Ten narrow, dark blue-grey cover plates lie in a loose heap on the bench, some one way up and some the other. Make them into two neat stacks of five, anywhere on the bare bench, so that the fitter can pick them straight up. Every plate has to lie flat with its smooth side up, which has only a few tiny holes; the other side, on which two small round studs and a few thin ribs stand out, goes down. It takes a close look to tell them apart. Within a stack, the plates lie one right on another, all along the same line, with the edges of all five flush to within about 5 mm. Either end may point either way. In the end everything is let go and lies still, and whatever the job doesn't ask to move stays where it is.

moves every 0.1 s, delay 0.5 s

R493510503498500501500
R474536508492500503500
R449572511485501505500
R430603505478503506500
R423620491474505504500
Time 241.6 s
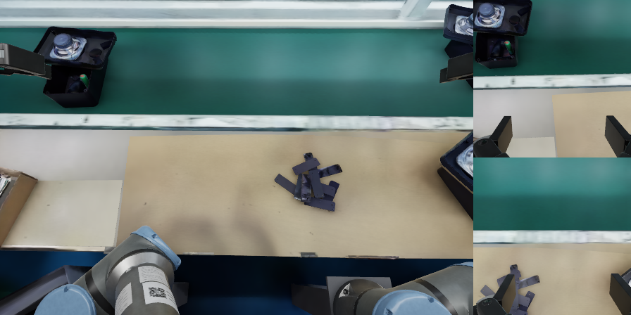C565 R591585327499587549600501500088 L411584329501587550600500498088

R427622475473506501500
R439611462476506498500
R457589460481505496500
R476557470487504496500
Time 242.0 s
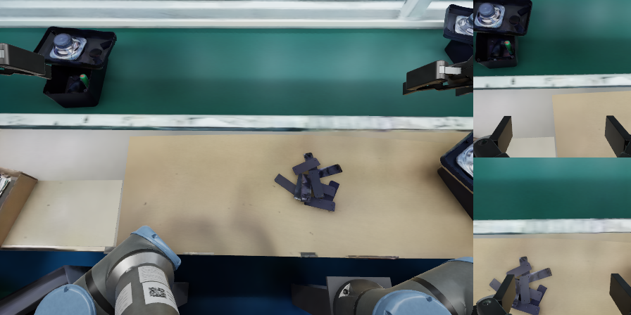C565 R576606330495594535600505499088 L411584329501587550600500498088

R490525486494502498500
R498506496
hold
hold
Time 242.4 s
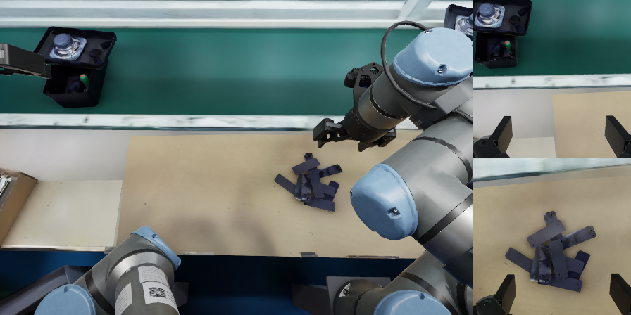C565 R554647318498600505599503490088 L411584329501587550600500498088

hold
hold
R496514503500501498500
R490546506499502494500
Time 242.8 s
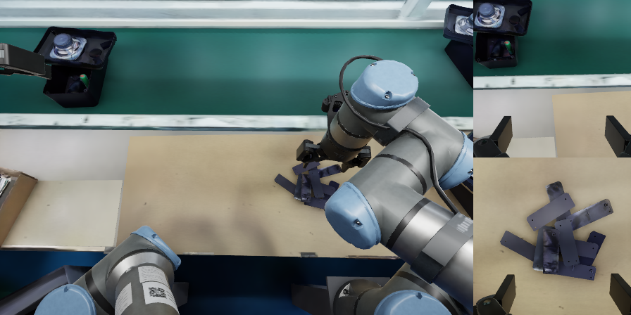C565 R551653314500600500599500488088 L411584329501587550600500498088

R488574506498503490500
R491570502498503490500
R497537500500502494500
R499511500
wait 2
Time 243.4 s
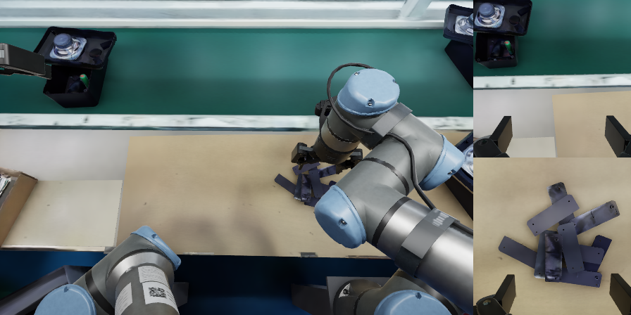C565 R548666316506600499599494486088 L411584329501587550600500498088

hold
hold
R501501502500500500460
R502501504500500500460
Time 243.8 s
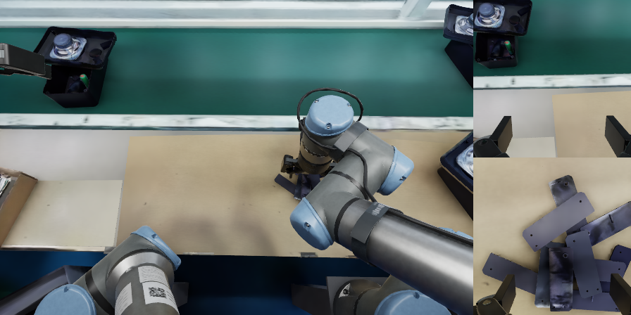C565 R548676316511599499598489485088 L411584329501587550600500498088

R502503506500500500460
R502504508500500501467
R502505508501500501483
R502505508501500501490
R501506505
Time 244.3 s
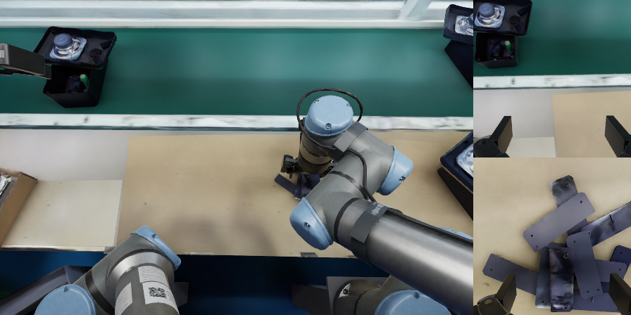C565 R548676316511599499598489485070 L411584329501587550600500498088

R502508504
R501507502
R501506501
R501505500
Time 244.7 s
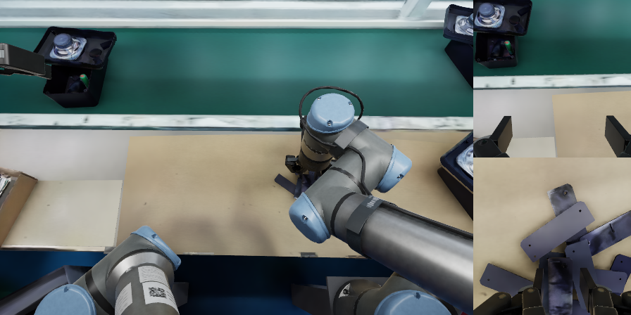C565 R549678319510600500598490484037 L411584329501587550600500498088

R501505500
R501504500
R500503500
R500501501501499500463
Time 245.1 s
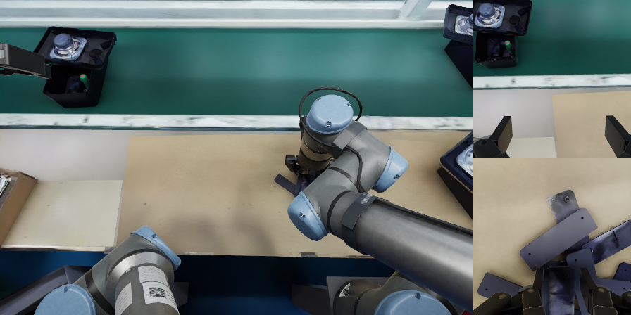C565 R549680320510600500598490484037 L411584329501587550600500498088

R500501501501499500463
R500500500500500500464
R500500500500500500473
R500500500500500500473
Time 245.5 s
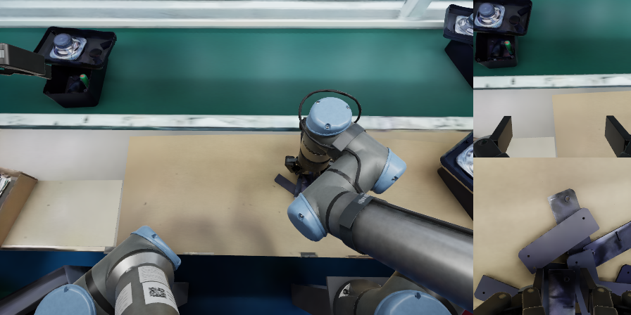C565 R549682320510600500598490484037 L411584329501587550600500498088

R500500501500500500473
hold
hold
hold
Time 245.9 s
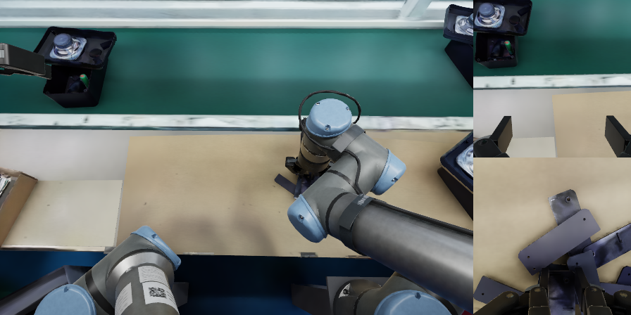C565 R549682320510600500598490485027 L411584329501587550600500498088

hold
R500496500
R500493500
R500482500
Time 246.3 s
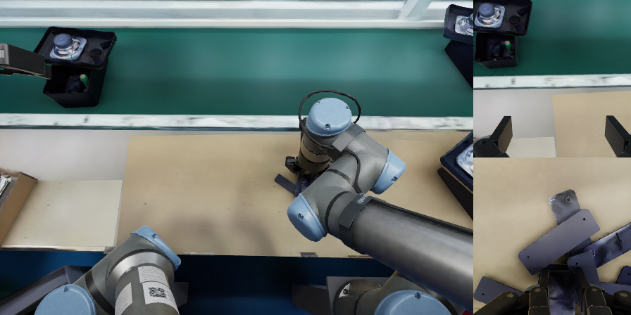C565 R549682320510600500598490485027 L411584329501587550600500498088

R500474500
R500478501
R500490500
hold
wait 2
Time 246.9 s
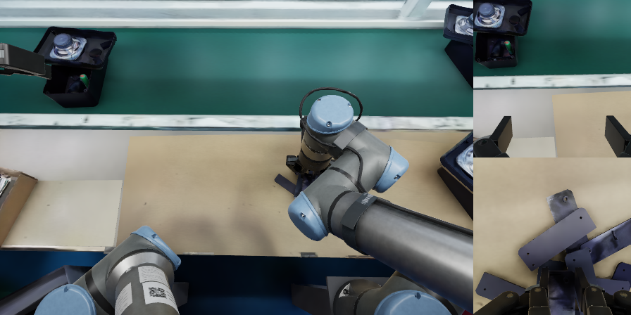C565 R549677320510599500598490485027 L411584329501587550600500498088

L502502502
L506509506498500498500
L514519513496501496500
L523530520493501493500
L534540525491501493500
L545550527489501493500
L557559526487501494500
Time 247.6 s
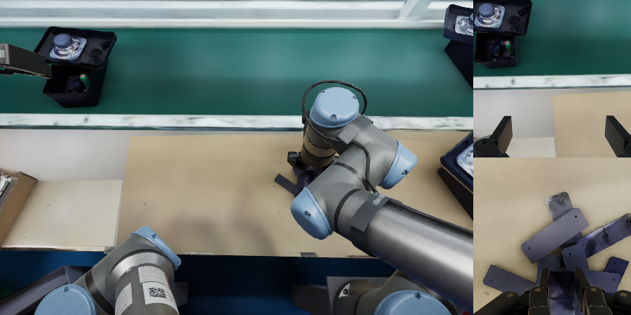C565 R549674320510600500598490485027 L412584329501587550600500498088

L568566522486501494500
L578572515485500496500
L586576505484501499500
L591579493485501502500
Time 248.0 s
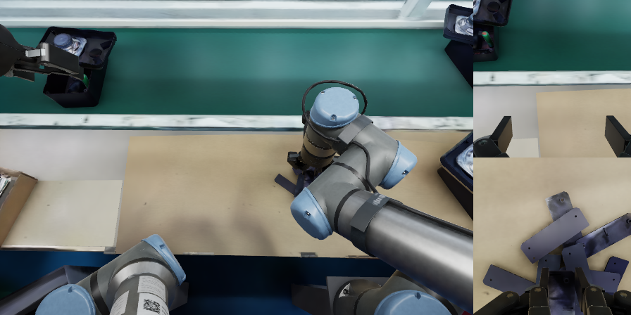C565 R549674320510600500598490485027 L423597338509591540600491497088

L591579482486501504500
L587577471488500505500
L579572463489500506500
L569566458492501507500
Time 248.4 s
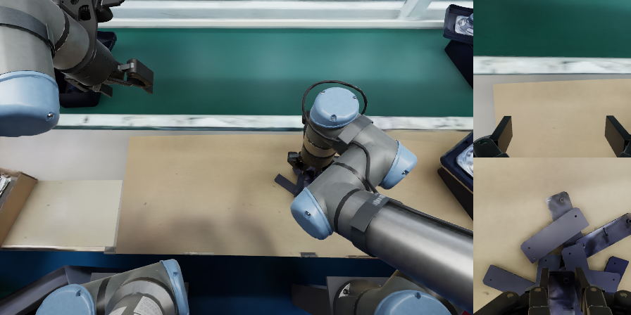C565 R549674320510600500598490485027 L450623344515596523599485499088

L558558457494501507500
L545547461496501507500
L532535468497500505500
L519521480499500503500
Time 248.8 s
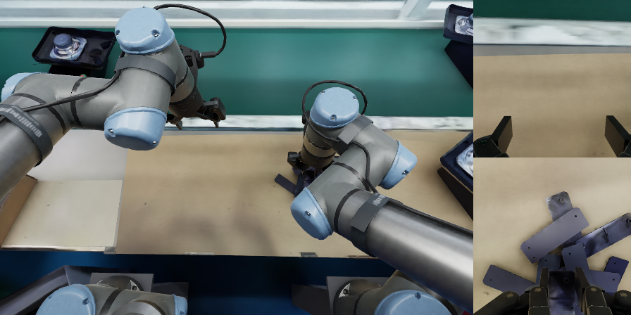C565 R549674320510600500598490485027 L482650336509599507600491500088

L508510491
L502503498
hold
hold
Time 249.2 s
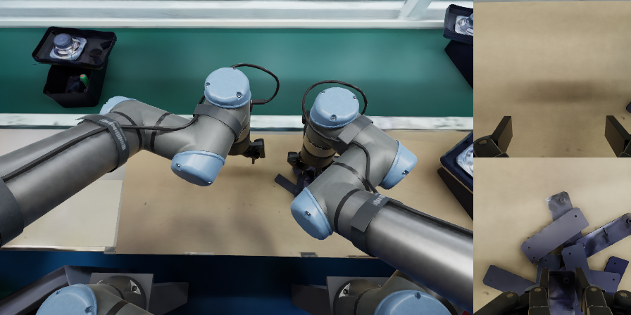C565 R549674320510600500598490485027 L500669322501600500600499500088

hold
R497498501501500503490 L500498499499501497460
R494496501502500506490 L501496499498501493460
R489492502503501512490 L502493500497502485460
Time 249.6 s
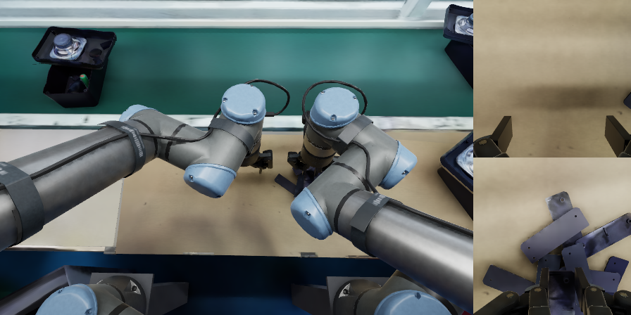C565 R549674320510600500598490485027 L502671319500600500600500500088

R486489502504501515490 L503491501497502481465
R485488503504502518490 L503489501497503478480
R485488502505501517490 L503488500497503479490
R485488502504501517490 L503489500497503479500
R484487502504501517490 L503489500496503479500
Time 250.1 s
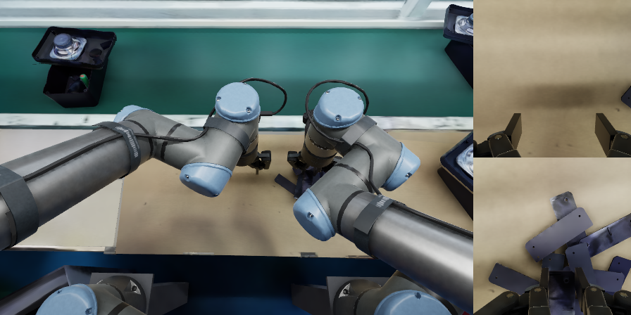C565 R547673320503600502599497484027 L502670319508600498600492499057

R485487503504502518490 L503489500496503478500
R485487503504502517490 L503488500496503478500
R485487502505501517490 L503488500497502478500
R484487502504501517490 L503488500497502479500
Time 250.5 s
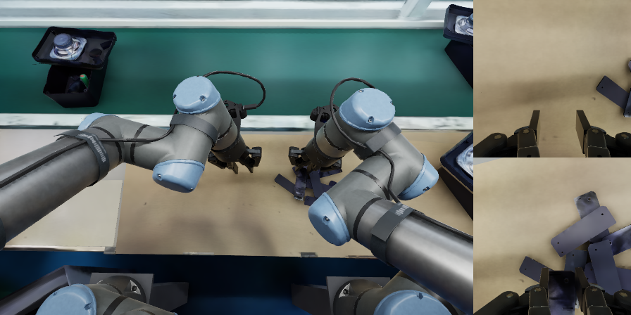C565 R542669321482598507597519483027 L503666319534594493594465496037

R485488502504501517490 L502488500496502479500
R485488503504502517490 L502489500496503479500
R486488502504502517490 L502489501496503478500
R485488502504502517490 L502488501497503478500
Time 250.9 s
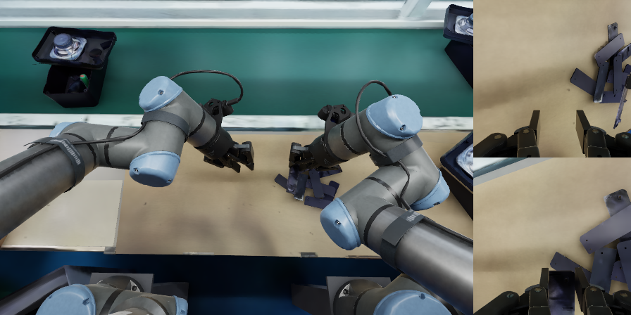C565 R536664322461591512590541482027 L504662319558580488581441495037

R485488502504501517490 L502487502497503479500
R485488502504501517490 L502487501497502479500
R486488502504502517490 L502488502497502479500
R486488502504502517490 L502488501496502478500
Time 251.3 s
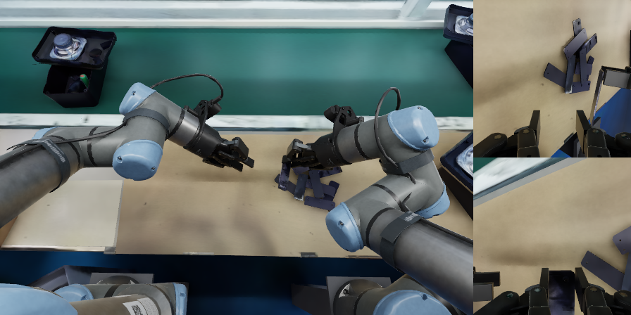C565 R530659322442580518578560483027 L505659319577561482562421496037

R486488502504502517490 L501488502497503479500
R486488502504501517490 L501488502497503479500
R485487502504501517490 L501488502497502479500
R485488502504501517490 L501488501496502478500
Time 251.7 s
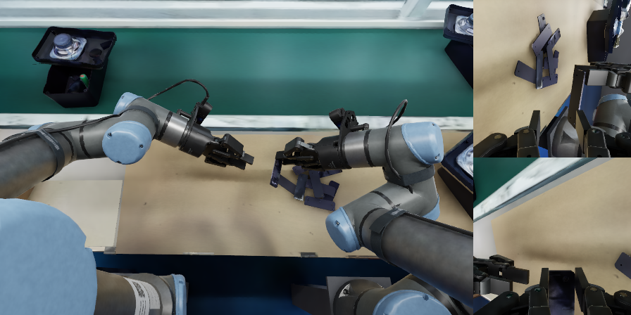C565 R525654323427564522563577486027 L506654319590538477538408498037

R485487503504502518490 L501488501496502478500
R486488502504502518490 L501489502497503479500
R488490502503501514490 L501491501498502483500
R491492501502501510490 L500493501498502487500
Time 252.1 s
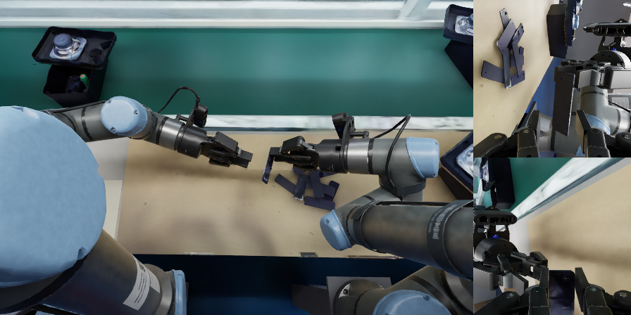C565 R519650323415546526544589489027 L507650319595512473512401501037

R495496501501500505490 L500496500499501493500
R498499501 L500498501500501497500
L500500500
hold
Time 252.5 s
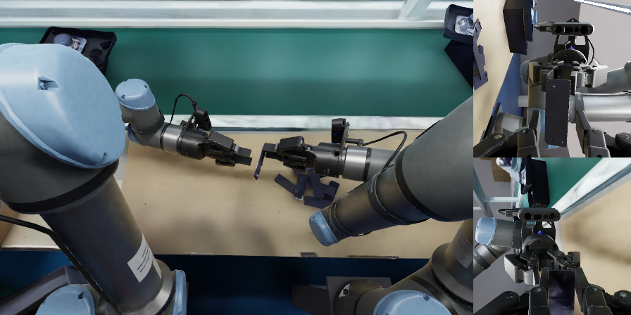C565 R514645324408525530524597493027 L507646319594485470486401506037

hold
hold
L503499499
L506498498500499500500
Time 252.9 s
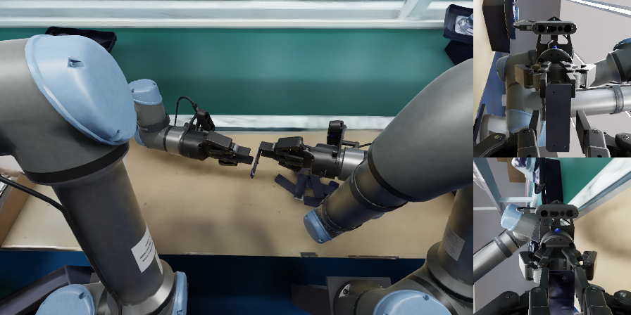C565 R513644324407521530519598494027 L507645319593479469480402507037

L509498498
L509498498
L508498498
L506498499
L503499500500499500464
L502499500500499500464
L500499500500499500464
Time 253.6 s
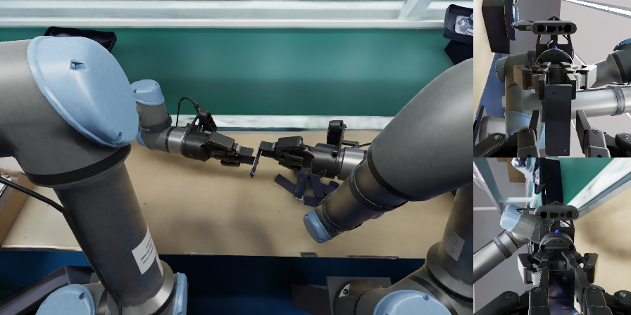C565 R513644324407521530520598494027 L509645318593479470480402506037

L500499500500500500474
L500499500500500500474
L500499500500500500474
hold
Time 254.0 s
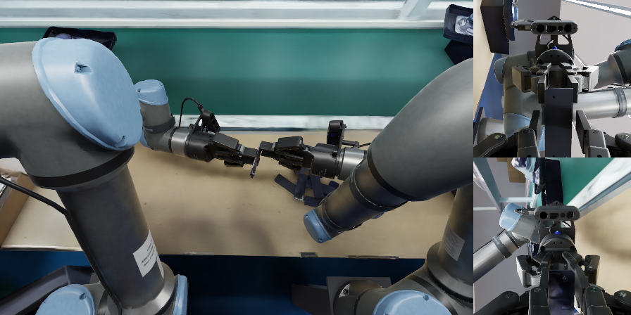C565 R513644324407521530520598494027 L511644318593479470480402506027

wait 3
R500500500500500500514
R501500500500500500510
R501500500500500500510
hold
R503500498 L497502501
R505499497 L494503502
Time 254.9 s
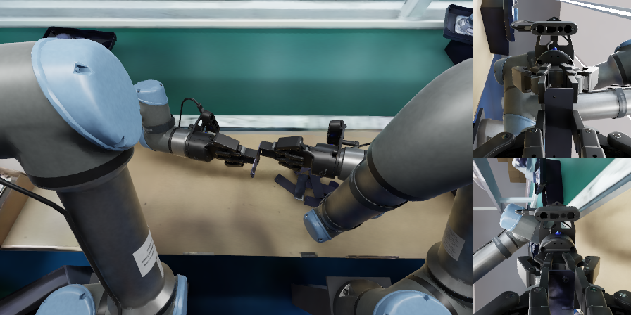C565 R513644324407520530519598494027 L511644318593479471480402506027

R510496498499500498500 L494504502501500503490
R512492499498500495500 L497506502501499506490
R512492500498500495500 L499505501501499507490
R511492499499500495500 L499505501501499507490
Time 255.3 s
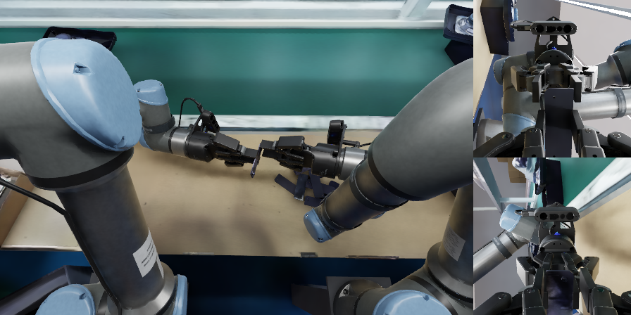C565 R513644324407520530519598494037 L511644318593479471480402506027

R512492500499500495500 L499505501501499508490
R514489499499500494500 L499506501501499509490
R515490500498500493500 L499506502501498509490
R513491499498500494500 L499506501502499508490
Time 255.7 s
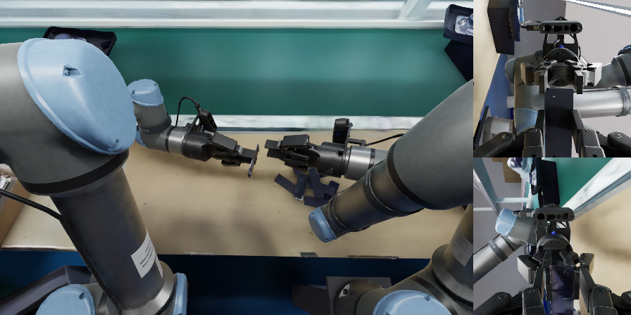C565 R517642324408525530524597492037 L509646318594485471486401505027

R513490499498500494500 L499506501502498508490
R513491499498500494500 L499506501501499509490
R515490500499499493500 L499506501501498509490
R515490501499499494500 L499506502501499509490
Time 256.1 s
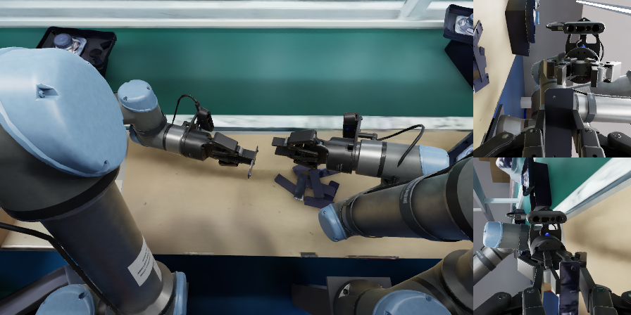C565 R522640324410532529531595490037 L509647319596495472496400504027

R513490500499500495500 L499505501502499508490
R513490500498500494500 L499505501501499508490
R513490500499500494500 L500505500501499508490
R514489501499500493500 L500506500501499509490
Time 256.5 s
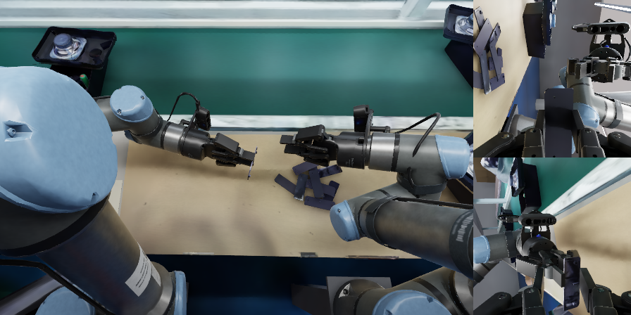C565 R526637324413541528539591487037 L508650319596506473507400502027

R514490500499500494500 L499506500502499509490
R513490500498500494500 L499506500501499509490
R513490500498500494500 L499506501501499508490
R513490501498500494500 L500506501501499508490
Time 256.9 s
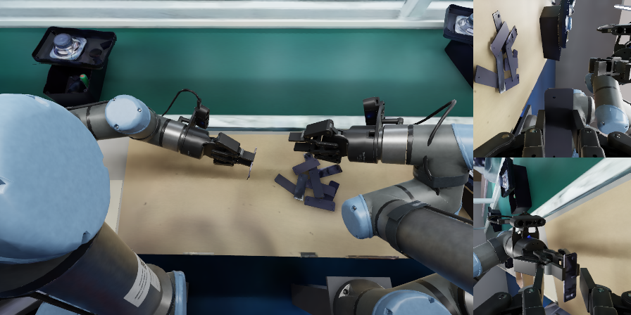C565 R531634324416547527545588486037 L508651319596515475516401500027

R515490501499500493500 L499506500502499509490
R515490501499500494500 L499506500502499509490
R513490500499500494500 L499505500501499508490
R513490500498500494500 L499506501501499508490
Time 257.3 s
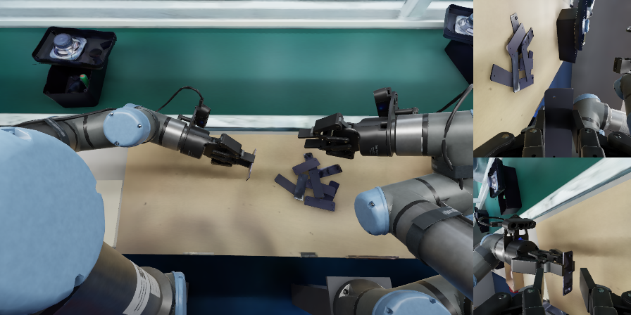C565 R536631324420555525552584483037 L508654319593527476528404499027

R513491500498499494500 L499506500501499509490
R514490500498499494500 L499506501502499509490
R514490500499500494500 L499506500501499509490
R513490500499500494500 L499505501501499508490
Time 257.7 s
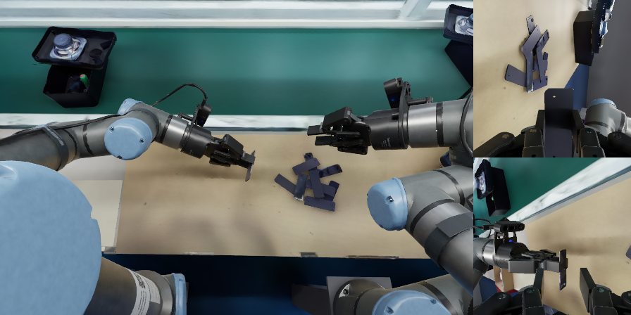C565 R541627324425562524559579482037 L507656319590538478538408497027

R514491500499500494500 L499506500501499508490
R514490501498500494500 L499505500502499508490
R515490500498500493500 L499506500502499509490
R514490501498500493500 L499506501501499509490
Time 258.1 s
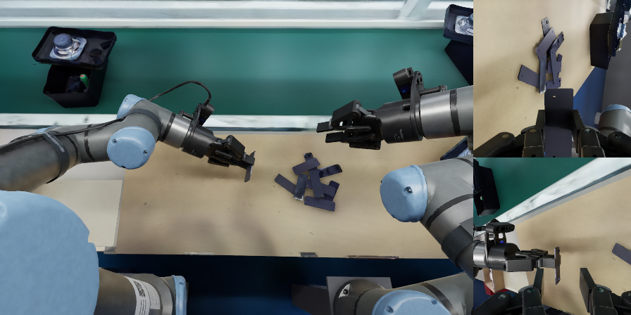C565 R546624324430568521565573480037 L507658320586548480548412497027

R513491500499500494500 L500506501501499508490
R513490500499500494500 L499506500501499508490
R514490500499500494500 L499505501502499509490
R514489500498500493500 L499506500501499509490
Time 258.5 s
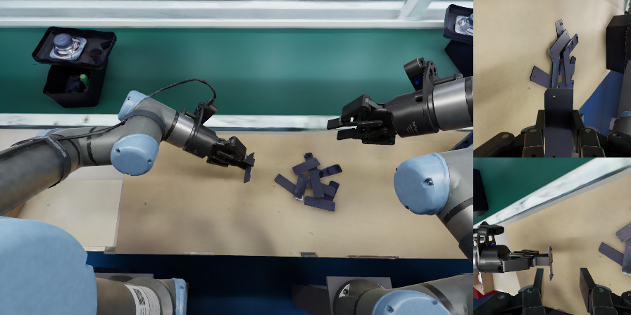C565 R551621324436574520571567479037 L506660320580557482557418496027

R514490500498500494500 L499506501502499509490
R513490500498499494500 L499505501502499508490
R513491500499499494500 L499504502502499508490
R514491501498500494500 L499505501501499508490
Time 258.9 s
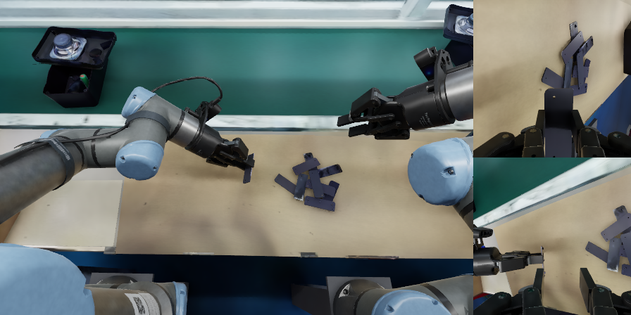C565 R555618324442579518576561478037 L506662320574566484566425495027

R514491500498500494500 L499505501501499509490
R515490501498500494500 L499506501502499509490
R513491500499500494500 L499505501502499508490
R513491500499500494500 L499505502502499508490
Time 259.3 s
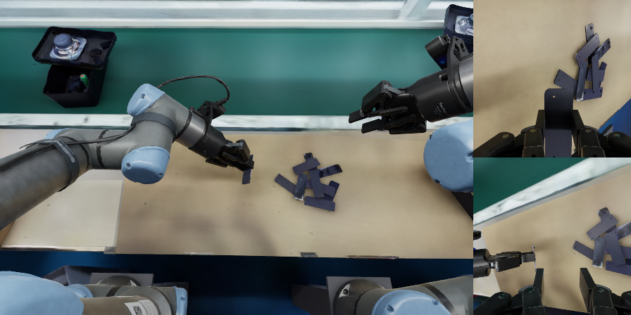C565 R560615324448584516581554477037 L506664320566573486574432495027

R513491500498500493500 L499505501501499508490
R514490500498500493500 L499505502502499509490
R514490500498500493500 L499505501501499509490
R513491500499499494500 L499505502501499508490
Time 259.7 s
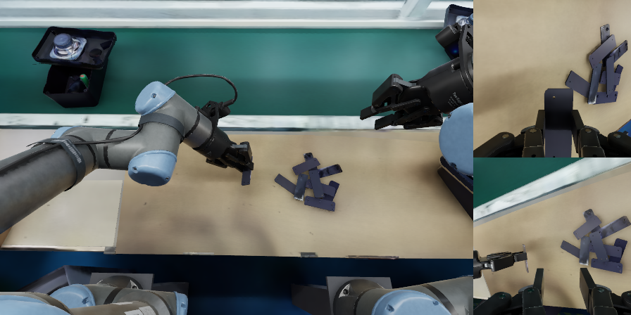C565 R565612325455588514585547475037 L505666320558581488581441495027

R513491501498499494500 L499505502501499508490
R513491501498500494500 L499506501502499508490
R514490500498500494500 L499505501502499509490
R515490500498500494500 L499506501502498509490
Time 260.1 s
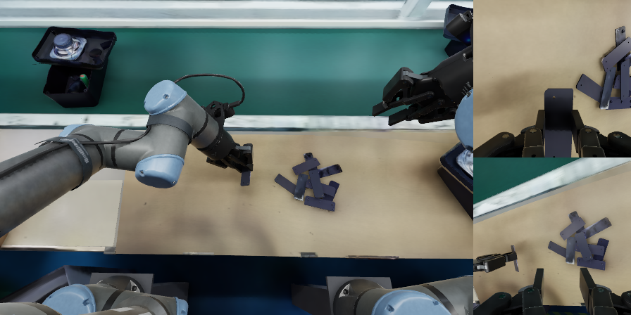C565 R570609325463592511589539474037 L504668320549587490587450495027

R513491500498500494500 L499505502501499509490
R514491500498500494500 L499506501501499508490
R513491500499500494500 L499505502501499508490
R514491500498500493500 L499506501502499509490
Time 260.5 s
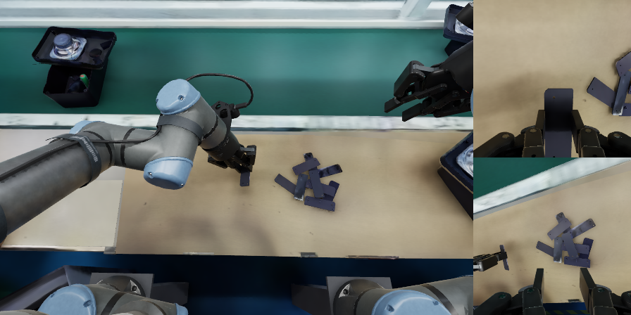C565 R575605325470595509591531474037 L504670320540591493591460495027

R514491500498500493500 L499505502502499509490
R513491500498500494500 L499505501501499508490
R508494500499500497500 L500503501501499505490
R507495500499500497500 L500503500501499504490
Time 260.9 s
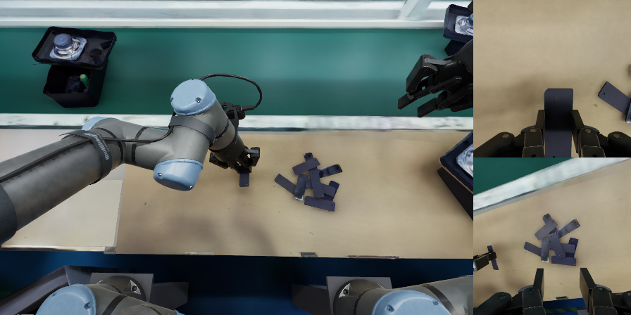C565 R580602325477597506594523474037 L503672321530595494595470496027

R508495500499500497500 L500503501501499504490
R509493500499500496500 L499504501500499506490
R508494500499500496500 L500504501500500506490
R507495500499500496500 L500503500501500505490
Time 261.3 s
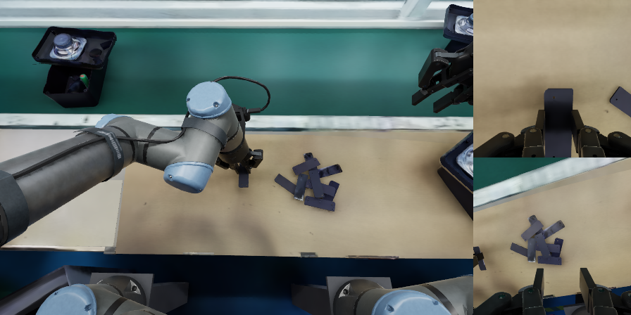C565 R585599325485599504595516473037 L503673321520598496598480497027

R507495501499500497500 L500503500501500504490
R506496500500500497500 L500502501501499503490
R506496500 L500503501500499503490
R505497500500500498500 L500502501500499503490
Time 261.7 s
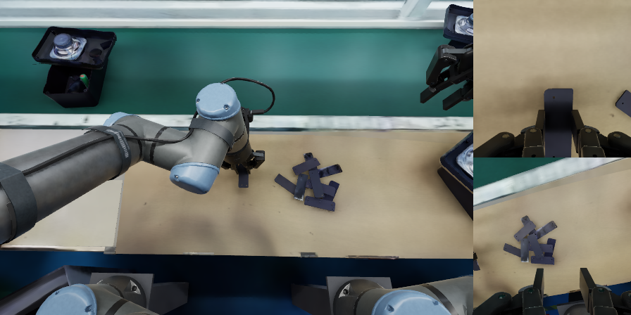C565 R587597325489599503596511473037 L502674321514599497599486498027

R504497500499500498500 L500502501500500503490
R503497500
R503497500 L500502500501500502490
R503497500500500499500
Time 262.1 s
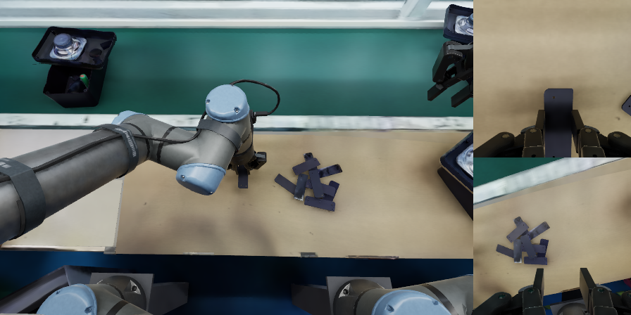C565 R590596325493600502596507474037 L502675321510600498600490499027

R503498500 L501502501501500502490
R503498500499500498500 L500502500
R503498500 L500502501500500502490
R503498500
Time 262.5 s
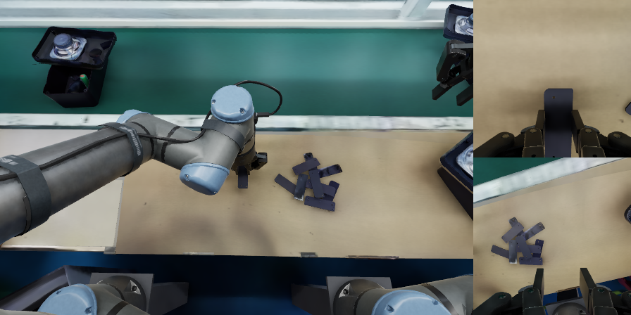C565 R591595325495600502596505474037 L502676321507600499600493499027

R502498500 L500501500500499502490
R502498500500500499500 L501501500
R503498500 L501502500500500502490
R503498500500500498500
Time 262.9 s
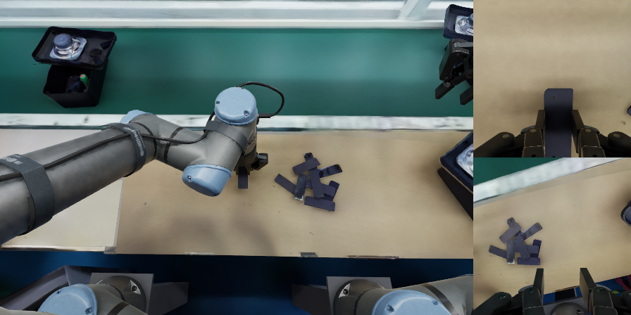C565 R592594325497600501596503474037 L502676321505600499600495499027

R502498500 L500501500500500502490
R502498500 L499501500
R502498500500500499500 L499501500500499502490
R502498500
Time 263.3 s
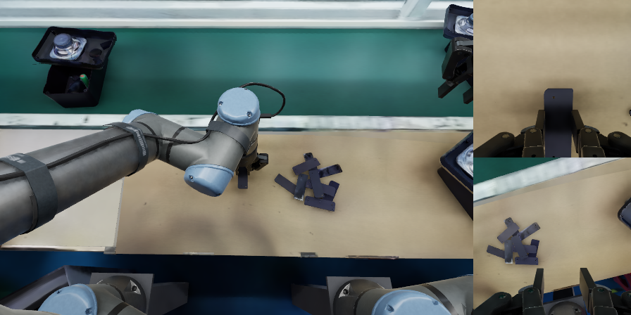C565 R593594325498600500596502474037 L502677321503600499600497499027

R501498500
hold
hold
hold
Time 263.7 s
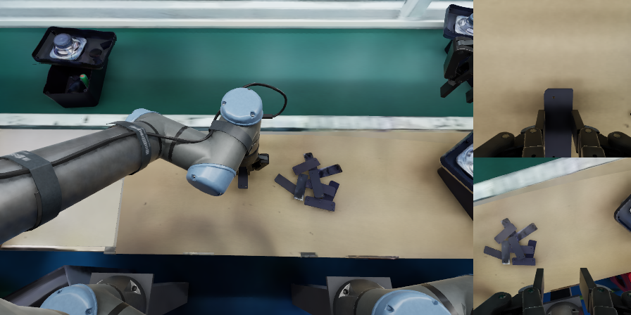C565 R594593325499600500596501474037 L502677321501600500600499499027

hold
L500505500
L500510500
L500515500
L500515499
L500513499
L500509499
L500507499
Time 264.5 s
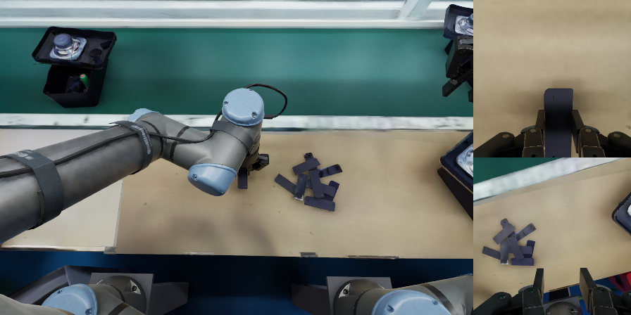C565 R594593325500600500597500474037 L502678322500600500600500500027

L500505499
L499504499
L499501499500500500514
L499500499500500500511
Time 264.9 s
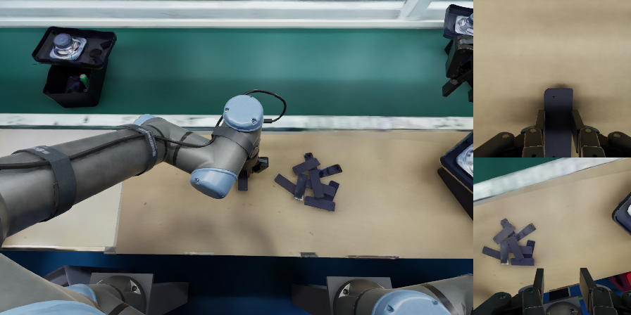C565 R594593325500600500597500474037 L502683322500600500600500500027

L500499500500500500511
L500499500500500500506
L500495500
L500491500
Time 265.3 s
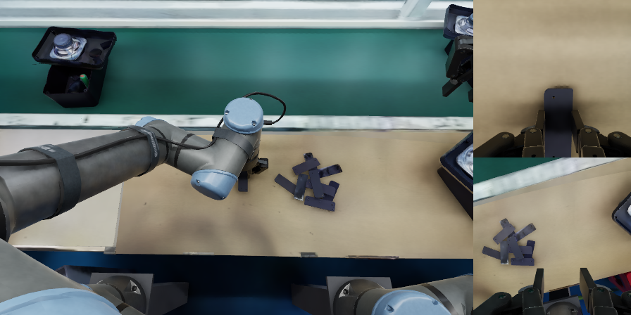C565 R594593325500600500597500474037 L502684321500600500600500500027

L500476501
L500466501
L500472501
L500488500
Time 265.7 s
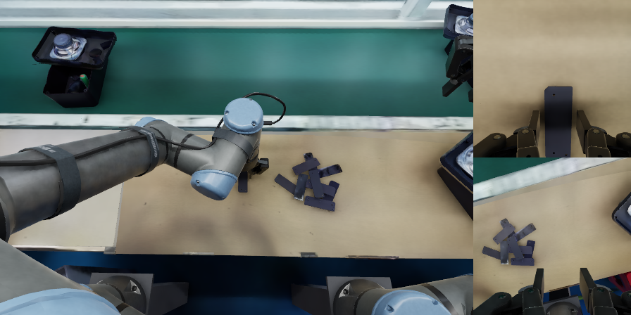C565 R594593325500600500597500474037 L502684321500600499600500500038

hold
hold
L506499502
L525498506500499501500
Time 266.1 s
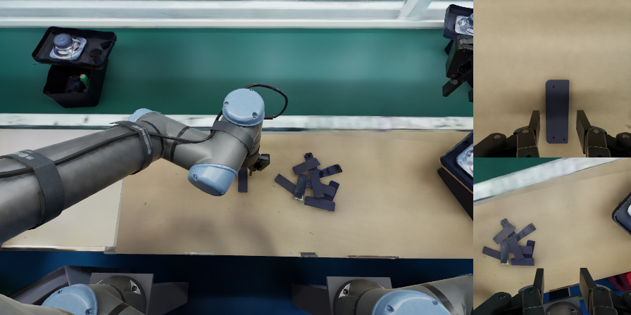C565 R594593325500600500597500474037 L502674321500600499600500500038

L551498509499497502500
L575499508498496503500
L590502502497495503500
L596505494498495503500
L591509486498495503500
L575509483499496503500
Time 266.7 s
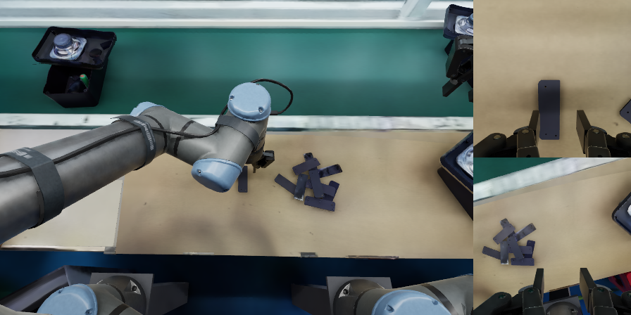C565 R594593325500600500597500474037 L510674323499600499600501501038

L549507486499497502500
L522504492
L505502497
hold
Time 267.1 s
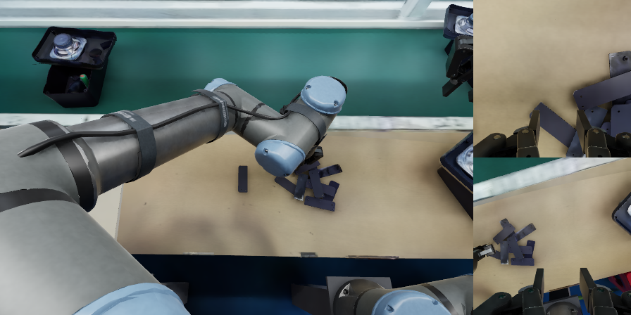C565 R594593325500600500597500474037 L543675322496600496600505507038

hold
hold
L500505500501500500500
L499508500502499499500
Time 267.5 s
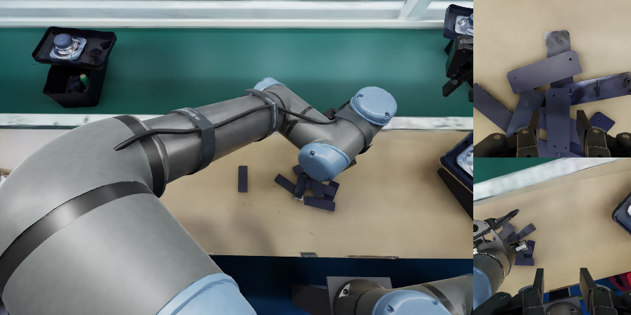C565 R594593325500600500597500474037 L555677319494600496599506510038

L499512500
L499512500501499498500
L500510501501499499500
L499508500
L499506500
L499504500
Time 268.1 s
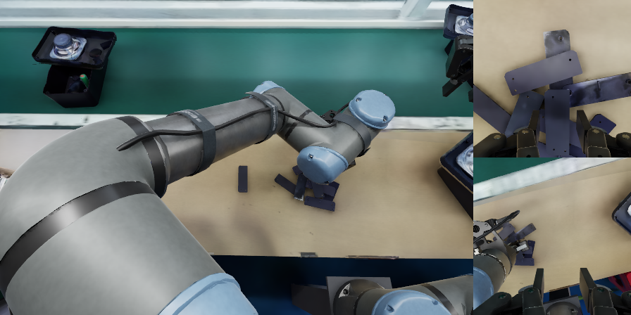C565 R594593325500600500597500474037 L555679319495600497599505511038

L500503500
L500502500500500500463
L500501500500500500463
L500501500500500500463
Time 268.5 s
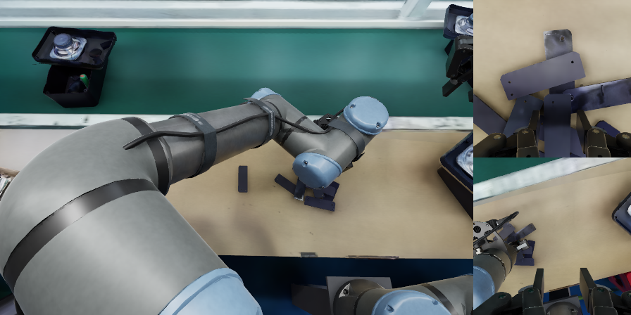C565 R594593325500600500597500474037 L555682319496600498599504512038

L499501500500500500474
L499500500500500500474
L499500500500500500474
hold
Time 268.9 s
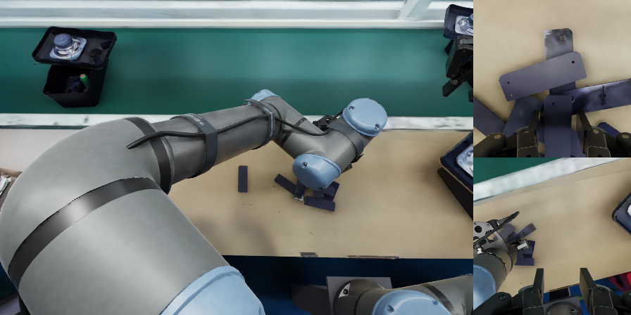C565 R594593325500600500596500474037 L555683319496600498599504512027

hold
hold
hold
L500496500
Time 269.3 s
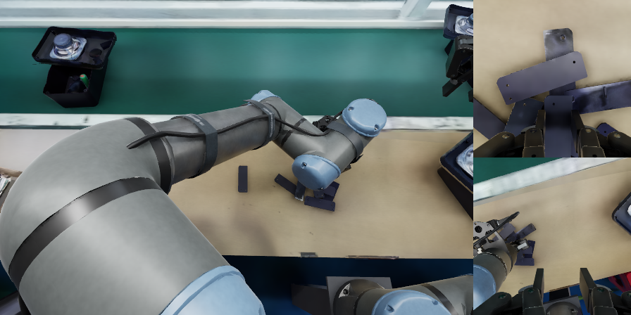C565 R594593325500600500596500474037 L555683319496600498599504512027

L500493500
L500482500
L501472501
L501477501
L501489501
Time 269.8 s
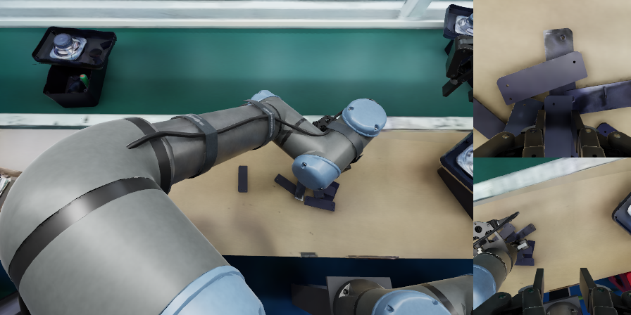C565 R594593325500600500596500474037 L555683319496600498599504512027

L501498501
L501498501
hold
hold
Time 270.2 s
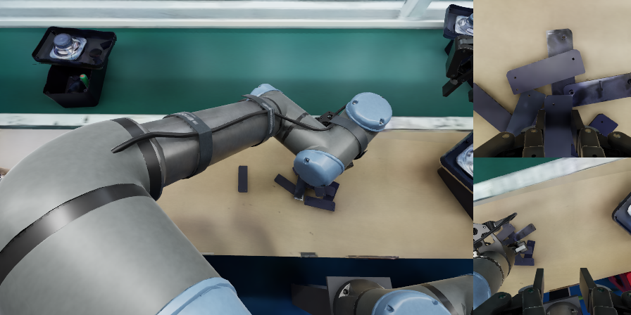C565 R594593325500600500596500474037 L555676319496600498599504512027

hold
L490499504
L464499514500502499490
L428500524500504498490
L398501526500505498490
L382503518501506498490
L380506506501506498490
L391509494501506498490
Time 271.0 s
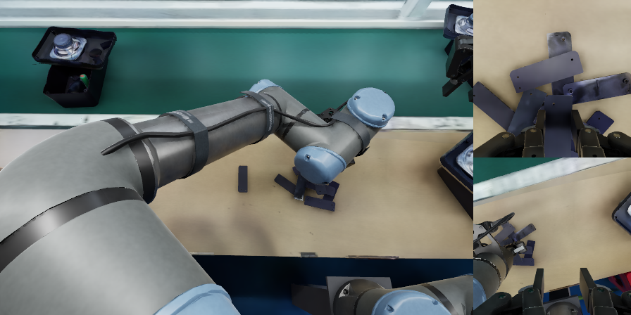C565 R594593325500600500596500474037 L551675321496600498599504511027

L414509488501505499490
L446507488501503500490
L476504494
L494502498
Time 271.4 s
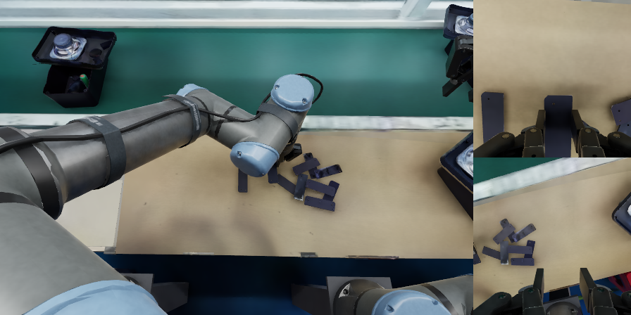C565 R594593325500600500596500474037 L511676327499600499600501504027

hold
hold
hold
L499505499
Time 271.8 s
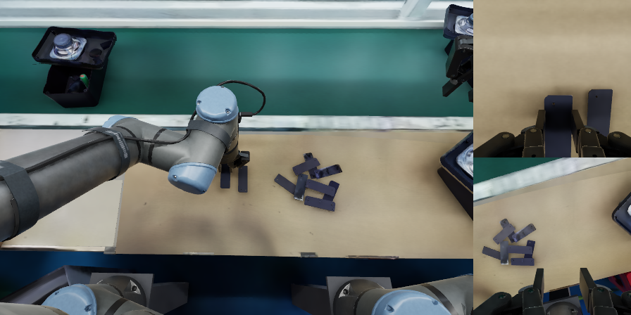C565 R594593325500600500596500474037 L488678324500600500600500500027

L500509499
L500513500
L500514500
L500511500
L500507499
L500505500
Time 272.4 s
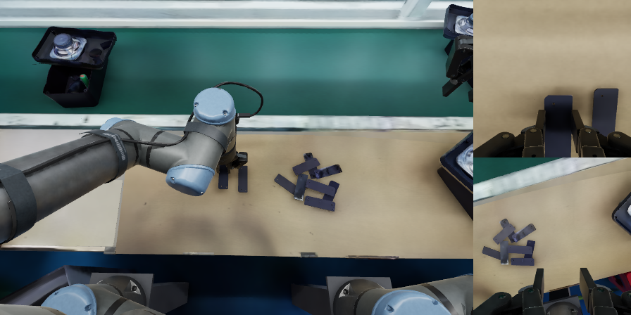C565 R594593325500600500596500474037 L488680323500600500600500500027

L500504500
L500504500
L500501499500500500514
L500501499500500500511
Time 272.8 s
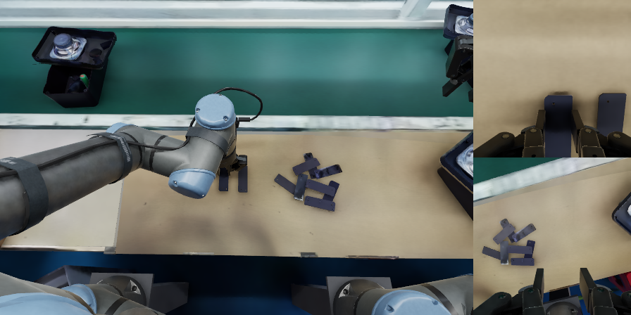C565 R594593325500600500596500474037 L488683324500600500600500500027

L500499500500500500511
L500499500500500500506
L500495500
L500490500
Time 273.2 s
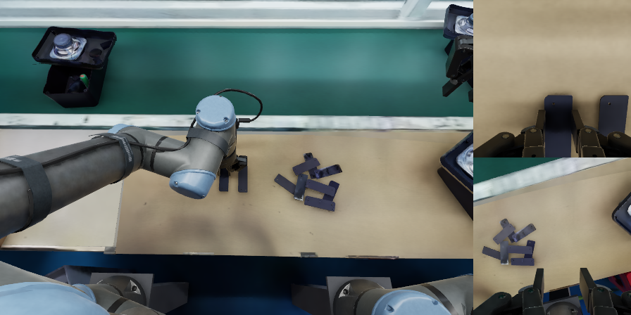C565 R594593325500600500596500474037 L488685324500600500600500500027

L500476501
L500466501
L500473501
L500488501
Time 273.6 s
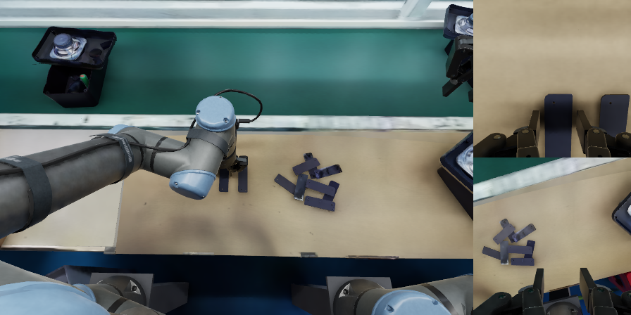C565 R594593325500600500596500474037 L488684323500600500600500500038

hold
hold
L504499502499503500500
L516498507499510499500
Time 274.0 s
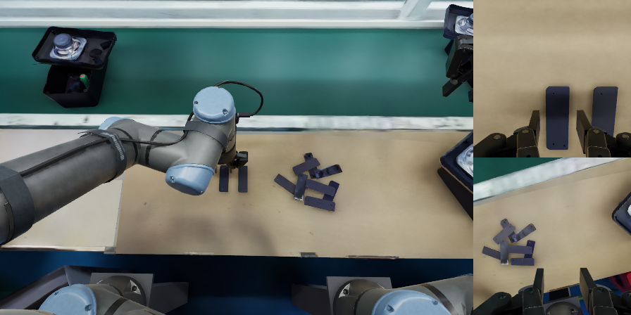C565 R594593325500600500596500474037 L488675323500600500600500500038

L533498512498520499500
L551498516498529498500
L565499516498537499500
L575501513498541498500
L582505508497544498500
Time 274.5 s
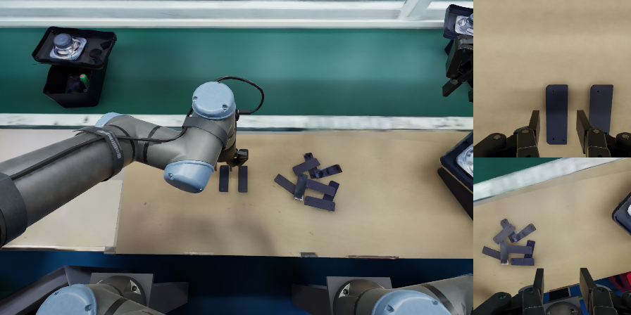C565 R594593325500600500596500474037 L489674324500600500600500496038

L583507503497543498500
L580509497497541498500
L570509493498535498500
L555509491498528498500
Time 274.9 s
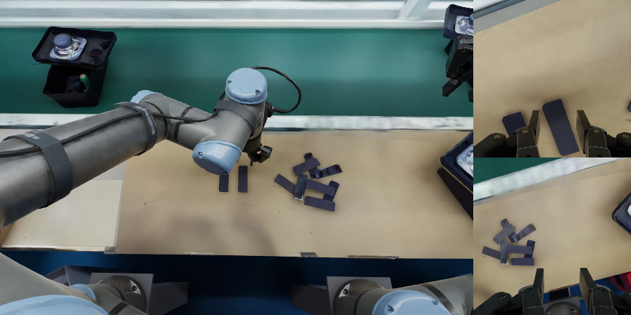C565 R594593325500600500596500474037 L511674330501600497589498455038

L535506493499518499500
L516503496499508499500
L504501499
hold
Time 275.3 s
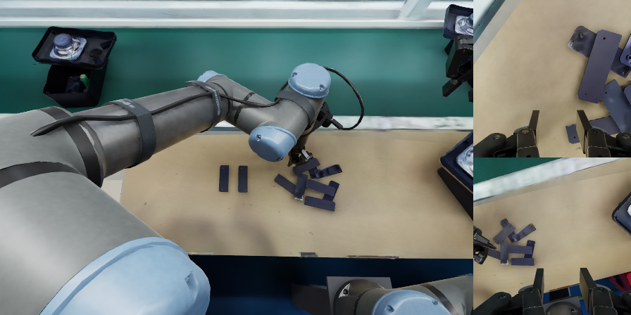C565 R594593325500600500596500474037 L539677330501600493555494417038

hold
hold
hold
L501504499501500500500
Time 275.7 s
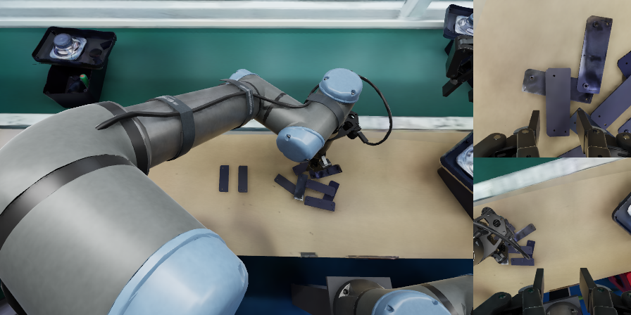C565 R594593325500600500596500474037 L548678329501600492542492409038

L501508499503500500500
L501512499504500500500
L500513499503500500500
L500511499
L500508499
L500506499
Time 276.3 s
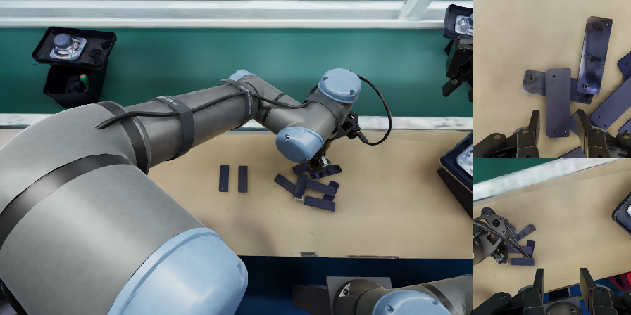C565 R594593325500600500596500474037 L548679329501600493542493409038

L500504499
L500504499
L500502499501500500463
L500502499501500500463
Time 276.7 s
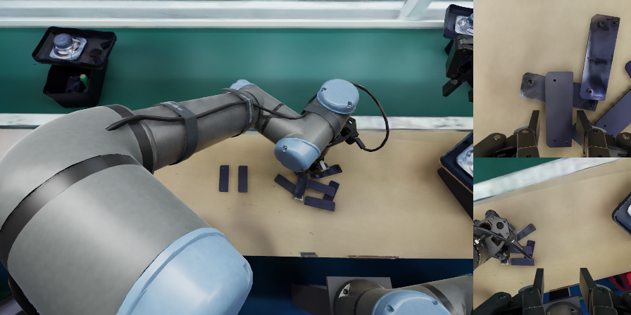C565 R594593325500600500596500474037 L548683329502600496542496409038

L500500499500500500463
L501499500500500500473
L501499500500500500473
L500500501500500500473
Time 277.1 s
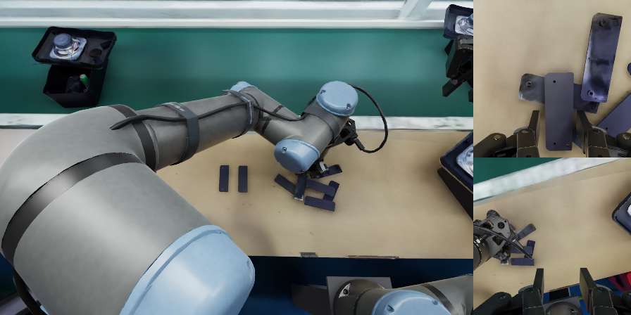C565 R594593325500600500596500474037 L548684329502600496542496409038

hold
hold
hold
hold
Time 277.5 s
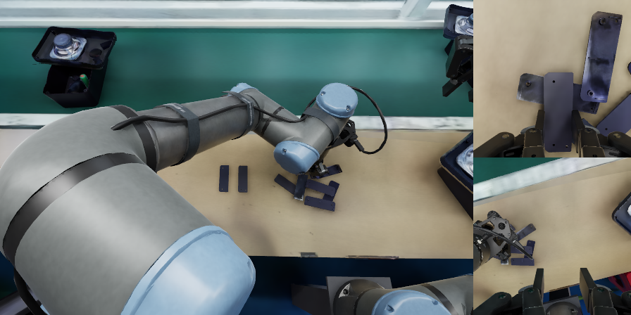C565 R594593325500600500596500474037 L548684328502600496542496409027

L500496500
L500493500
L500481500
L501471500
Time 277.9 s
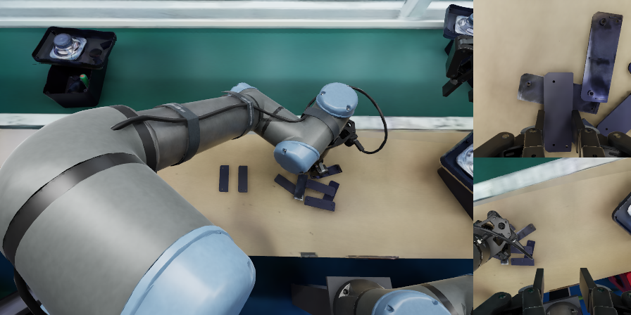C565 R594593325500600500596500474037 L548684328501600496542496409027

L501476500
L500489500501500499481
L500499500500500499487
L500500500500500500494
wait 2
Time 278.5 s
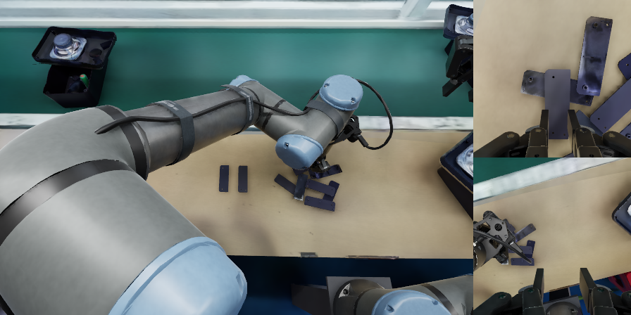C565 R594593325500600500596500474037 L548676329501600496542496409013

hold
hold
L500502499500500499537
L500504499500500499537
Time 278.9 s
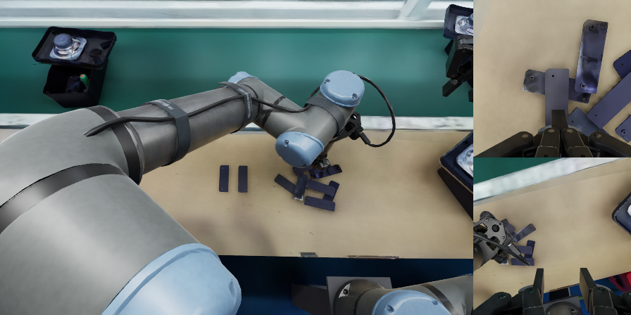C565 R594593325500600500596500474037 L548676329502600496542496409001

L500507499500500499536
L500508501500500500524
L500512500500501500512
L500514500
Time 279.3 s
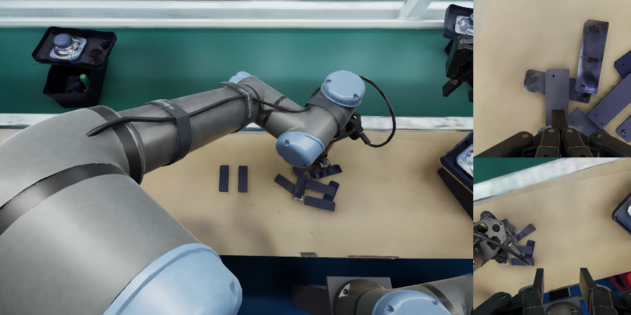C565 R594593325500600500596500474037 L548676329502600496542496409001

L500510500
L500508500
L500507500
L500507500
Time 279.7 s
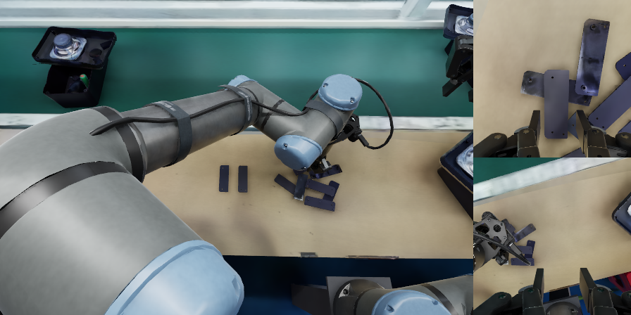C565 R594593325500600500596500474037 L549679328503600496541496409037

L500506499
L500504499
L500504499
L500502500500500500463
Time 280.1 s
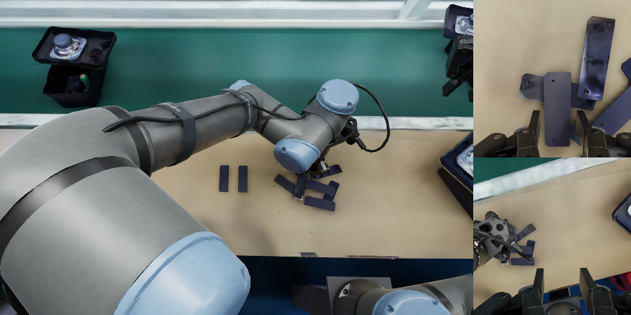C565 R594593325500600500596500474037 L549682329503600497541496409037

L500501500500500500463
L500501500500500500463
L499501500500500500474
L499501500500500500474
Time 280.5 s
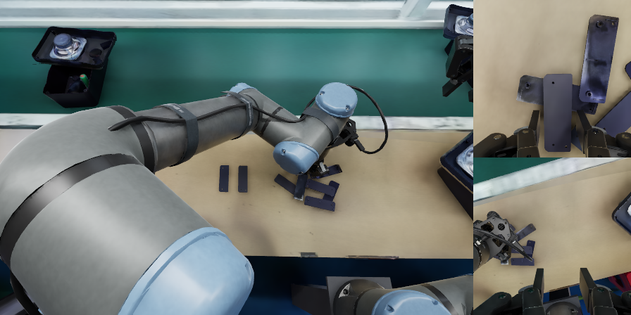C565 R594593325500600500596500474037 L549684328503600497541496409037

L499500500500500500474
hold
hold
hold
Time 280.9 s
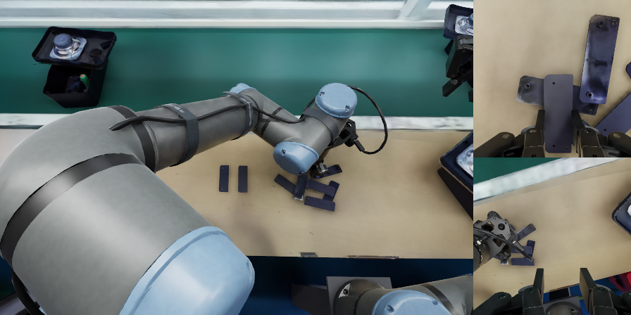C565 R594593325500600500596500474037 L549684328503600497541496409027

hold
L500497500
L500493500
L499481500
L500470501
L500476501
L501488501
L500498501
L500498501
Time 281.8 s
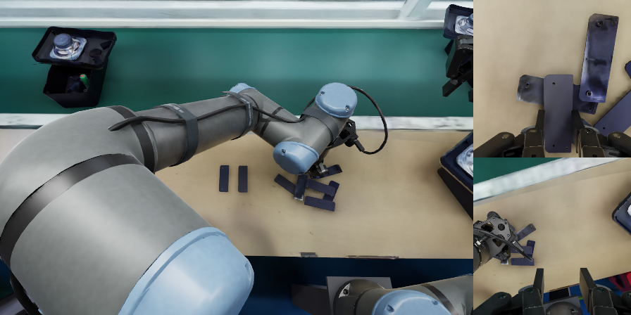C565 R594593325500600500596500474037 L548683328503600496541496409027

L500498501
L500498501
hold
hold
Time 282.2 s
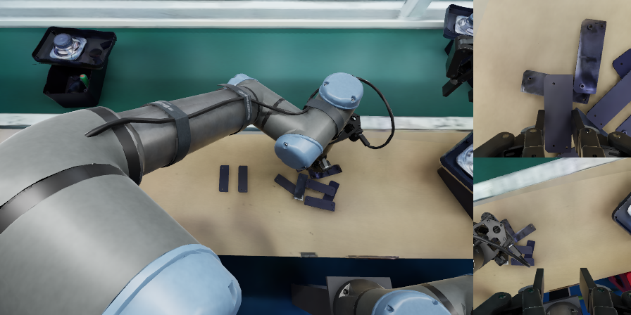C565 R594593325500600500596500474037 L548677328503600497541496409027

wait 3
L495500500500497500490
L481498502500490500490
L460497502500480501490
L440497501500471501490
L426498496500463502490
L418500491500458502490
L416502485500456502490
L419504479501457502490
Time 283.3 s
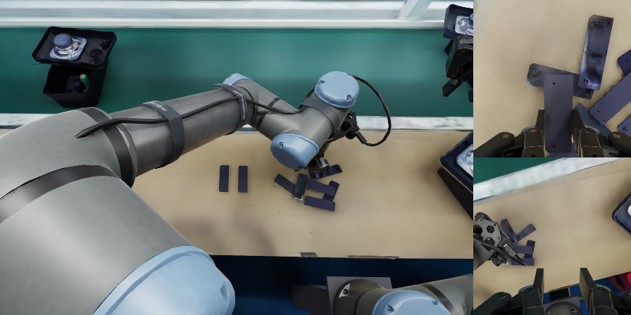C565 R594593325500600500596500474037 L542676329503600497550496414027

L427506475501459502490
L439507474501464502490
L454507478500472501490
L471505485500482501490
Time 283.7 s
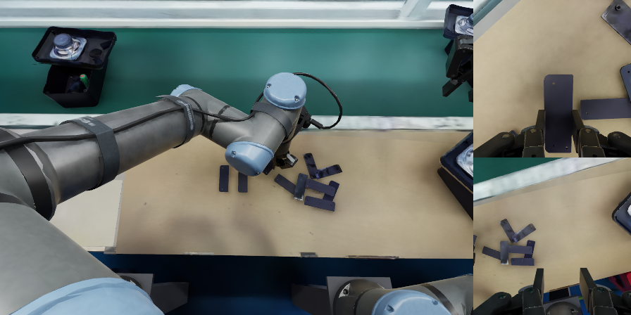C565 R594593325500600500596500474037 L514675326502600498586498448027

L487503493500492500490
L497502497
hold
hold
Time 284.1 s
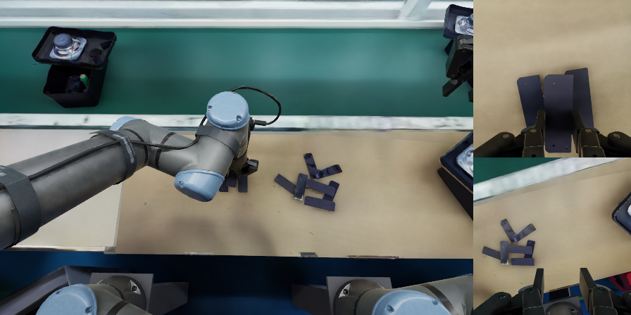C565 R594593325500600500596500474037 L491677317500600500600500492027

hold
L500503502
L500504504
L500508507
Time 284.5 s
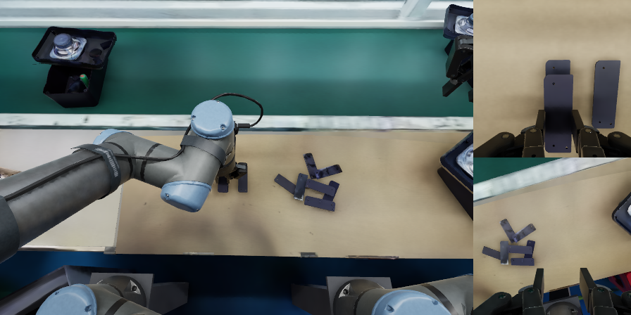C565 R594593325500600500596500474037 L488678316500600500600500499027

L500510508
L500512506
L500510503
L500508501
L500506500
L500505500
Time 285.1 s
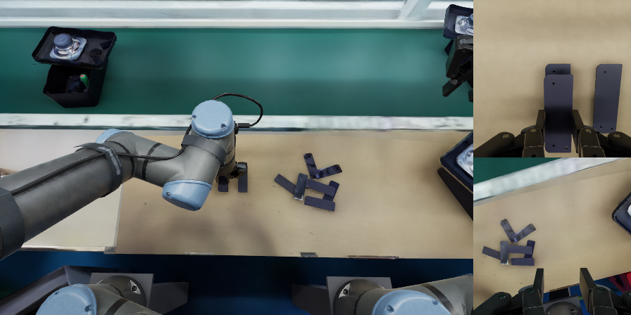C565 R594593325500600500596500474037 L488680317500600500600500499027

L500504499
L500503499500500500514
L500501499500500500511
L500500500500500500511
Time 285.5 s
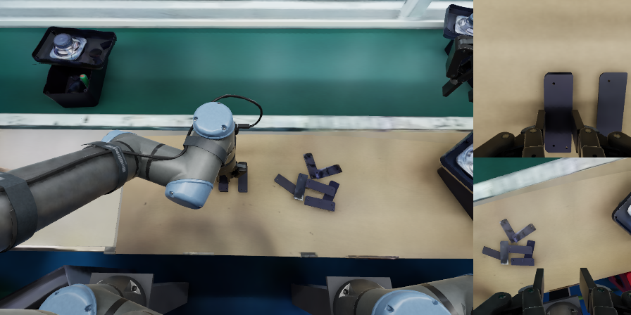C565 R594593325500600500596500474037 L488683318500600500600500499027

L500500500500500500506
L500495500
L500491500
L500477500
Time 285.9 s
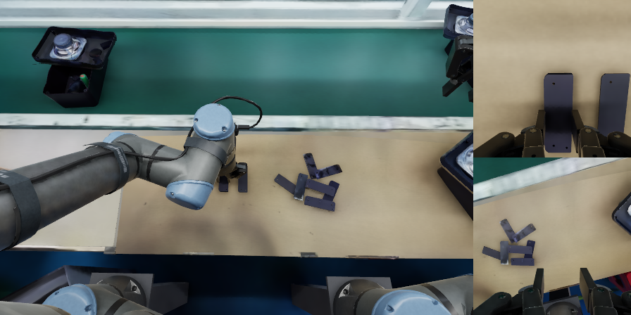C565 R594593325500600500596500474037 L488684318500600500600500499032

L500466500
L500472501
L500488501
hold
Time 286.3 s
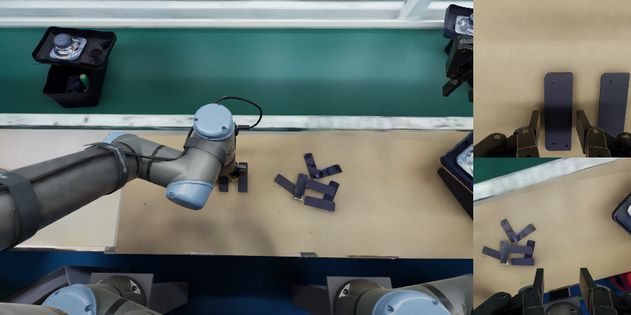C565 R594593325500600500596500474037 L488682318500600500600500499038

hold
L502500501500502500500
L506499502500506500500
L513498504500512501500
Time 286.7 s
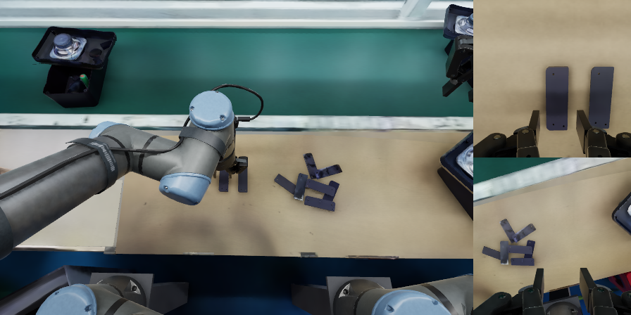C565 R594593325500600500596500474037 L488674318500600500600500499038

L521498506499518501500
L528498507499524501500
L535498508499529500500
L541499507499534500500
L546499506499537500500
L550500503499540501500
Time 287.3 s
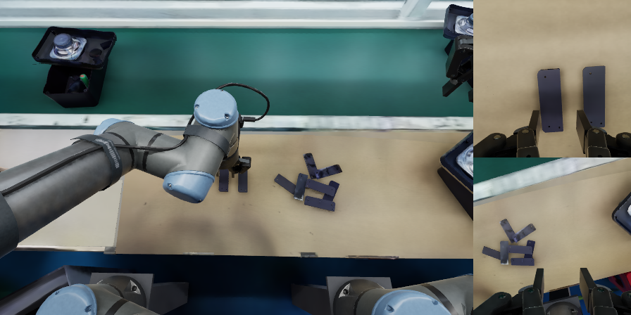C565 R594593325500600500596500474037 L492673319499600500599501487038

L554501501499541501500
L557503498499542501500
L558504495499542500500
L558505492499542500500
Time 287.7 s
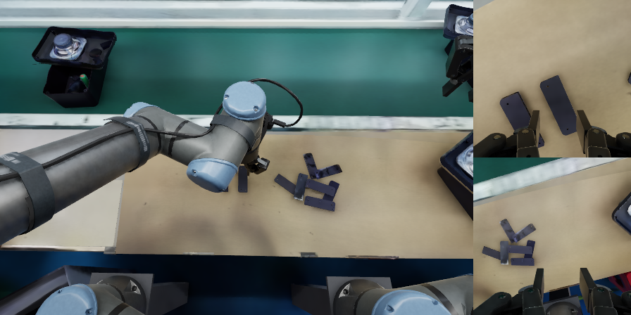C565 R594593325500600500596500474037 L506673322499600499586500449038

L557506489499541500500
L555507486499539501500
L550507485499537501500
L545507485499533501500
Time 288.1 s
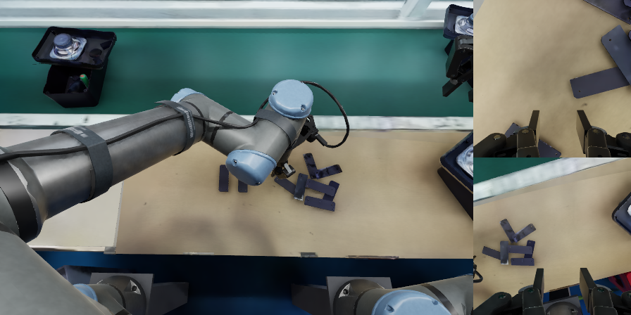C565 R594593325500600500596500474037 L526673322498600499549500413038

L539507485499529500500
L532507486499523500500
L524505489499517500500
L515503493500510500500
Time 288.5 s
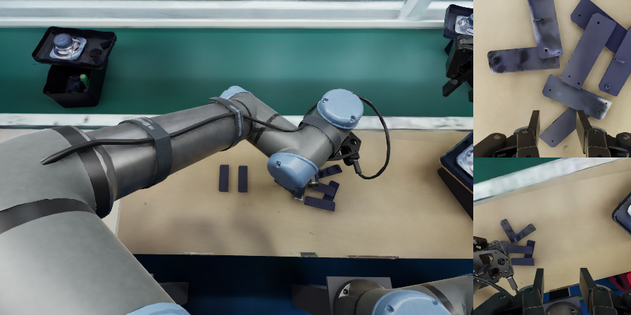C565 R594593325500600500596500474037 L546676318497600499501499400038

L507501497500505500500
L502501499
hold
hold
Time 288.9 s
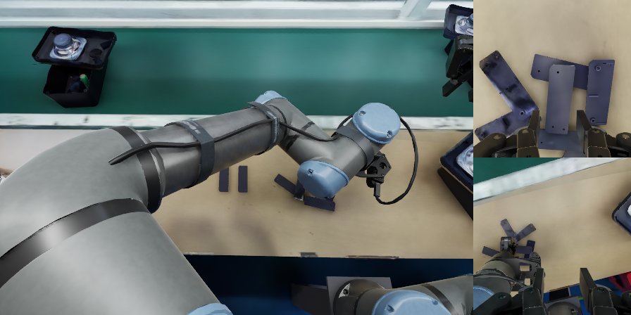C565 R594593325500600500596500474037 L558678313496600499470498405038

hold
L501502500
L502504499
L503508499
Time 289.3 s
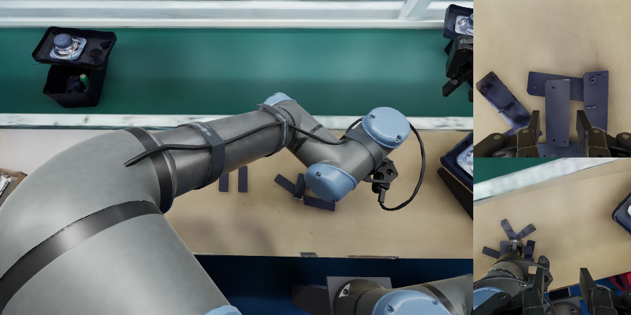C565 R594593325500600500596500474037 L560678312496600499465498406038

L503510498
L502508499
L500507499500499499500
L500507500
L499508499
L500506500
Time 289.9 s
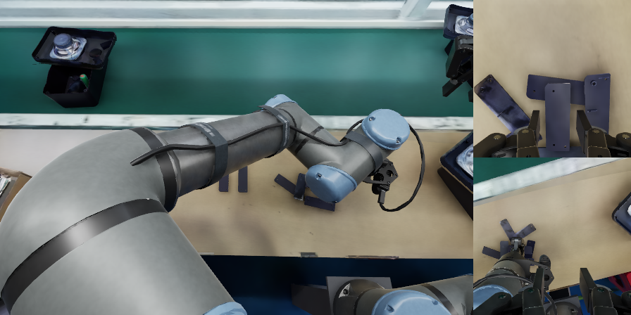C565 R594593325500600500596500474037 L561680312496600499465498406038

L499505499
L500504500
L500502500500500500463
L500501500500500500463
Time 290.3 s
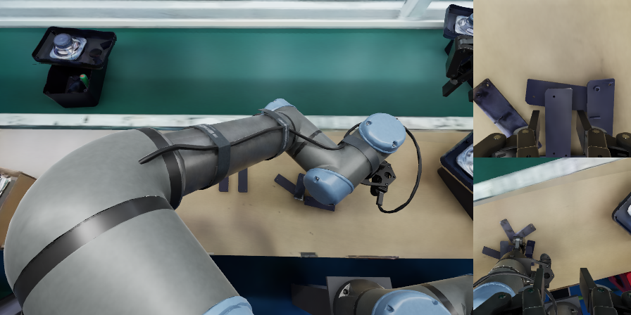C565 R594593325500600500596500474037 L561683312497600499466498406038

L500500500500500500463
L500500500500500500474
L499500500500500500474
L499500500500500500474
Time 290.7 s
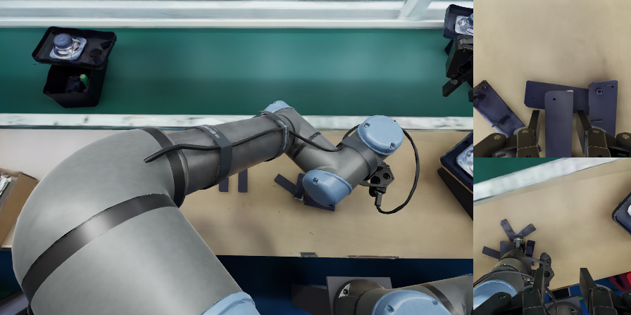C565 R594593325500600500596500474037 L561684312497600499466498406037

hold
hold
hold
hold
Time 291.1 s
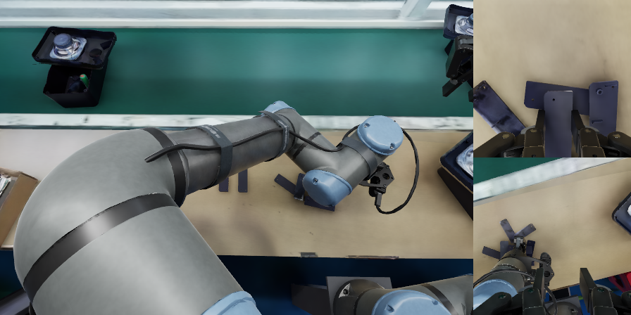C565 R594593325500600500596500474037 L561684312497600499466498406027

L500496500
L500493500
L501482500
L501473501
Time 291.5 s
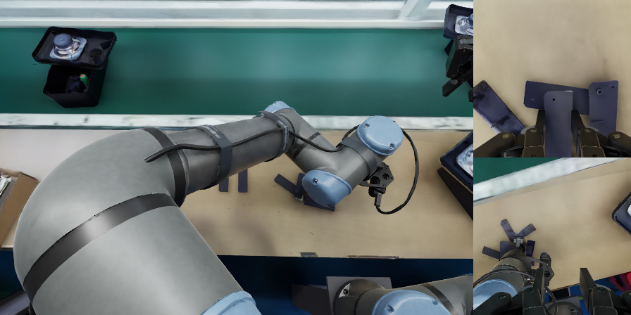C565 R594593325500600500596500474037 L561684312497600499466498406027

L501478501
L501490500
hold
hold
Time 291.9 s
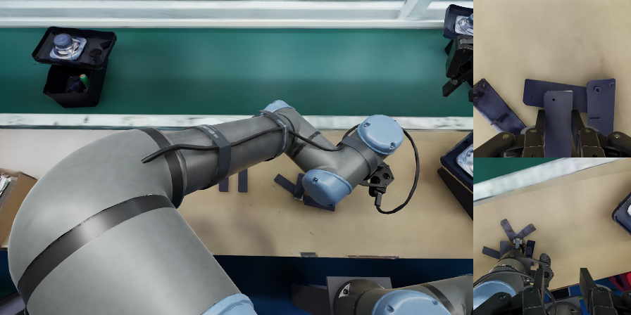C565 R594593325500600500596500474037 L561682311497600499466498406027

L499499502500499500490
L493499504500495500490
L484498509501488500490
L474498512501481500490
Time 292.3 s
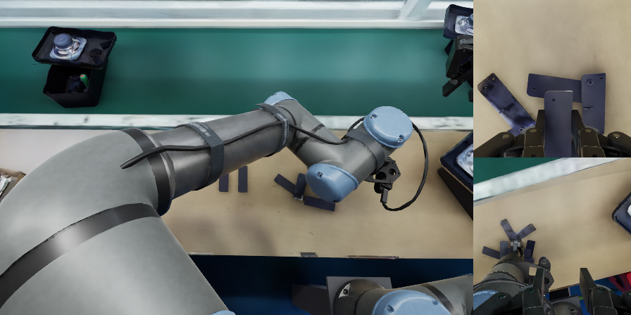C565 R594593325500600500596500474037 L561677311497600499466498406027

L466497516501476500490
L459497517500471500490
L453496518501467499490
L449497517501463499490
L445497515501461499490
L443498512501458500490
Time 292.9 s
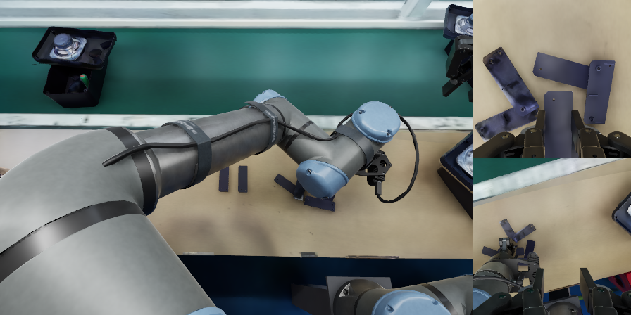C565 R594593325500600500596500474037 L553676315497600499486499401027

L441499509501457500490
L442500506501457500490
L443501503501458499490
L446502500501459499490
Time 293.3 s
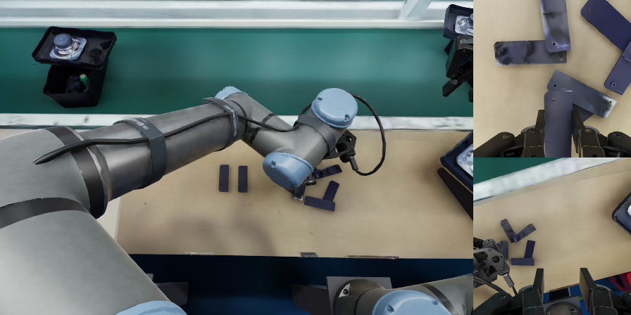C565 R594593325500600500596500474037 L535675321498600499530499405027

L450503498501461499490
L455503496500464500490
L460503494500468500490
L466503494500472500490
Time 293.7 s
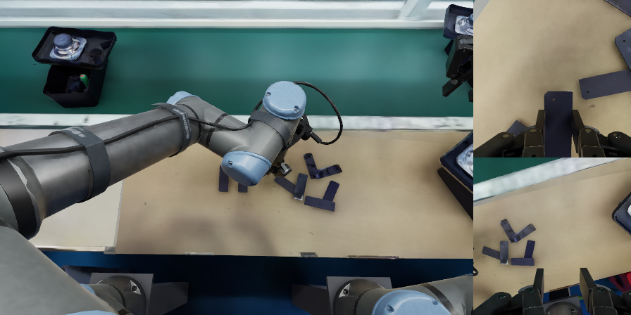C565 R594593325500600500596500474037 L513675323499600499575500434027

L472503494501477500490
L480502495501482500490
L488501497500489500490
L495501499500495500490
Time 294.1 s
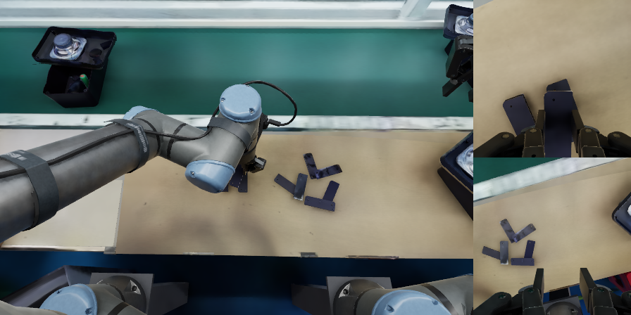C565 R594593325500600500596500474037 L496676322499600499597500474027

hold
hold
hold
hold
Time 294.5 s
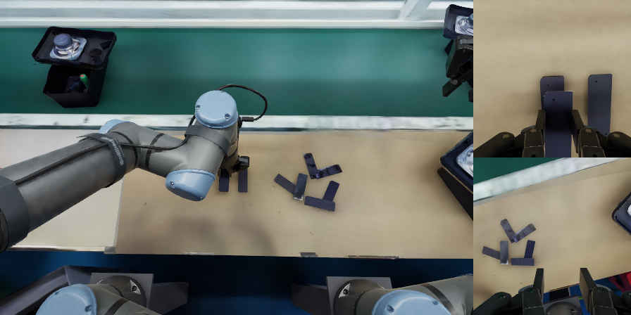C565 R594593325500600500596500474037 L488677320500600500600500499027

L500501502
L500503504
L500508505
L500511506
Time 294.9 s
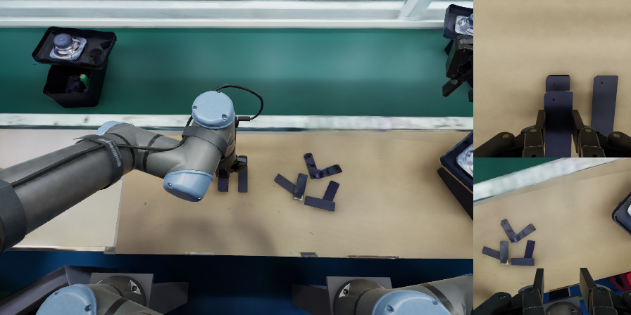C565 R594593325500600500596500474037 L488677320500600500600500500027

L500511505
L500510503
L500508501
L499507500
L499504500
L499503500
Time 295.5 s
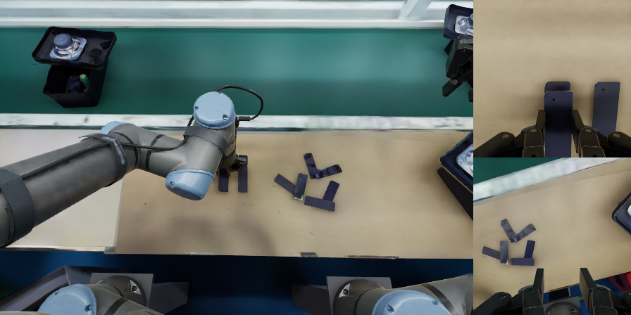C565 R594593325500600500596500474037 L488680322500600500600500500027

L500502500500500500514
L500501500500500500511
L500500500500500500511
L500500500500500500506
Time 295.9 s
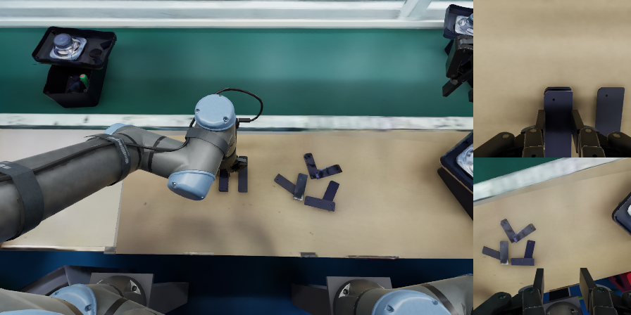C565 R594593325500600500596500474037 L488682322500600500600500500027

L500495500
L500491500
L500476500
L500466501
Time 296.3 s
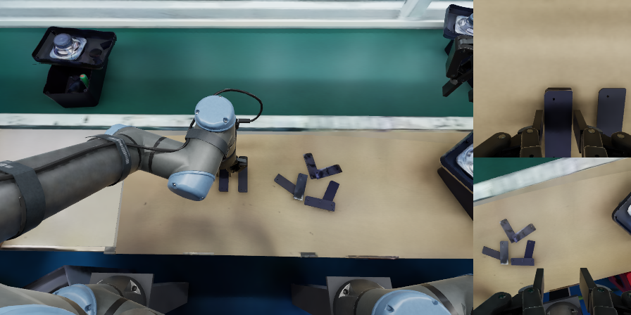C565 R594593325500600500596500474037 L488683322500600500600500500039

L500472501
L500488501
hold
hold
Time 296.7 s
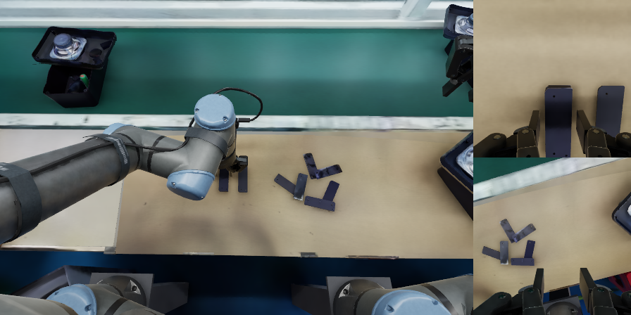C565 R594593325500600500596500474037 L488680322499600500600501500038

L511499503499502500500
L542499508498507500500
L584502509496513501500
L619508502495518502500
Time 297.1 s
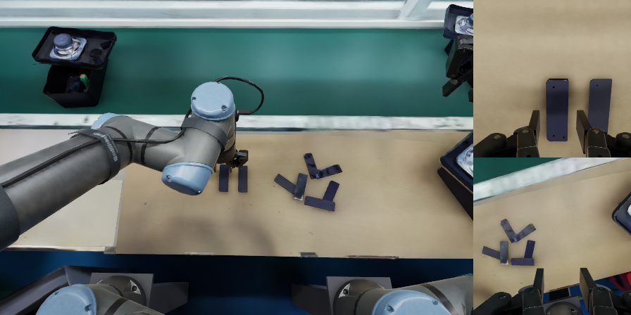C565 R594593325500600500596500474037 L488673322500600500600500500038

L631515487495519503500
L620518475496517503500
L583516474497512502500
L539508485499506501500
L509503495
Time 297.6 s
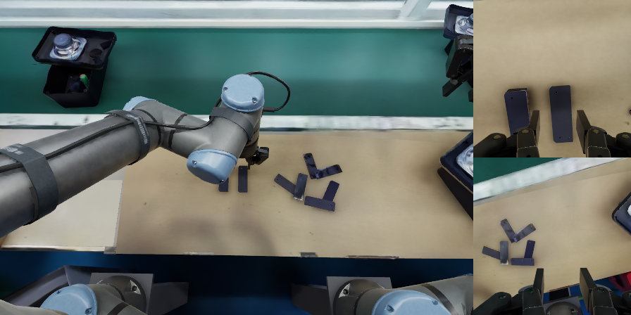C565 R594593325500600500596500474037 L512673325498600496599501486038

hold
hold
hold
L500504499
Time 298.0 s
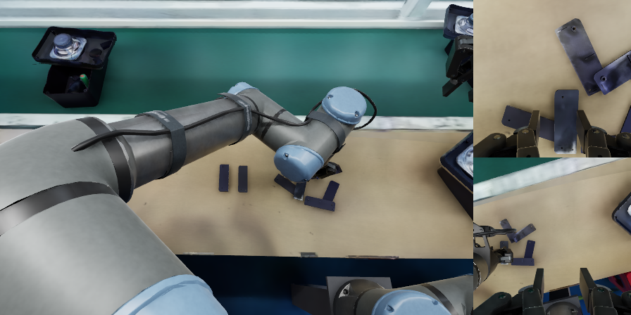C565 R594593325500600500596500474037 L546679318495600493595503470038

L500507499
L500512499
L499513498
L499511498
L499508499
L500506500
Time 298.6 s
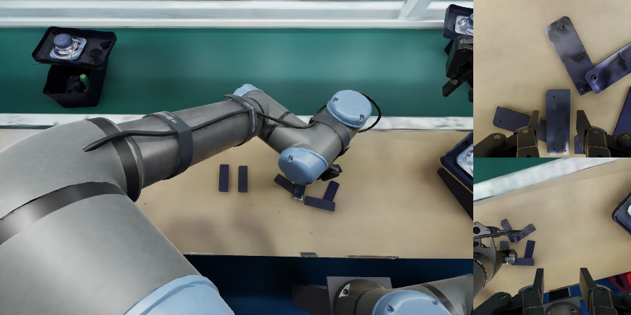C565 R594593325500600500596500474037 L546680318495600494595503470038

L500505499
L500504499
L500503499500499500463
L500502500500499500463
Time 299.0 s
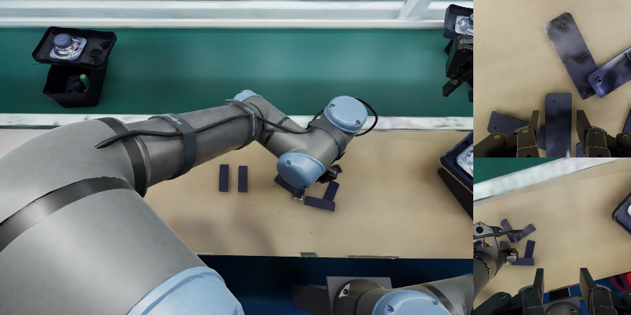C565 R594593325500600500596500474037 L545683317495600494595503470038

L500501500500499500463
L500501500500500500474
L500501499500500500474
L500501500500500500474
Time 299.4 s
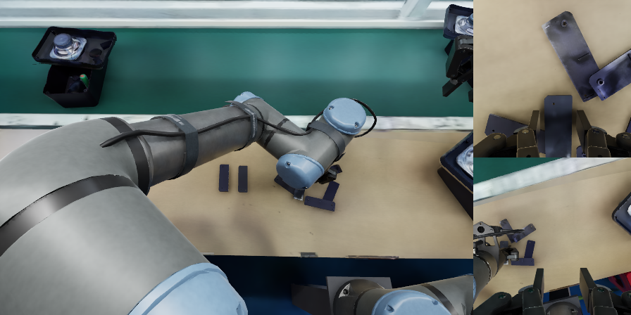C565 R594593325500600500596500474037 L545685317495600494595503470037

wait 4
L500497499
L500494499
L499481499
L501470501
L501475501
L501488501
hold
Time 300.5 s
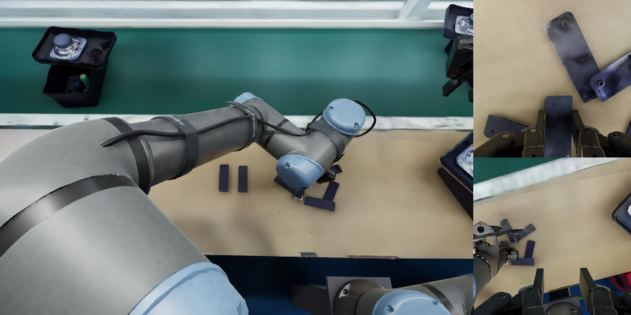C565 R594593325500600500596500474037 L545684317494600493595503470027

hold
hold
hold
hold
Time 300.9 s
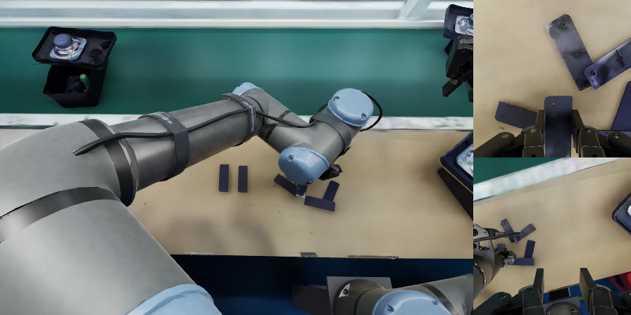C565 R594593325500600500596500474037 L545677317495600494595503470027

L492499504
L470497511501496499490
L439495519502491499490
L412495521503487498490
L399497517503486498490
L397500507503486498490
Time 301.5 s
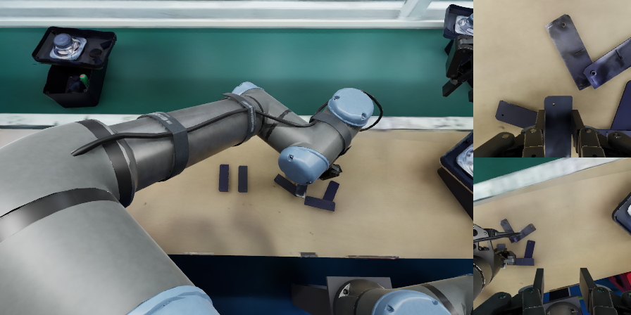C565 R594593325500600500596500474037 L545677317495600494596503471027

L407502498503486498490
L425504491503488498490
L452503492502492499490
L479502495501497500490
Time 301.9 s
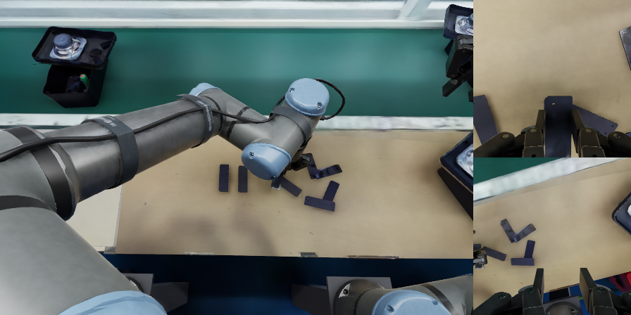C565 R594593325500600500596500474037 L518675324497600496599502484027

L495501499
hold
hold
hold
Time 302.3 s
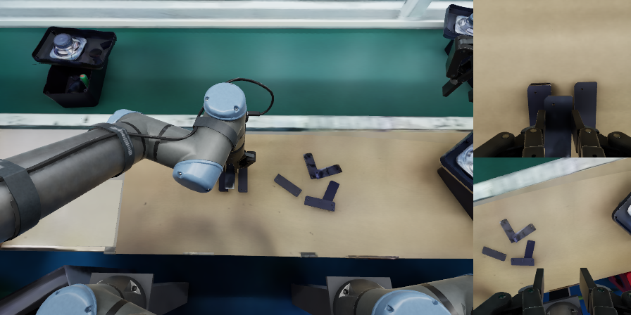C565 R594593325500600500596500474037 L489676322500600500600500499027

L500503501
L500504503
L500508504
L500510506
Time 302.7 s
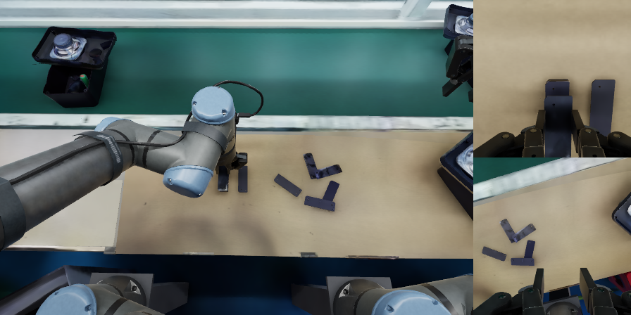C565 R594593325500600500596500474037 L488676322500600500600500499027

L500511504
L499510502
L499508500
L499507500
L500505500
L500504500
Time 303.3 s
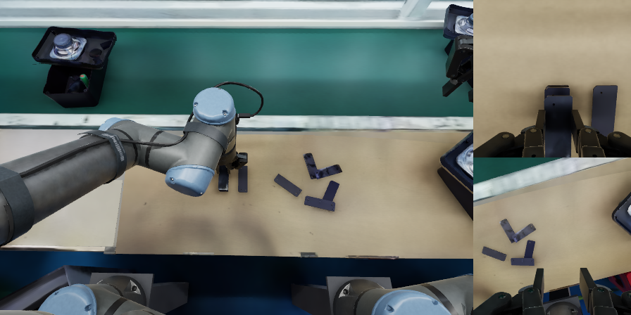C565 R594593325500600500596500474037 L488679323500600500600500499027

L500502500500500500514
L500500500500500500511
L500500500500500500511
L500499500500500500506
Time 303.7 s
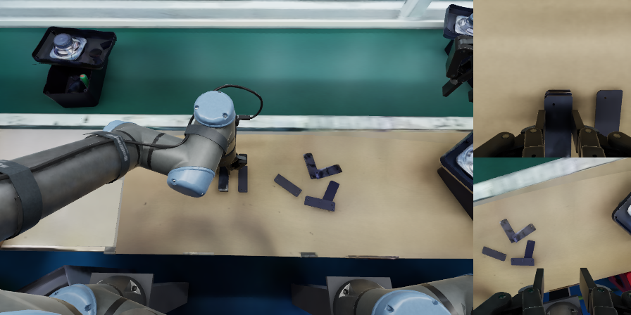C565 R594593325500600500596500474037 L488681323500600500600500499027

L500495500
L500490500
L500476500
L500466501
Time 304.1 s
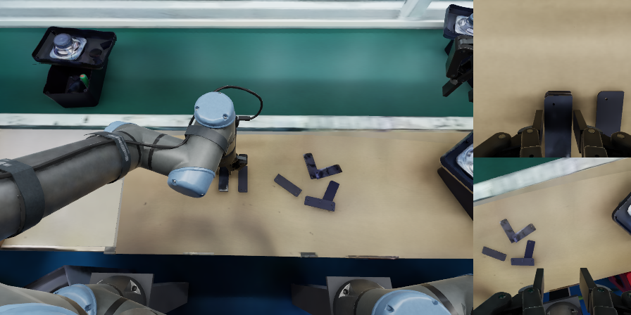C565 R594593325500600500596500474037 L488682323500600500600500499039

L500473501
L500488501
hold
hold
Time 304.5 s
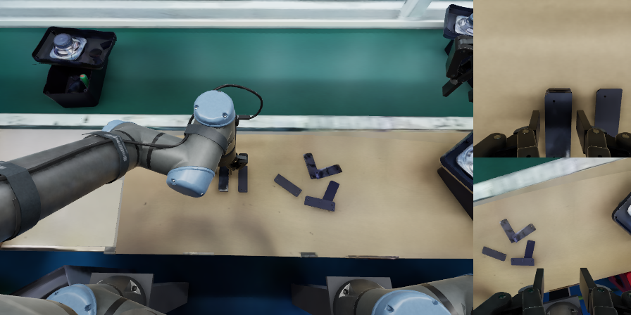C565 R594593325500600500596500474037 L488679323500600500600500499038

L501500500500499500500
L505500501500497500500
L511501501500493500500
L518502501500490500500
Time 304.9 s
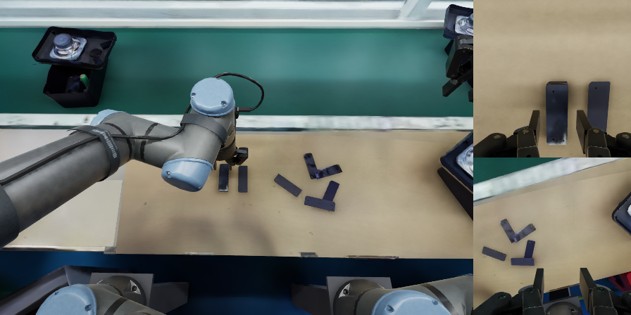C565 R594593325500600500596500474037 L488672323500600500600500499038

L523503500500486500500
L528503500500484500500
L532504498500481500500
L536505497500480500500
L538506496500478500500
L540506495500478500500
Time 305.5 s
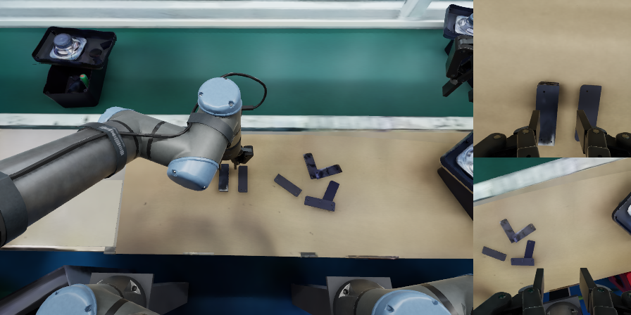C565 R594593325500600500596500474037 L493672324500600500599500511038

L540507493500478500500
L540507491500478500500
L538508490500479500500
L536508490500480500500
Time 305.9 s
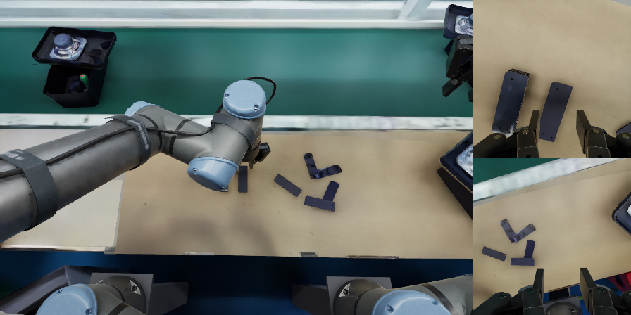C565 R594593325500600500596500474037 L506674323500600500594500535038

L533508490500482500500
L529507490500484500500
L524506491500487500500
L518504493500490500500
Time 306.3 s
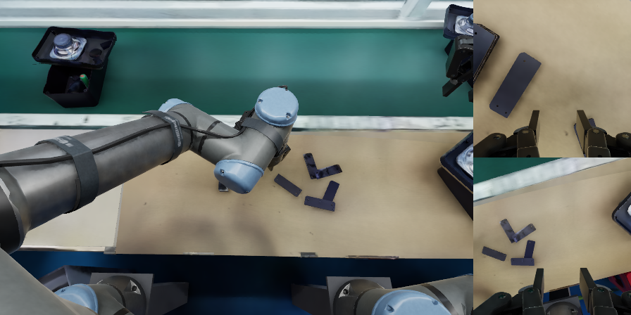C565 R594593325500600500596500474037 L520676320500600500580500560038

L512503495500494500500
L506502497
L502501499
hold
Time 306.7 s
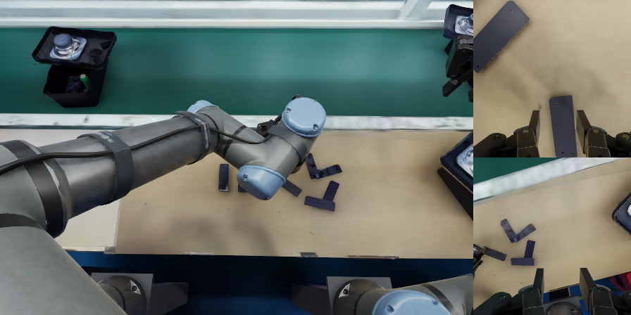C565 R594593325500600500596500474037 L531679317500600500566500575038

hold
hold
hold
L500505499
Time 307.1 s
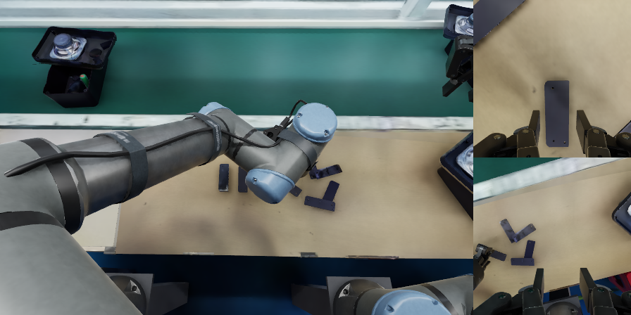C565 R594593325500600500596500474037 L534679316500600500562500578038

L499508499
L499512499500499500500
L499513499
L500511499
L500508499
L500506499
L499505499
L499504499
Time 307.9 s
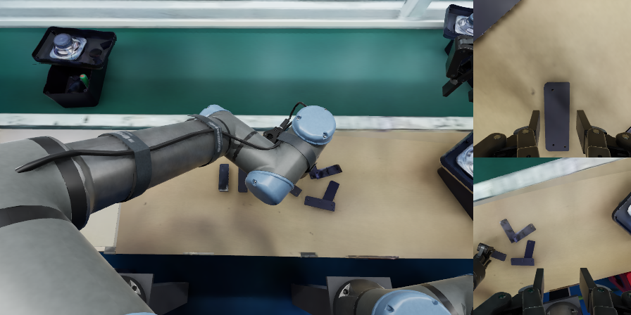C565 R594593325500600500596500474037 L534682316500600500561500579038

L499502500500500500463
L500501500500500500463
L500501500500500500463
L500501500500500500474
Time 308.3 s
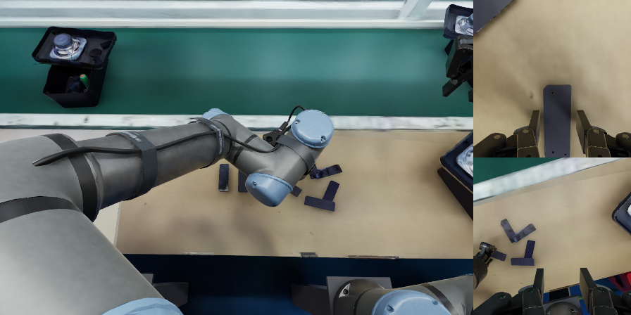C565 R594593325500600500596500474037 L534685316500600500561500579038

L500501500500500500474
L500500499500500500474
L500500499
L499500499
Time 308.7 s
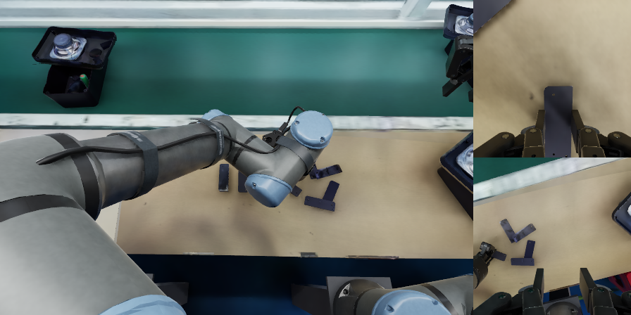C565 R594593325500600500596500474037 L534685316500600500561500579027

L499501499
L499501499
L500497500
L500493500
L500480500
L500469500
L500475500
L500489500
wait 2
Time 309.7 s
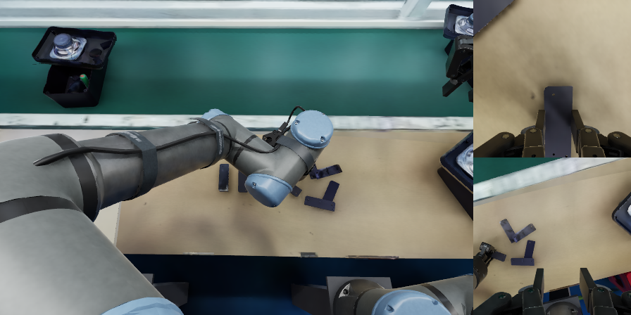C565 R594593325500600500596500474037 L533683315499600500561501579027

L499499501
L495499502500503500490
L488498504500507500490
L480498506500511500490
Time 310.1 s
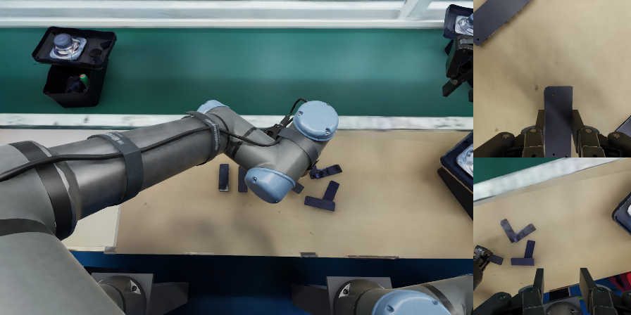C565 R594593325500600500596500474037 L533677315500600500561500579027

L474497507500514500490
L469497508500516500490
L466496507500519500490
L463497507500520500490
L461497505500522500490
L460498504500522500490
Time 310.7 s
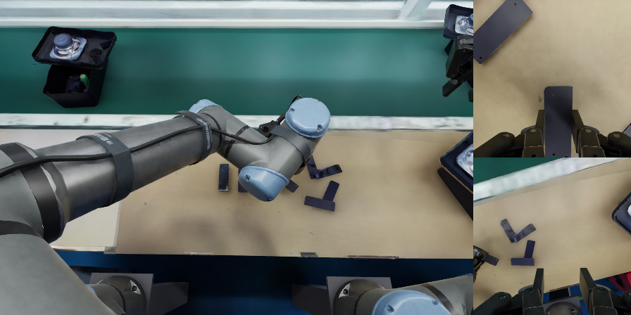C565 R594593325500600500596500474037 L527676317500600500570500571027

L460498503500523500490
L461498502500522500490
L463499500500521500490
L466499499500520500490
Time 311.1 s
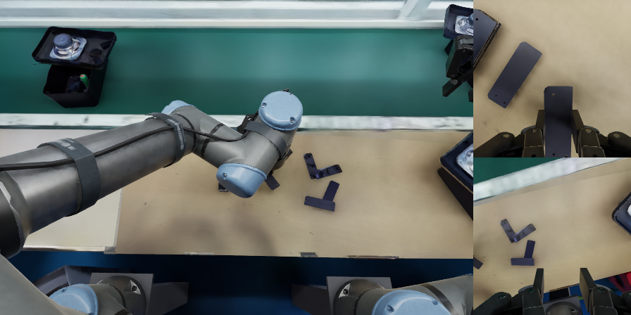C565 R594593325500600500596500474037 L514675320500600500586500552027

L469500498500519500490
L473500498500516500490
L479501497500513500490
L485501497500510500490
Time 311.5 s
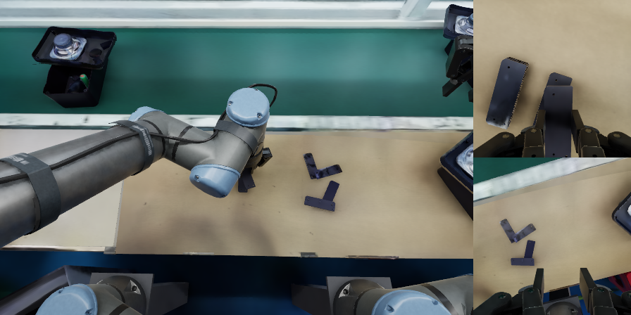C565 R594593325500600500596500474037 L500675320500600500597500526027

L491500498500506500490
L495500499
hold
hold
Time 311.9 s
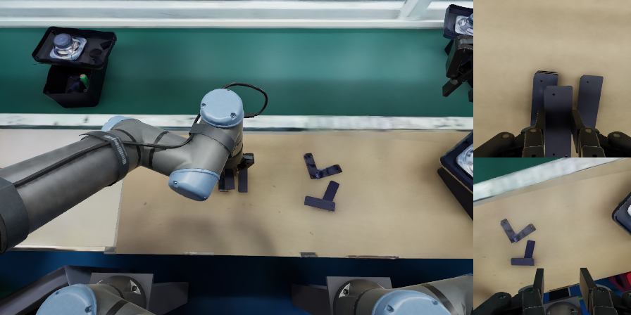C565 R594593325500600500596500474037 L490675319500600500600500505027

hold
hold
R500501500
R498504501499502500500
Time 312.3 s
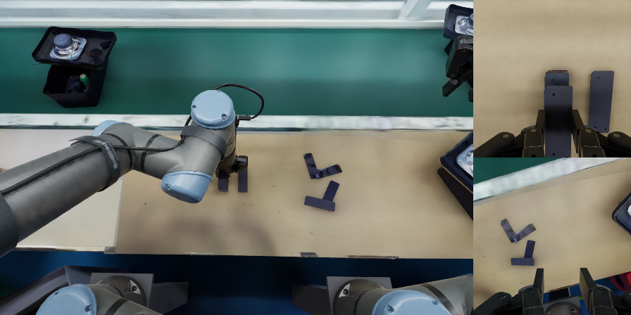C565 R594593325500600500596500474037 L488675319500600500600500500027

R495509502499504500500
R491514504499507500500
R488518505500509500500
R485522506500511500500
R482526506499512500500
R480529505499514500500
R478533504499516500500
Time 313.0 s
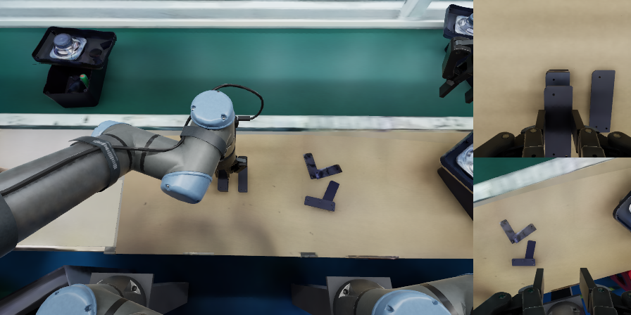C565 R592596326500600500595500470037 L488675319500600500600500500027

R477536503499517499500
R476538502499518499500
R475540500499519499500
R474542498499520499500
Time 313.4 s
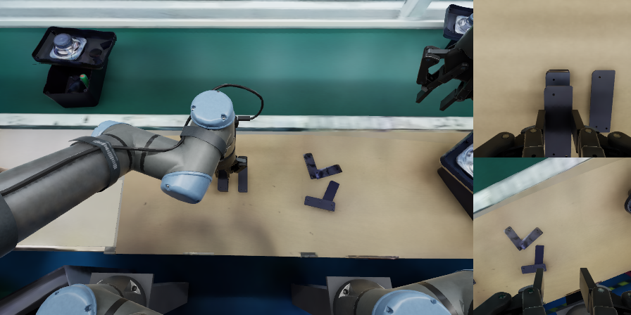C565 R586604328500600499590500456037 L488675319500600500600500500027

R473543495499521499500
R474544493499522499500
R475545491499522499500
R476545489499522499500
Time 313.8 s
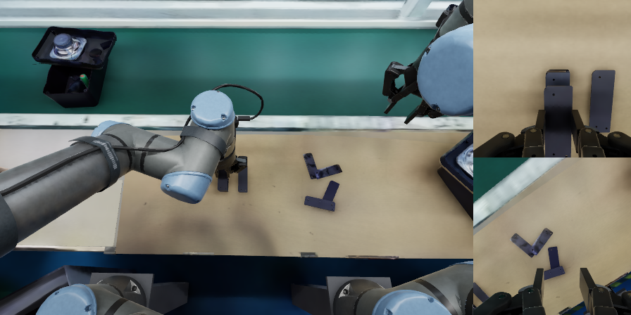C565 R578618328501600498577498437037 L488675319500600500600500500027

R477545486500522499500
R479544484500522498500
R481542482500522498500
R483540482499521498500
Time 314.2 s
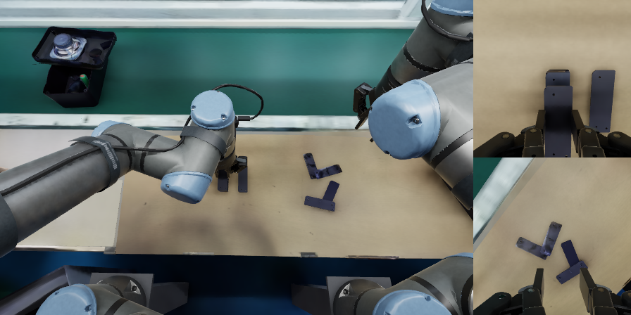C565 R569633326501600496557497418037 L488675319500600500600500500027

R485539480499521499500
R487538480499520498500
R489535479500519498500
R491533480500518498500
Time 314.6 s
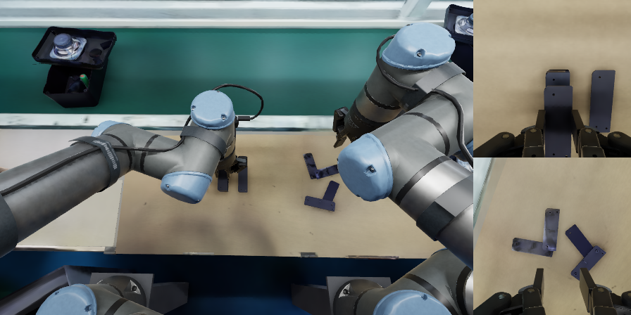C565 R561649320502600496533495406037 L488675319500600500600500500027

R493529480500517499500
R495526482500516499500
R497523483500514498500
R498520485500512498500
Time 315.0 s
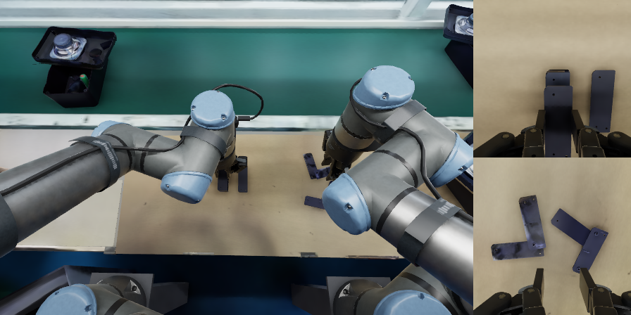C565 R556663313503600494507494400037 L488675319500600500600500500027

R499517487500510499500
R499513489500508499500
R500510492500506499500
R500506495500503499500
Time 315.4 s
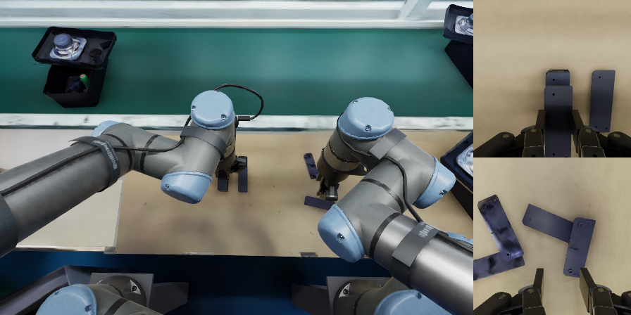C565 R554673306503600494487494401037 L488675319500600500600500500027

R500503498
hold
hold
hold
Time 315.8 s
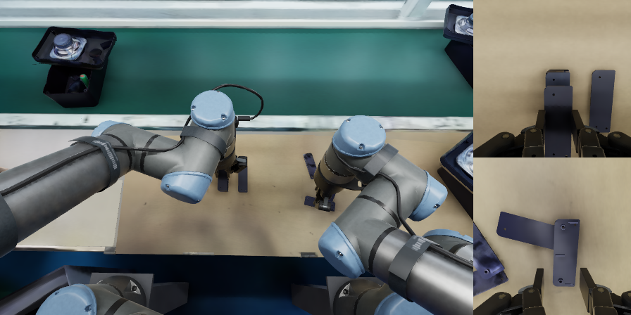C565 R554678302504600494476495403037 L488675319500600500600500500027

hold
R500504499501501499500 L500501502
R500508499502501497500 L500503504
R501513498503501496500 L500508505
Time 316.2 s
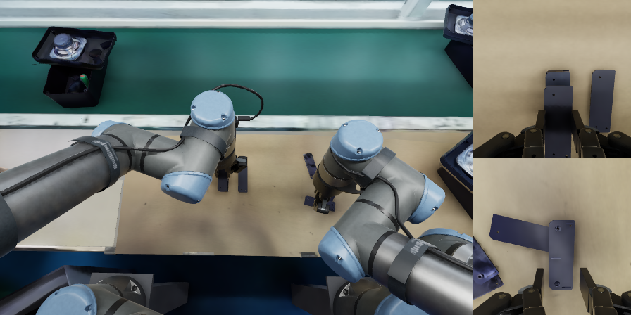C565 R554679302504600494475495403037 L488675319500600500600500500027

R501515499502500496500 L501511506
R501510499 L501508504
R500506500 L500507502
R501503500 L500507501
R501504499 L500508501
R501503499 L500506500
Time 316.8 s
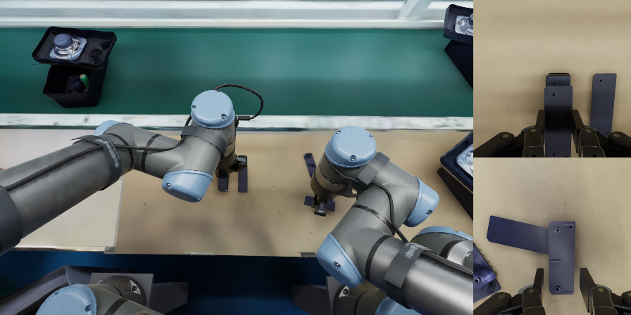C565 R554682301508600497474499403037 L488677320500600500600500500027

L500504500
L500504500
R500501500500500500463 L500503500500500500514
R500501500500500500463 L500501500500500500511
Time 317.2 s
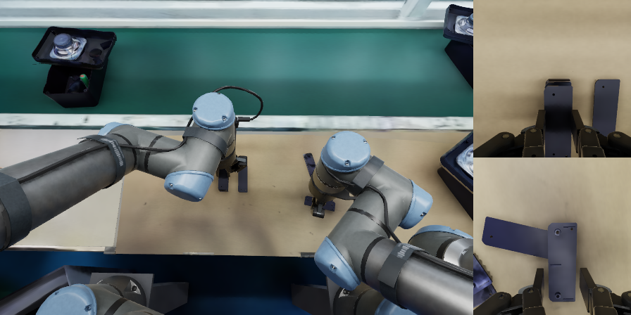C565 R554684301509600496474499403037 L488679321500600500600500500027

R500500500500500500464 L500500500500500500511
R500500500500500500473 L500500500499500500506
R500500500500500500473
R500500500500500500473
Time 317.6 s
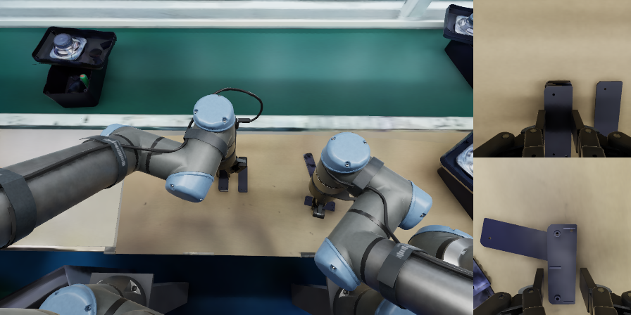C565 R554685301509600496474499403036 L488681321500600500600500500027

hold
hold
hold
hold
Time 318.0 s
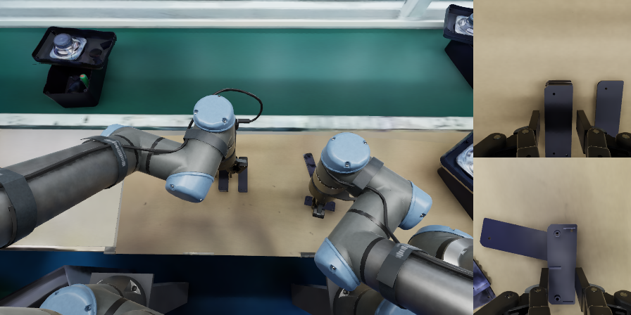C565 R554685301509600497474499403027 L488681321500600500600500500038

hold
R500496500 L500495500
R500493500 L500490500
R499480501 L500476500
R499470501 L500466500
R499475501 L500473501
R499489500 L500488501
R499500500
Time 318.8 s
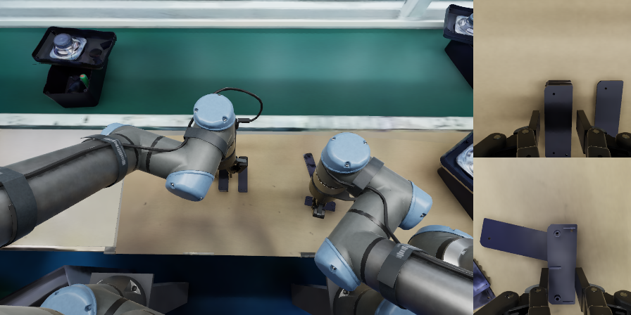C565 R554684301509600496474499403027 L488679321500600499600500500038

hold
hold
hold
R497498503503498502490 L502498501500501496500
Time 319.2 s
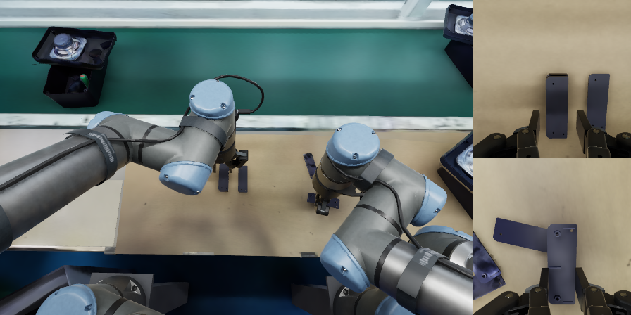C565 R554676301509600496474499403027 L488671321500600499600500500038

R494496505506495503490 L504496502499501493500
R491493507509491505490 L506494502498502488500
R489491508510489506490 L507494503498502486500
R490492507509490506490 L506494503498502487500
R490492508510490506490 L507494503498501487500
R490492508510490506490 L507494502497501487500
R490491508510490506490 L507494503498501487500
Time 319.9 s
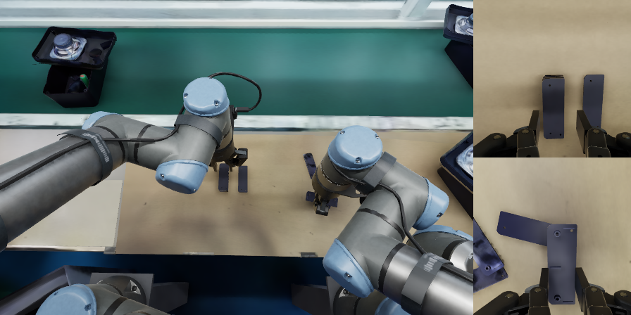C565 R552675302506600503479504402027 L489670322507600498600493498038

R489491507509490506490 L507494502497502487500
R489491507510490506490 L507494502497502486500
R489492507510490506490 L506494502497502487500
R490492508510490506490 L506494503498502487500
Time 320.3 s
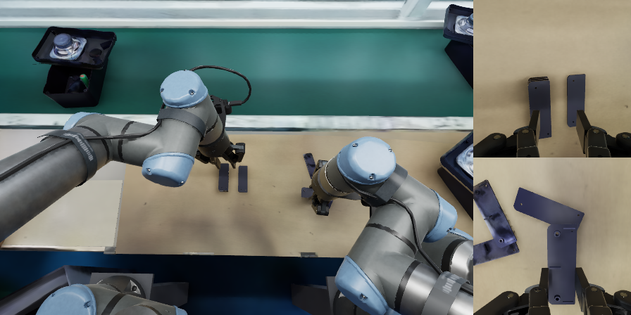C565 R548672305497599515491515402027 L492667323525597496597475497038

R489492508510489506490 L507494502498502487500
R490492507509490505490 L507495503498502487500
R490492507510490505490 L507495502497501487500
R489491508510490506490 L507494503497502487500
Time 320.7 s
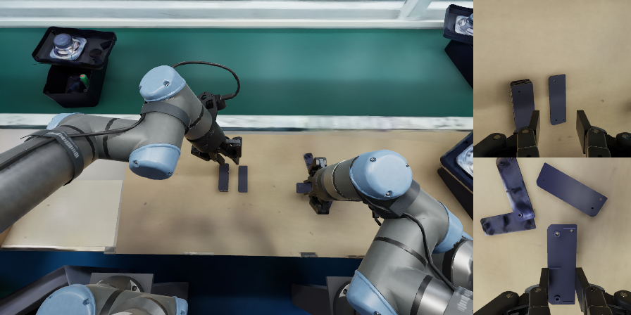C565 R544669308486596526502527404027 L494665325541591492591459496038

R490491507510490506490 L506493503497501487500
R490492507509490506490 L507494503498502487500
R489492507510490506490 L507494503497502486500
R490493507509490506490 L507494503497502487500
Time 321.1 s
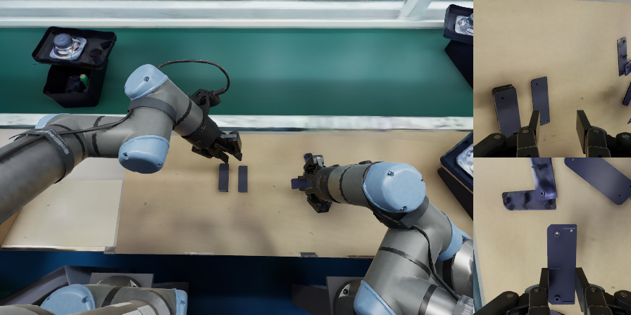C565 R541666310476591535511538408027 L497663326554583489583445495038

R490492507510490505490 L506493504497502487500
R490491507510490506490 L507493503498501487500
R490492507510491505490 L506494503498501487500
R490492507509491506490 L506494503498501487500
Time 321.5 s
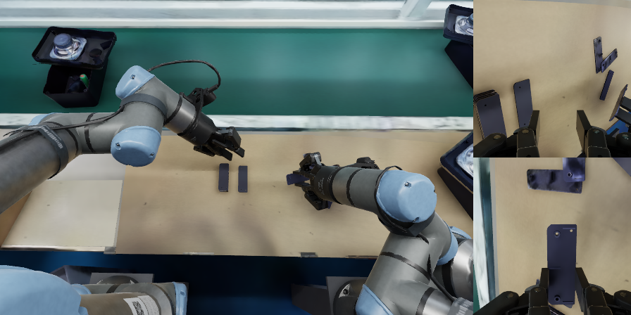C565 R537663313464583542519551416027 L499660327567572485573431495038

R489492507510490506490 L506493504497502486500
R490493506509490506490 L507493504498502487500
R490493506510490505490 L507493504498502487500
R490491507510490505490 L507493503498502486500
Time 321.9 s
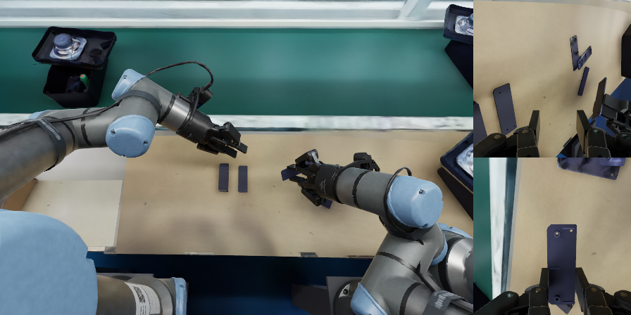C565 R533660316452574547524562426027 L501658328578560482560420496038

R490491507510490505490 L506493504497502487500
R490491507509490506490 L506493504497502487500
R489491507510490506490 L506493504497502487500
R489492508510490506490 L506493503498501487500
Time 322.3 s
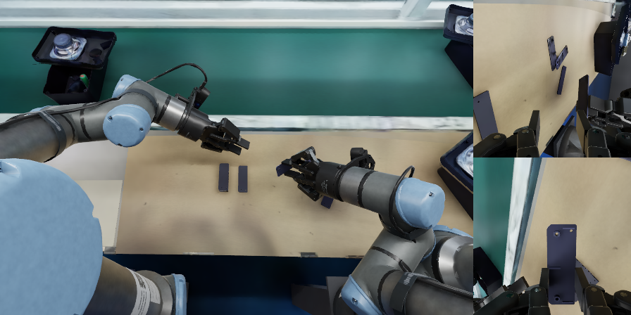C565 R529657318441565548528572437027 L504655330586546479546411497038

R489492507510491505490 L506494503498501487500
R490492507509491505490 L506494503498501488500
R490491506509491505490 L506494504498502488500
R494494505506494504490 L504496502498501492500
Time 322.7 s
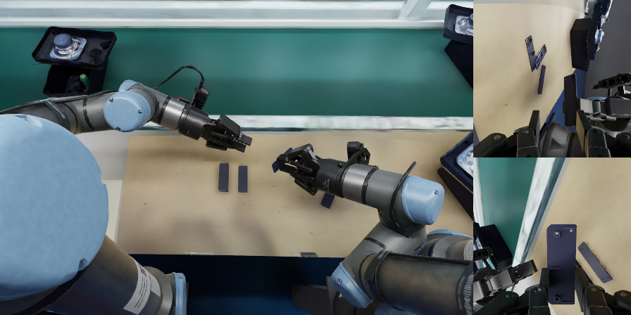C565 R525654320430554547529581450027 L506652331592530475530405499038

R494495504505494504490 L504496502498501492500
R494495504505494504490 L503496501498501492500
R493494505507493504490 L504495502499501491500
R494495505506494503490 L504497502499501492500
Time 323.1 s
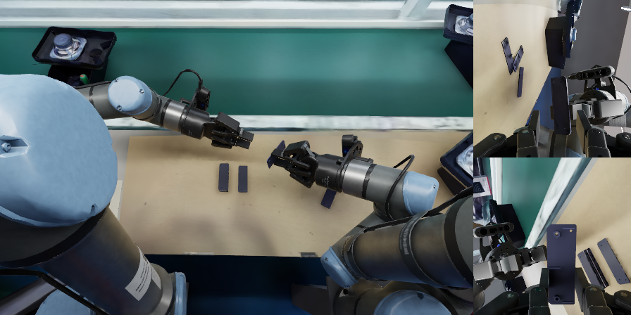C565 R521651323422544544529589463027 L508650332595514474515401501038

R495496504505495503490 L504497502499501493500
R495496504505496503490 L503497502499501494500
R496496503505496502490 L503497500499501495500
R496496504504496502490 L503498500499501495500
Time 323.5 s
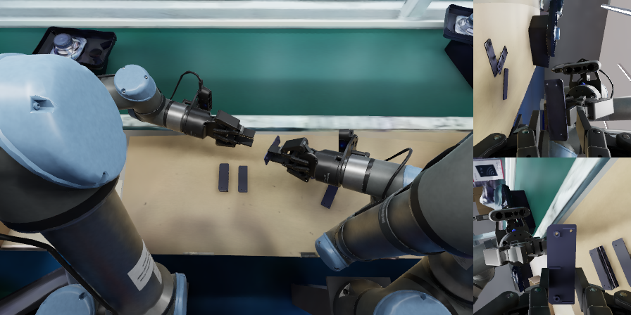C565 R519649324416537541527592472027 L509648333596504472505400502038

R497497503503496502490 L503498500499501495500
R496498503503497502490 L502498501499501495500
R497498502504497502490 L502498500499501496500
R497497502503498502490 L502498500499501497500
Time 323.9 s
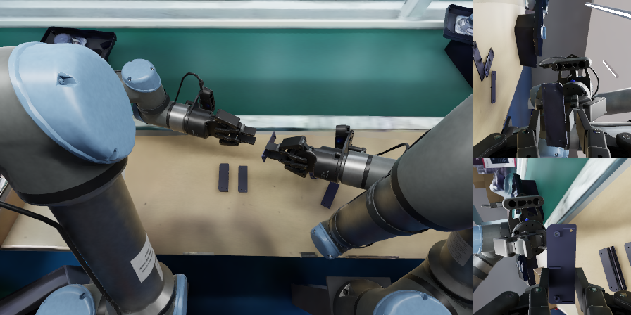C565 R517647325413531538525595479027 L510647334596496471497400503038

R498498502503498501490 L502498500499501497500
R498498502502498501490 L502499500499501497500
R498498502502498501490 L501499500499500497500
R499499502
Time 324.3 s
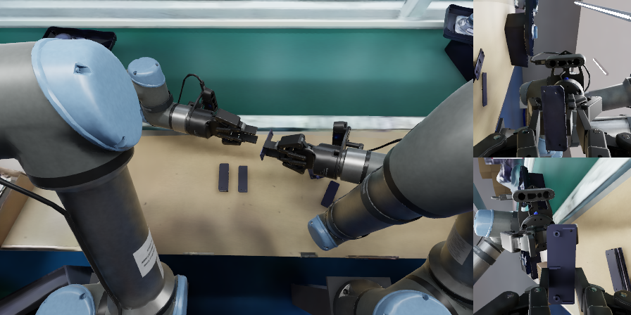C565 R515646326411528535523596484027 L511646335595490470491401504038

R498499501502499501490 L501499500499500498500
R498499501 L501499500
R498498502502498501490 L502499500499501497500
R498498502502498501490 L501499499
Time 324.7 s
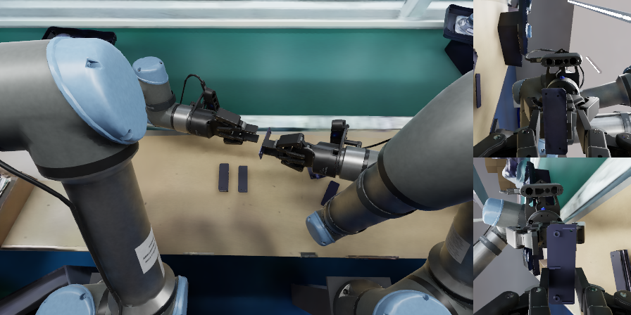C565 R515646326409525533522597487027 L511646335594486470487401505038

R498498502503497501490 L502499500500501497500
R498498501502498501490 L501498500
R498498502502498501490 L502498500499501497500
R498499502
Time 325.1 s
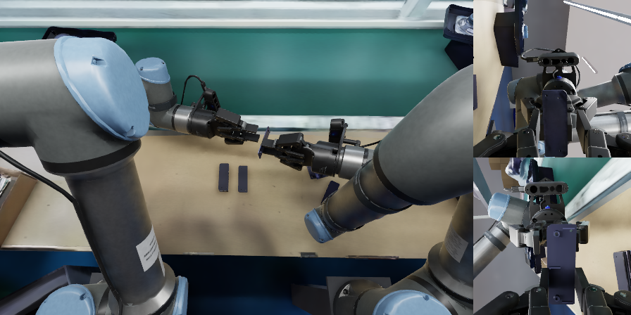C565 R514645327408524533521597489027 L511645335594484470485401506038

R499499502
hold
hold
hold
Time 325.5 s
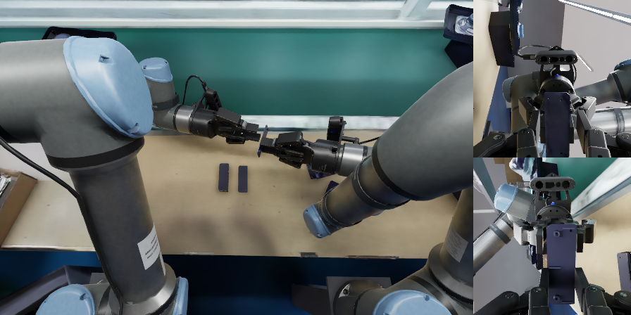C565 R513644327407521530520598492027 L512645335593481470482402506038

hold
L502499498500499499500
L504499497
L506499497
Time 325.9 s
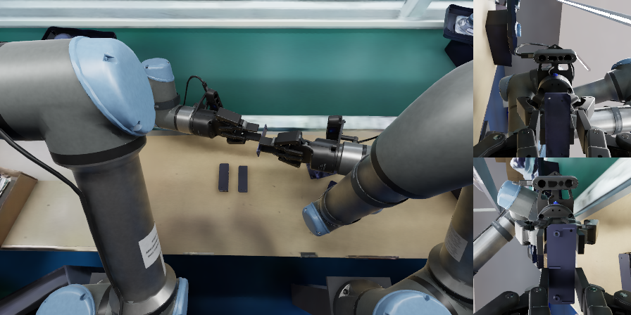C565 R513644327407521530520598493027 L512645335593480469481402507038

L506500497
L506499498
L505499498
L503499499499499500463
L501500500499499500463
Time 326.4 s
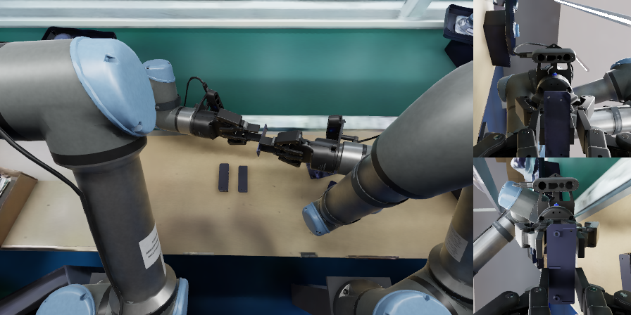C565 R513644327407521530520598493027 L513644334593479470480402506038

L500500500500500500463
L500500501500500500474
L500500501500500500474
L500500501500500500474
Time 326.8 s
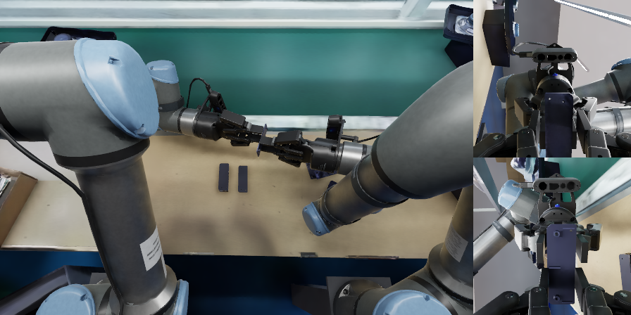C565 R513644327407521530520598493027 L515644334593479470480402507038

hold
hold
hold
hold
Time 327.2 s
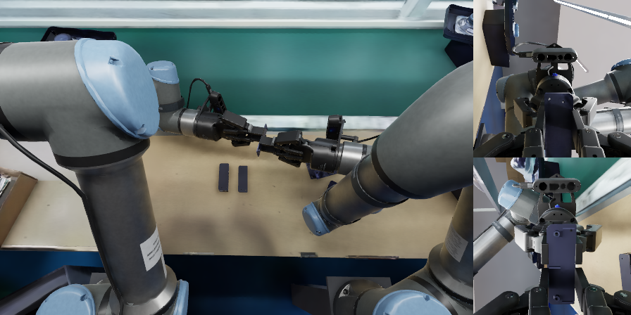C565 R513644327407521530520598493027 L515644333593479470480402507027

R500500499501499501514
R501500499501499501510
R501500499500499500510
hold
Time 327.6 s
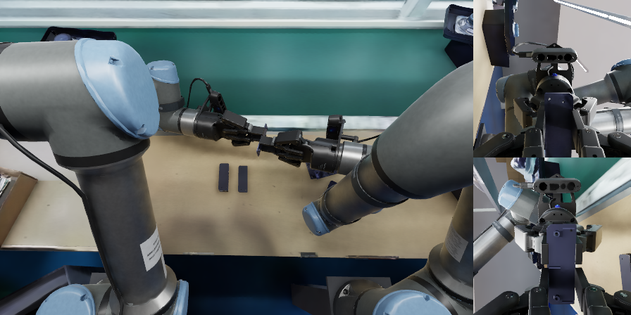C565 R513644328407521530520598493027 L515644333593479470480402507027

R503500499 L497501501
R506499498 L494502502
R509502498498502498500 L493504501501499504490
R509505499496504496500 L496506498501499508490
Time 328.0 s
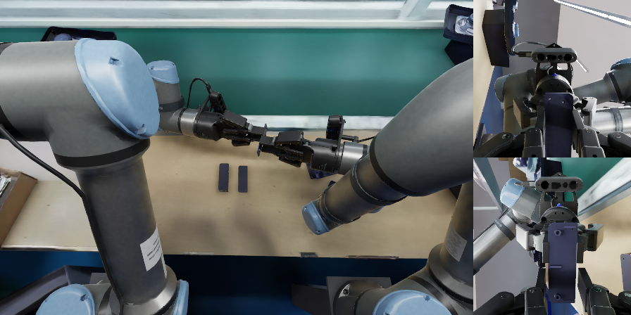C565 R513644327407520530519598494038 L515644334593479470480402507027

R511509499493506494500 L498507496502498512490
R512510499492506493500 L498508496502498514490
R513510499492506493500 L497508496502498514490
R513509499492505492500 L497508496502498514490
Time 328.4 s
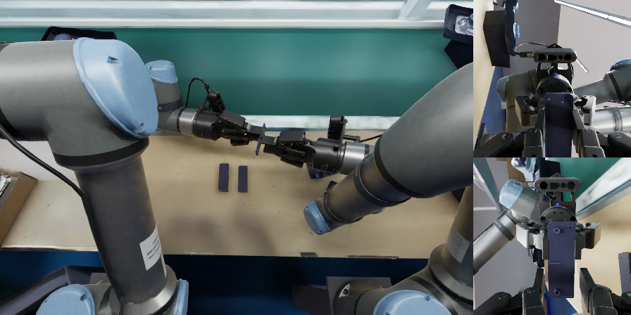C565 R515644327407521530520598493037 L514645334593480470481402507027

R513510499491506492500 L497508496503499514490
R513509498491506492500 L497508496503499514490
R513510498492506493500 L497508496502499514490
R513510499492506493500 L497509495502498514490
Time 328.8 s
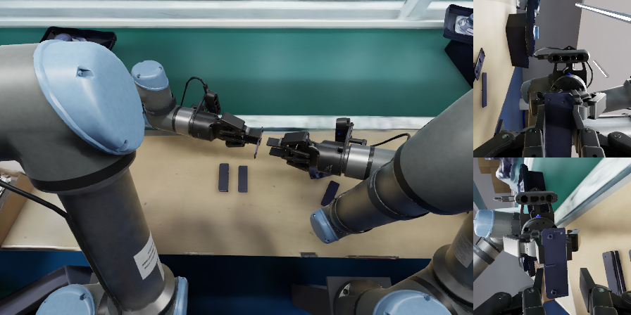C565 R519647327412532535527595482037 L513648333596496472497400504027

R513510499492506493500 L497508495502498514490
R513509499491506492500 L497508495503498515490
R513510498491506492500 L498509495502498515490
R513509498491506493500 L498509495502498514490
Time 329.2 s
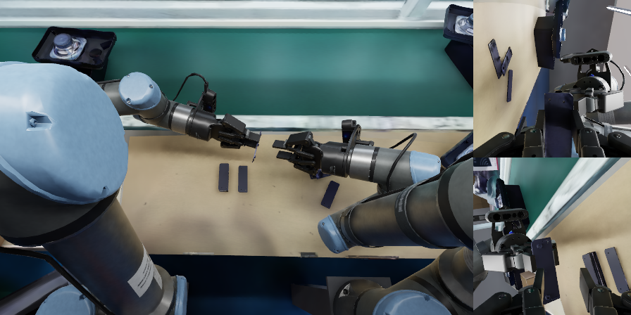C565 R524651327418544537535589470037 L512651332596514474515401501027

R513510498492506493500 L497509495502499514490
R514510499491506492500 L497509495503499515490
R513510499492506492500 L497509495503499515490
R513509499491506493500 L497509495502498514490
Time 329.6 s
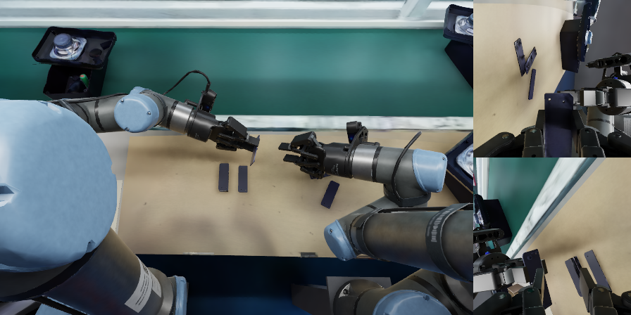C565 R529654326426556538540581458037 L511655330592532477533406499027

R512509499492506493500 L497509495502498514490
R513509499491506493500 L497509495502498514490
R513509499492506492500 L497509496503499514490
R513509499491506492500 L496509496503499515490
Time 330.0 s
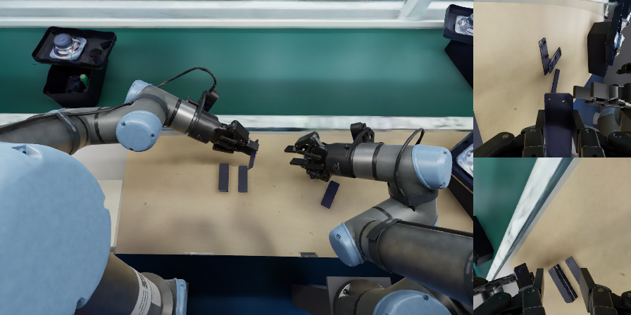C565 R534658326435567537544572447037 L510658329585549480550413497027

R512509499492506493500 L497509495503498514490
R512509499492506493500 L497508495502498514490
R513509499492507493500 L497509495502498514490
R513508499492506492500 L496508496502499515490
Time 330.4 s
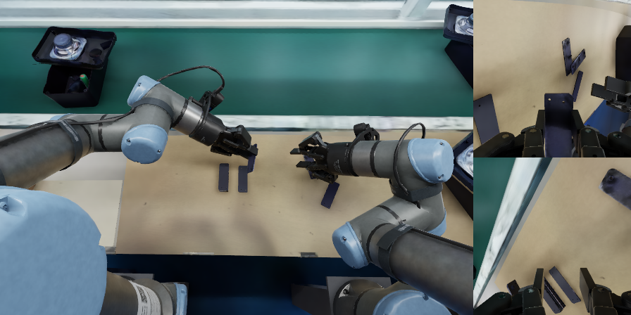C565 R538662325445576534546562436037 L508661328575563483564423496027

R513509499491506493500 L496508496503498515490
R513509498491506493500 L496508496503498515490
R513509499491507493500 L497508497503498514490
R513509499492506492500 L497508496502499514490
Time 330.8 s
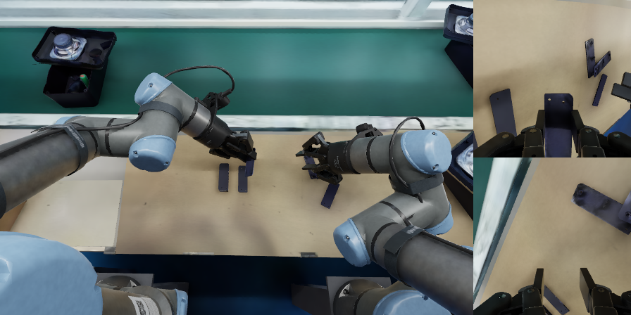C565 R543665325455584529546550427037 L507665326563576487577436496027

R512508499492506493500 L497507497502499513490
R512508498492506493500 L496508496502499513490
R508506499494504496500 L497506498502499509490
R507506499495503496500 L498505498502499508490
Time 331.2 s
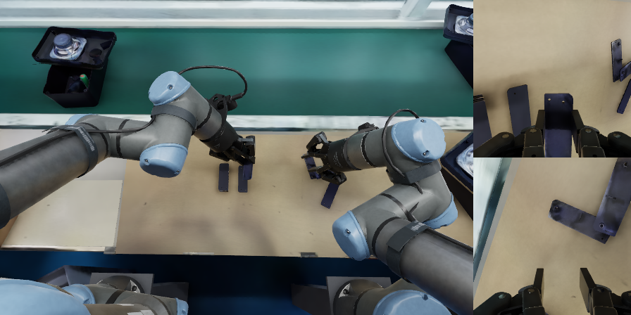C565 R548669324466591523544537418037 L506668325548587491588452496027

R507506499495503496500 L498504498502499508490
R509506499494504495500 L498505497502499510490
R508505499495504495500 L498505498502499509490
R507505499496504496500 L498504498501499507490
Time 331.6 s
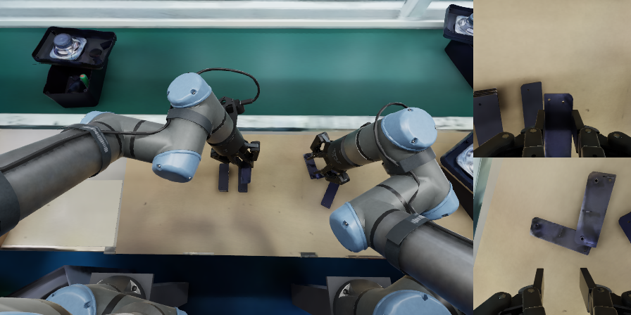C565 R552672324475595517541526413037 L504671324534594493594466496027

R506505499496503496500 L498504499501499506490
R505504500496503497500 L498503499501499506490
R505503500496503497500 L499504498501499506490
R505503499497503498500 L499503499501499506490
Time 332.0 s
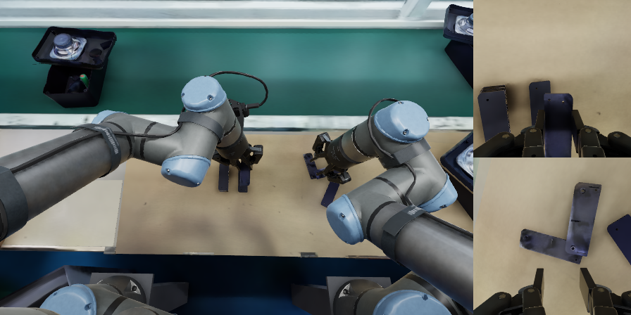C565 R555674324481597512539518410037 L504672323524597496597476497027

R504503499497502498500 L499503499501500505490
R504503499497502498500 L499502499501500505490
R503503500497502498500 L499502498501500504490
R503503500497502498500 L499502499501499503490
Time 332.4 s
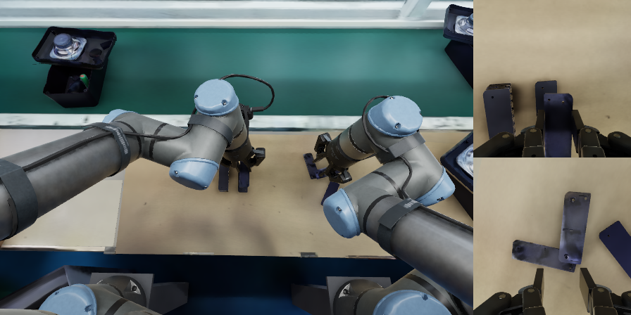C565 R557675324486599508536513408037 L503674322516599497599484498027

R503502500 L499502499500500503490
R503501499498501499500 L499501499500500503490
R502501499
R502502499498501499500 L499501499501499502490
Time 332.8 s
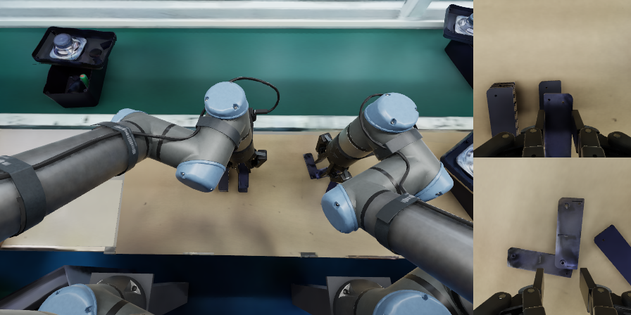C565 R558676323489599505534509406037 L503675322510599498599490498027

R502502500
R503502500498502498500 L499502499501500503490
R503501500 L499502498
R502501500498502498500 L499502498500500503490
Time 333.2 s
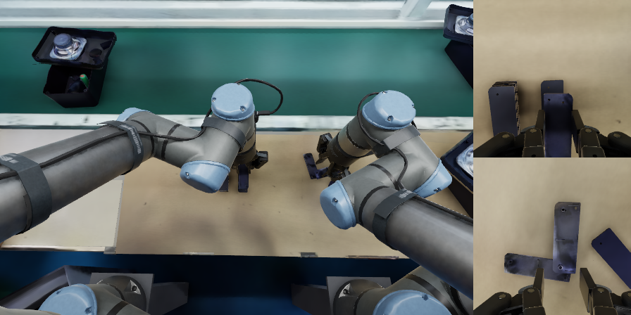C565 R559677323490599503533506406037 L503675322507600498600493498027

R502502499 L499501500500499503490
R502502499498501499500 L499502500501499503490
R503502499498501499500 L499502500501499503490
R502501499
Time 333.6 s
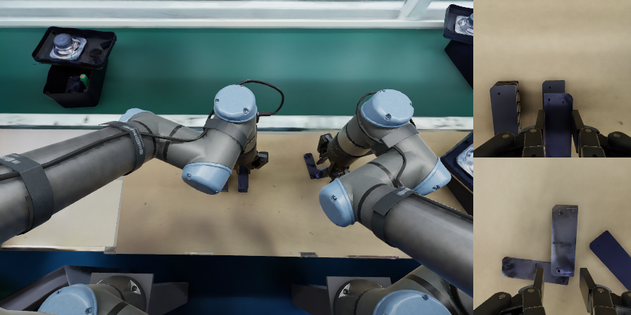C565 R560678323493600502532504405037 L502676321504600499600496498027

hold
hold
hold
hold
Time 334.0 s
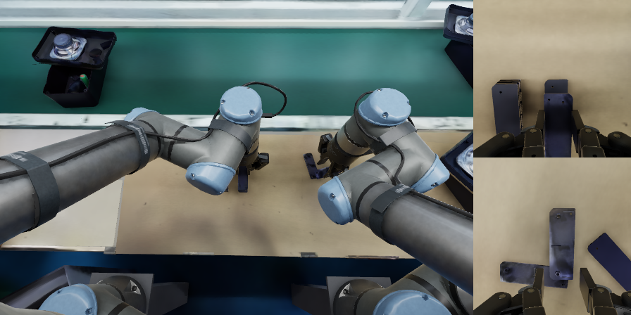C565 R561678323494600500531502405037 L502676321501600500600499499027

R502502501 L500502501
R504504502 L500504503
R505508502 L500510504
R505511502 L500514504
R503510501 L500512503
R502508500 L499510501
R501508499 L499509501
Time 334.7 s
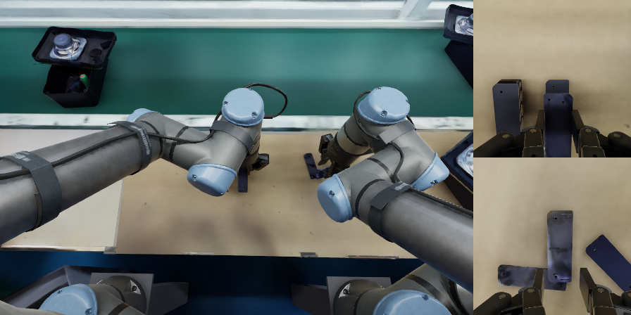C565 R562679323494600499530501405037 L502677322500600500600500500027

R501508499 L499510500
R500507499 L499507500
R500504499 L499505499
R500504499 L499503499
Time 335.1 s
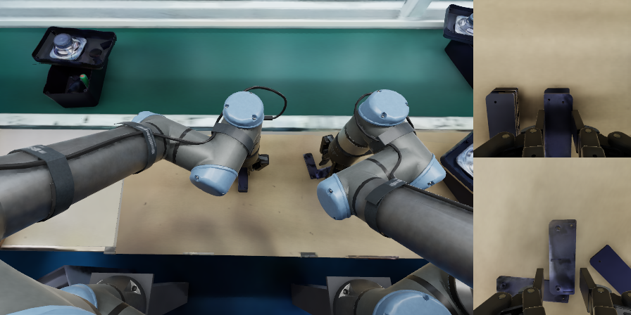C565 R563682324494600499530501405037 L502681323501600500600499500027

R500502500500501499463 L500503499500500501514
R500502499500501499463 L500501500500500501511
R500501499500500500464 L500501500500500501511
R500500499499500500473 L499500500500500500506
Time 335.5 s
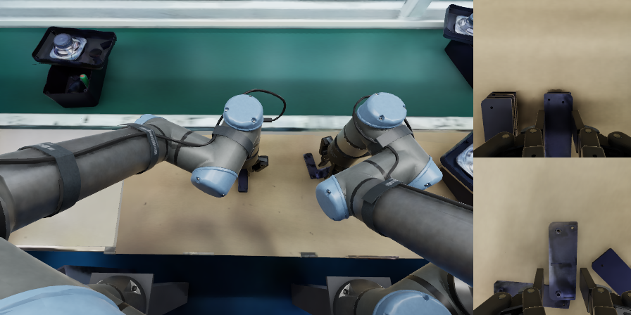C565 R563684324494600499530501405037 L502683323501600500600499500027

R500500499499500500473
R500500500500500500473
hold
hold
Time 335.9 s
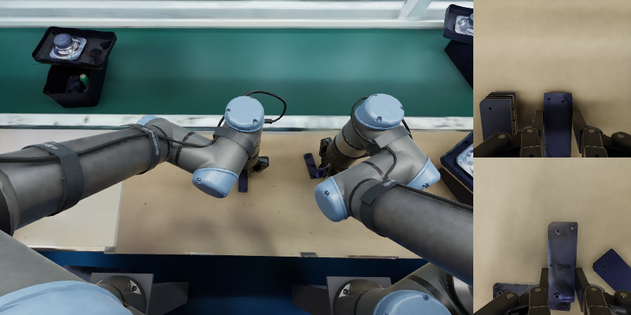C565 R563684324495600500529501404027 L502684323500600500600500500039

hold
hold
hold
R500497500 L500495500
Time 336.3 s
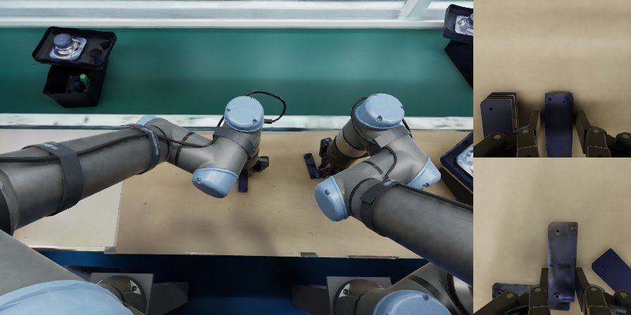C565 R563684324494600499530501405027 L502684323500600500600500500038

R500493500 L500490500
R500482500 L500476500
R500473501 L501466501
R500479501 L501473501
R499490501 L501488501
hold
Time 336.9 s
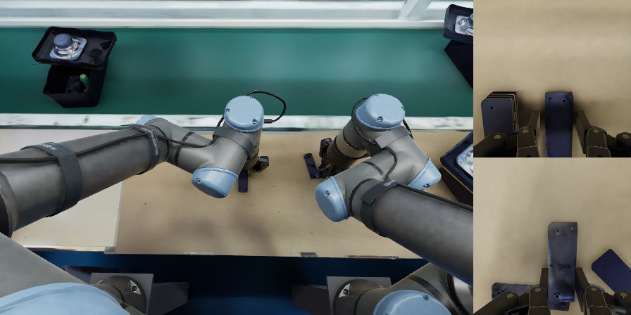C565 R563684324495600499530500405027 L502683323500600500600500500038

hold
hold
hold
R496497501502498502490 L501498501499501496500
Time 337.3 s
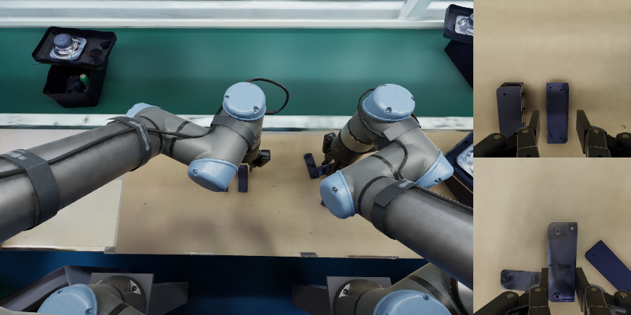C565 R563677324495600499530501404027 L502674323500600500600500500038

R492495501504497504490 L502496502498501492500
R488493501507495506490 L502493502498502488500
R487492500508494507490 L503493502498502486500
R486491500509493508490 L502492502498502486500
R486491500508493508490 L503493503497501486500
R486491500508494508490 L503492502497502486500
R486491500508494507490 L503493502497502486500
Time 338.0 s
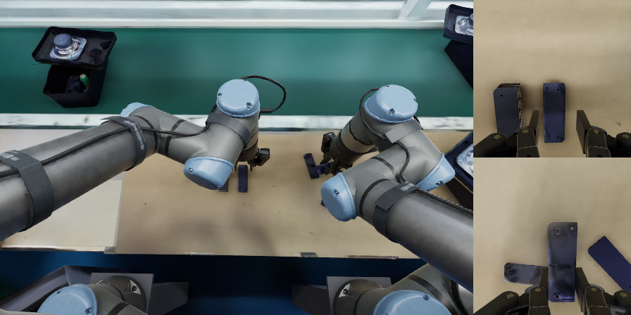C565 R561676324490599503532506406027 L503673323508600498600492499038

R486491500509494507490 L502492502498502486500
R486491500509493507490 L502492502498501486500
R486492500508493508490 L502492501498502486500
R486492500508493508490 L503492502497502486500
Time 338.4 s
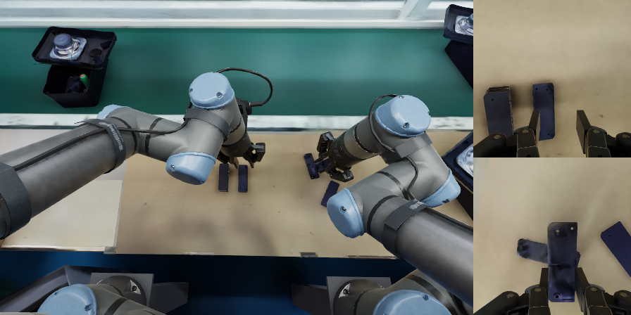C565 R556672324480597512539519410027 L504670324525597495597474497038

R486492500508494508490 L503492502497502485500
R487492500508494507490 L503492502497501485500
R486491500508494507490 L502493501498502486500
R486491500508493508490 L502493502498502486500
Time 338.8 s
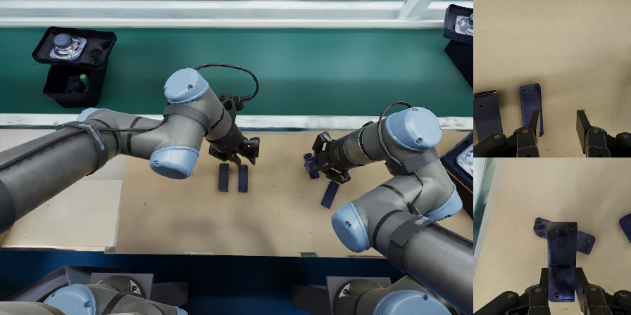C565 R550669324469593521543533416027 L505667325542590492590457496038

R486492499508494508490 L502493502497502486500
R486492500508494508490 L503493502497501486500
R486492500508494507490 L503492502497502486500
R486492500508493507490 L503492503498502486500
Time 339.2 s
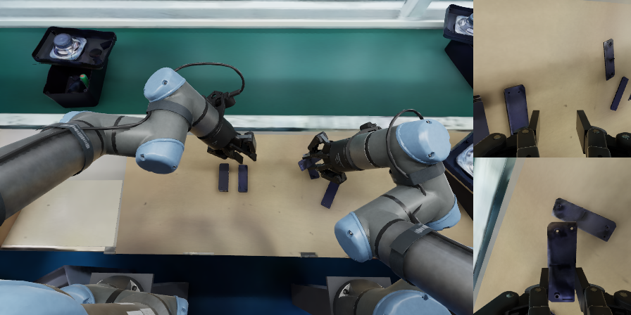C565 R545666325459587527546545423027 L506664326558581488581441495038

R487492499508493507490 L502492502497502485500
R487492499509494508490 L502492502498502486500
R487492500508494508490 L502492503498502486500
R487492500508494507490 L503492503498502486500
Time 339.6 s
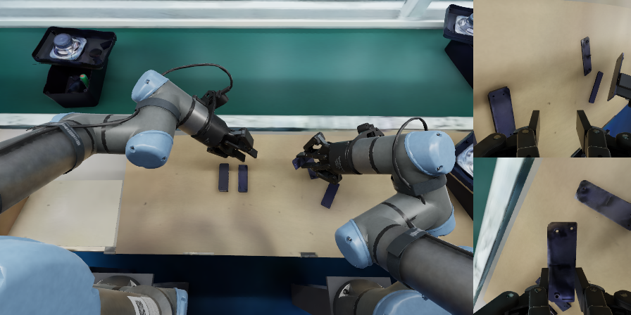C565 R540662325448579532546558432027 L507661327571569484569428495038

R486491500508493507490 L503492503497501485500
R486491500509494507490 L502491503497501486500
R486492499508494508490 L502491503497501486500
R487492499508494507490 L502491503498502486500
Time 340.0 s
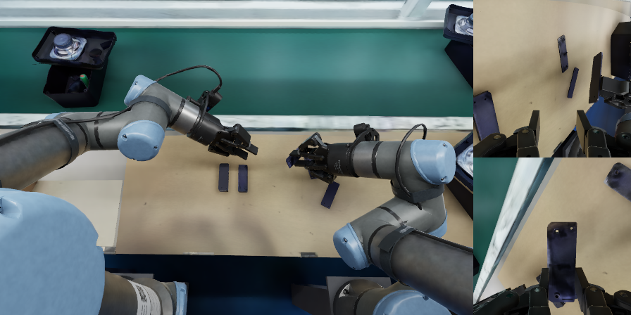C565 R535659325438570536545569443027 L508658328581555480555417496038

R487492499508493507490 L502492503498502485500
R487491500508494507490 L502492504498502486500
R487491501508494508490 L502492504498502486500
R487492501508494507490 L502492503498501487500
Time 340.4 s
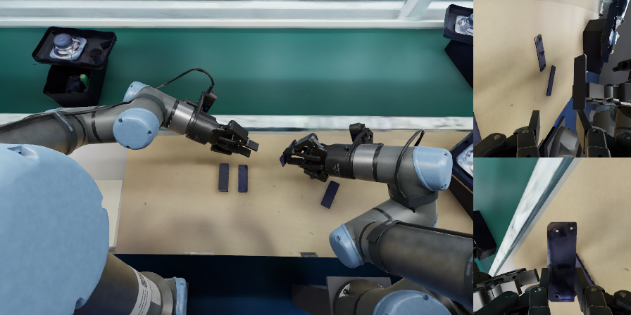C565 R530655325429560537542578454027 L509655328589538477539408498038

R491495501506496505490 L501495502499501491500
R492495500505497504490 L501496502498501492500
R492495500504497505490 L501495502498501492500
R491494500505496505490 L501494502498501490500
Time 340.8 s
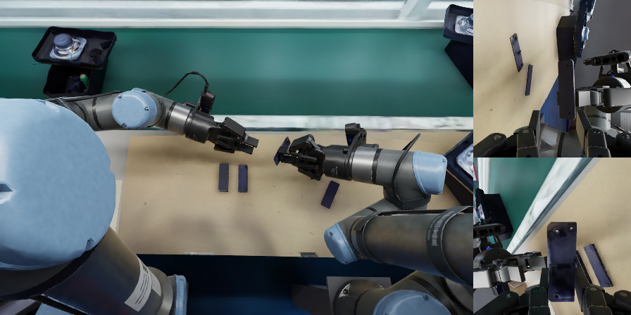C565 R525652324421549536537586465027 L510652330594521474522402500038

R492495500505496505490 L501495501499501491500
R493495500505497504490 L501496502499501493500
R493496500504497503490 L501497501499501494500
R494496500503497503490 L501497501499501494500
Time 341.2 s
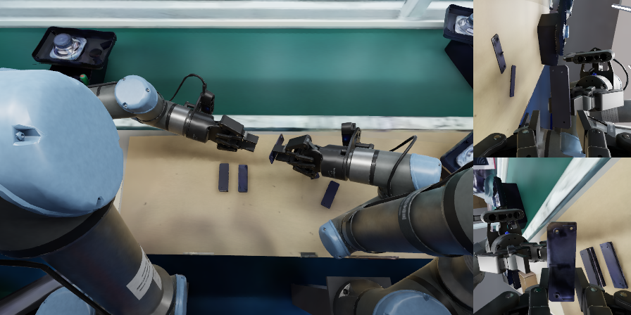C565 R521650324416541535533591474027 L511650330596509472510400502038

R494497500503497503490 L501497501499501494500
R495497500503498503490 L501497500499501495500
R496498500503498502490 L500497500499500495500
R496498500502498502490 L500498500499500496500
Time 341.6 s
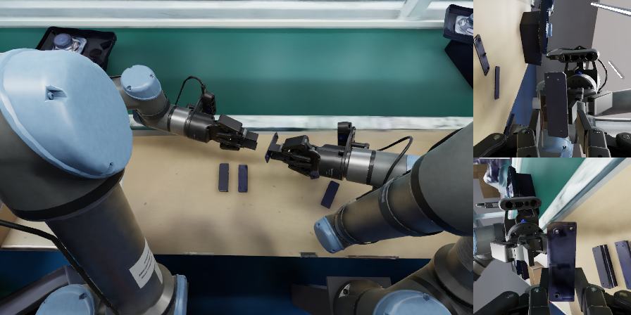C565 R519648324412534534529594480027 L511648331596499471500400503038

R497498500502498502490 L500498501500500496500
R497498500502499502490 L501498501500501497500
R497498500502499502490 L501498500500501497500
R497499501 L500499500499501497500
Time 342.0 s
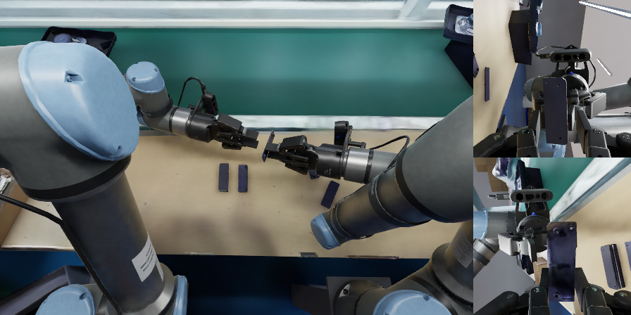C565 R517646324410530532526595485027 L511647331595492471493400504038

R498499501501499501490
R498499500501499501490 L500499500499500498500
R498499500502499501490 L501499500500500498500
R498499500502499501490 L501498500500500497500
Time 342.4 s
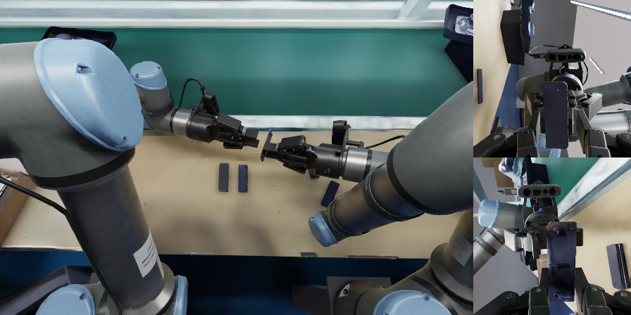C565 R515646324409526531524596488027 L512646332595488470489401505038

R498499500
R498499500501499501490 L500498500499501497500
R498499500501499502490 L500498500499501497500
R497498500502498502490 L500498500499501497500
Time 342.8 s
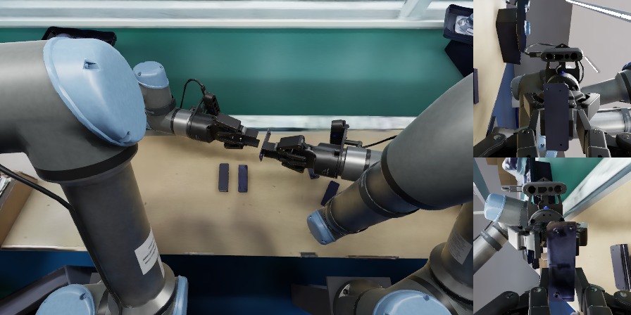C565 R515645324408525530522597490027 L512646331594485470486401506038

R497499500 L500498500499500498500
R498499501502499501490 L500499501499500498500
hold
hold
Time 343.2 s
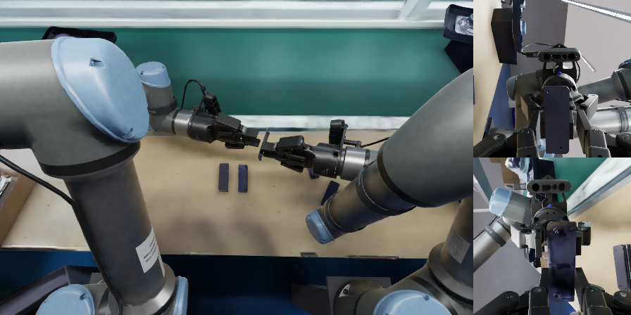C565 R514645324407523530521597491027 L512645332593482469483402506038

hold
hold
L503499499
L505498498
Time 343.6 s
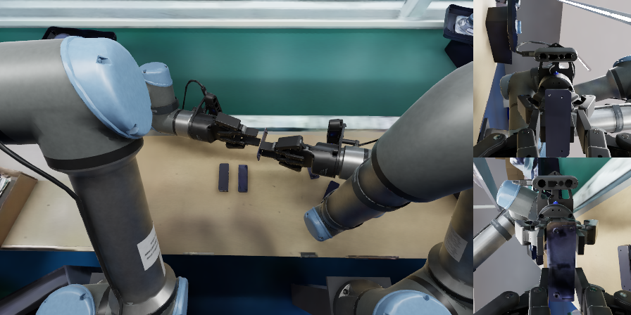C565 R513644324406521529520598494027 L512645332593480469481402507038

L507498498501499500500
L506498499
L506498498
L505498498
L503499499500499500463
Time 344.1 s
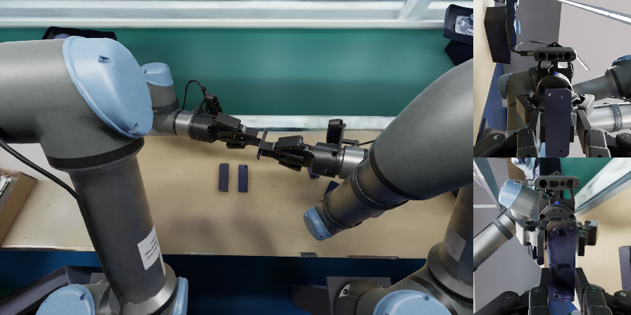C565 R513644324406521529520598494027 L513645331593479469481402507038

L502499500500499500463
L501500500500500500463
L500499500500500500473
L500499500500500500473
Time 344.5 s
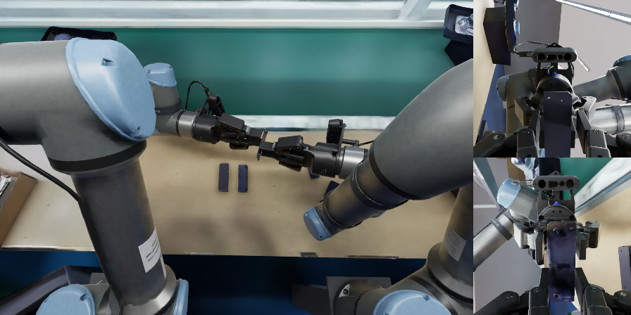C565 R513644324406521529520598494027 L515644331593480470481402506038

L500499500500500500473
hold
hold
hold
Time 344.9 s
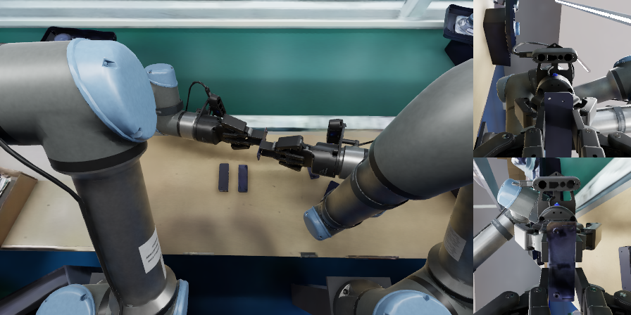C565 R513644324406520529520598494027 L515644331593480470481402506027

hold
R500500499499500500514
R500500499499500500510
R500500499499500500510
R501500499
R503499498 L497502502
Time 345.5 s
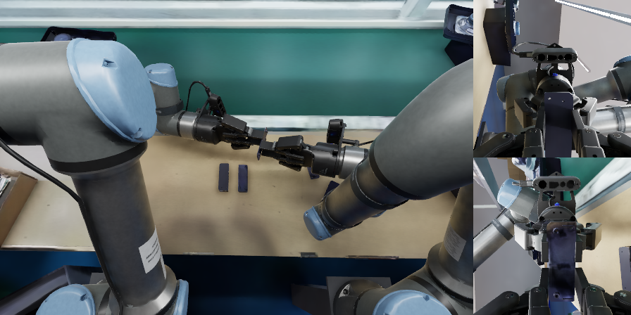C565 R513644324406520529519598494027 L515644331593480470481402506027

R506499498 L493503503
R508501499500499497500 L493505502501499504490
R509505500500498494500 L495507499501499507490
R510508500500497490500 L498509497502498512490
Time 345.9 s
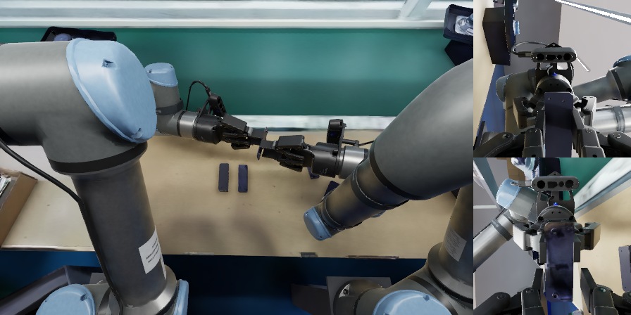C565 R513644324406521529519598493037 L515644331593480470481402506027

R512510500500496488500 L497510497502498515490
R511509500500497489500 L497509498502498514490
R511509501500497489500 L497509498502498514490
R511510501499497489500 L497510497502498514490
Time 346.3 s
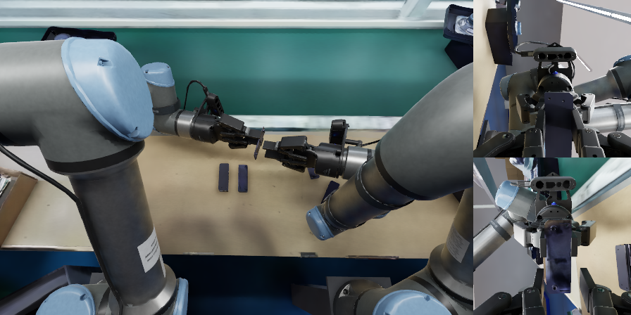C565 R516645324407524528523597493037 L513645331594484470485401505027

R511509501500496489500 L497509497502497514490
R511510500499496489500 L497509497502498514490
R512510501500497489500 L497510497502498515490
R511509501500497489500 L497510496502498514490
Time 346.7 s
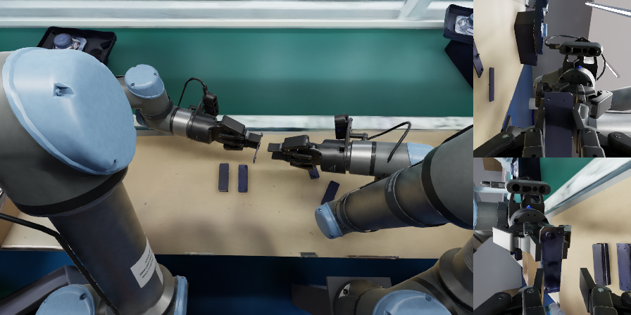C565 R519649324410537524536593494037 L512648330596501472502400502027

R511509502500497489500 L497510496502498514490
R511509502500496489500 L497510496502498514490
R511508502500497490500 L497509497502498514490
R512509501500497489500 L497510497502498514490
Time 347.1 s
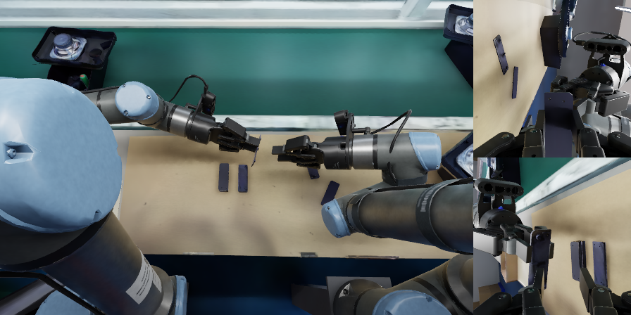C565 R524652324415550519550587495037 L511652329595520475520402499027

R512510501499497488500 L497510496502498515490
R511509501500496489500 L497510496502498514490
R510509502500496490500 L497510496502498514490
R511509501500496489500 L497510497502498514490
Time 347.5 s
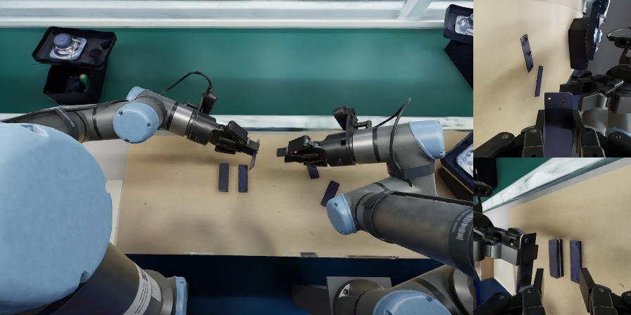C565 R528656324422561515561579497037 L510655328590537478538407497027

R511508501499497489500 L497510496502498514490
R511508501499497489500 L497510496502498514490
R511510502500497489500 L496510496502498515490
R511509502500497489500 L497509496502498514490
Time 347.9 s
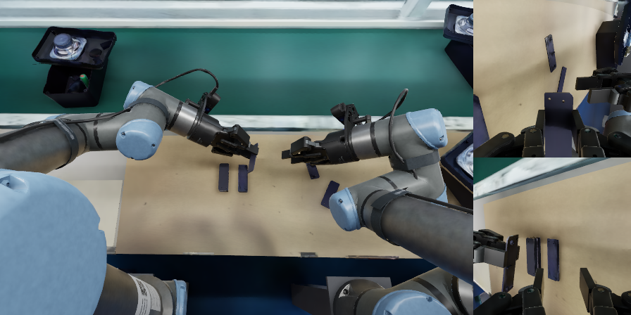C565 R532660325431571512572570500037 L509658327583553481553415496027

R511509501500497489500 L496510497502498514490
R512509501499496489500 L497511496502498514490
R511509501500496489500 L497510497502498514490
R511509502500496489500 L497509497502498514490
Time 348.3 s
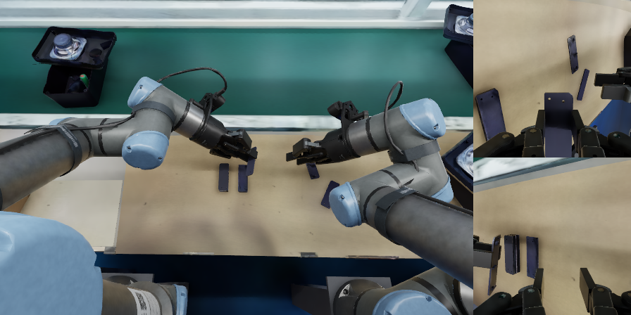C565 R536663325441581508581559502037 L508662326572568485568427495027

R511509502500497489500 L496509497502498515490
R511508502499497489500 L496508497502498514490
R510508501499497490500 L496508498502499513490
R510508501500496490500 L497508498502499513490
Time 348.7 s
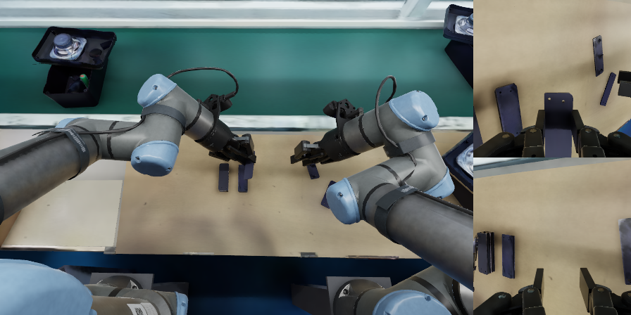C565 R541667325453588505588547506037 L507665324559580488580441495027

R510509501500497490500 L497509498502499513490
R507506501500498493500 L498506498502498509490
R506505501499498494500 L498506498502499508490
R506505501500498494500 L498506498501499508490
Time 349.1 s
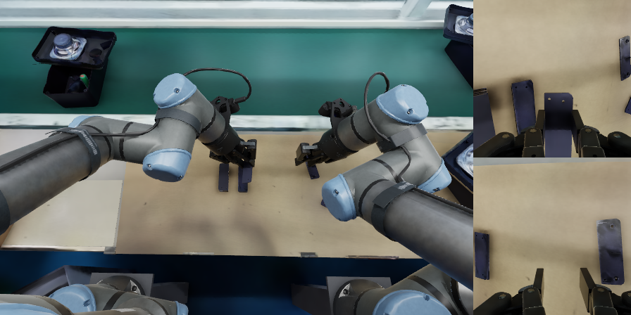C565 R544670326465594503594534509037 L505668323544589492589455496027

R507506501500498492500 L498507498501499509490
R507506501500498493500 L497506499501498508490
R507505500499498494500 L498505498501499507490
R505504501499498495500 L498505498501499507490
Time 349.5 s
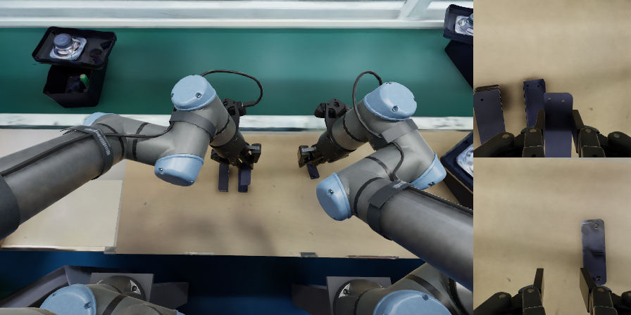C565 R547673326474597502596525512037 L504671323532595495595468496027

R504504501500499495500 L499505498501499506490
R504504501500499495500 L498505499501499506490
R504504501500499496500 L499504499501499505490
R504503500499499496500 L499504499500500505490
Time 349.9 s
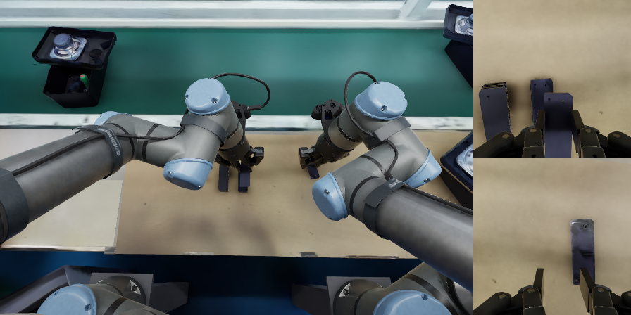C565 R550675326483599501598517514037 L504672322522598496598478497027

R503503501500499497500 L499504499500500504490
R503502501500499497500 L498503500500500504490
R503503500 L499503499500499504490
R503502500500499498500 L499503499500499503490
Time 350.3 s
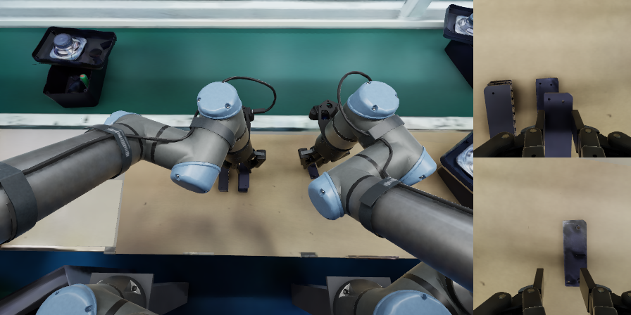C565 R552677326489599501598511516037 L503674322514599498599486498027

R502502500500499498500 L499503499500499503490
R501502500 L499502499
R501502500500499498500 L499503499500500502490
R502501501500500498500 L499503499500500502490
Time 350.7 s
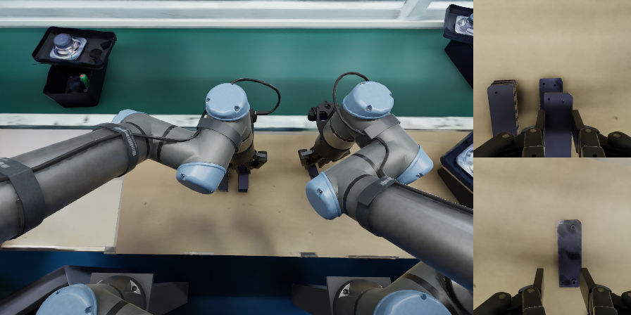C565 R553677326492600501598507517037 L503674321509600498600491498027

R502502501500499497500 L499503499501500503490
R502502501 L500502499501499503490
R502502500499499498500 L500502500501500503490
R502501500499500498500 L499503500500500503490
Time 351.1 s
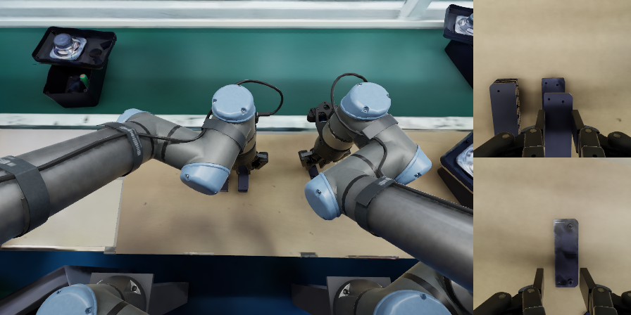C565 R554678326494600500598505518037 L502675321507600499600493499027

R502501501500500497500 L499502499500500503490
R502502501 L499502499500499503490
hold
hold
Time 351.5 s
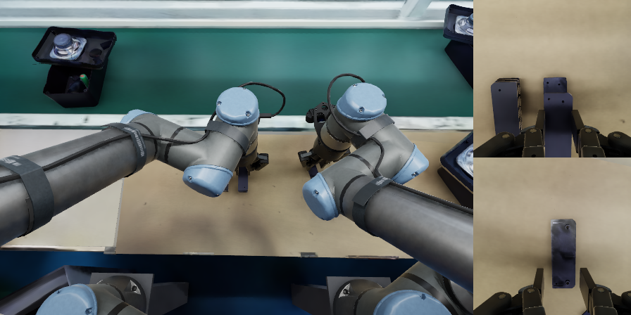C565 R554679326497600500598503519037 L502676321503600500600497499027

hold
hold
R500504500 L500503501
R499508500 L500505503
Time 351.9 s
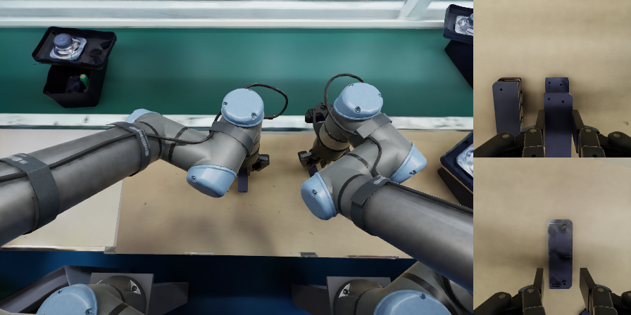C565 R555679327500600500598500519037 L502676321500600500600500499027

R499512500 L500509505
R499514500 L500512505
R500511500 L500513504
R500508500 L499512501
R500504500 L499508500
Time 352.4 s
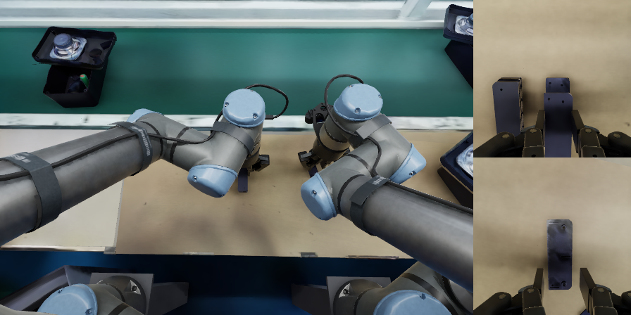C565 R555680327500600500598500519037 L502677321500600500600500499027

R500503500 L499506500
L499504500
L499504500
R500501500500499500463 L499502500500500500514
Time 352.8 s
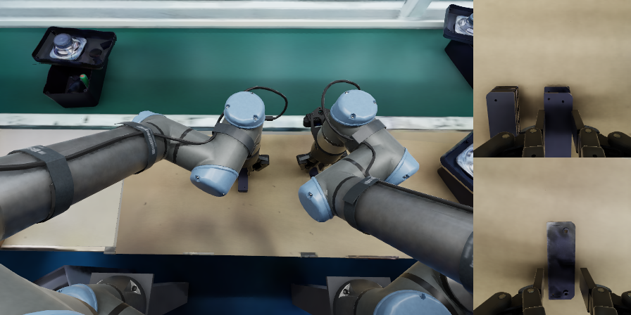C565 R555684327500600500598500519037 L502681323500600500600500499027

R500501500500499500463 L500502500500500500511
R500500500500499500464 L500501499500500500511
R500500500500500500473 L500501499500500500506
R500500500500500500473
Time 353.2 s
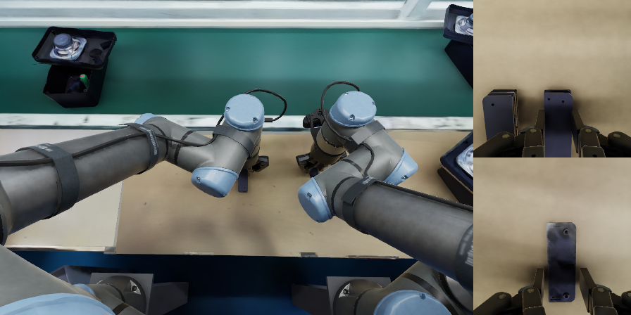C565 R555685327500600500598500519037 L502683323500600500600500499027

R500500500500500500473
hold
hold
hold
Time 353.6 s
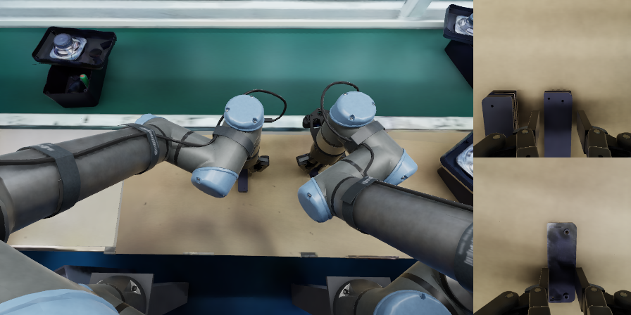C565 R555685327500600500598500520027 L502683323500600500600500499038

hold
hold
R500496500 L500495500
R500493500 L500490500
R500482500 L500475500
R499473501 L500465501
R499478501 L500472501
R499490501 L500488501
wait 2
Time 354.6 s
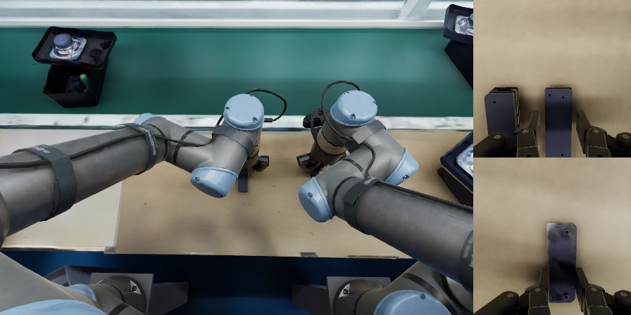C565 R555683326500600500598500520027 L502680322500600500600500499038

R496497500500501503490 L501498502499501496500
R493495500500502506490 L502496502498501492500
R487490500500504511490 L503493503497502485500
R484488500501505514490 L504490503497502482500
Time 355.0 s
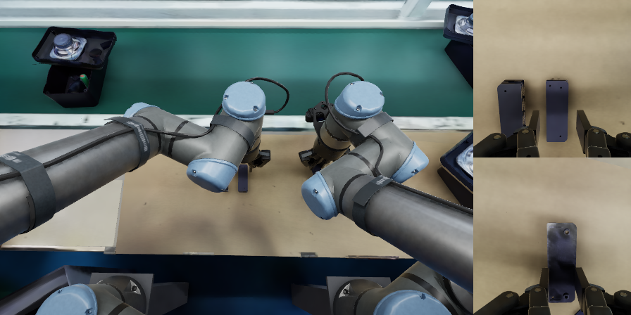C565 R555678326500600500598500520027 L502673322500600500600500499038

R484487499501505515490 L504490503497502481500
R486489499501504514490 L505490503497502483500
R489491499501503511490 L503493502498502486500
R488491499501504511490 L503492502498502486500
R488490499501504511490 L503493502498502485500
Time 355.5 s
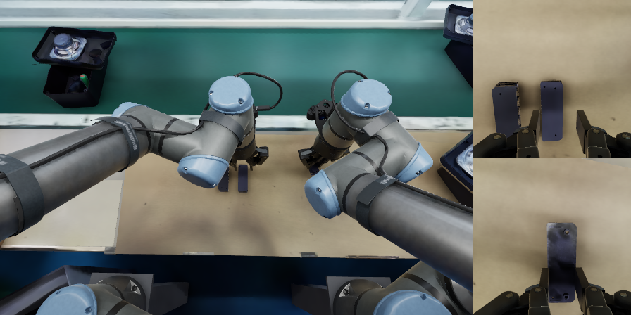C565 R551675326488599500598511516027 L503671323515599497599485497038

R488490499501504511490 L503492502497502486500
R488490499501503511490 L503493502497502486500
R488490499501504512490 L503492502497502485500
R489491500500503511490 L503493502498501486500
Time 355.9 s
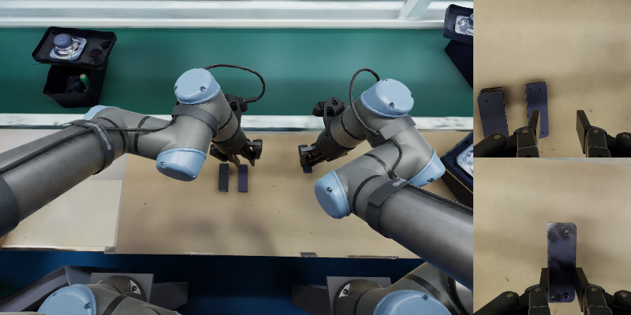C565 R546671326473596503596526512027 L504668324534594494594466496038

R487490499500504512490 L504492502497502484500
R485488499500504514490 L504491502496502482500
R484487499501505515490 L504489503496503480500
R486489499501504514490 L504490503497502482500
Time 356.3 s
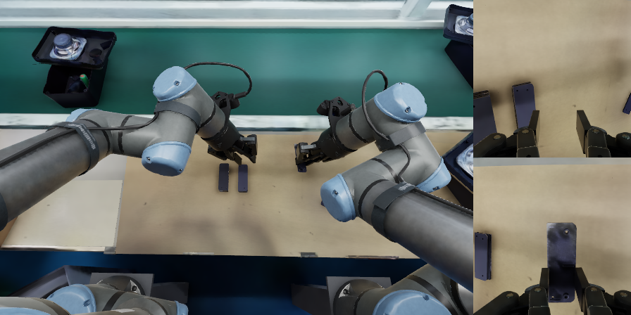C565 R542668326461592505592538508027 L505665325548587490587451495038

R489491499501504510490 L503492502498502486500
R489491499500504511490 L503492503498501486500
R488491499500504511490 L503492503497502486500
R488492499500503511490 L503492503497502486500
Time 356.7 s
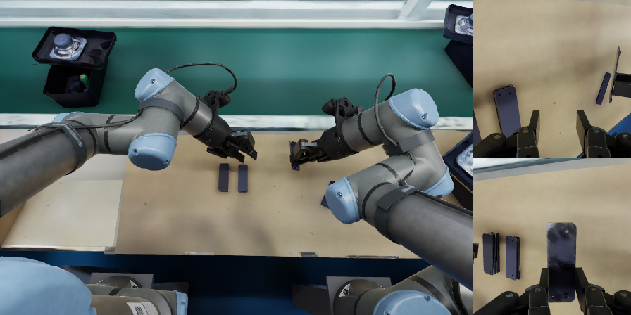C565 R536663325445583508583555504027 L507661327568572485572431495038

R489491499501503511490 L502492503498502486500
R488490500501504511490 L502492503498501485500
R489491499500504511490 L502492503498501486500
R488491499500503511490 L503492504497502486500
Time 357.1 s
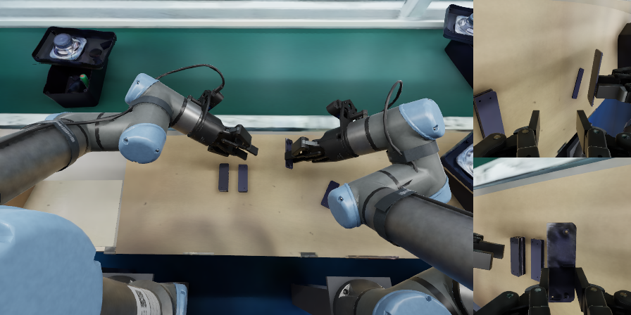C565 R532660325434574511575566500027 L508658327580558482558419496038

R488491499500503511490 L503491503497502485500
R489491499501503510490 L502492504498502486500
R488490499500504512490 L502491503498502484500
R486488499501505514490 L503490504497502482500
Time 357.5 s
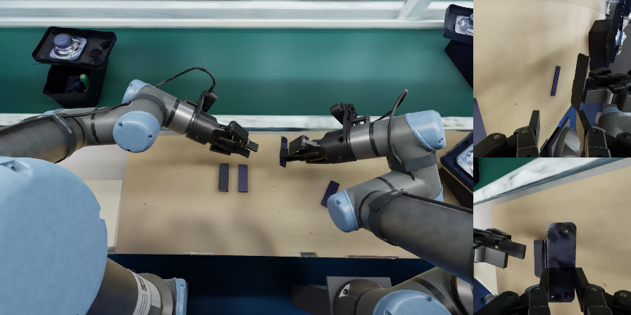C565 R528656325425564515565576498027 L509655328588542478542409497038

R486489499500504514490 L503490504497502483500
R489492499500503510490 L502492503498501487500
R492494499500502507490 L501495502498501490500
R493494500500502506490 L502495502498501491500
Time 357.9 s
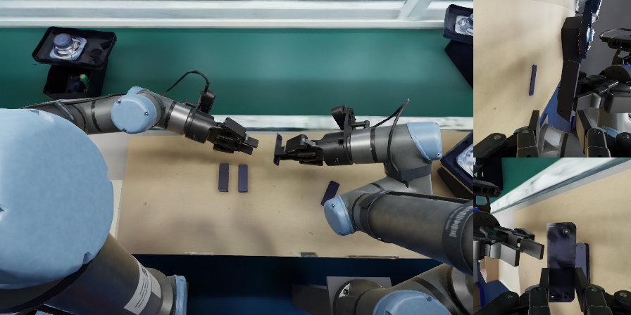C565 R524653325418554519554584496027 L510652329593525475526403499038

R494495499500502506490 L501496502499501493500
R490492499500503510490 L502493502498502488500
R486489499501504514490 L503491503497502483500
R488491500501503511490 L503492503497502485500
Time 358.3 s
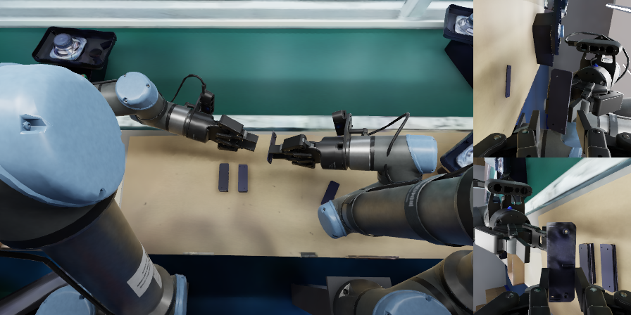C565 R519649325412541523541591494027 L511649330596506472507400502038

R494496500500502506490 L502496501499501492500
R498498501 L500499500
R498498500500501502490 L500499500500501498500
R497498500 L500499500499501497500
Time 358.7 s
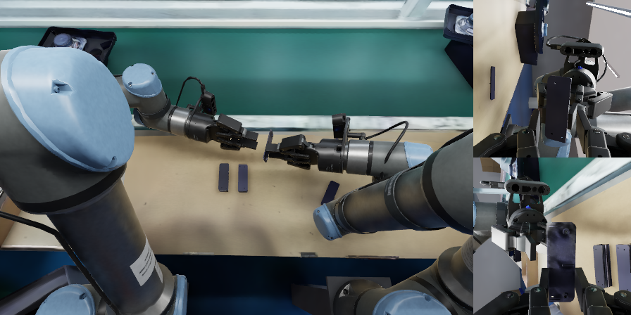C565 R516646324408530526529595493027 L511647331595491470492400505038

R497498500500501503490 L501498500499501497500
R497498500 L501498501499500497500
R498498501500501502490
R499499500
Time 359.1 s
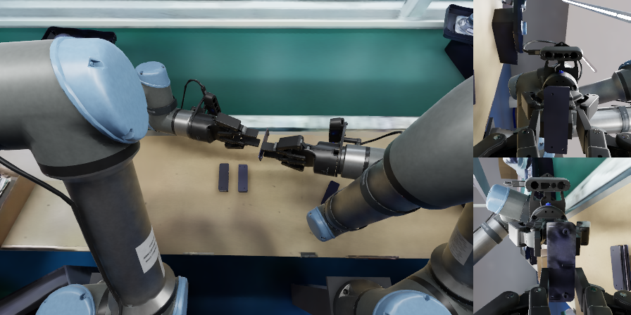C565 R514645324407525528524597493027 L512645332594484470485401506038

R500499500
hold
hold
hold
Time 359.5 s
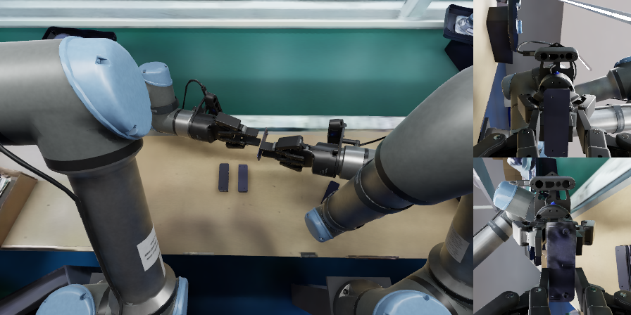C565 R513644324407523529522597493027 L512645332593480470481402507038

L502499499500500499500
L505499498
L507499498
L507500499500499499500
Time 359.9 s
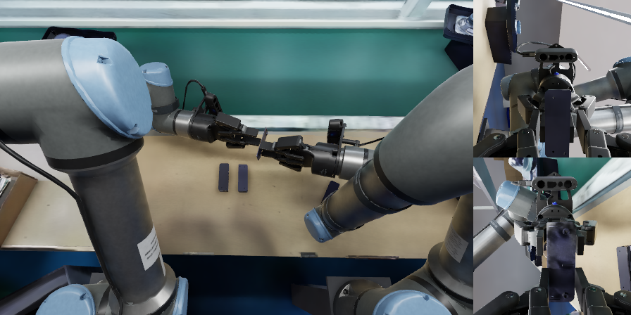C565 R513644324407522529521597493027 L512645332593480469481402507038

L506499499
L505499499
L503499499500500500463
L501500500500500500463
L500500500500500501463
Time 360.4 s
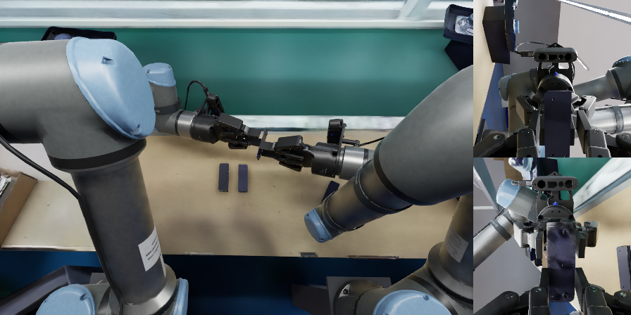C565 R513644324407522529521597493027 L514644331593479469480402507038

L500500500500500501473
L500500500500499500474
L500500500500499500474
hold
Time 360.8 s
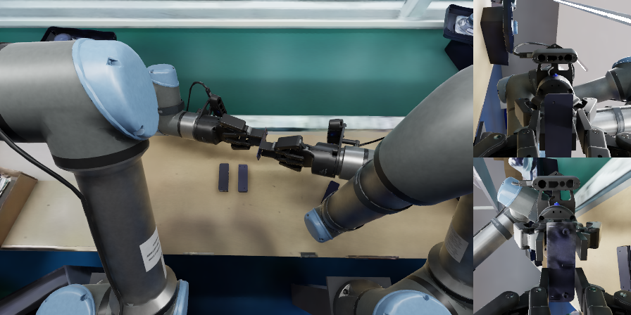C565 R513644324407522529521597493027 L515644331593478470479402507027

hold
hold
hold
R500500500500500500514
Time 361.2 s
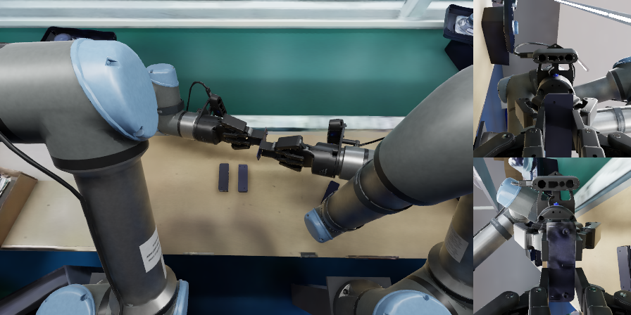C565 R513644324407522530521598493027 L515644331593478471479402506027

R500500500500500500510
R500500500500500500510
R501500500
R503499499 L497500501
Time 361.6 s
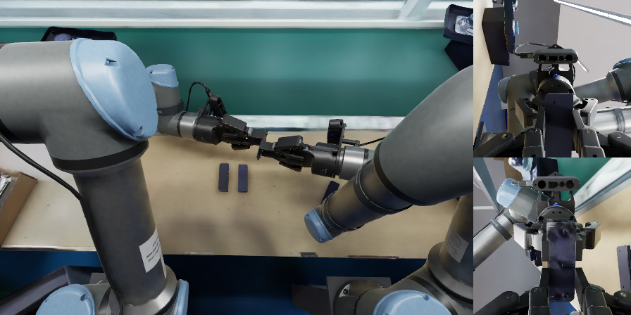C565 R513644324407522529521597493027 L515644331593479470480402507027

R506499498 L494501502
R510496499499500498500 L494503501501500503490
R513494500499500496500 L496504499501500506490
R511492500499500495500 L498504499501499507490
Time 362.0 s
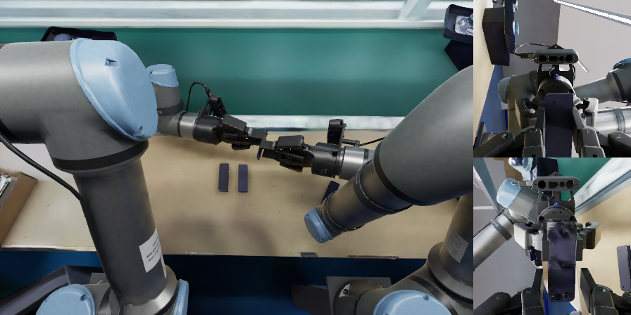C565 R513644324407522529521597493037 L515644331593479471480402507027

R511493499498500495500 L499504499501499507490
R511493499498500494500 L499505499501499507490
R514491500498500494500 L499505498502499509490
R514491500498499493500 L498505498502499509490
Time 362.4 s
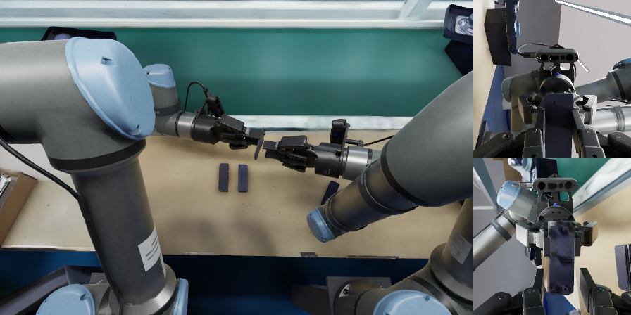C565 R516643324408524529523597492037 L513645331594482470483402506027

R513492500498499494500 L498504498501499508490
R513492500498500494500 L498505499501499508490
R513492500498500494500 L498505499501499508490
R514490501498500493500 L498505498502499509490
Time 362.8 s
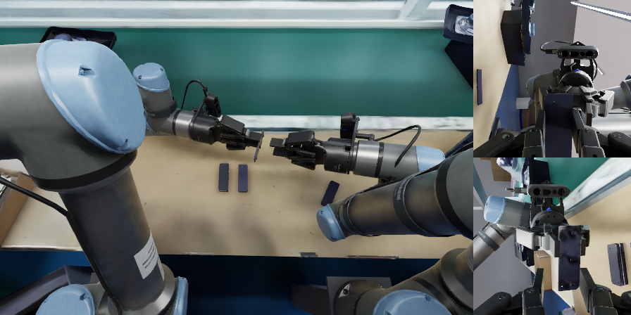C565 R520640324410532529530595491037 L513647331595492471492400504027

R514490501499500493500 L498505498501499509490
R513491501499500494500 L499505497501499509490
R513492500498500494500 L499505498501499508490
R513492500498500494500 L498505498501499508490
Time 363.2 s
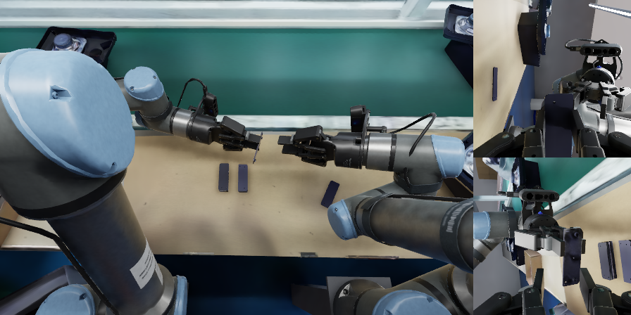C565 R525637324412539527537592488037 L512649330596503473503400502027

R514491500498500494500 L498506498502499509490
R514491501498500494500 L498506498501499509490
R513491501498500494500 L499505498501499509490
R513491500498500494500 L499505497501499508490
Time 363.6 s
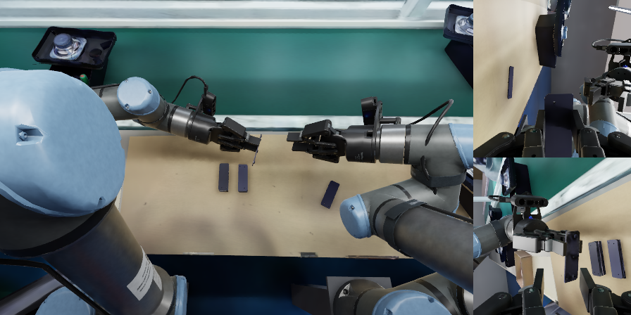C565 R530634324416547526545588486037 L512651329596513474514401501027

R514492500498500494500 L498505497502499509490
R514491501498500493500 L498506497502499509490
R514491501498500493500 L498506498501499509490
R513491501499500494500 L499505497501499508490
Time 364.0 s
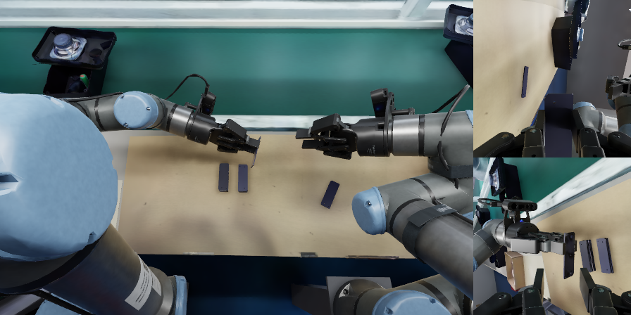C565 R535631324419554525552584484037 L511653329594524476525403500027

R513492500499500494500 L498505498501499508490
R513492500498500494500 L499505497501499509490
R514491500498500493500 L498506498501499509490
R515491500498500494500 L499506497502499509490
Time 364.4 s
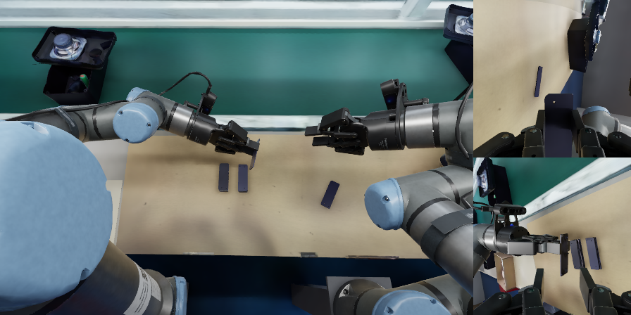C565 R540628324424561523559579482037 L510655328591535478535407498027

R513491500498500494500 L498506498502500508490
R513491500498500494500 L499506497501500509490
R513491501498500493500 L498506498501499509490
R515491500498499493500 L498505498502499509490
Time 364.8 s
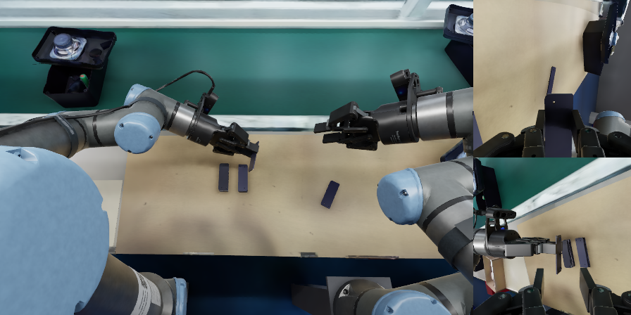C565 R544625324429567522564574481037 L510657327587545480545411498027

R514491500498500494500 L498505498502499509490
R513492500498500494500 L498505498501499508490
R513492500498500494500 L498506498501499508490
R514491501498499493500 L498506497501499508490
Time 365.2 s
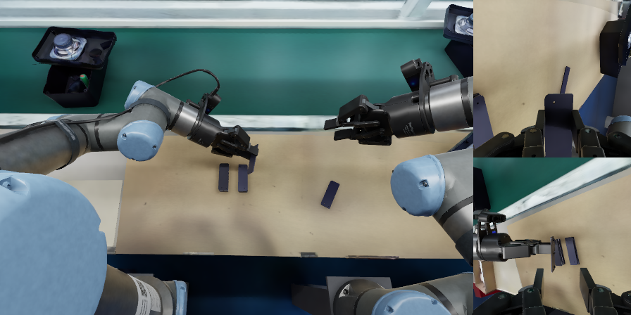C565 R549622324435573520570568479037 L509659327582554481555416496027

R515491500498500494500 L498506497502499509490
R514491500498500493500 L498505498501499510490
R513492500498500494500 L498505498501499509490
R513491500499500494500 L498505499501499509490
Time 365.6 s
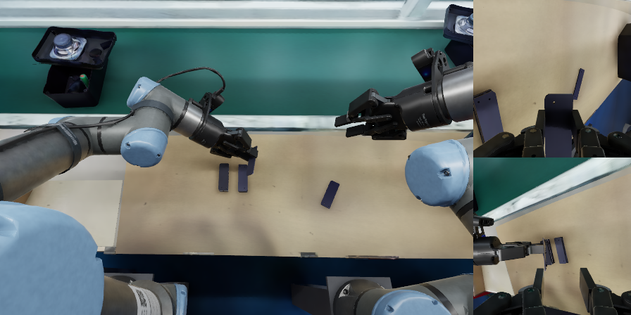C565 R554619324441579518575562478037 L508661326576563483563423496027

R513492500498500494500 L498505498502499508490
R514491500498500493500 L498506498502499509490
R514491500498500493500 L498505498502499509490
R513492500498500494500 L498505498501499508490
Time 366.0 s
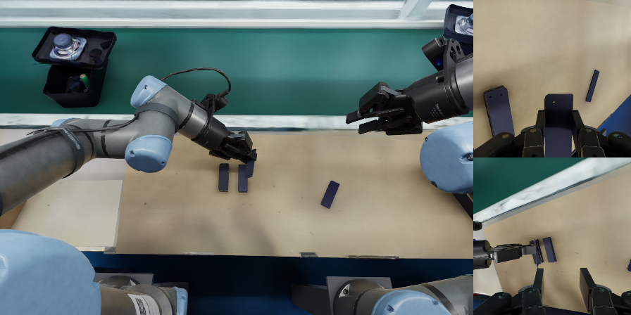C565 R559615324447584516580555477037 L508663325568572485572431496027

R513492500498500494500 L498505498501499508490
R514491500498500494500 L498505499502499508490
R515491500498500493500 L498505499502499509490
R515491500498500493500 L498505499502499509490
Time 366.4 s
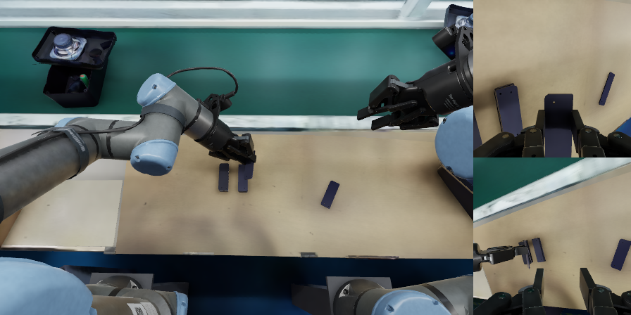C565 R564612325454588514584548476037 L507665325560579488579439495027

R513492501498500494500 L498504498501499509490
R512493500498499494500 L498504499502499509490
R513492500498499494500 L498504499502499509490
R514491500498500493500 L498505499502499509490
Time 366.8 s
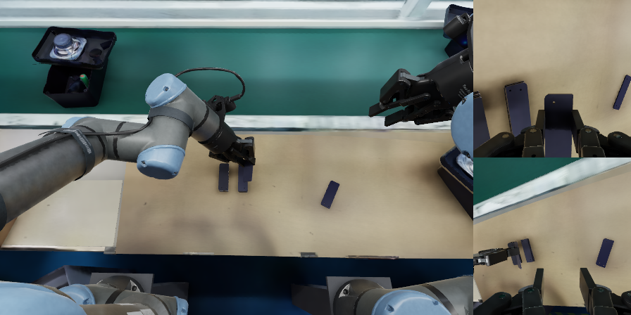C565 R569609324461591512588541475037 L506667324552585490585447495027

R514491500498500494500 L498505499501499509490
R513492500497500494500 L498505499501499508490
R513492500497500494500 L498505499501499508490
R514492500498500493500 L498505499502499508490
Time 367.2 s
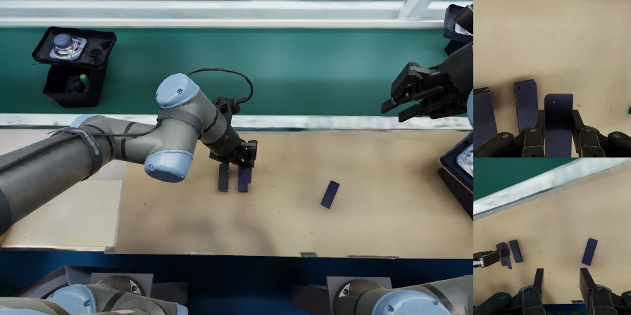C565 R574606325468594510591533475037 L505669323542590492590457496027

R514491500498500493500 L498505499502499509490
R514492500498500494500 L498505499502499509490
R512492501498500495500 L498505499501499508490
R508496500499500496500 L499503499500499505490
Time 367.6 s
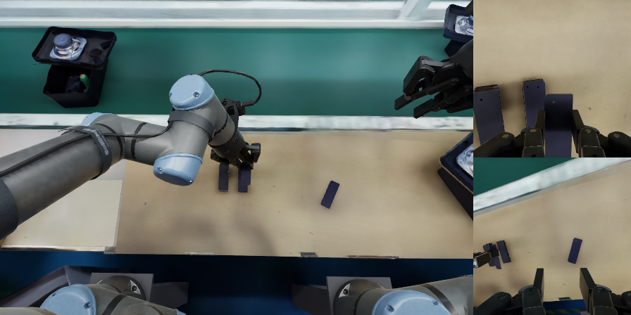C565 R579603325476597507593525474037 L504671323533594494594467496027

R507495500499500496500 L499503499500499505490
R508496500498500496500 L499503499501500505490
R509494500498500496500 L499504499501500506490
R509495500498500496500 L499503500501500505490
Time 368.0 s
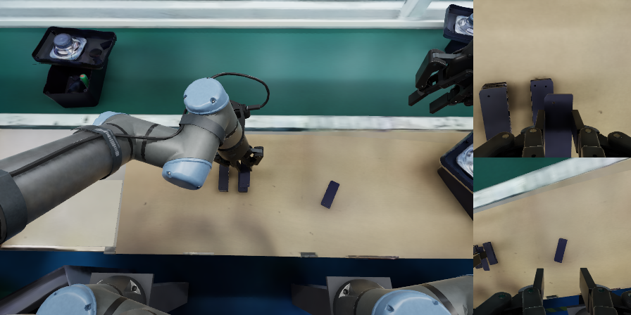C565 R584600325483598505595517473037 L504672322522597496597478497027

R508495500499500497500 L499503500501499505490
R507496500499500497500 L499503499501499505490
R506497500 L499502499501499504490
R505497500499500497500 L499502500500500503490
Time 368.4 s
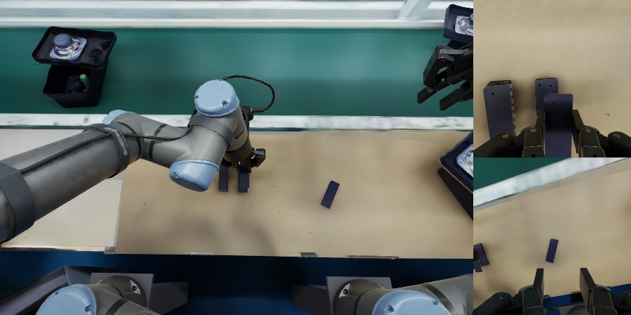C565 R586598325488599503596512473037 L503673322516599497599484497027

R505497500 L499502500500500503490
R504497500499500497500 L500502500500500503490
R503498500
R503498500 L500501500500500502490
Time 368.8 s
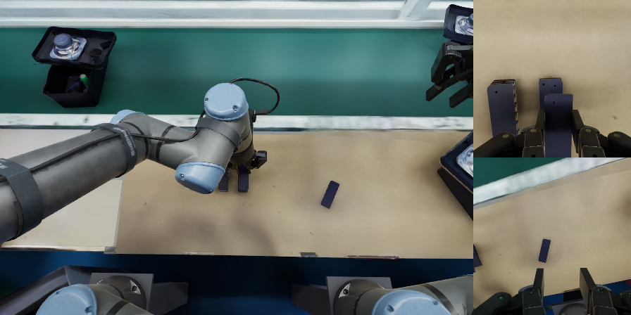C565 R589596325492600502596508473037 L503674321510599498599490498027

R503499500499500499500 L499501500
R504498500 L499501500501500502490
R503499500499500498500 L499501499501500502490
R503498500 L500502499
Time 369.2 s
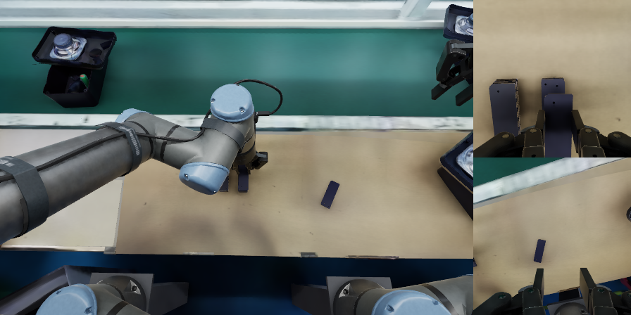C565 R590595325495600502596505474037 L503675321507600499600493499027

R502499500 L500502499500500502490
R502498500500500499500
R502499500 L499500500500499502490
R503498500499500498500 L499501500
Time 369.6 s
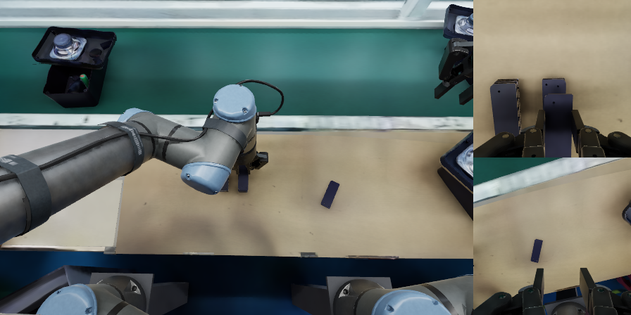C565 R592594325496600501596504474037 L502675321505600499600495499027

R503498499 L499501500500500503490
R503499499
R502499500500500499500 L500501500501500502490
R503499500
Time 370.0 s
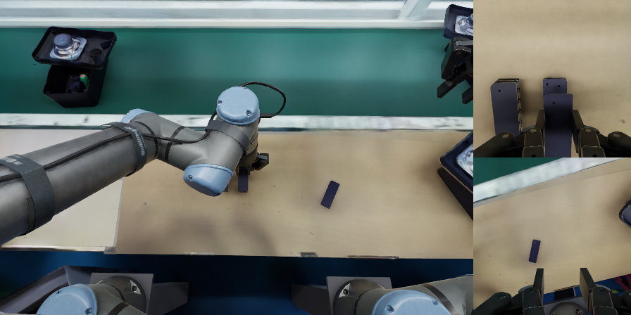C565 R592594325497600501596503474037 L502676321504600499600496499027

R502498500 L500501499500499502490
hold
hold
hold
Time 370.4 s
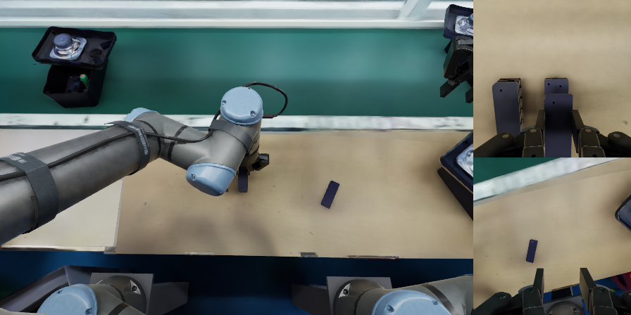C565 R593593325499600500596501473037 L502676321501600500600499499027

hold
hold
L499502502
L499503503
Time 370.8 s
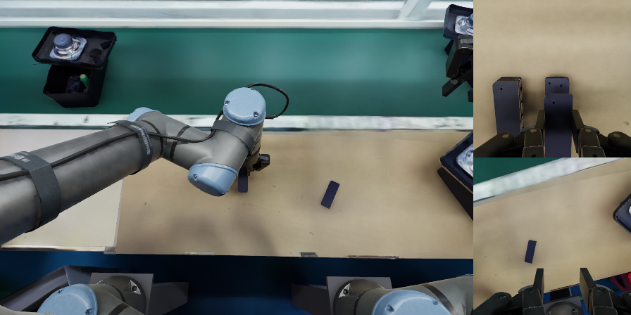C565 R594593325499600501596501474037 L502676321500600499600500499027

L500508505
L501510506
L500511505
L500509503
L500507501
L500507501
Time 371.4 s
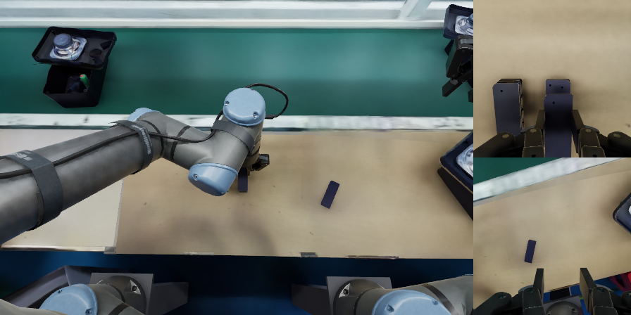C565 R594593325499600500596501474037 L502677321500600499600500500027

L500505500
L500504500
L499501500500500500514
L499500500500500500511
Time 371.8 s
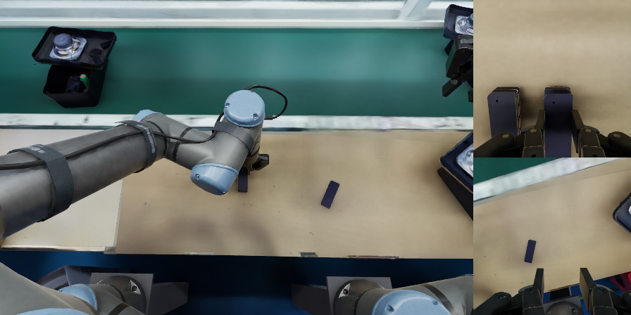C565 R594593325499600500596501474037 L502681323500600500600500500027

L500500500500500500511
L500499500500500500506
L500495500
L500490500
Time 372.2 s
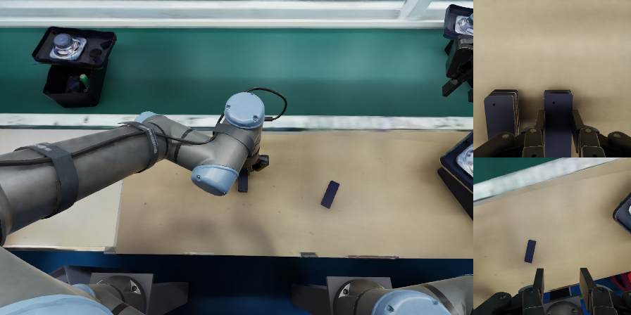C565 R594593325499600500596501474037 L502682323500600500600500500027

L500476501
L500466501
L500473501
L500488501
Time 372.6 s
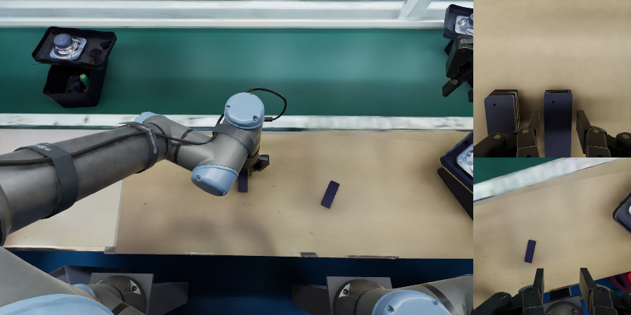C565 R594593325499600500596501474037 L502682323500600499600500500038

hold
hold
L514500502501503500500
L548501503501511500500
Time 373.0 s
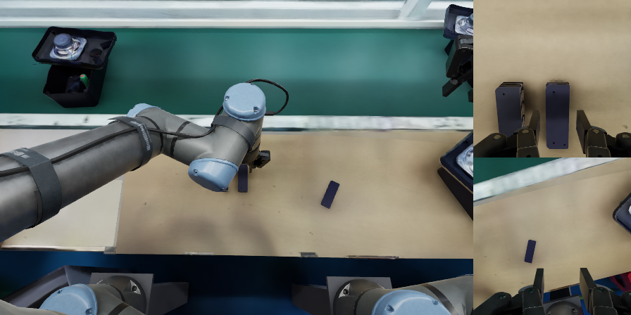C565 R594593325499600500596501474037 L502672323500600499600500499038

L595504498500522500500
L631510484499530500500
L644518465499532500500
L630522453500528500500
L589518459500520500500
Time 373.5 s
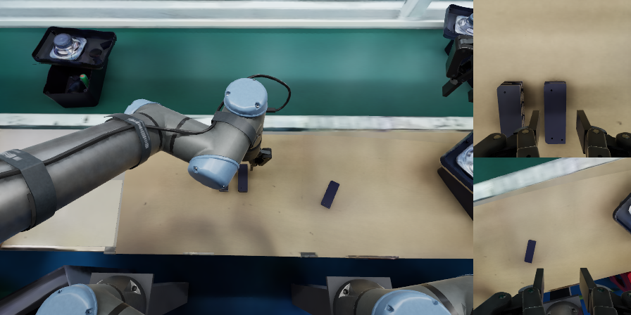C565 R594593325499600500596501474037 L507672323500600500600500495038

L541509478500509500500
L509503494
hold
hold
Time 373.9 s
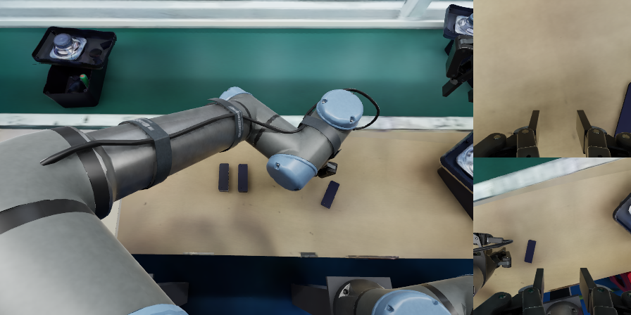C565 R594593325499600500596501474037 L555677315500600500591500459038

hold
L500505500
L501508500
L501512500
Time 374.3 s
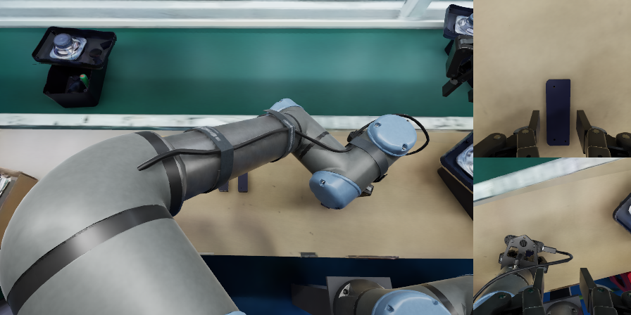C565 R594593325499600500596501474037 L566679309500600500588500452038

L500512500
L500511499
L500508499
L500506500
L500505499
L500504499
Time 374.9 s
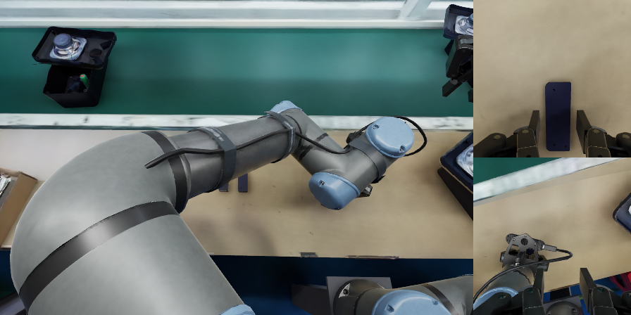C565 R594593325499600500596501474037 L566682309500600500588500452038

L500502499500500500463
L500501500500500500463
L500501500500500500463
L500501500500500500474
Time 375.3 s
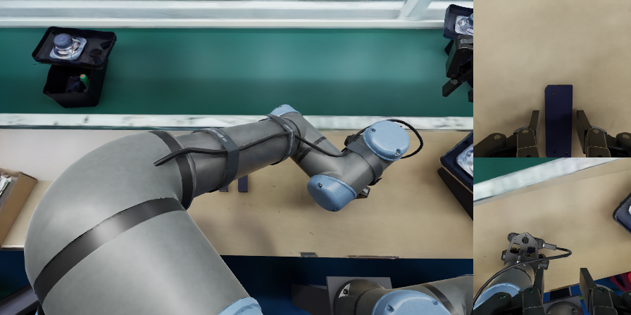C565 R594593325499600500596501474037 L566685309500600500588500452038

L500501499500500500474
L500501499500500500474
hold
hold
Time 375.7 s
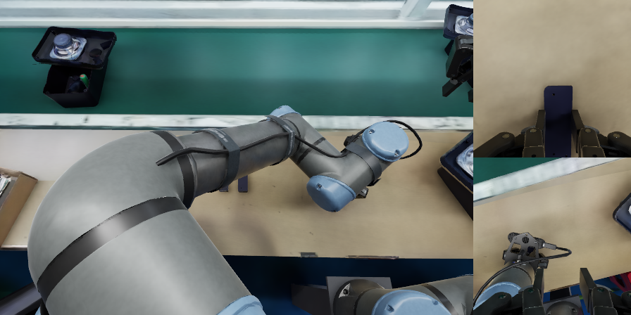C565 R594593325499600500596501474037 L566685309500600500588500452027

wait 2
L500497499
L500493499
L500482499
L501472501
L501477501
L501489501
L501498500
L501498501
hold
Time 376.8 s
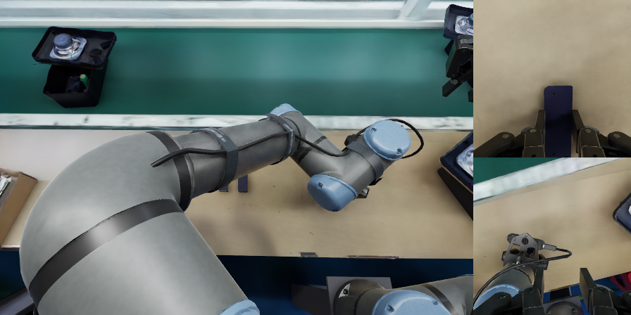C565 R594593325499600500596501474037 L566681309500600500588500452027

hold
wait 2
L491498504500498500490
L467495515500493500490
L433492526500485500490
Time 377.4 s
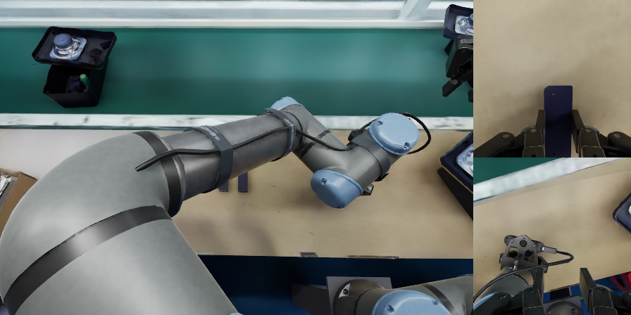C565 R594593325499600500596501474037 L566678309500600500588500452027

L404491531500479500490
L388492526500476500490
L385495516500475500490
L395499504500477500490
L416502496500481500490
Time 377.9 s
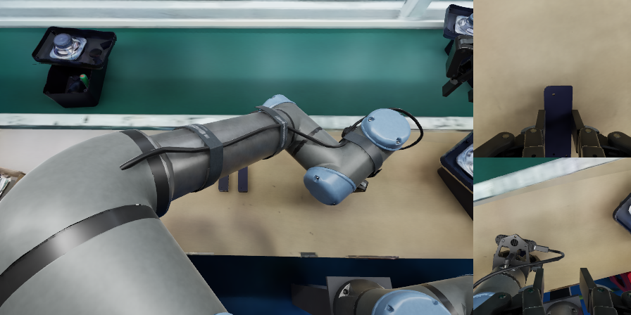C565 R594593325499600500596501474037 L556676314500600500591500459027

L446503494500487500490
L476502496500494500490
L494501499
hold
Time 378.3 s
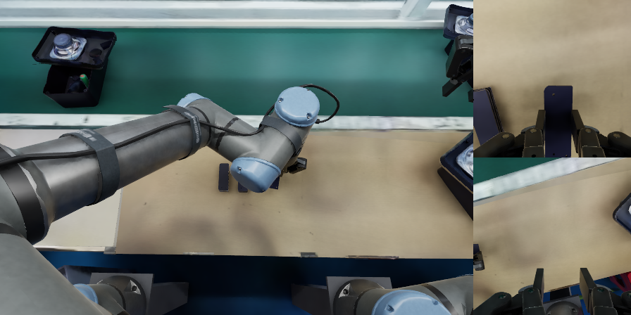C565 R594593325499600500596501474037 L515674320500600500599500488027

hold
hold
L500503502
L500504503
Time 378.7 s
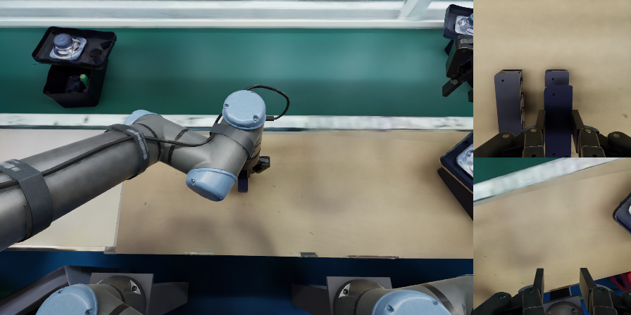C565 R594593325499600500596501474037 L502675319500600500600500499027

L500508505
L500511506
L500512505
L499511503
L499508500
L499507500
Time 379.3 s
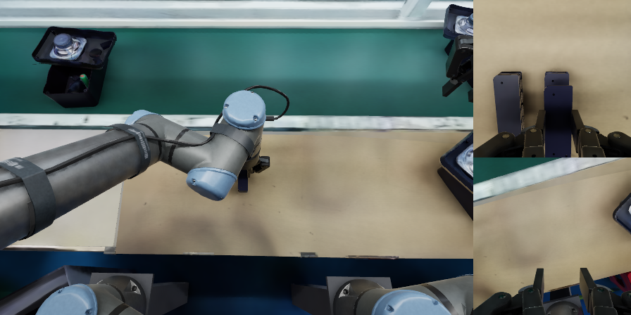C565 R594593325499600500596501474037 L502676319500600500600500499027

L500505499
L500504499
L500502499499500500514
L500501499499500500511
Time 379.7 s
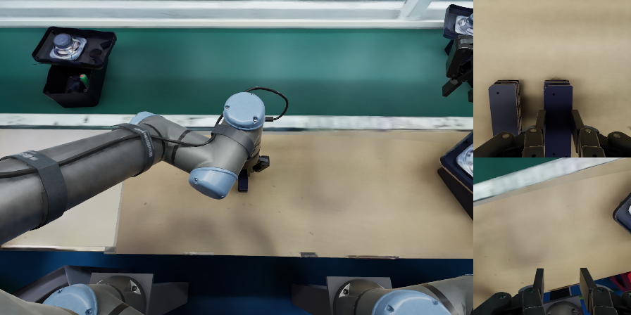C565 R594593325499600500596501474037 L502679321500600500600500499027

L500500499500500500511
L500500500500500500506
L499495500
L500491500
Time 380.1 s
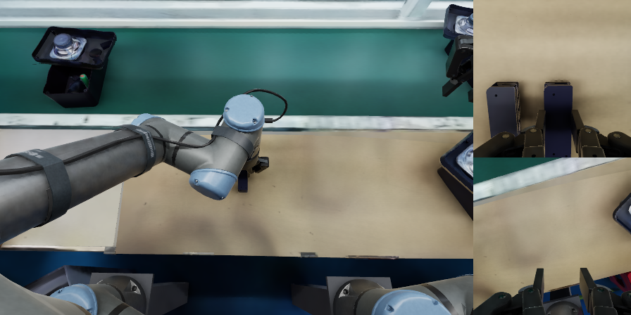C565 R594593325499600500596501474037 L502680321500600500600500499027

L500477501
L501466501
L500472501
L500487500
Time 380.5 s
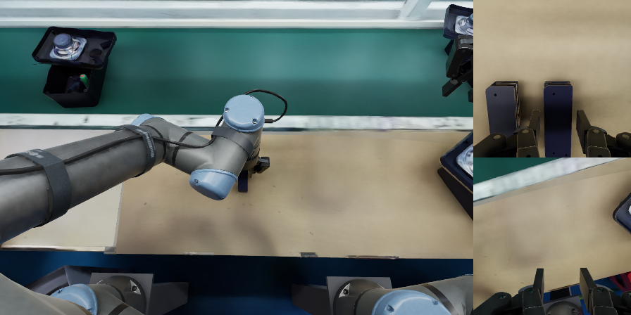C565 R594593325499600500596501474037 L502680321500600500600500499038

hold
hold
L497490498500500500540
L493480496500500500540
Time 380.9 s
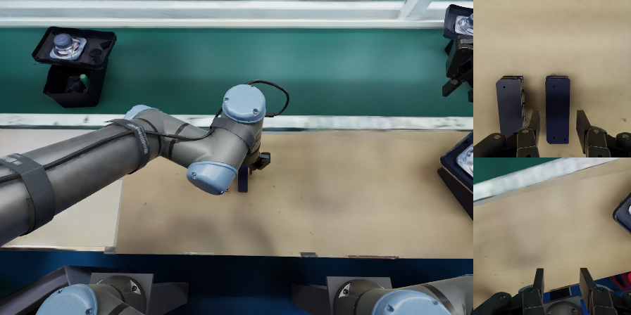C565 R594593325499600500596501474037 L502671321500600500600500499038

L487462493500500500540
L483451491501500500537
L484453492501500500525
L487464494501500500513
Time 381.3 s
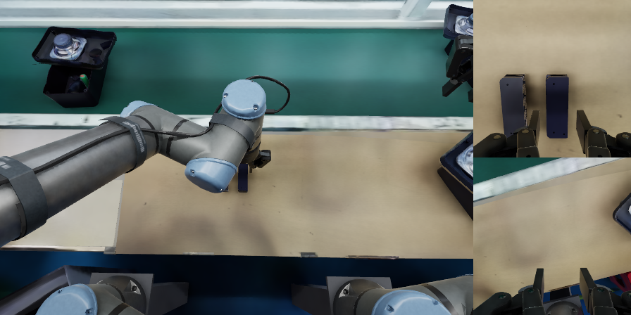C565 R594593325499600500596501474037 L502670321500600499600500499038

L494482498
L497492499
hold
hold
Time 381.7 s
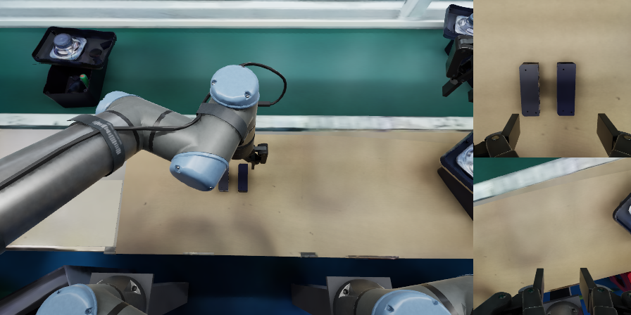C565 R594593325499600500596501474037 L496655317500600500600500499087

hold
hold
hold
hold
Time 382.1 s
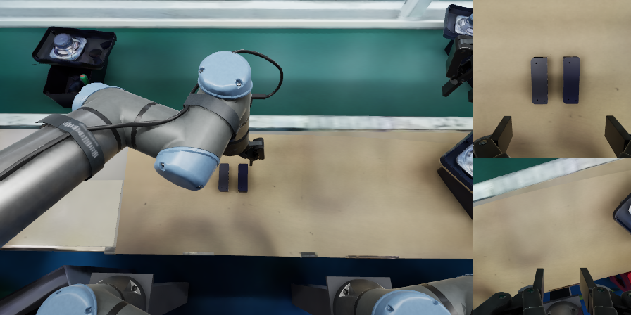C565 R594593325499600500596501474037 L495651317500600500600500499087

hold
hold
hold
hold
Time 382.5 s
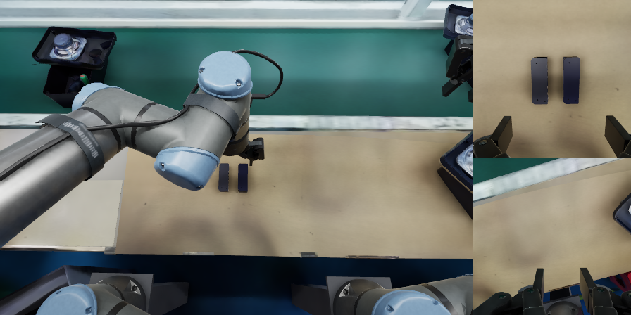C565 R594593325499600500596501474037 L495651317500600500600500499087

hold
hold
hold
hold
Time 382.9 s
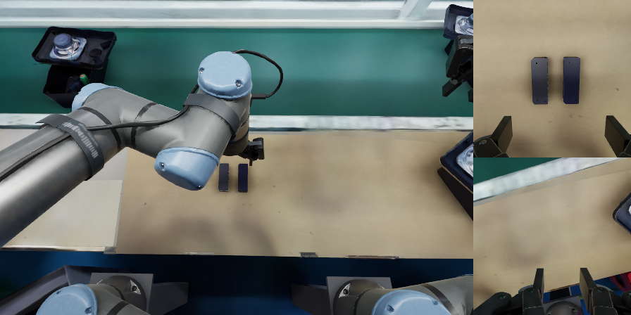C565 R594593325499600500596501474037 L495651317500600500600500499087

done
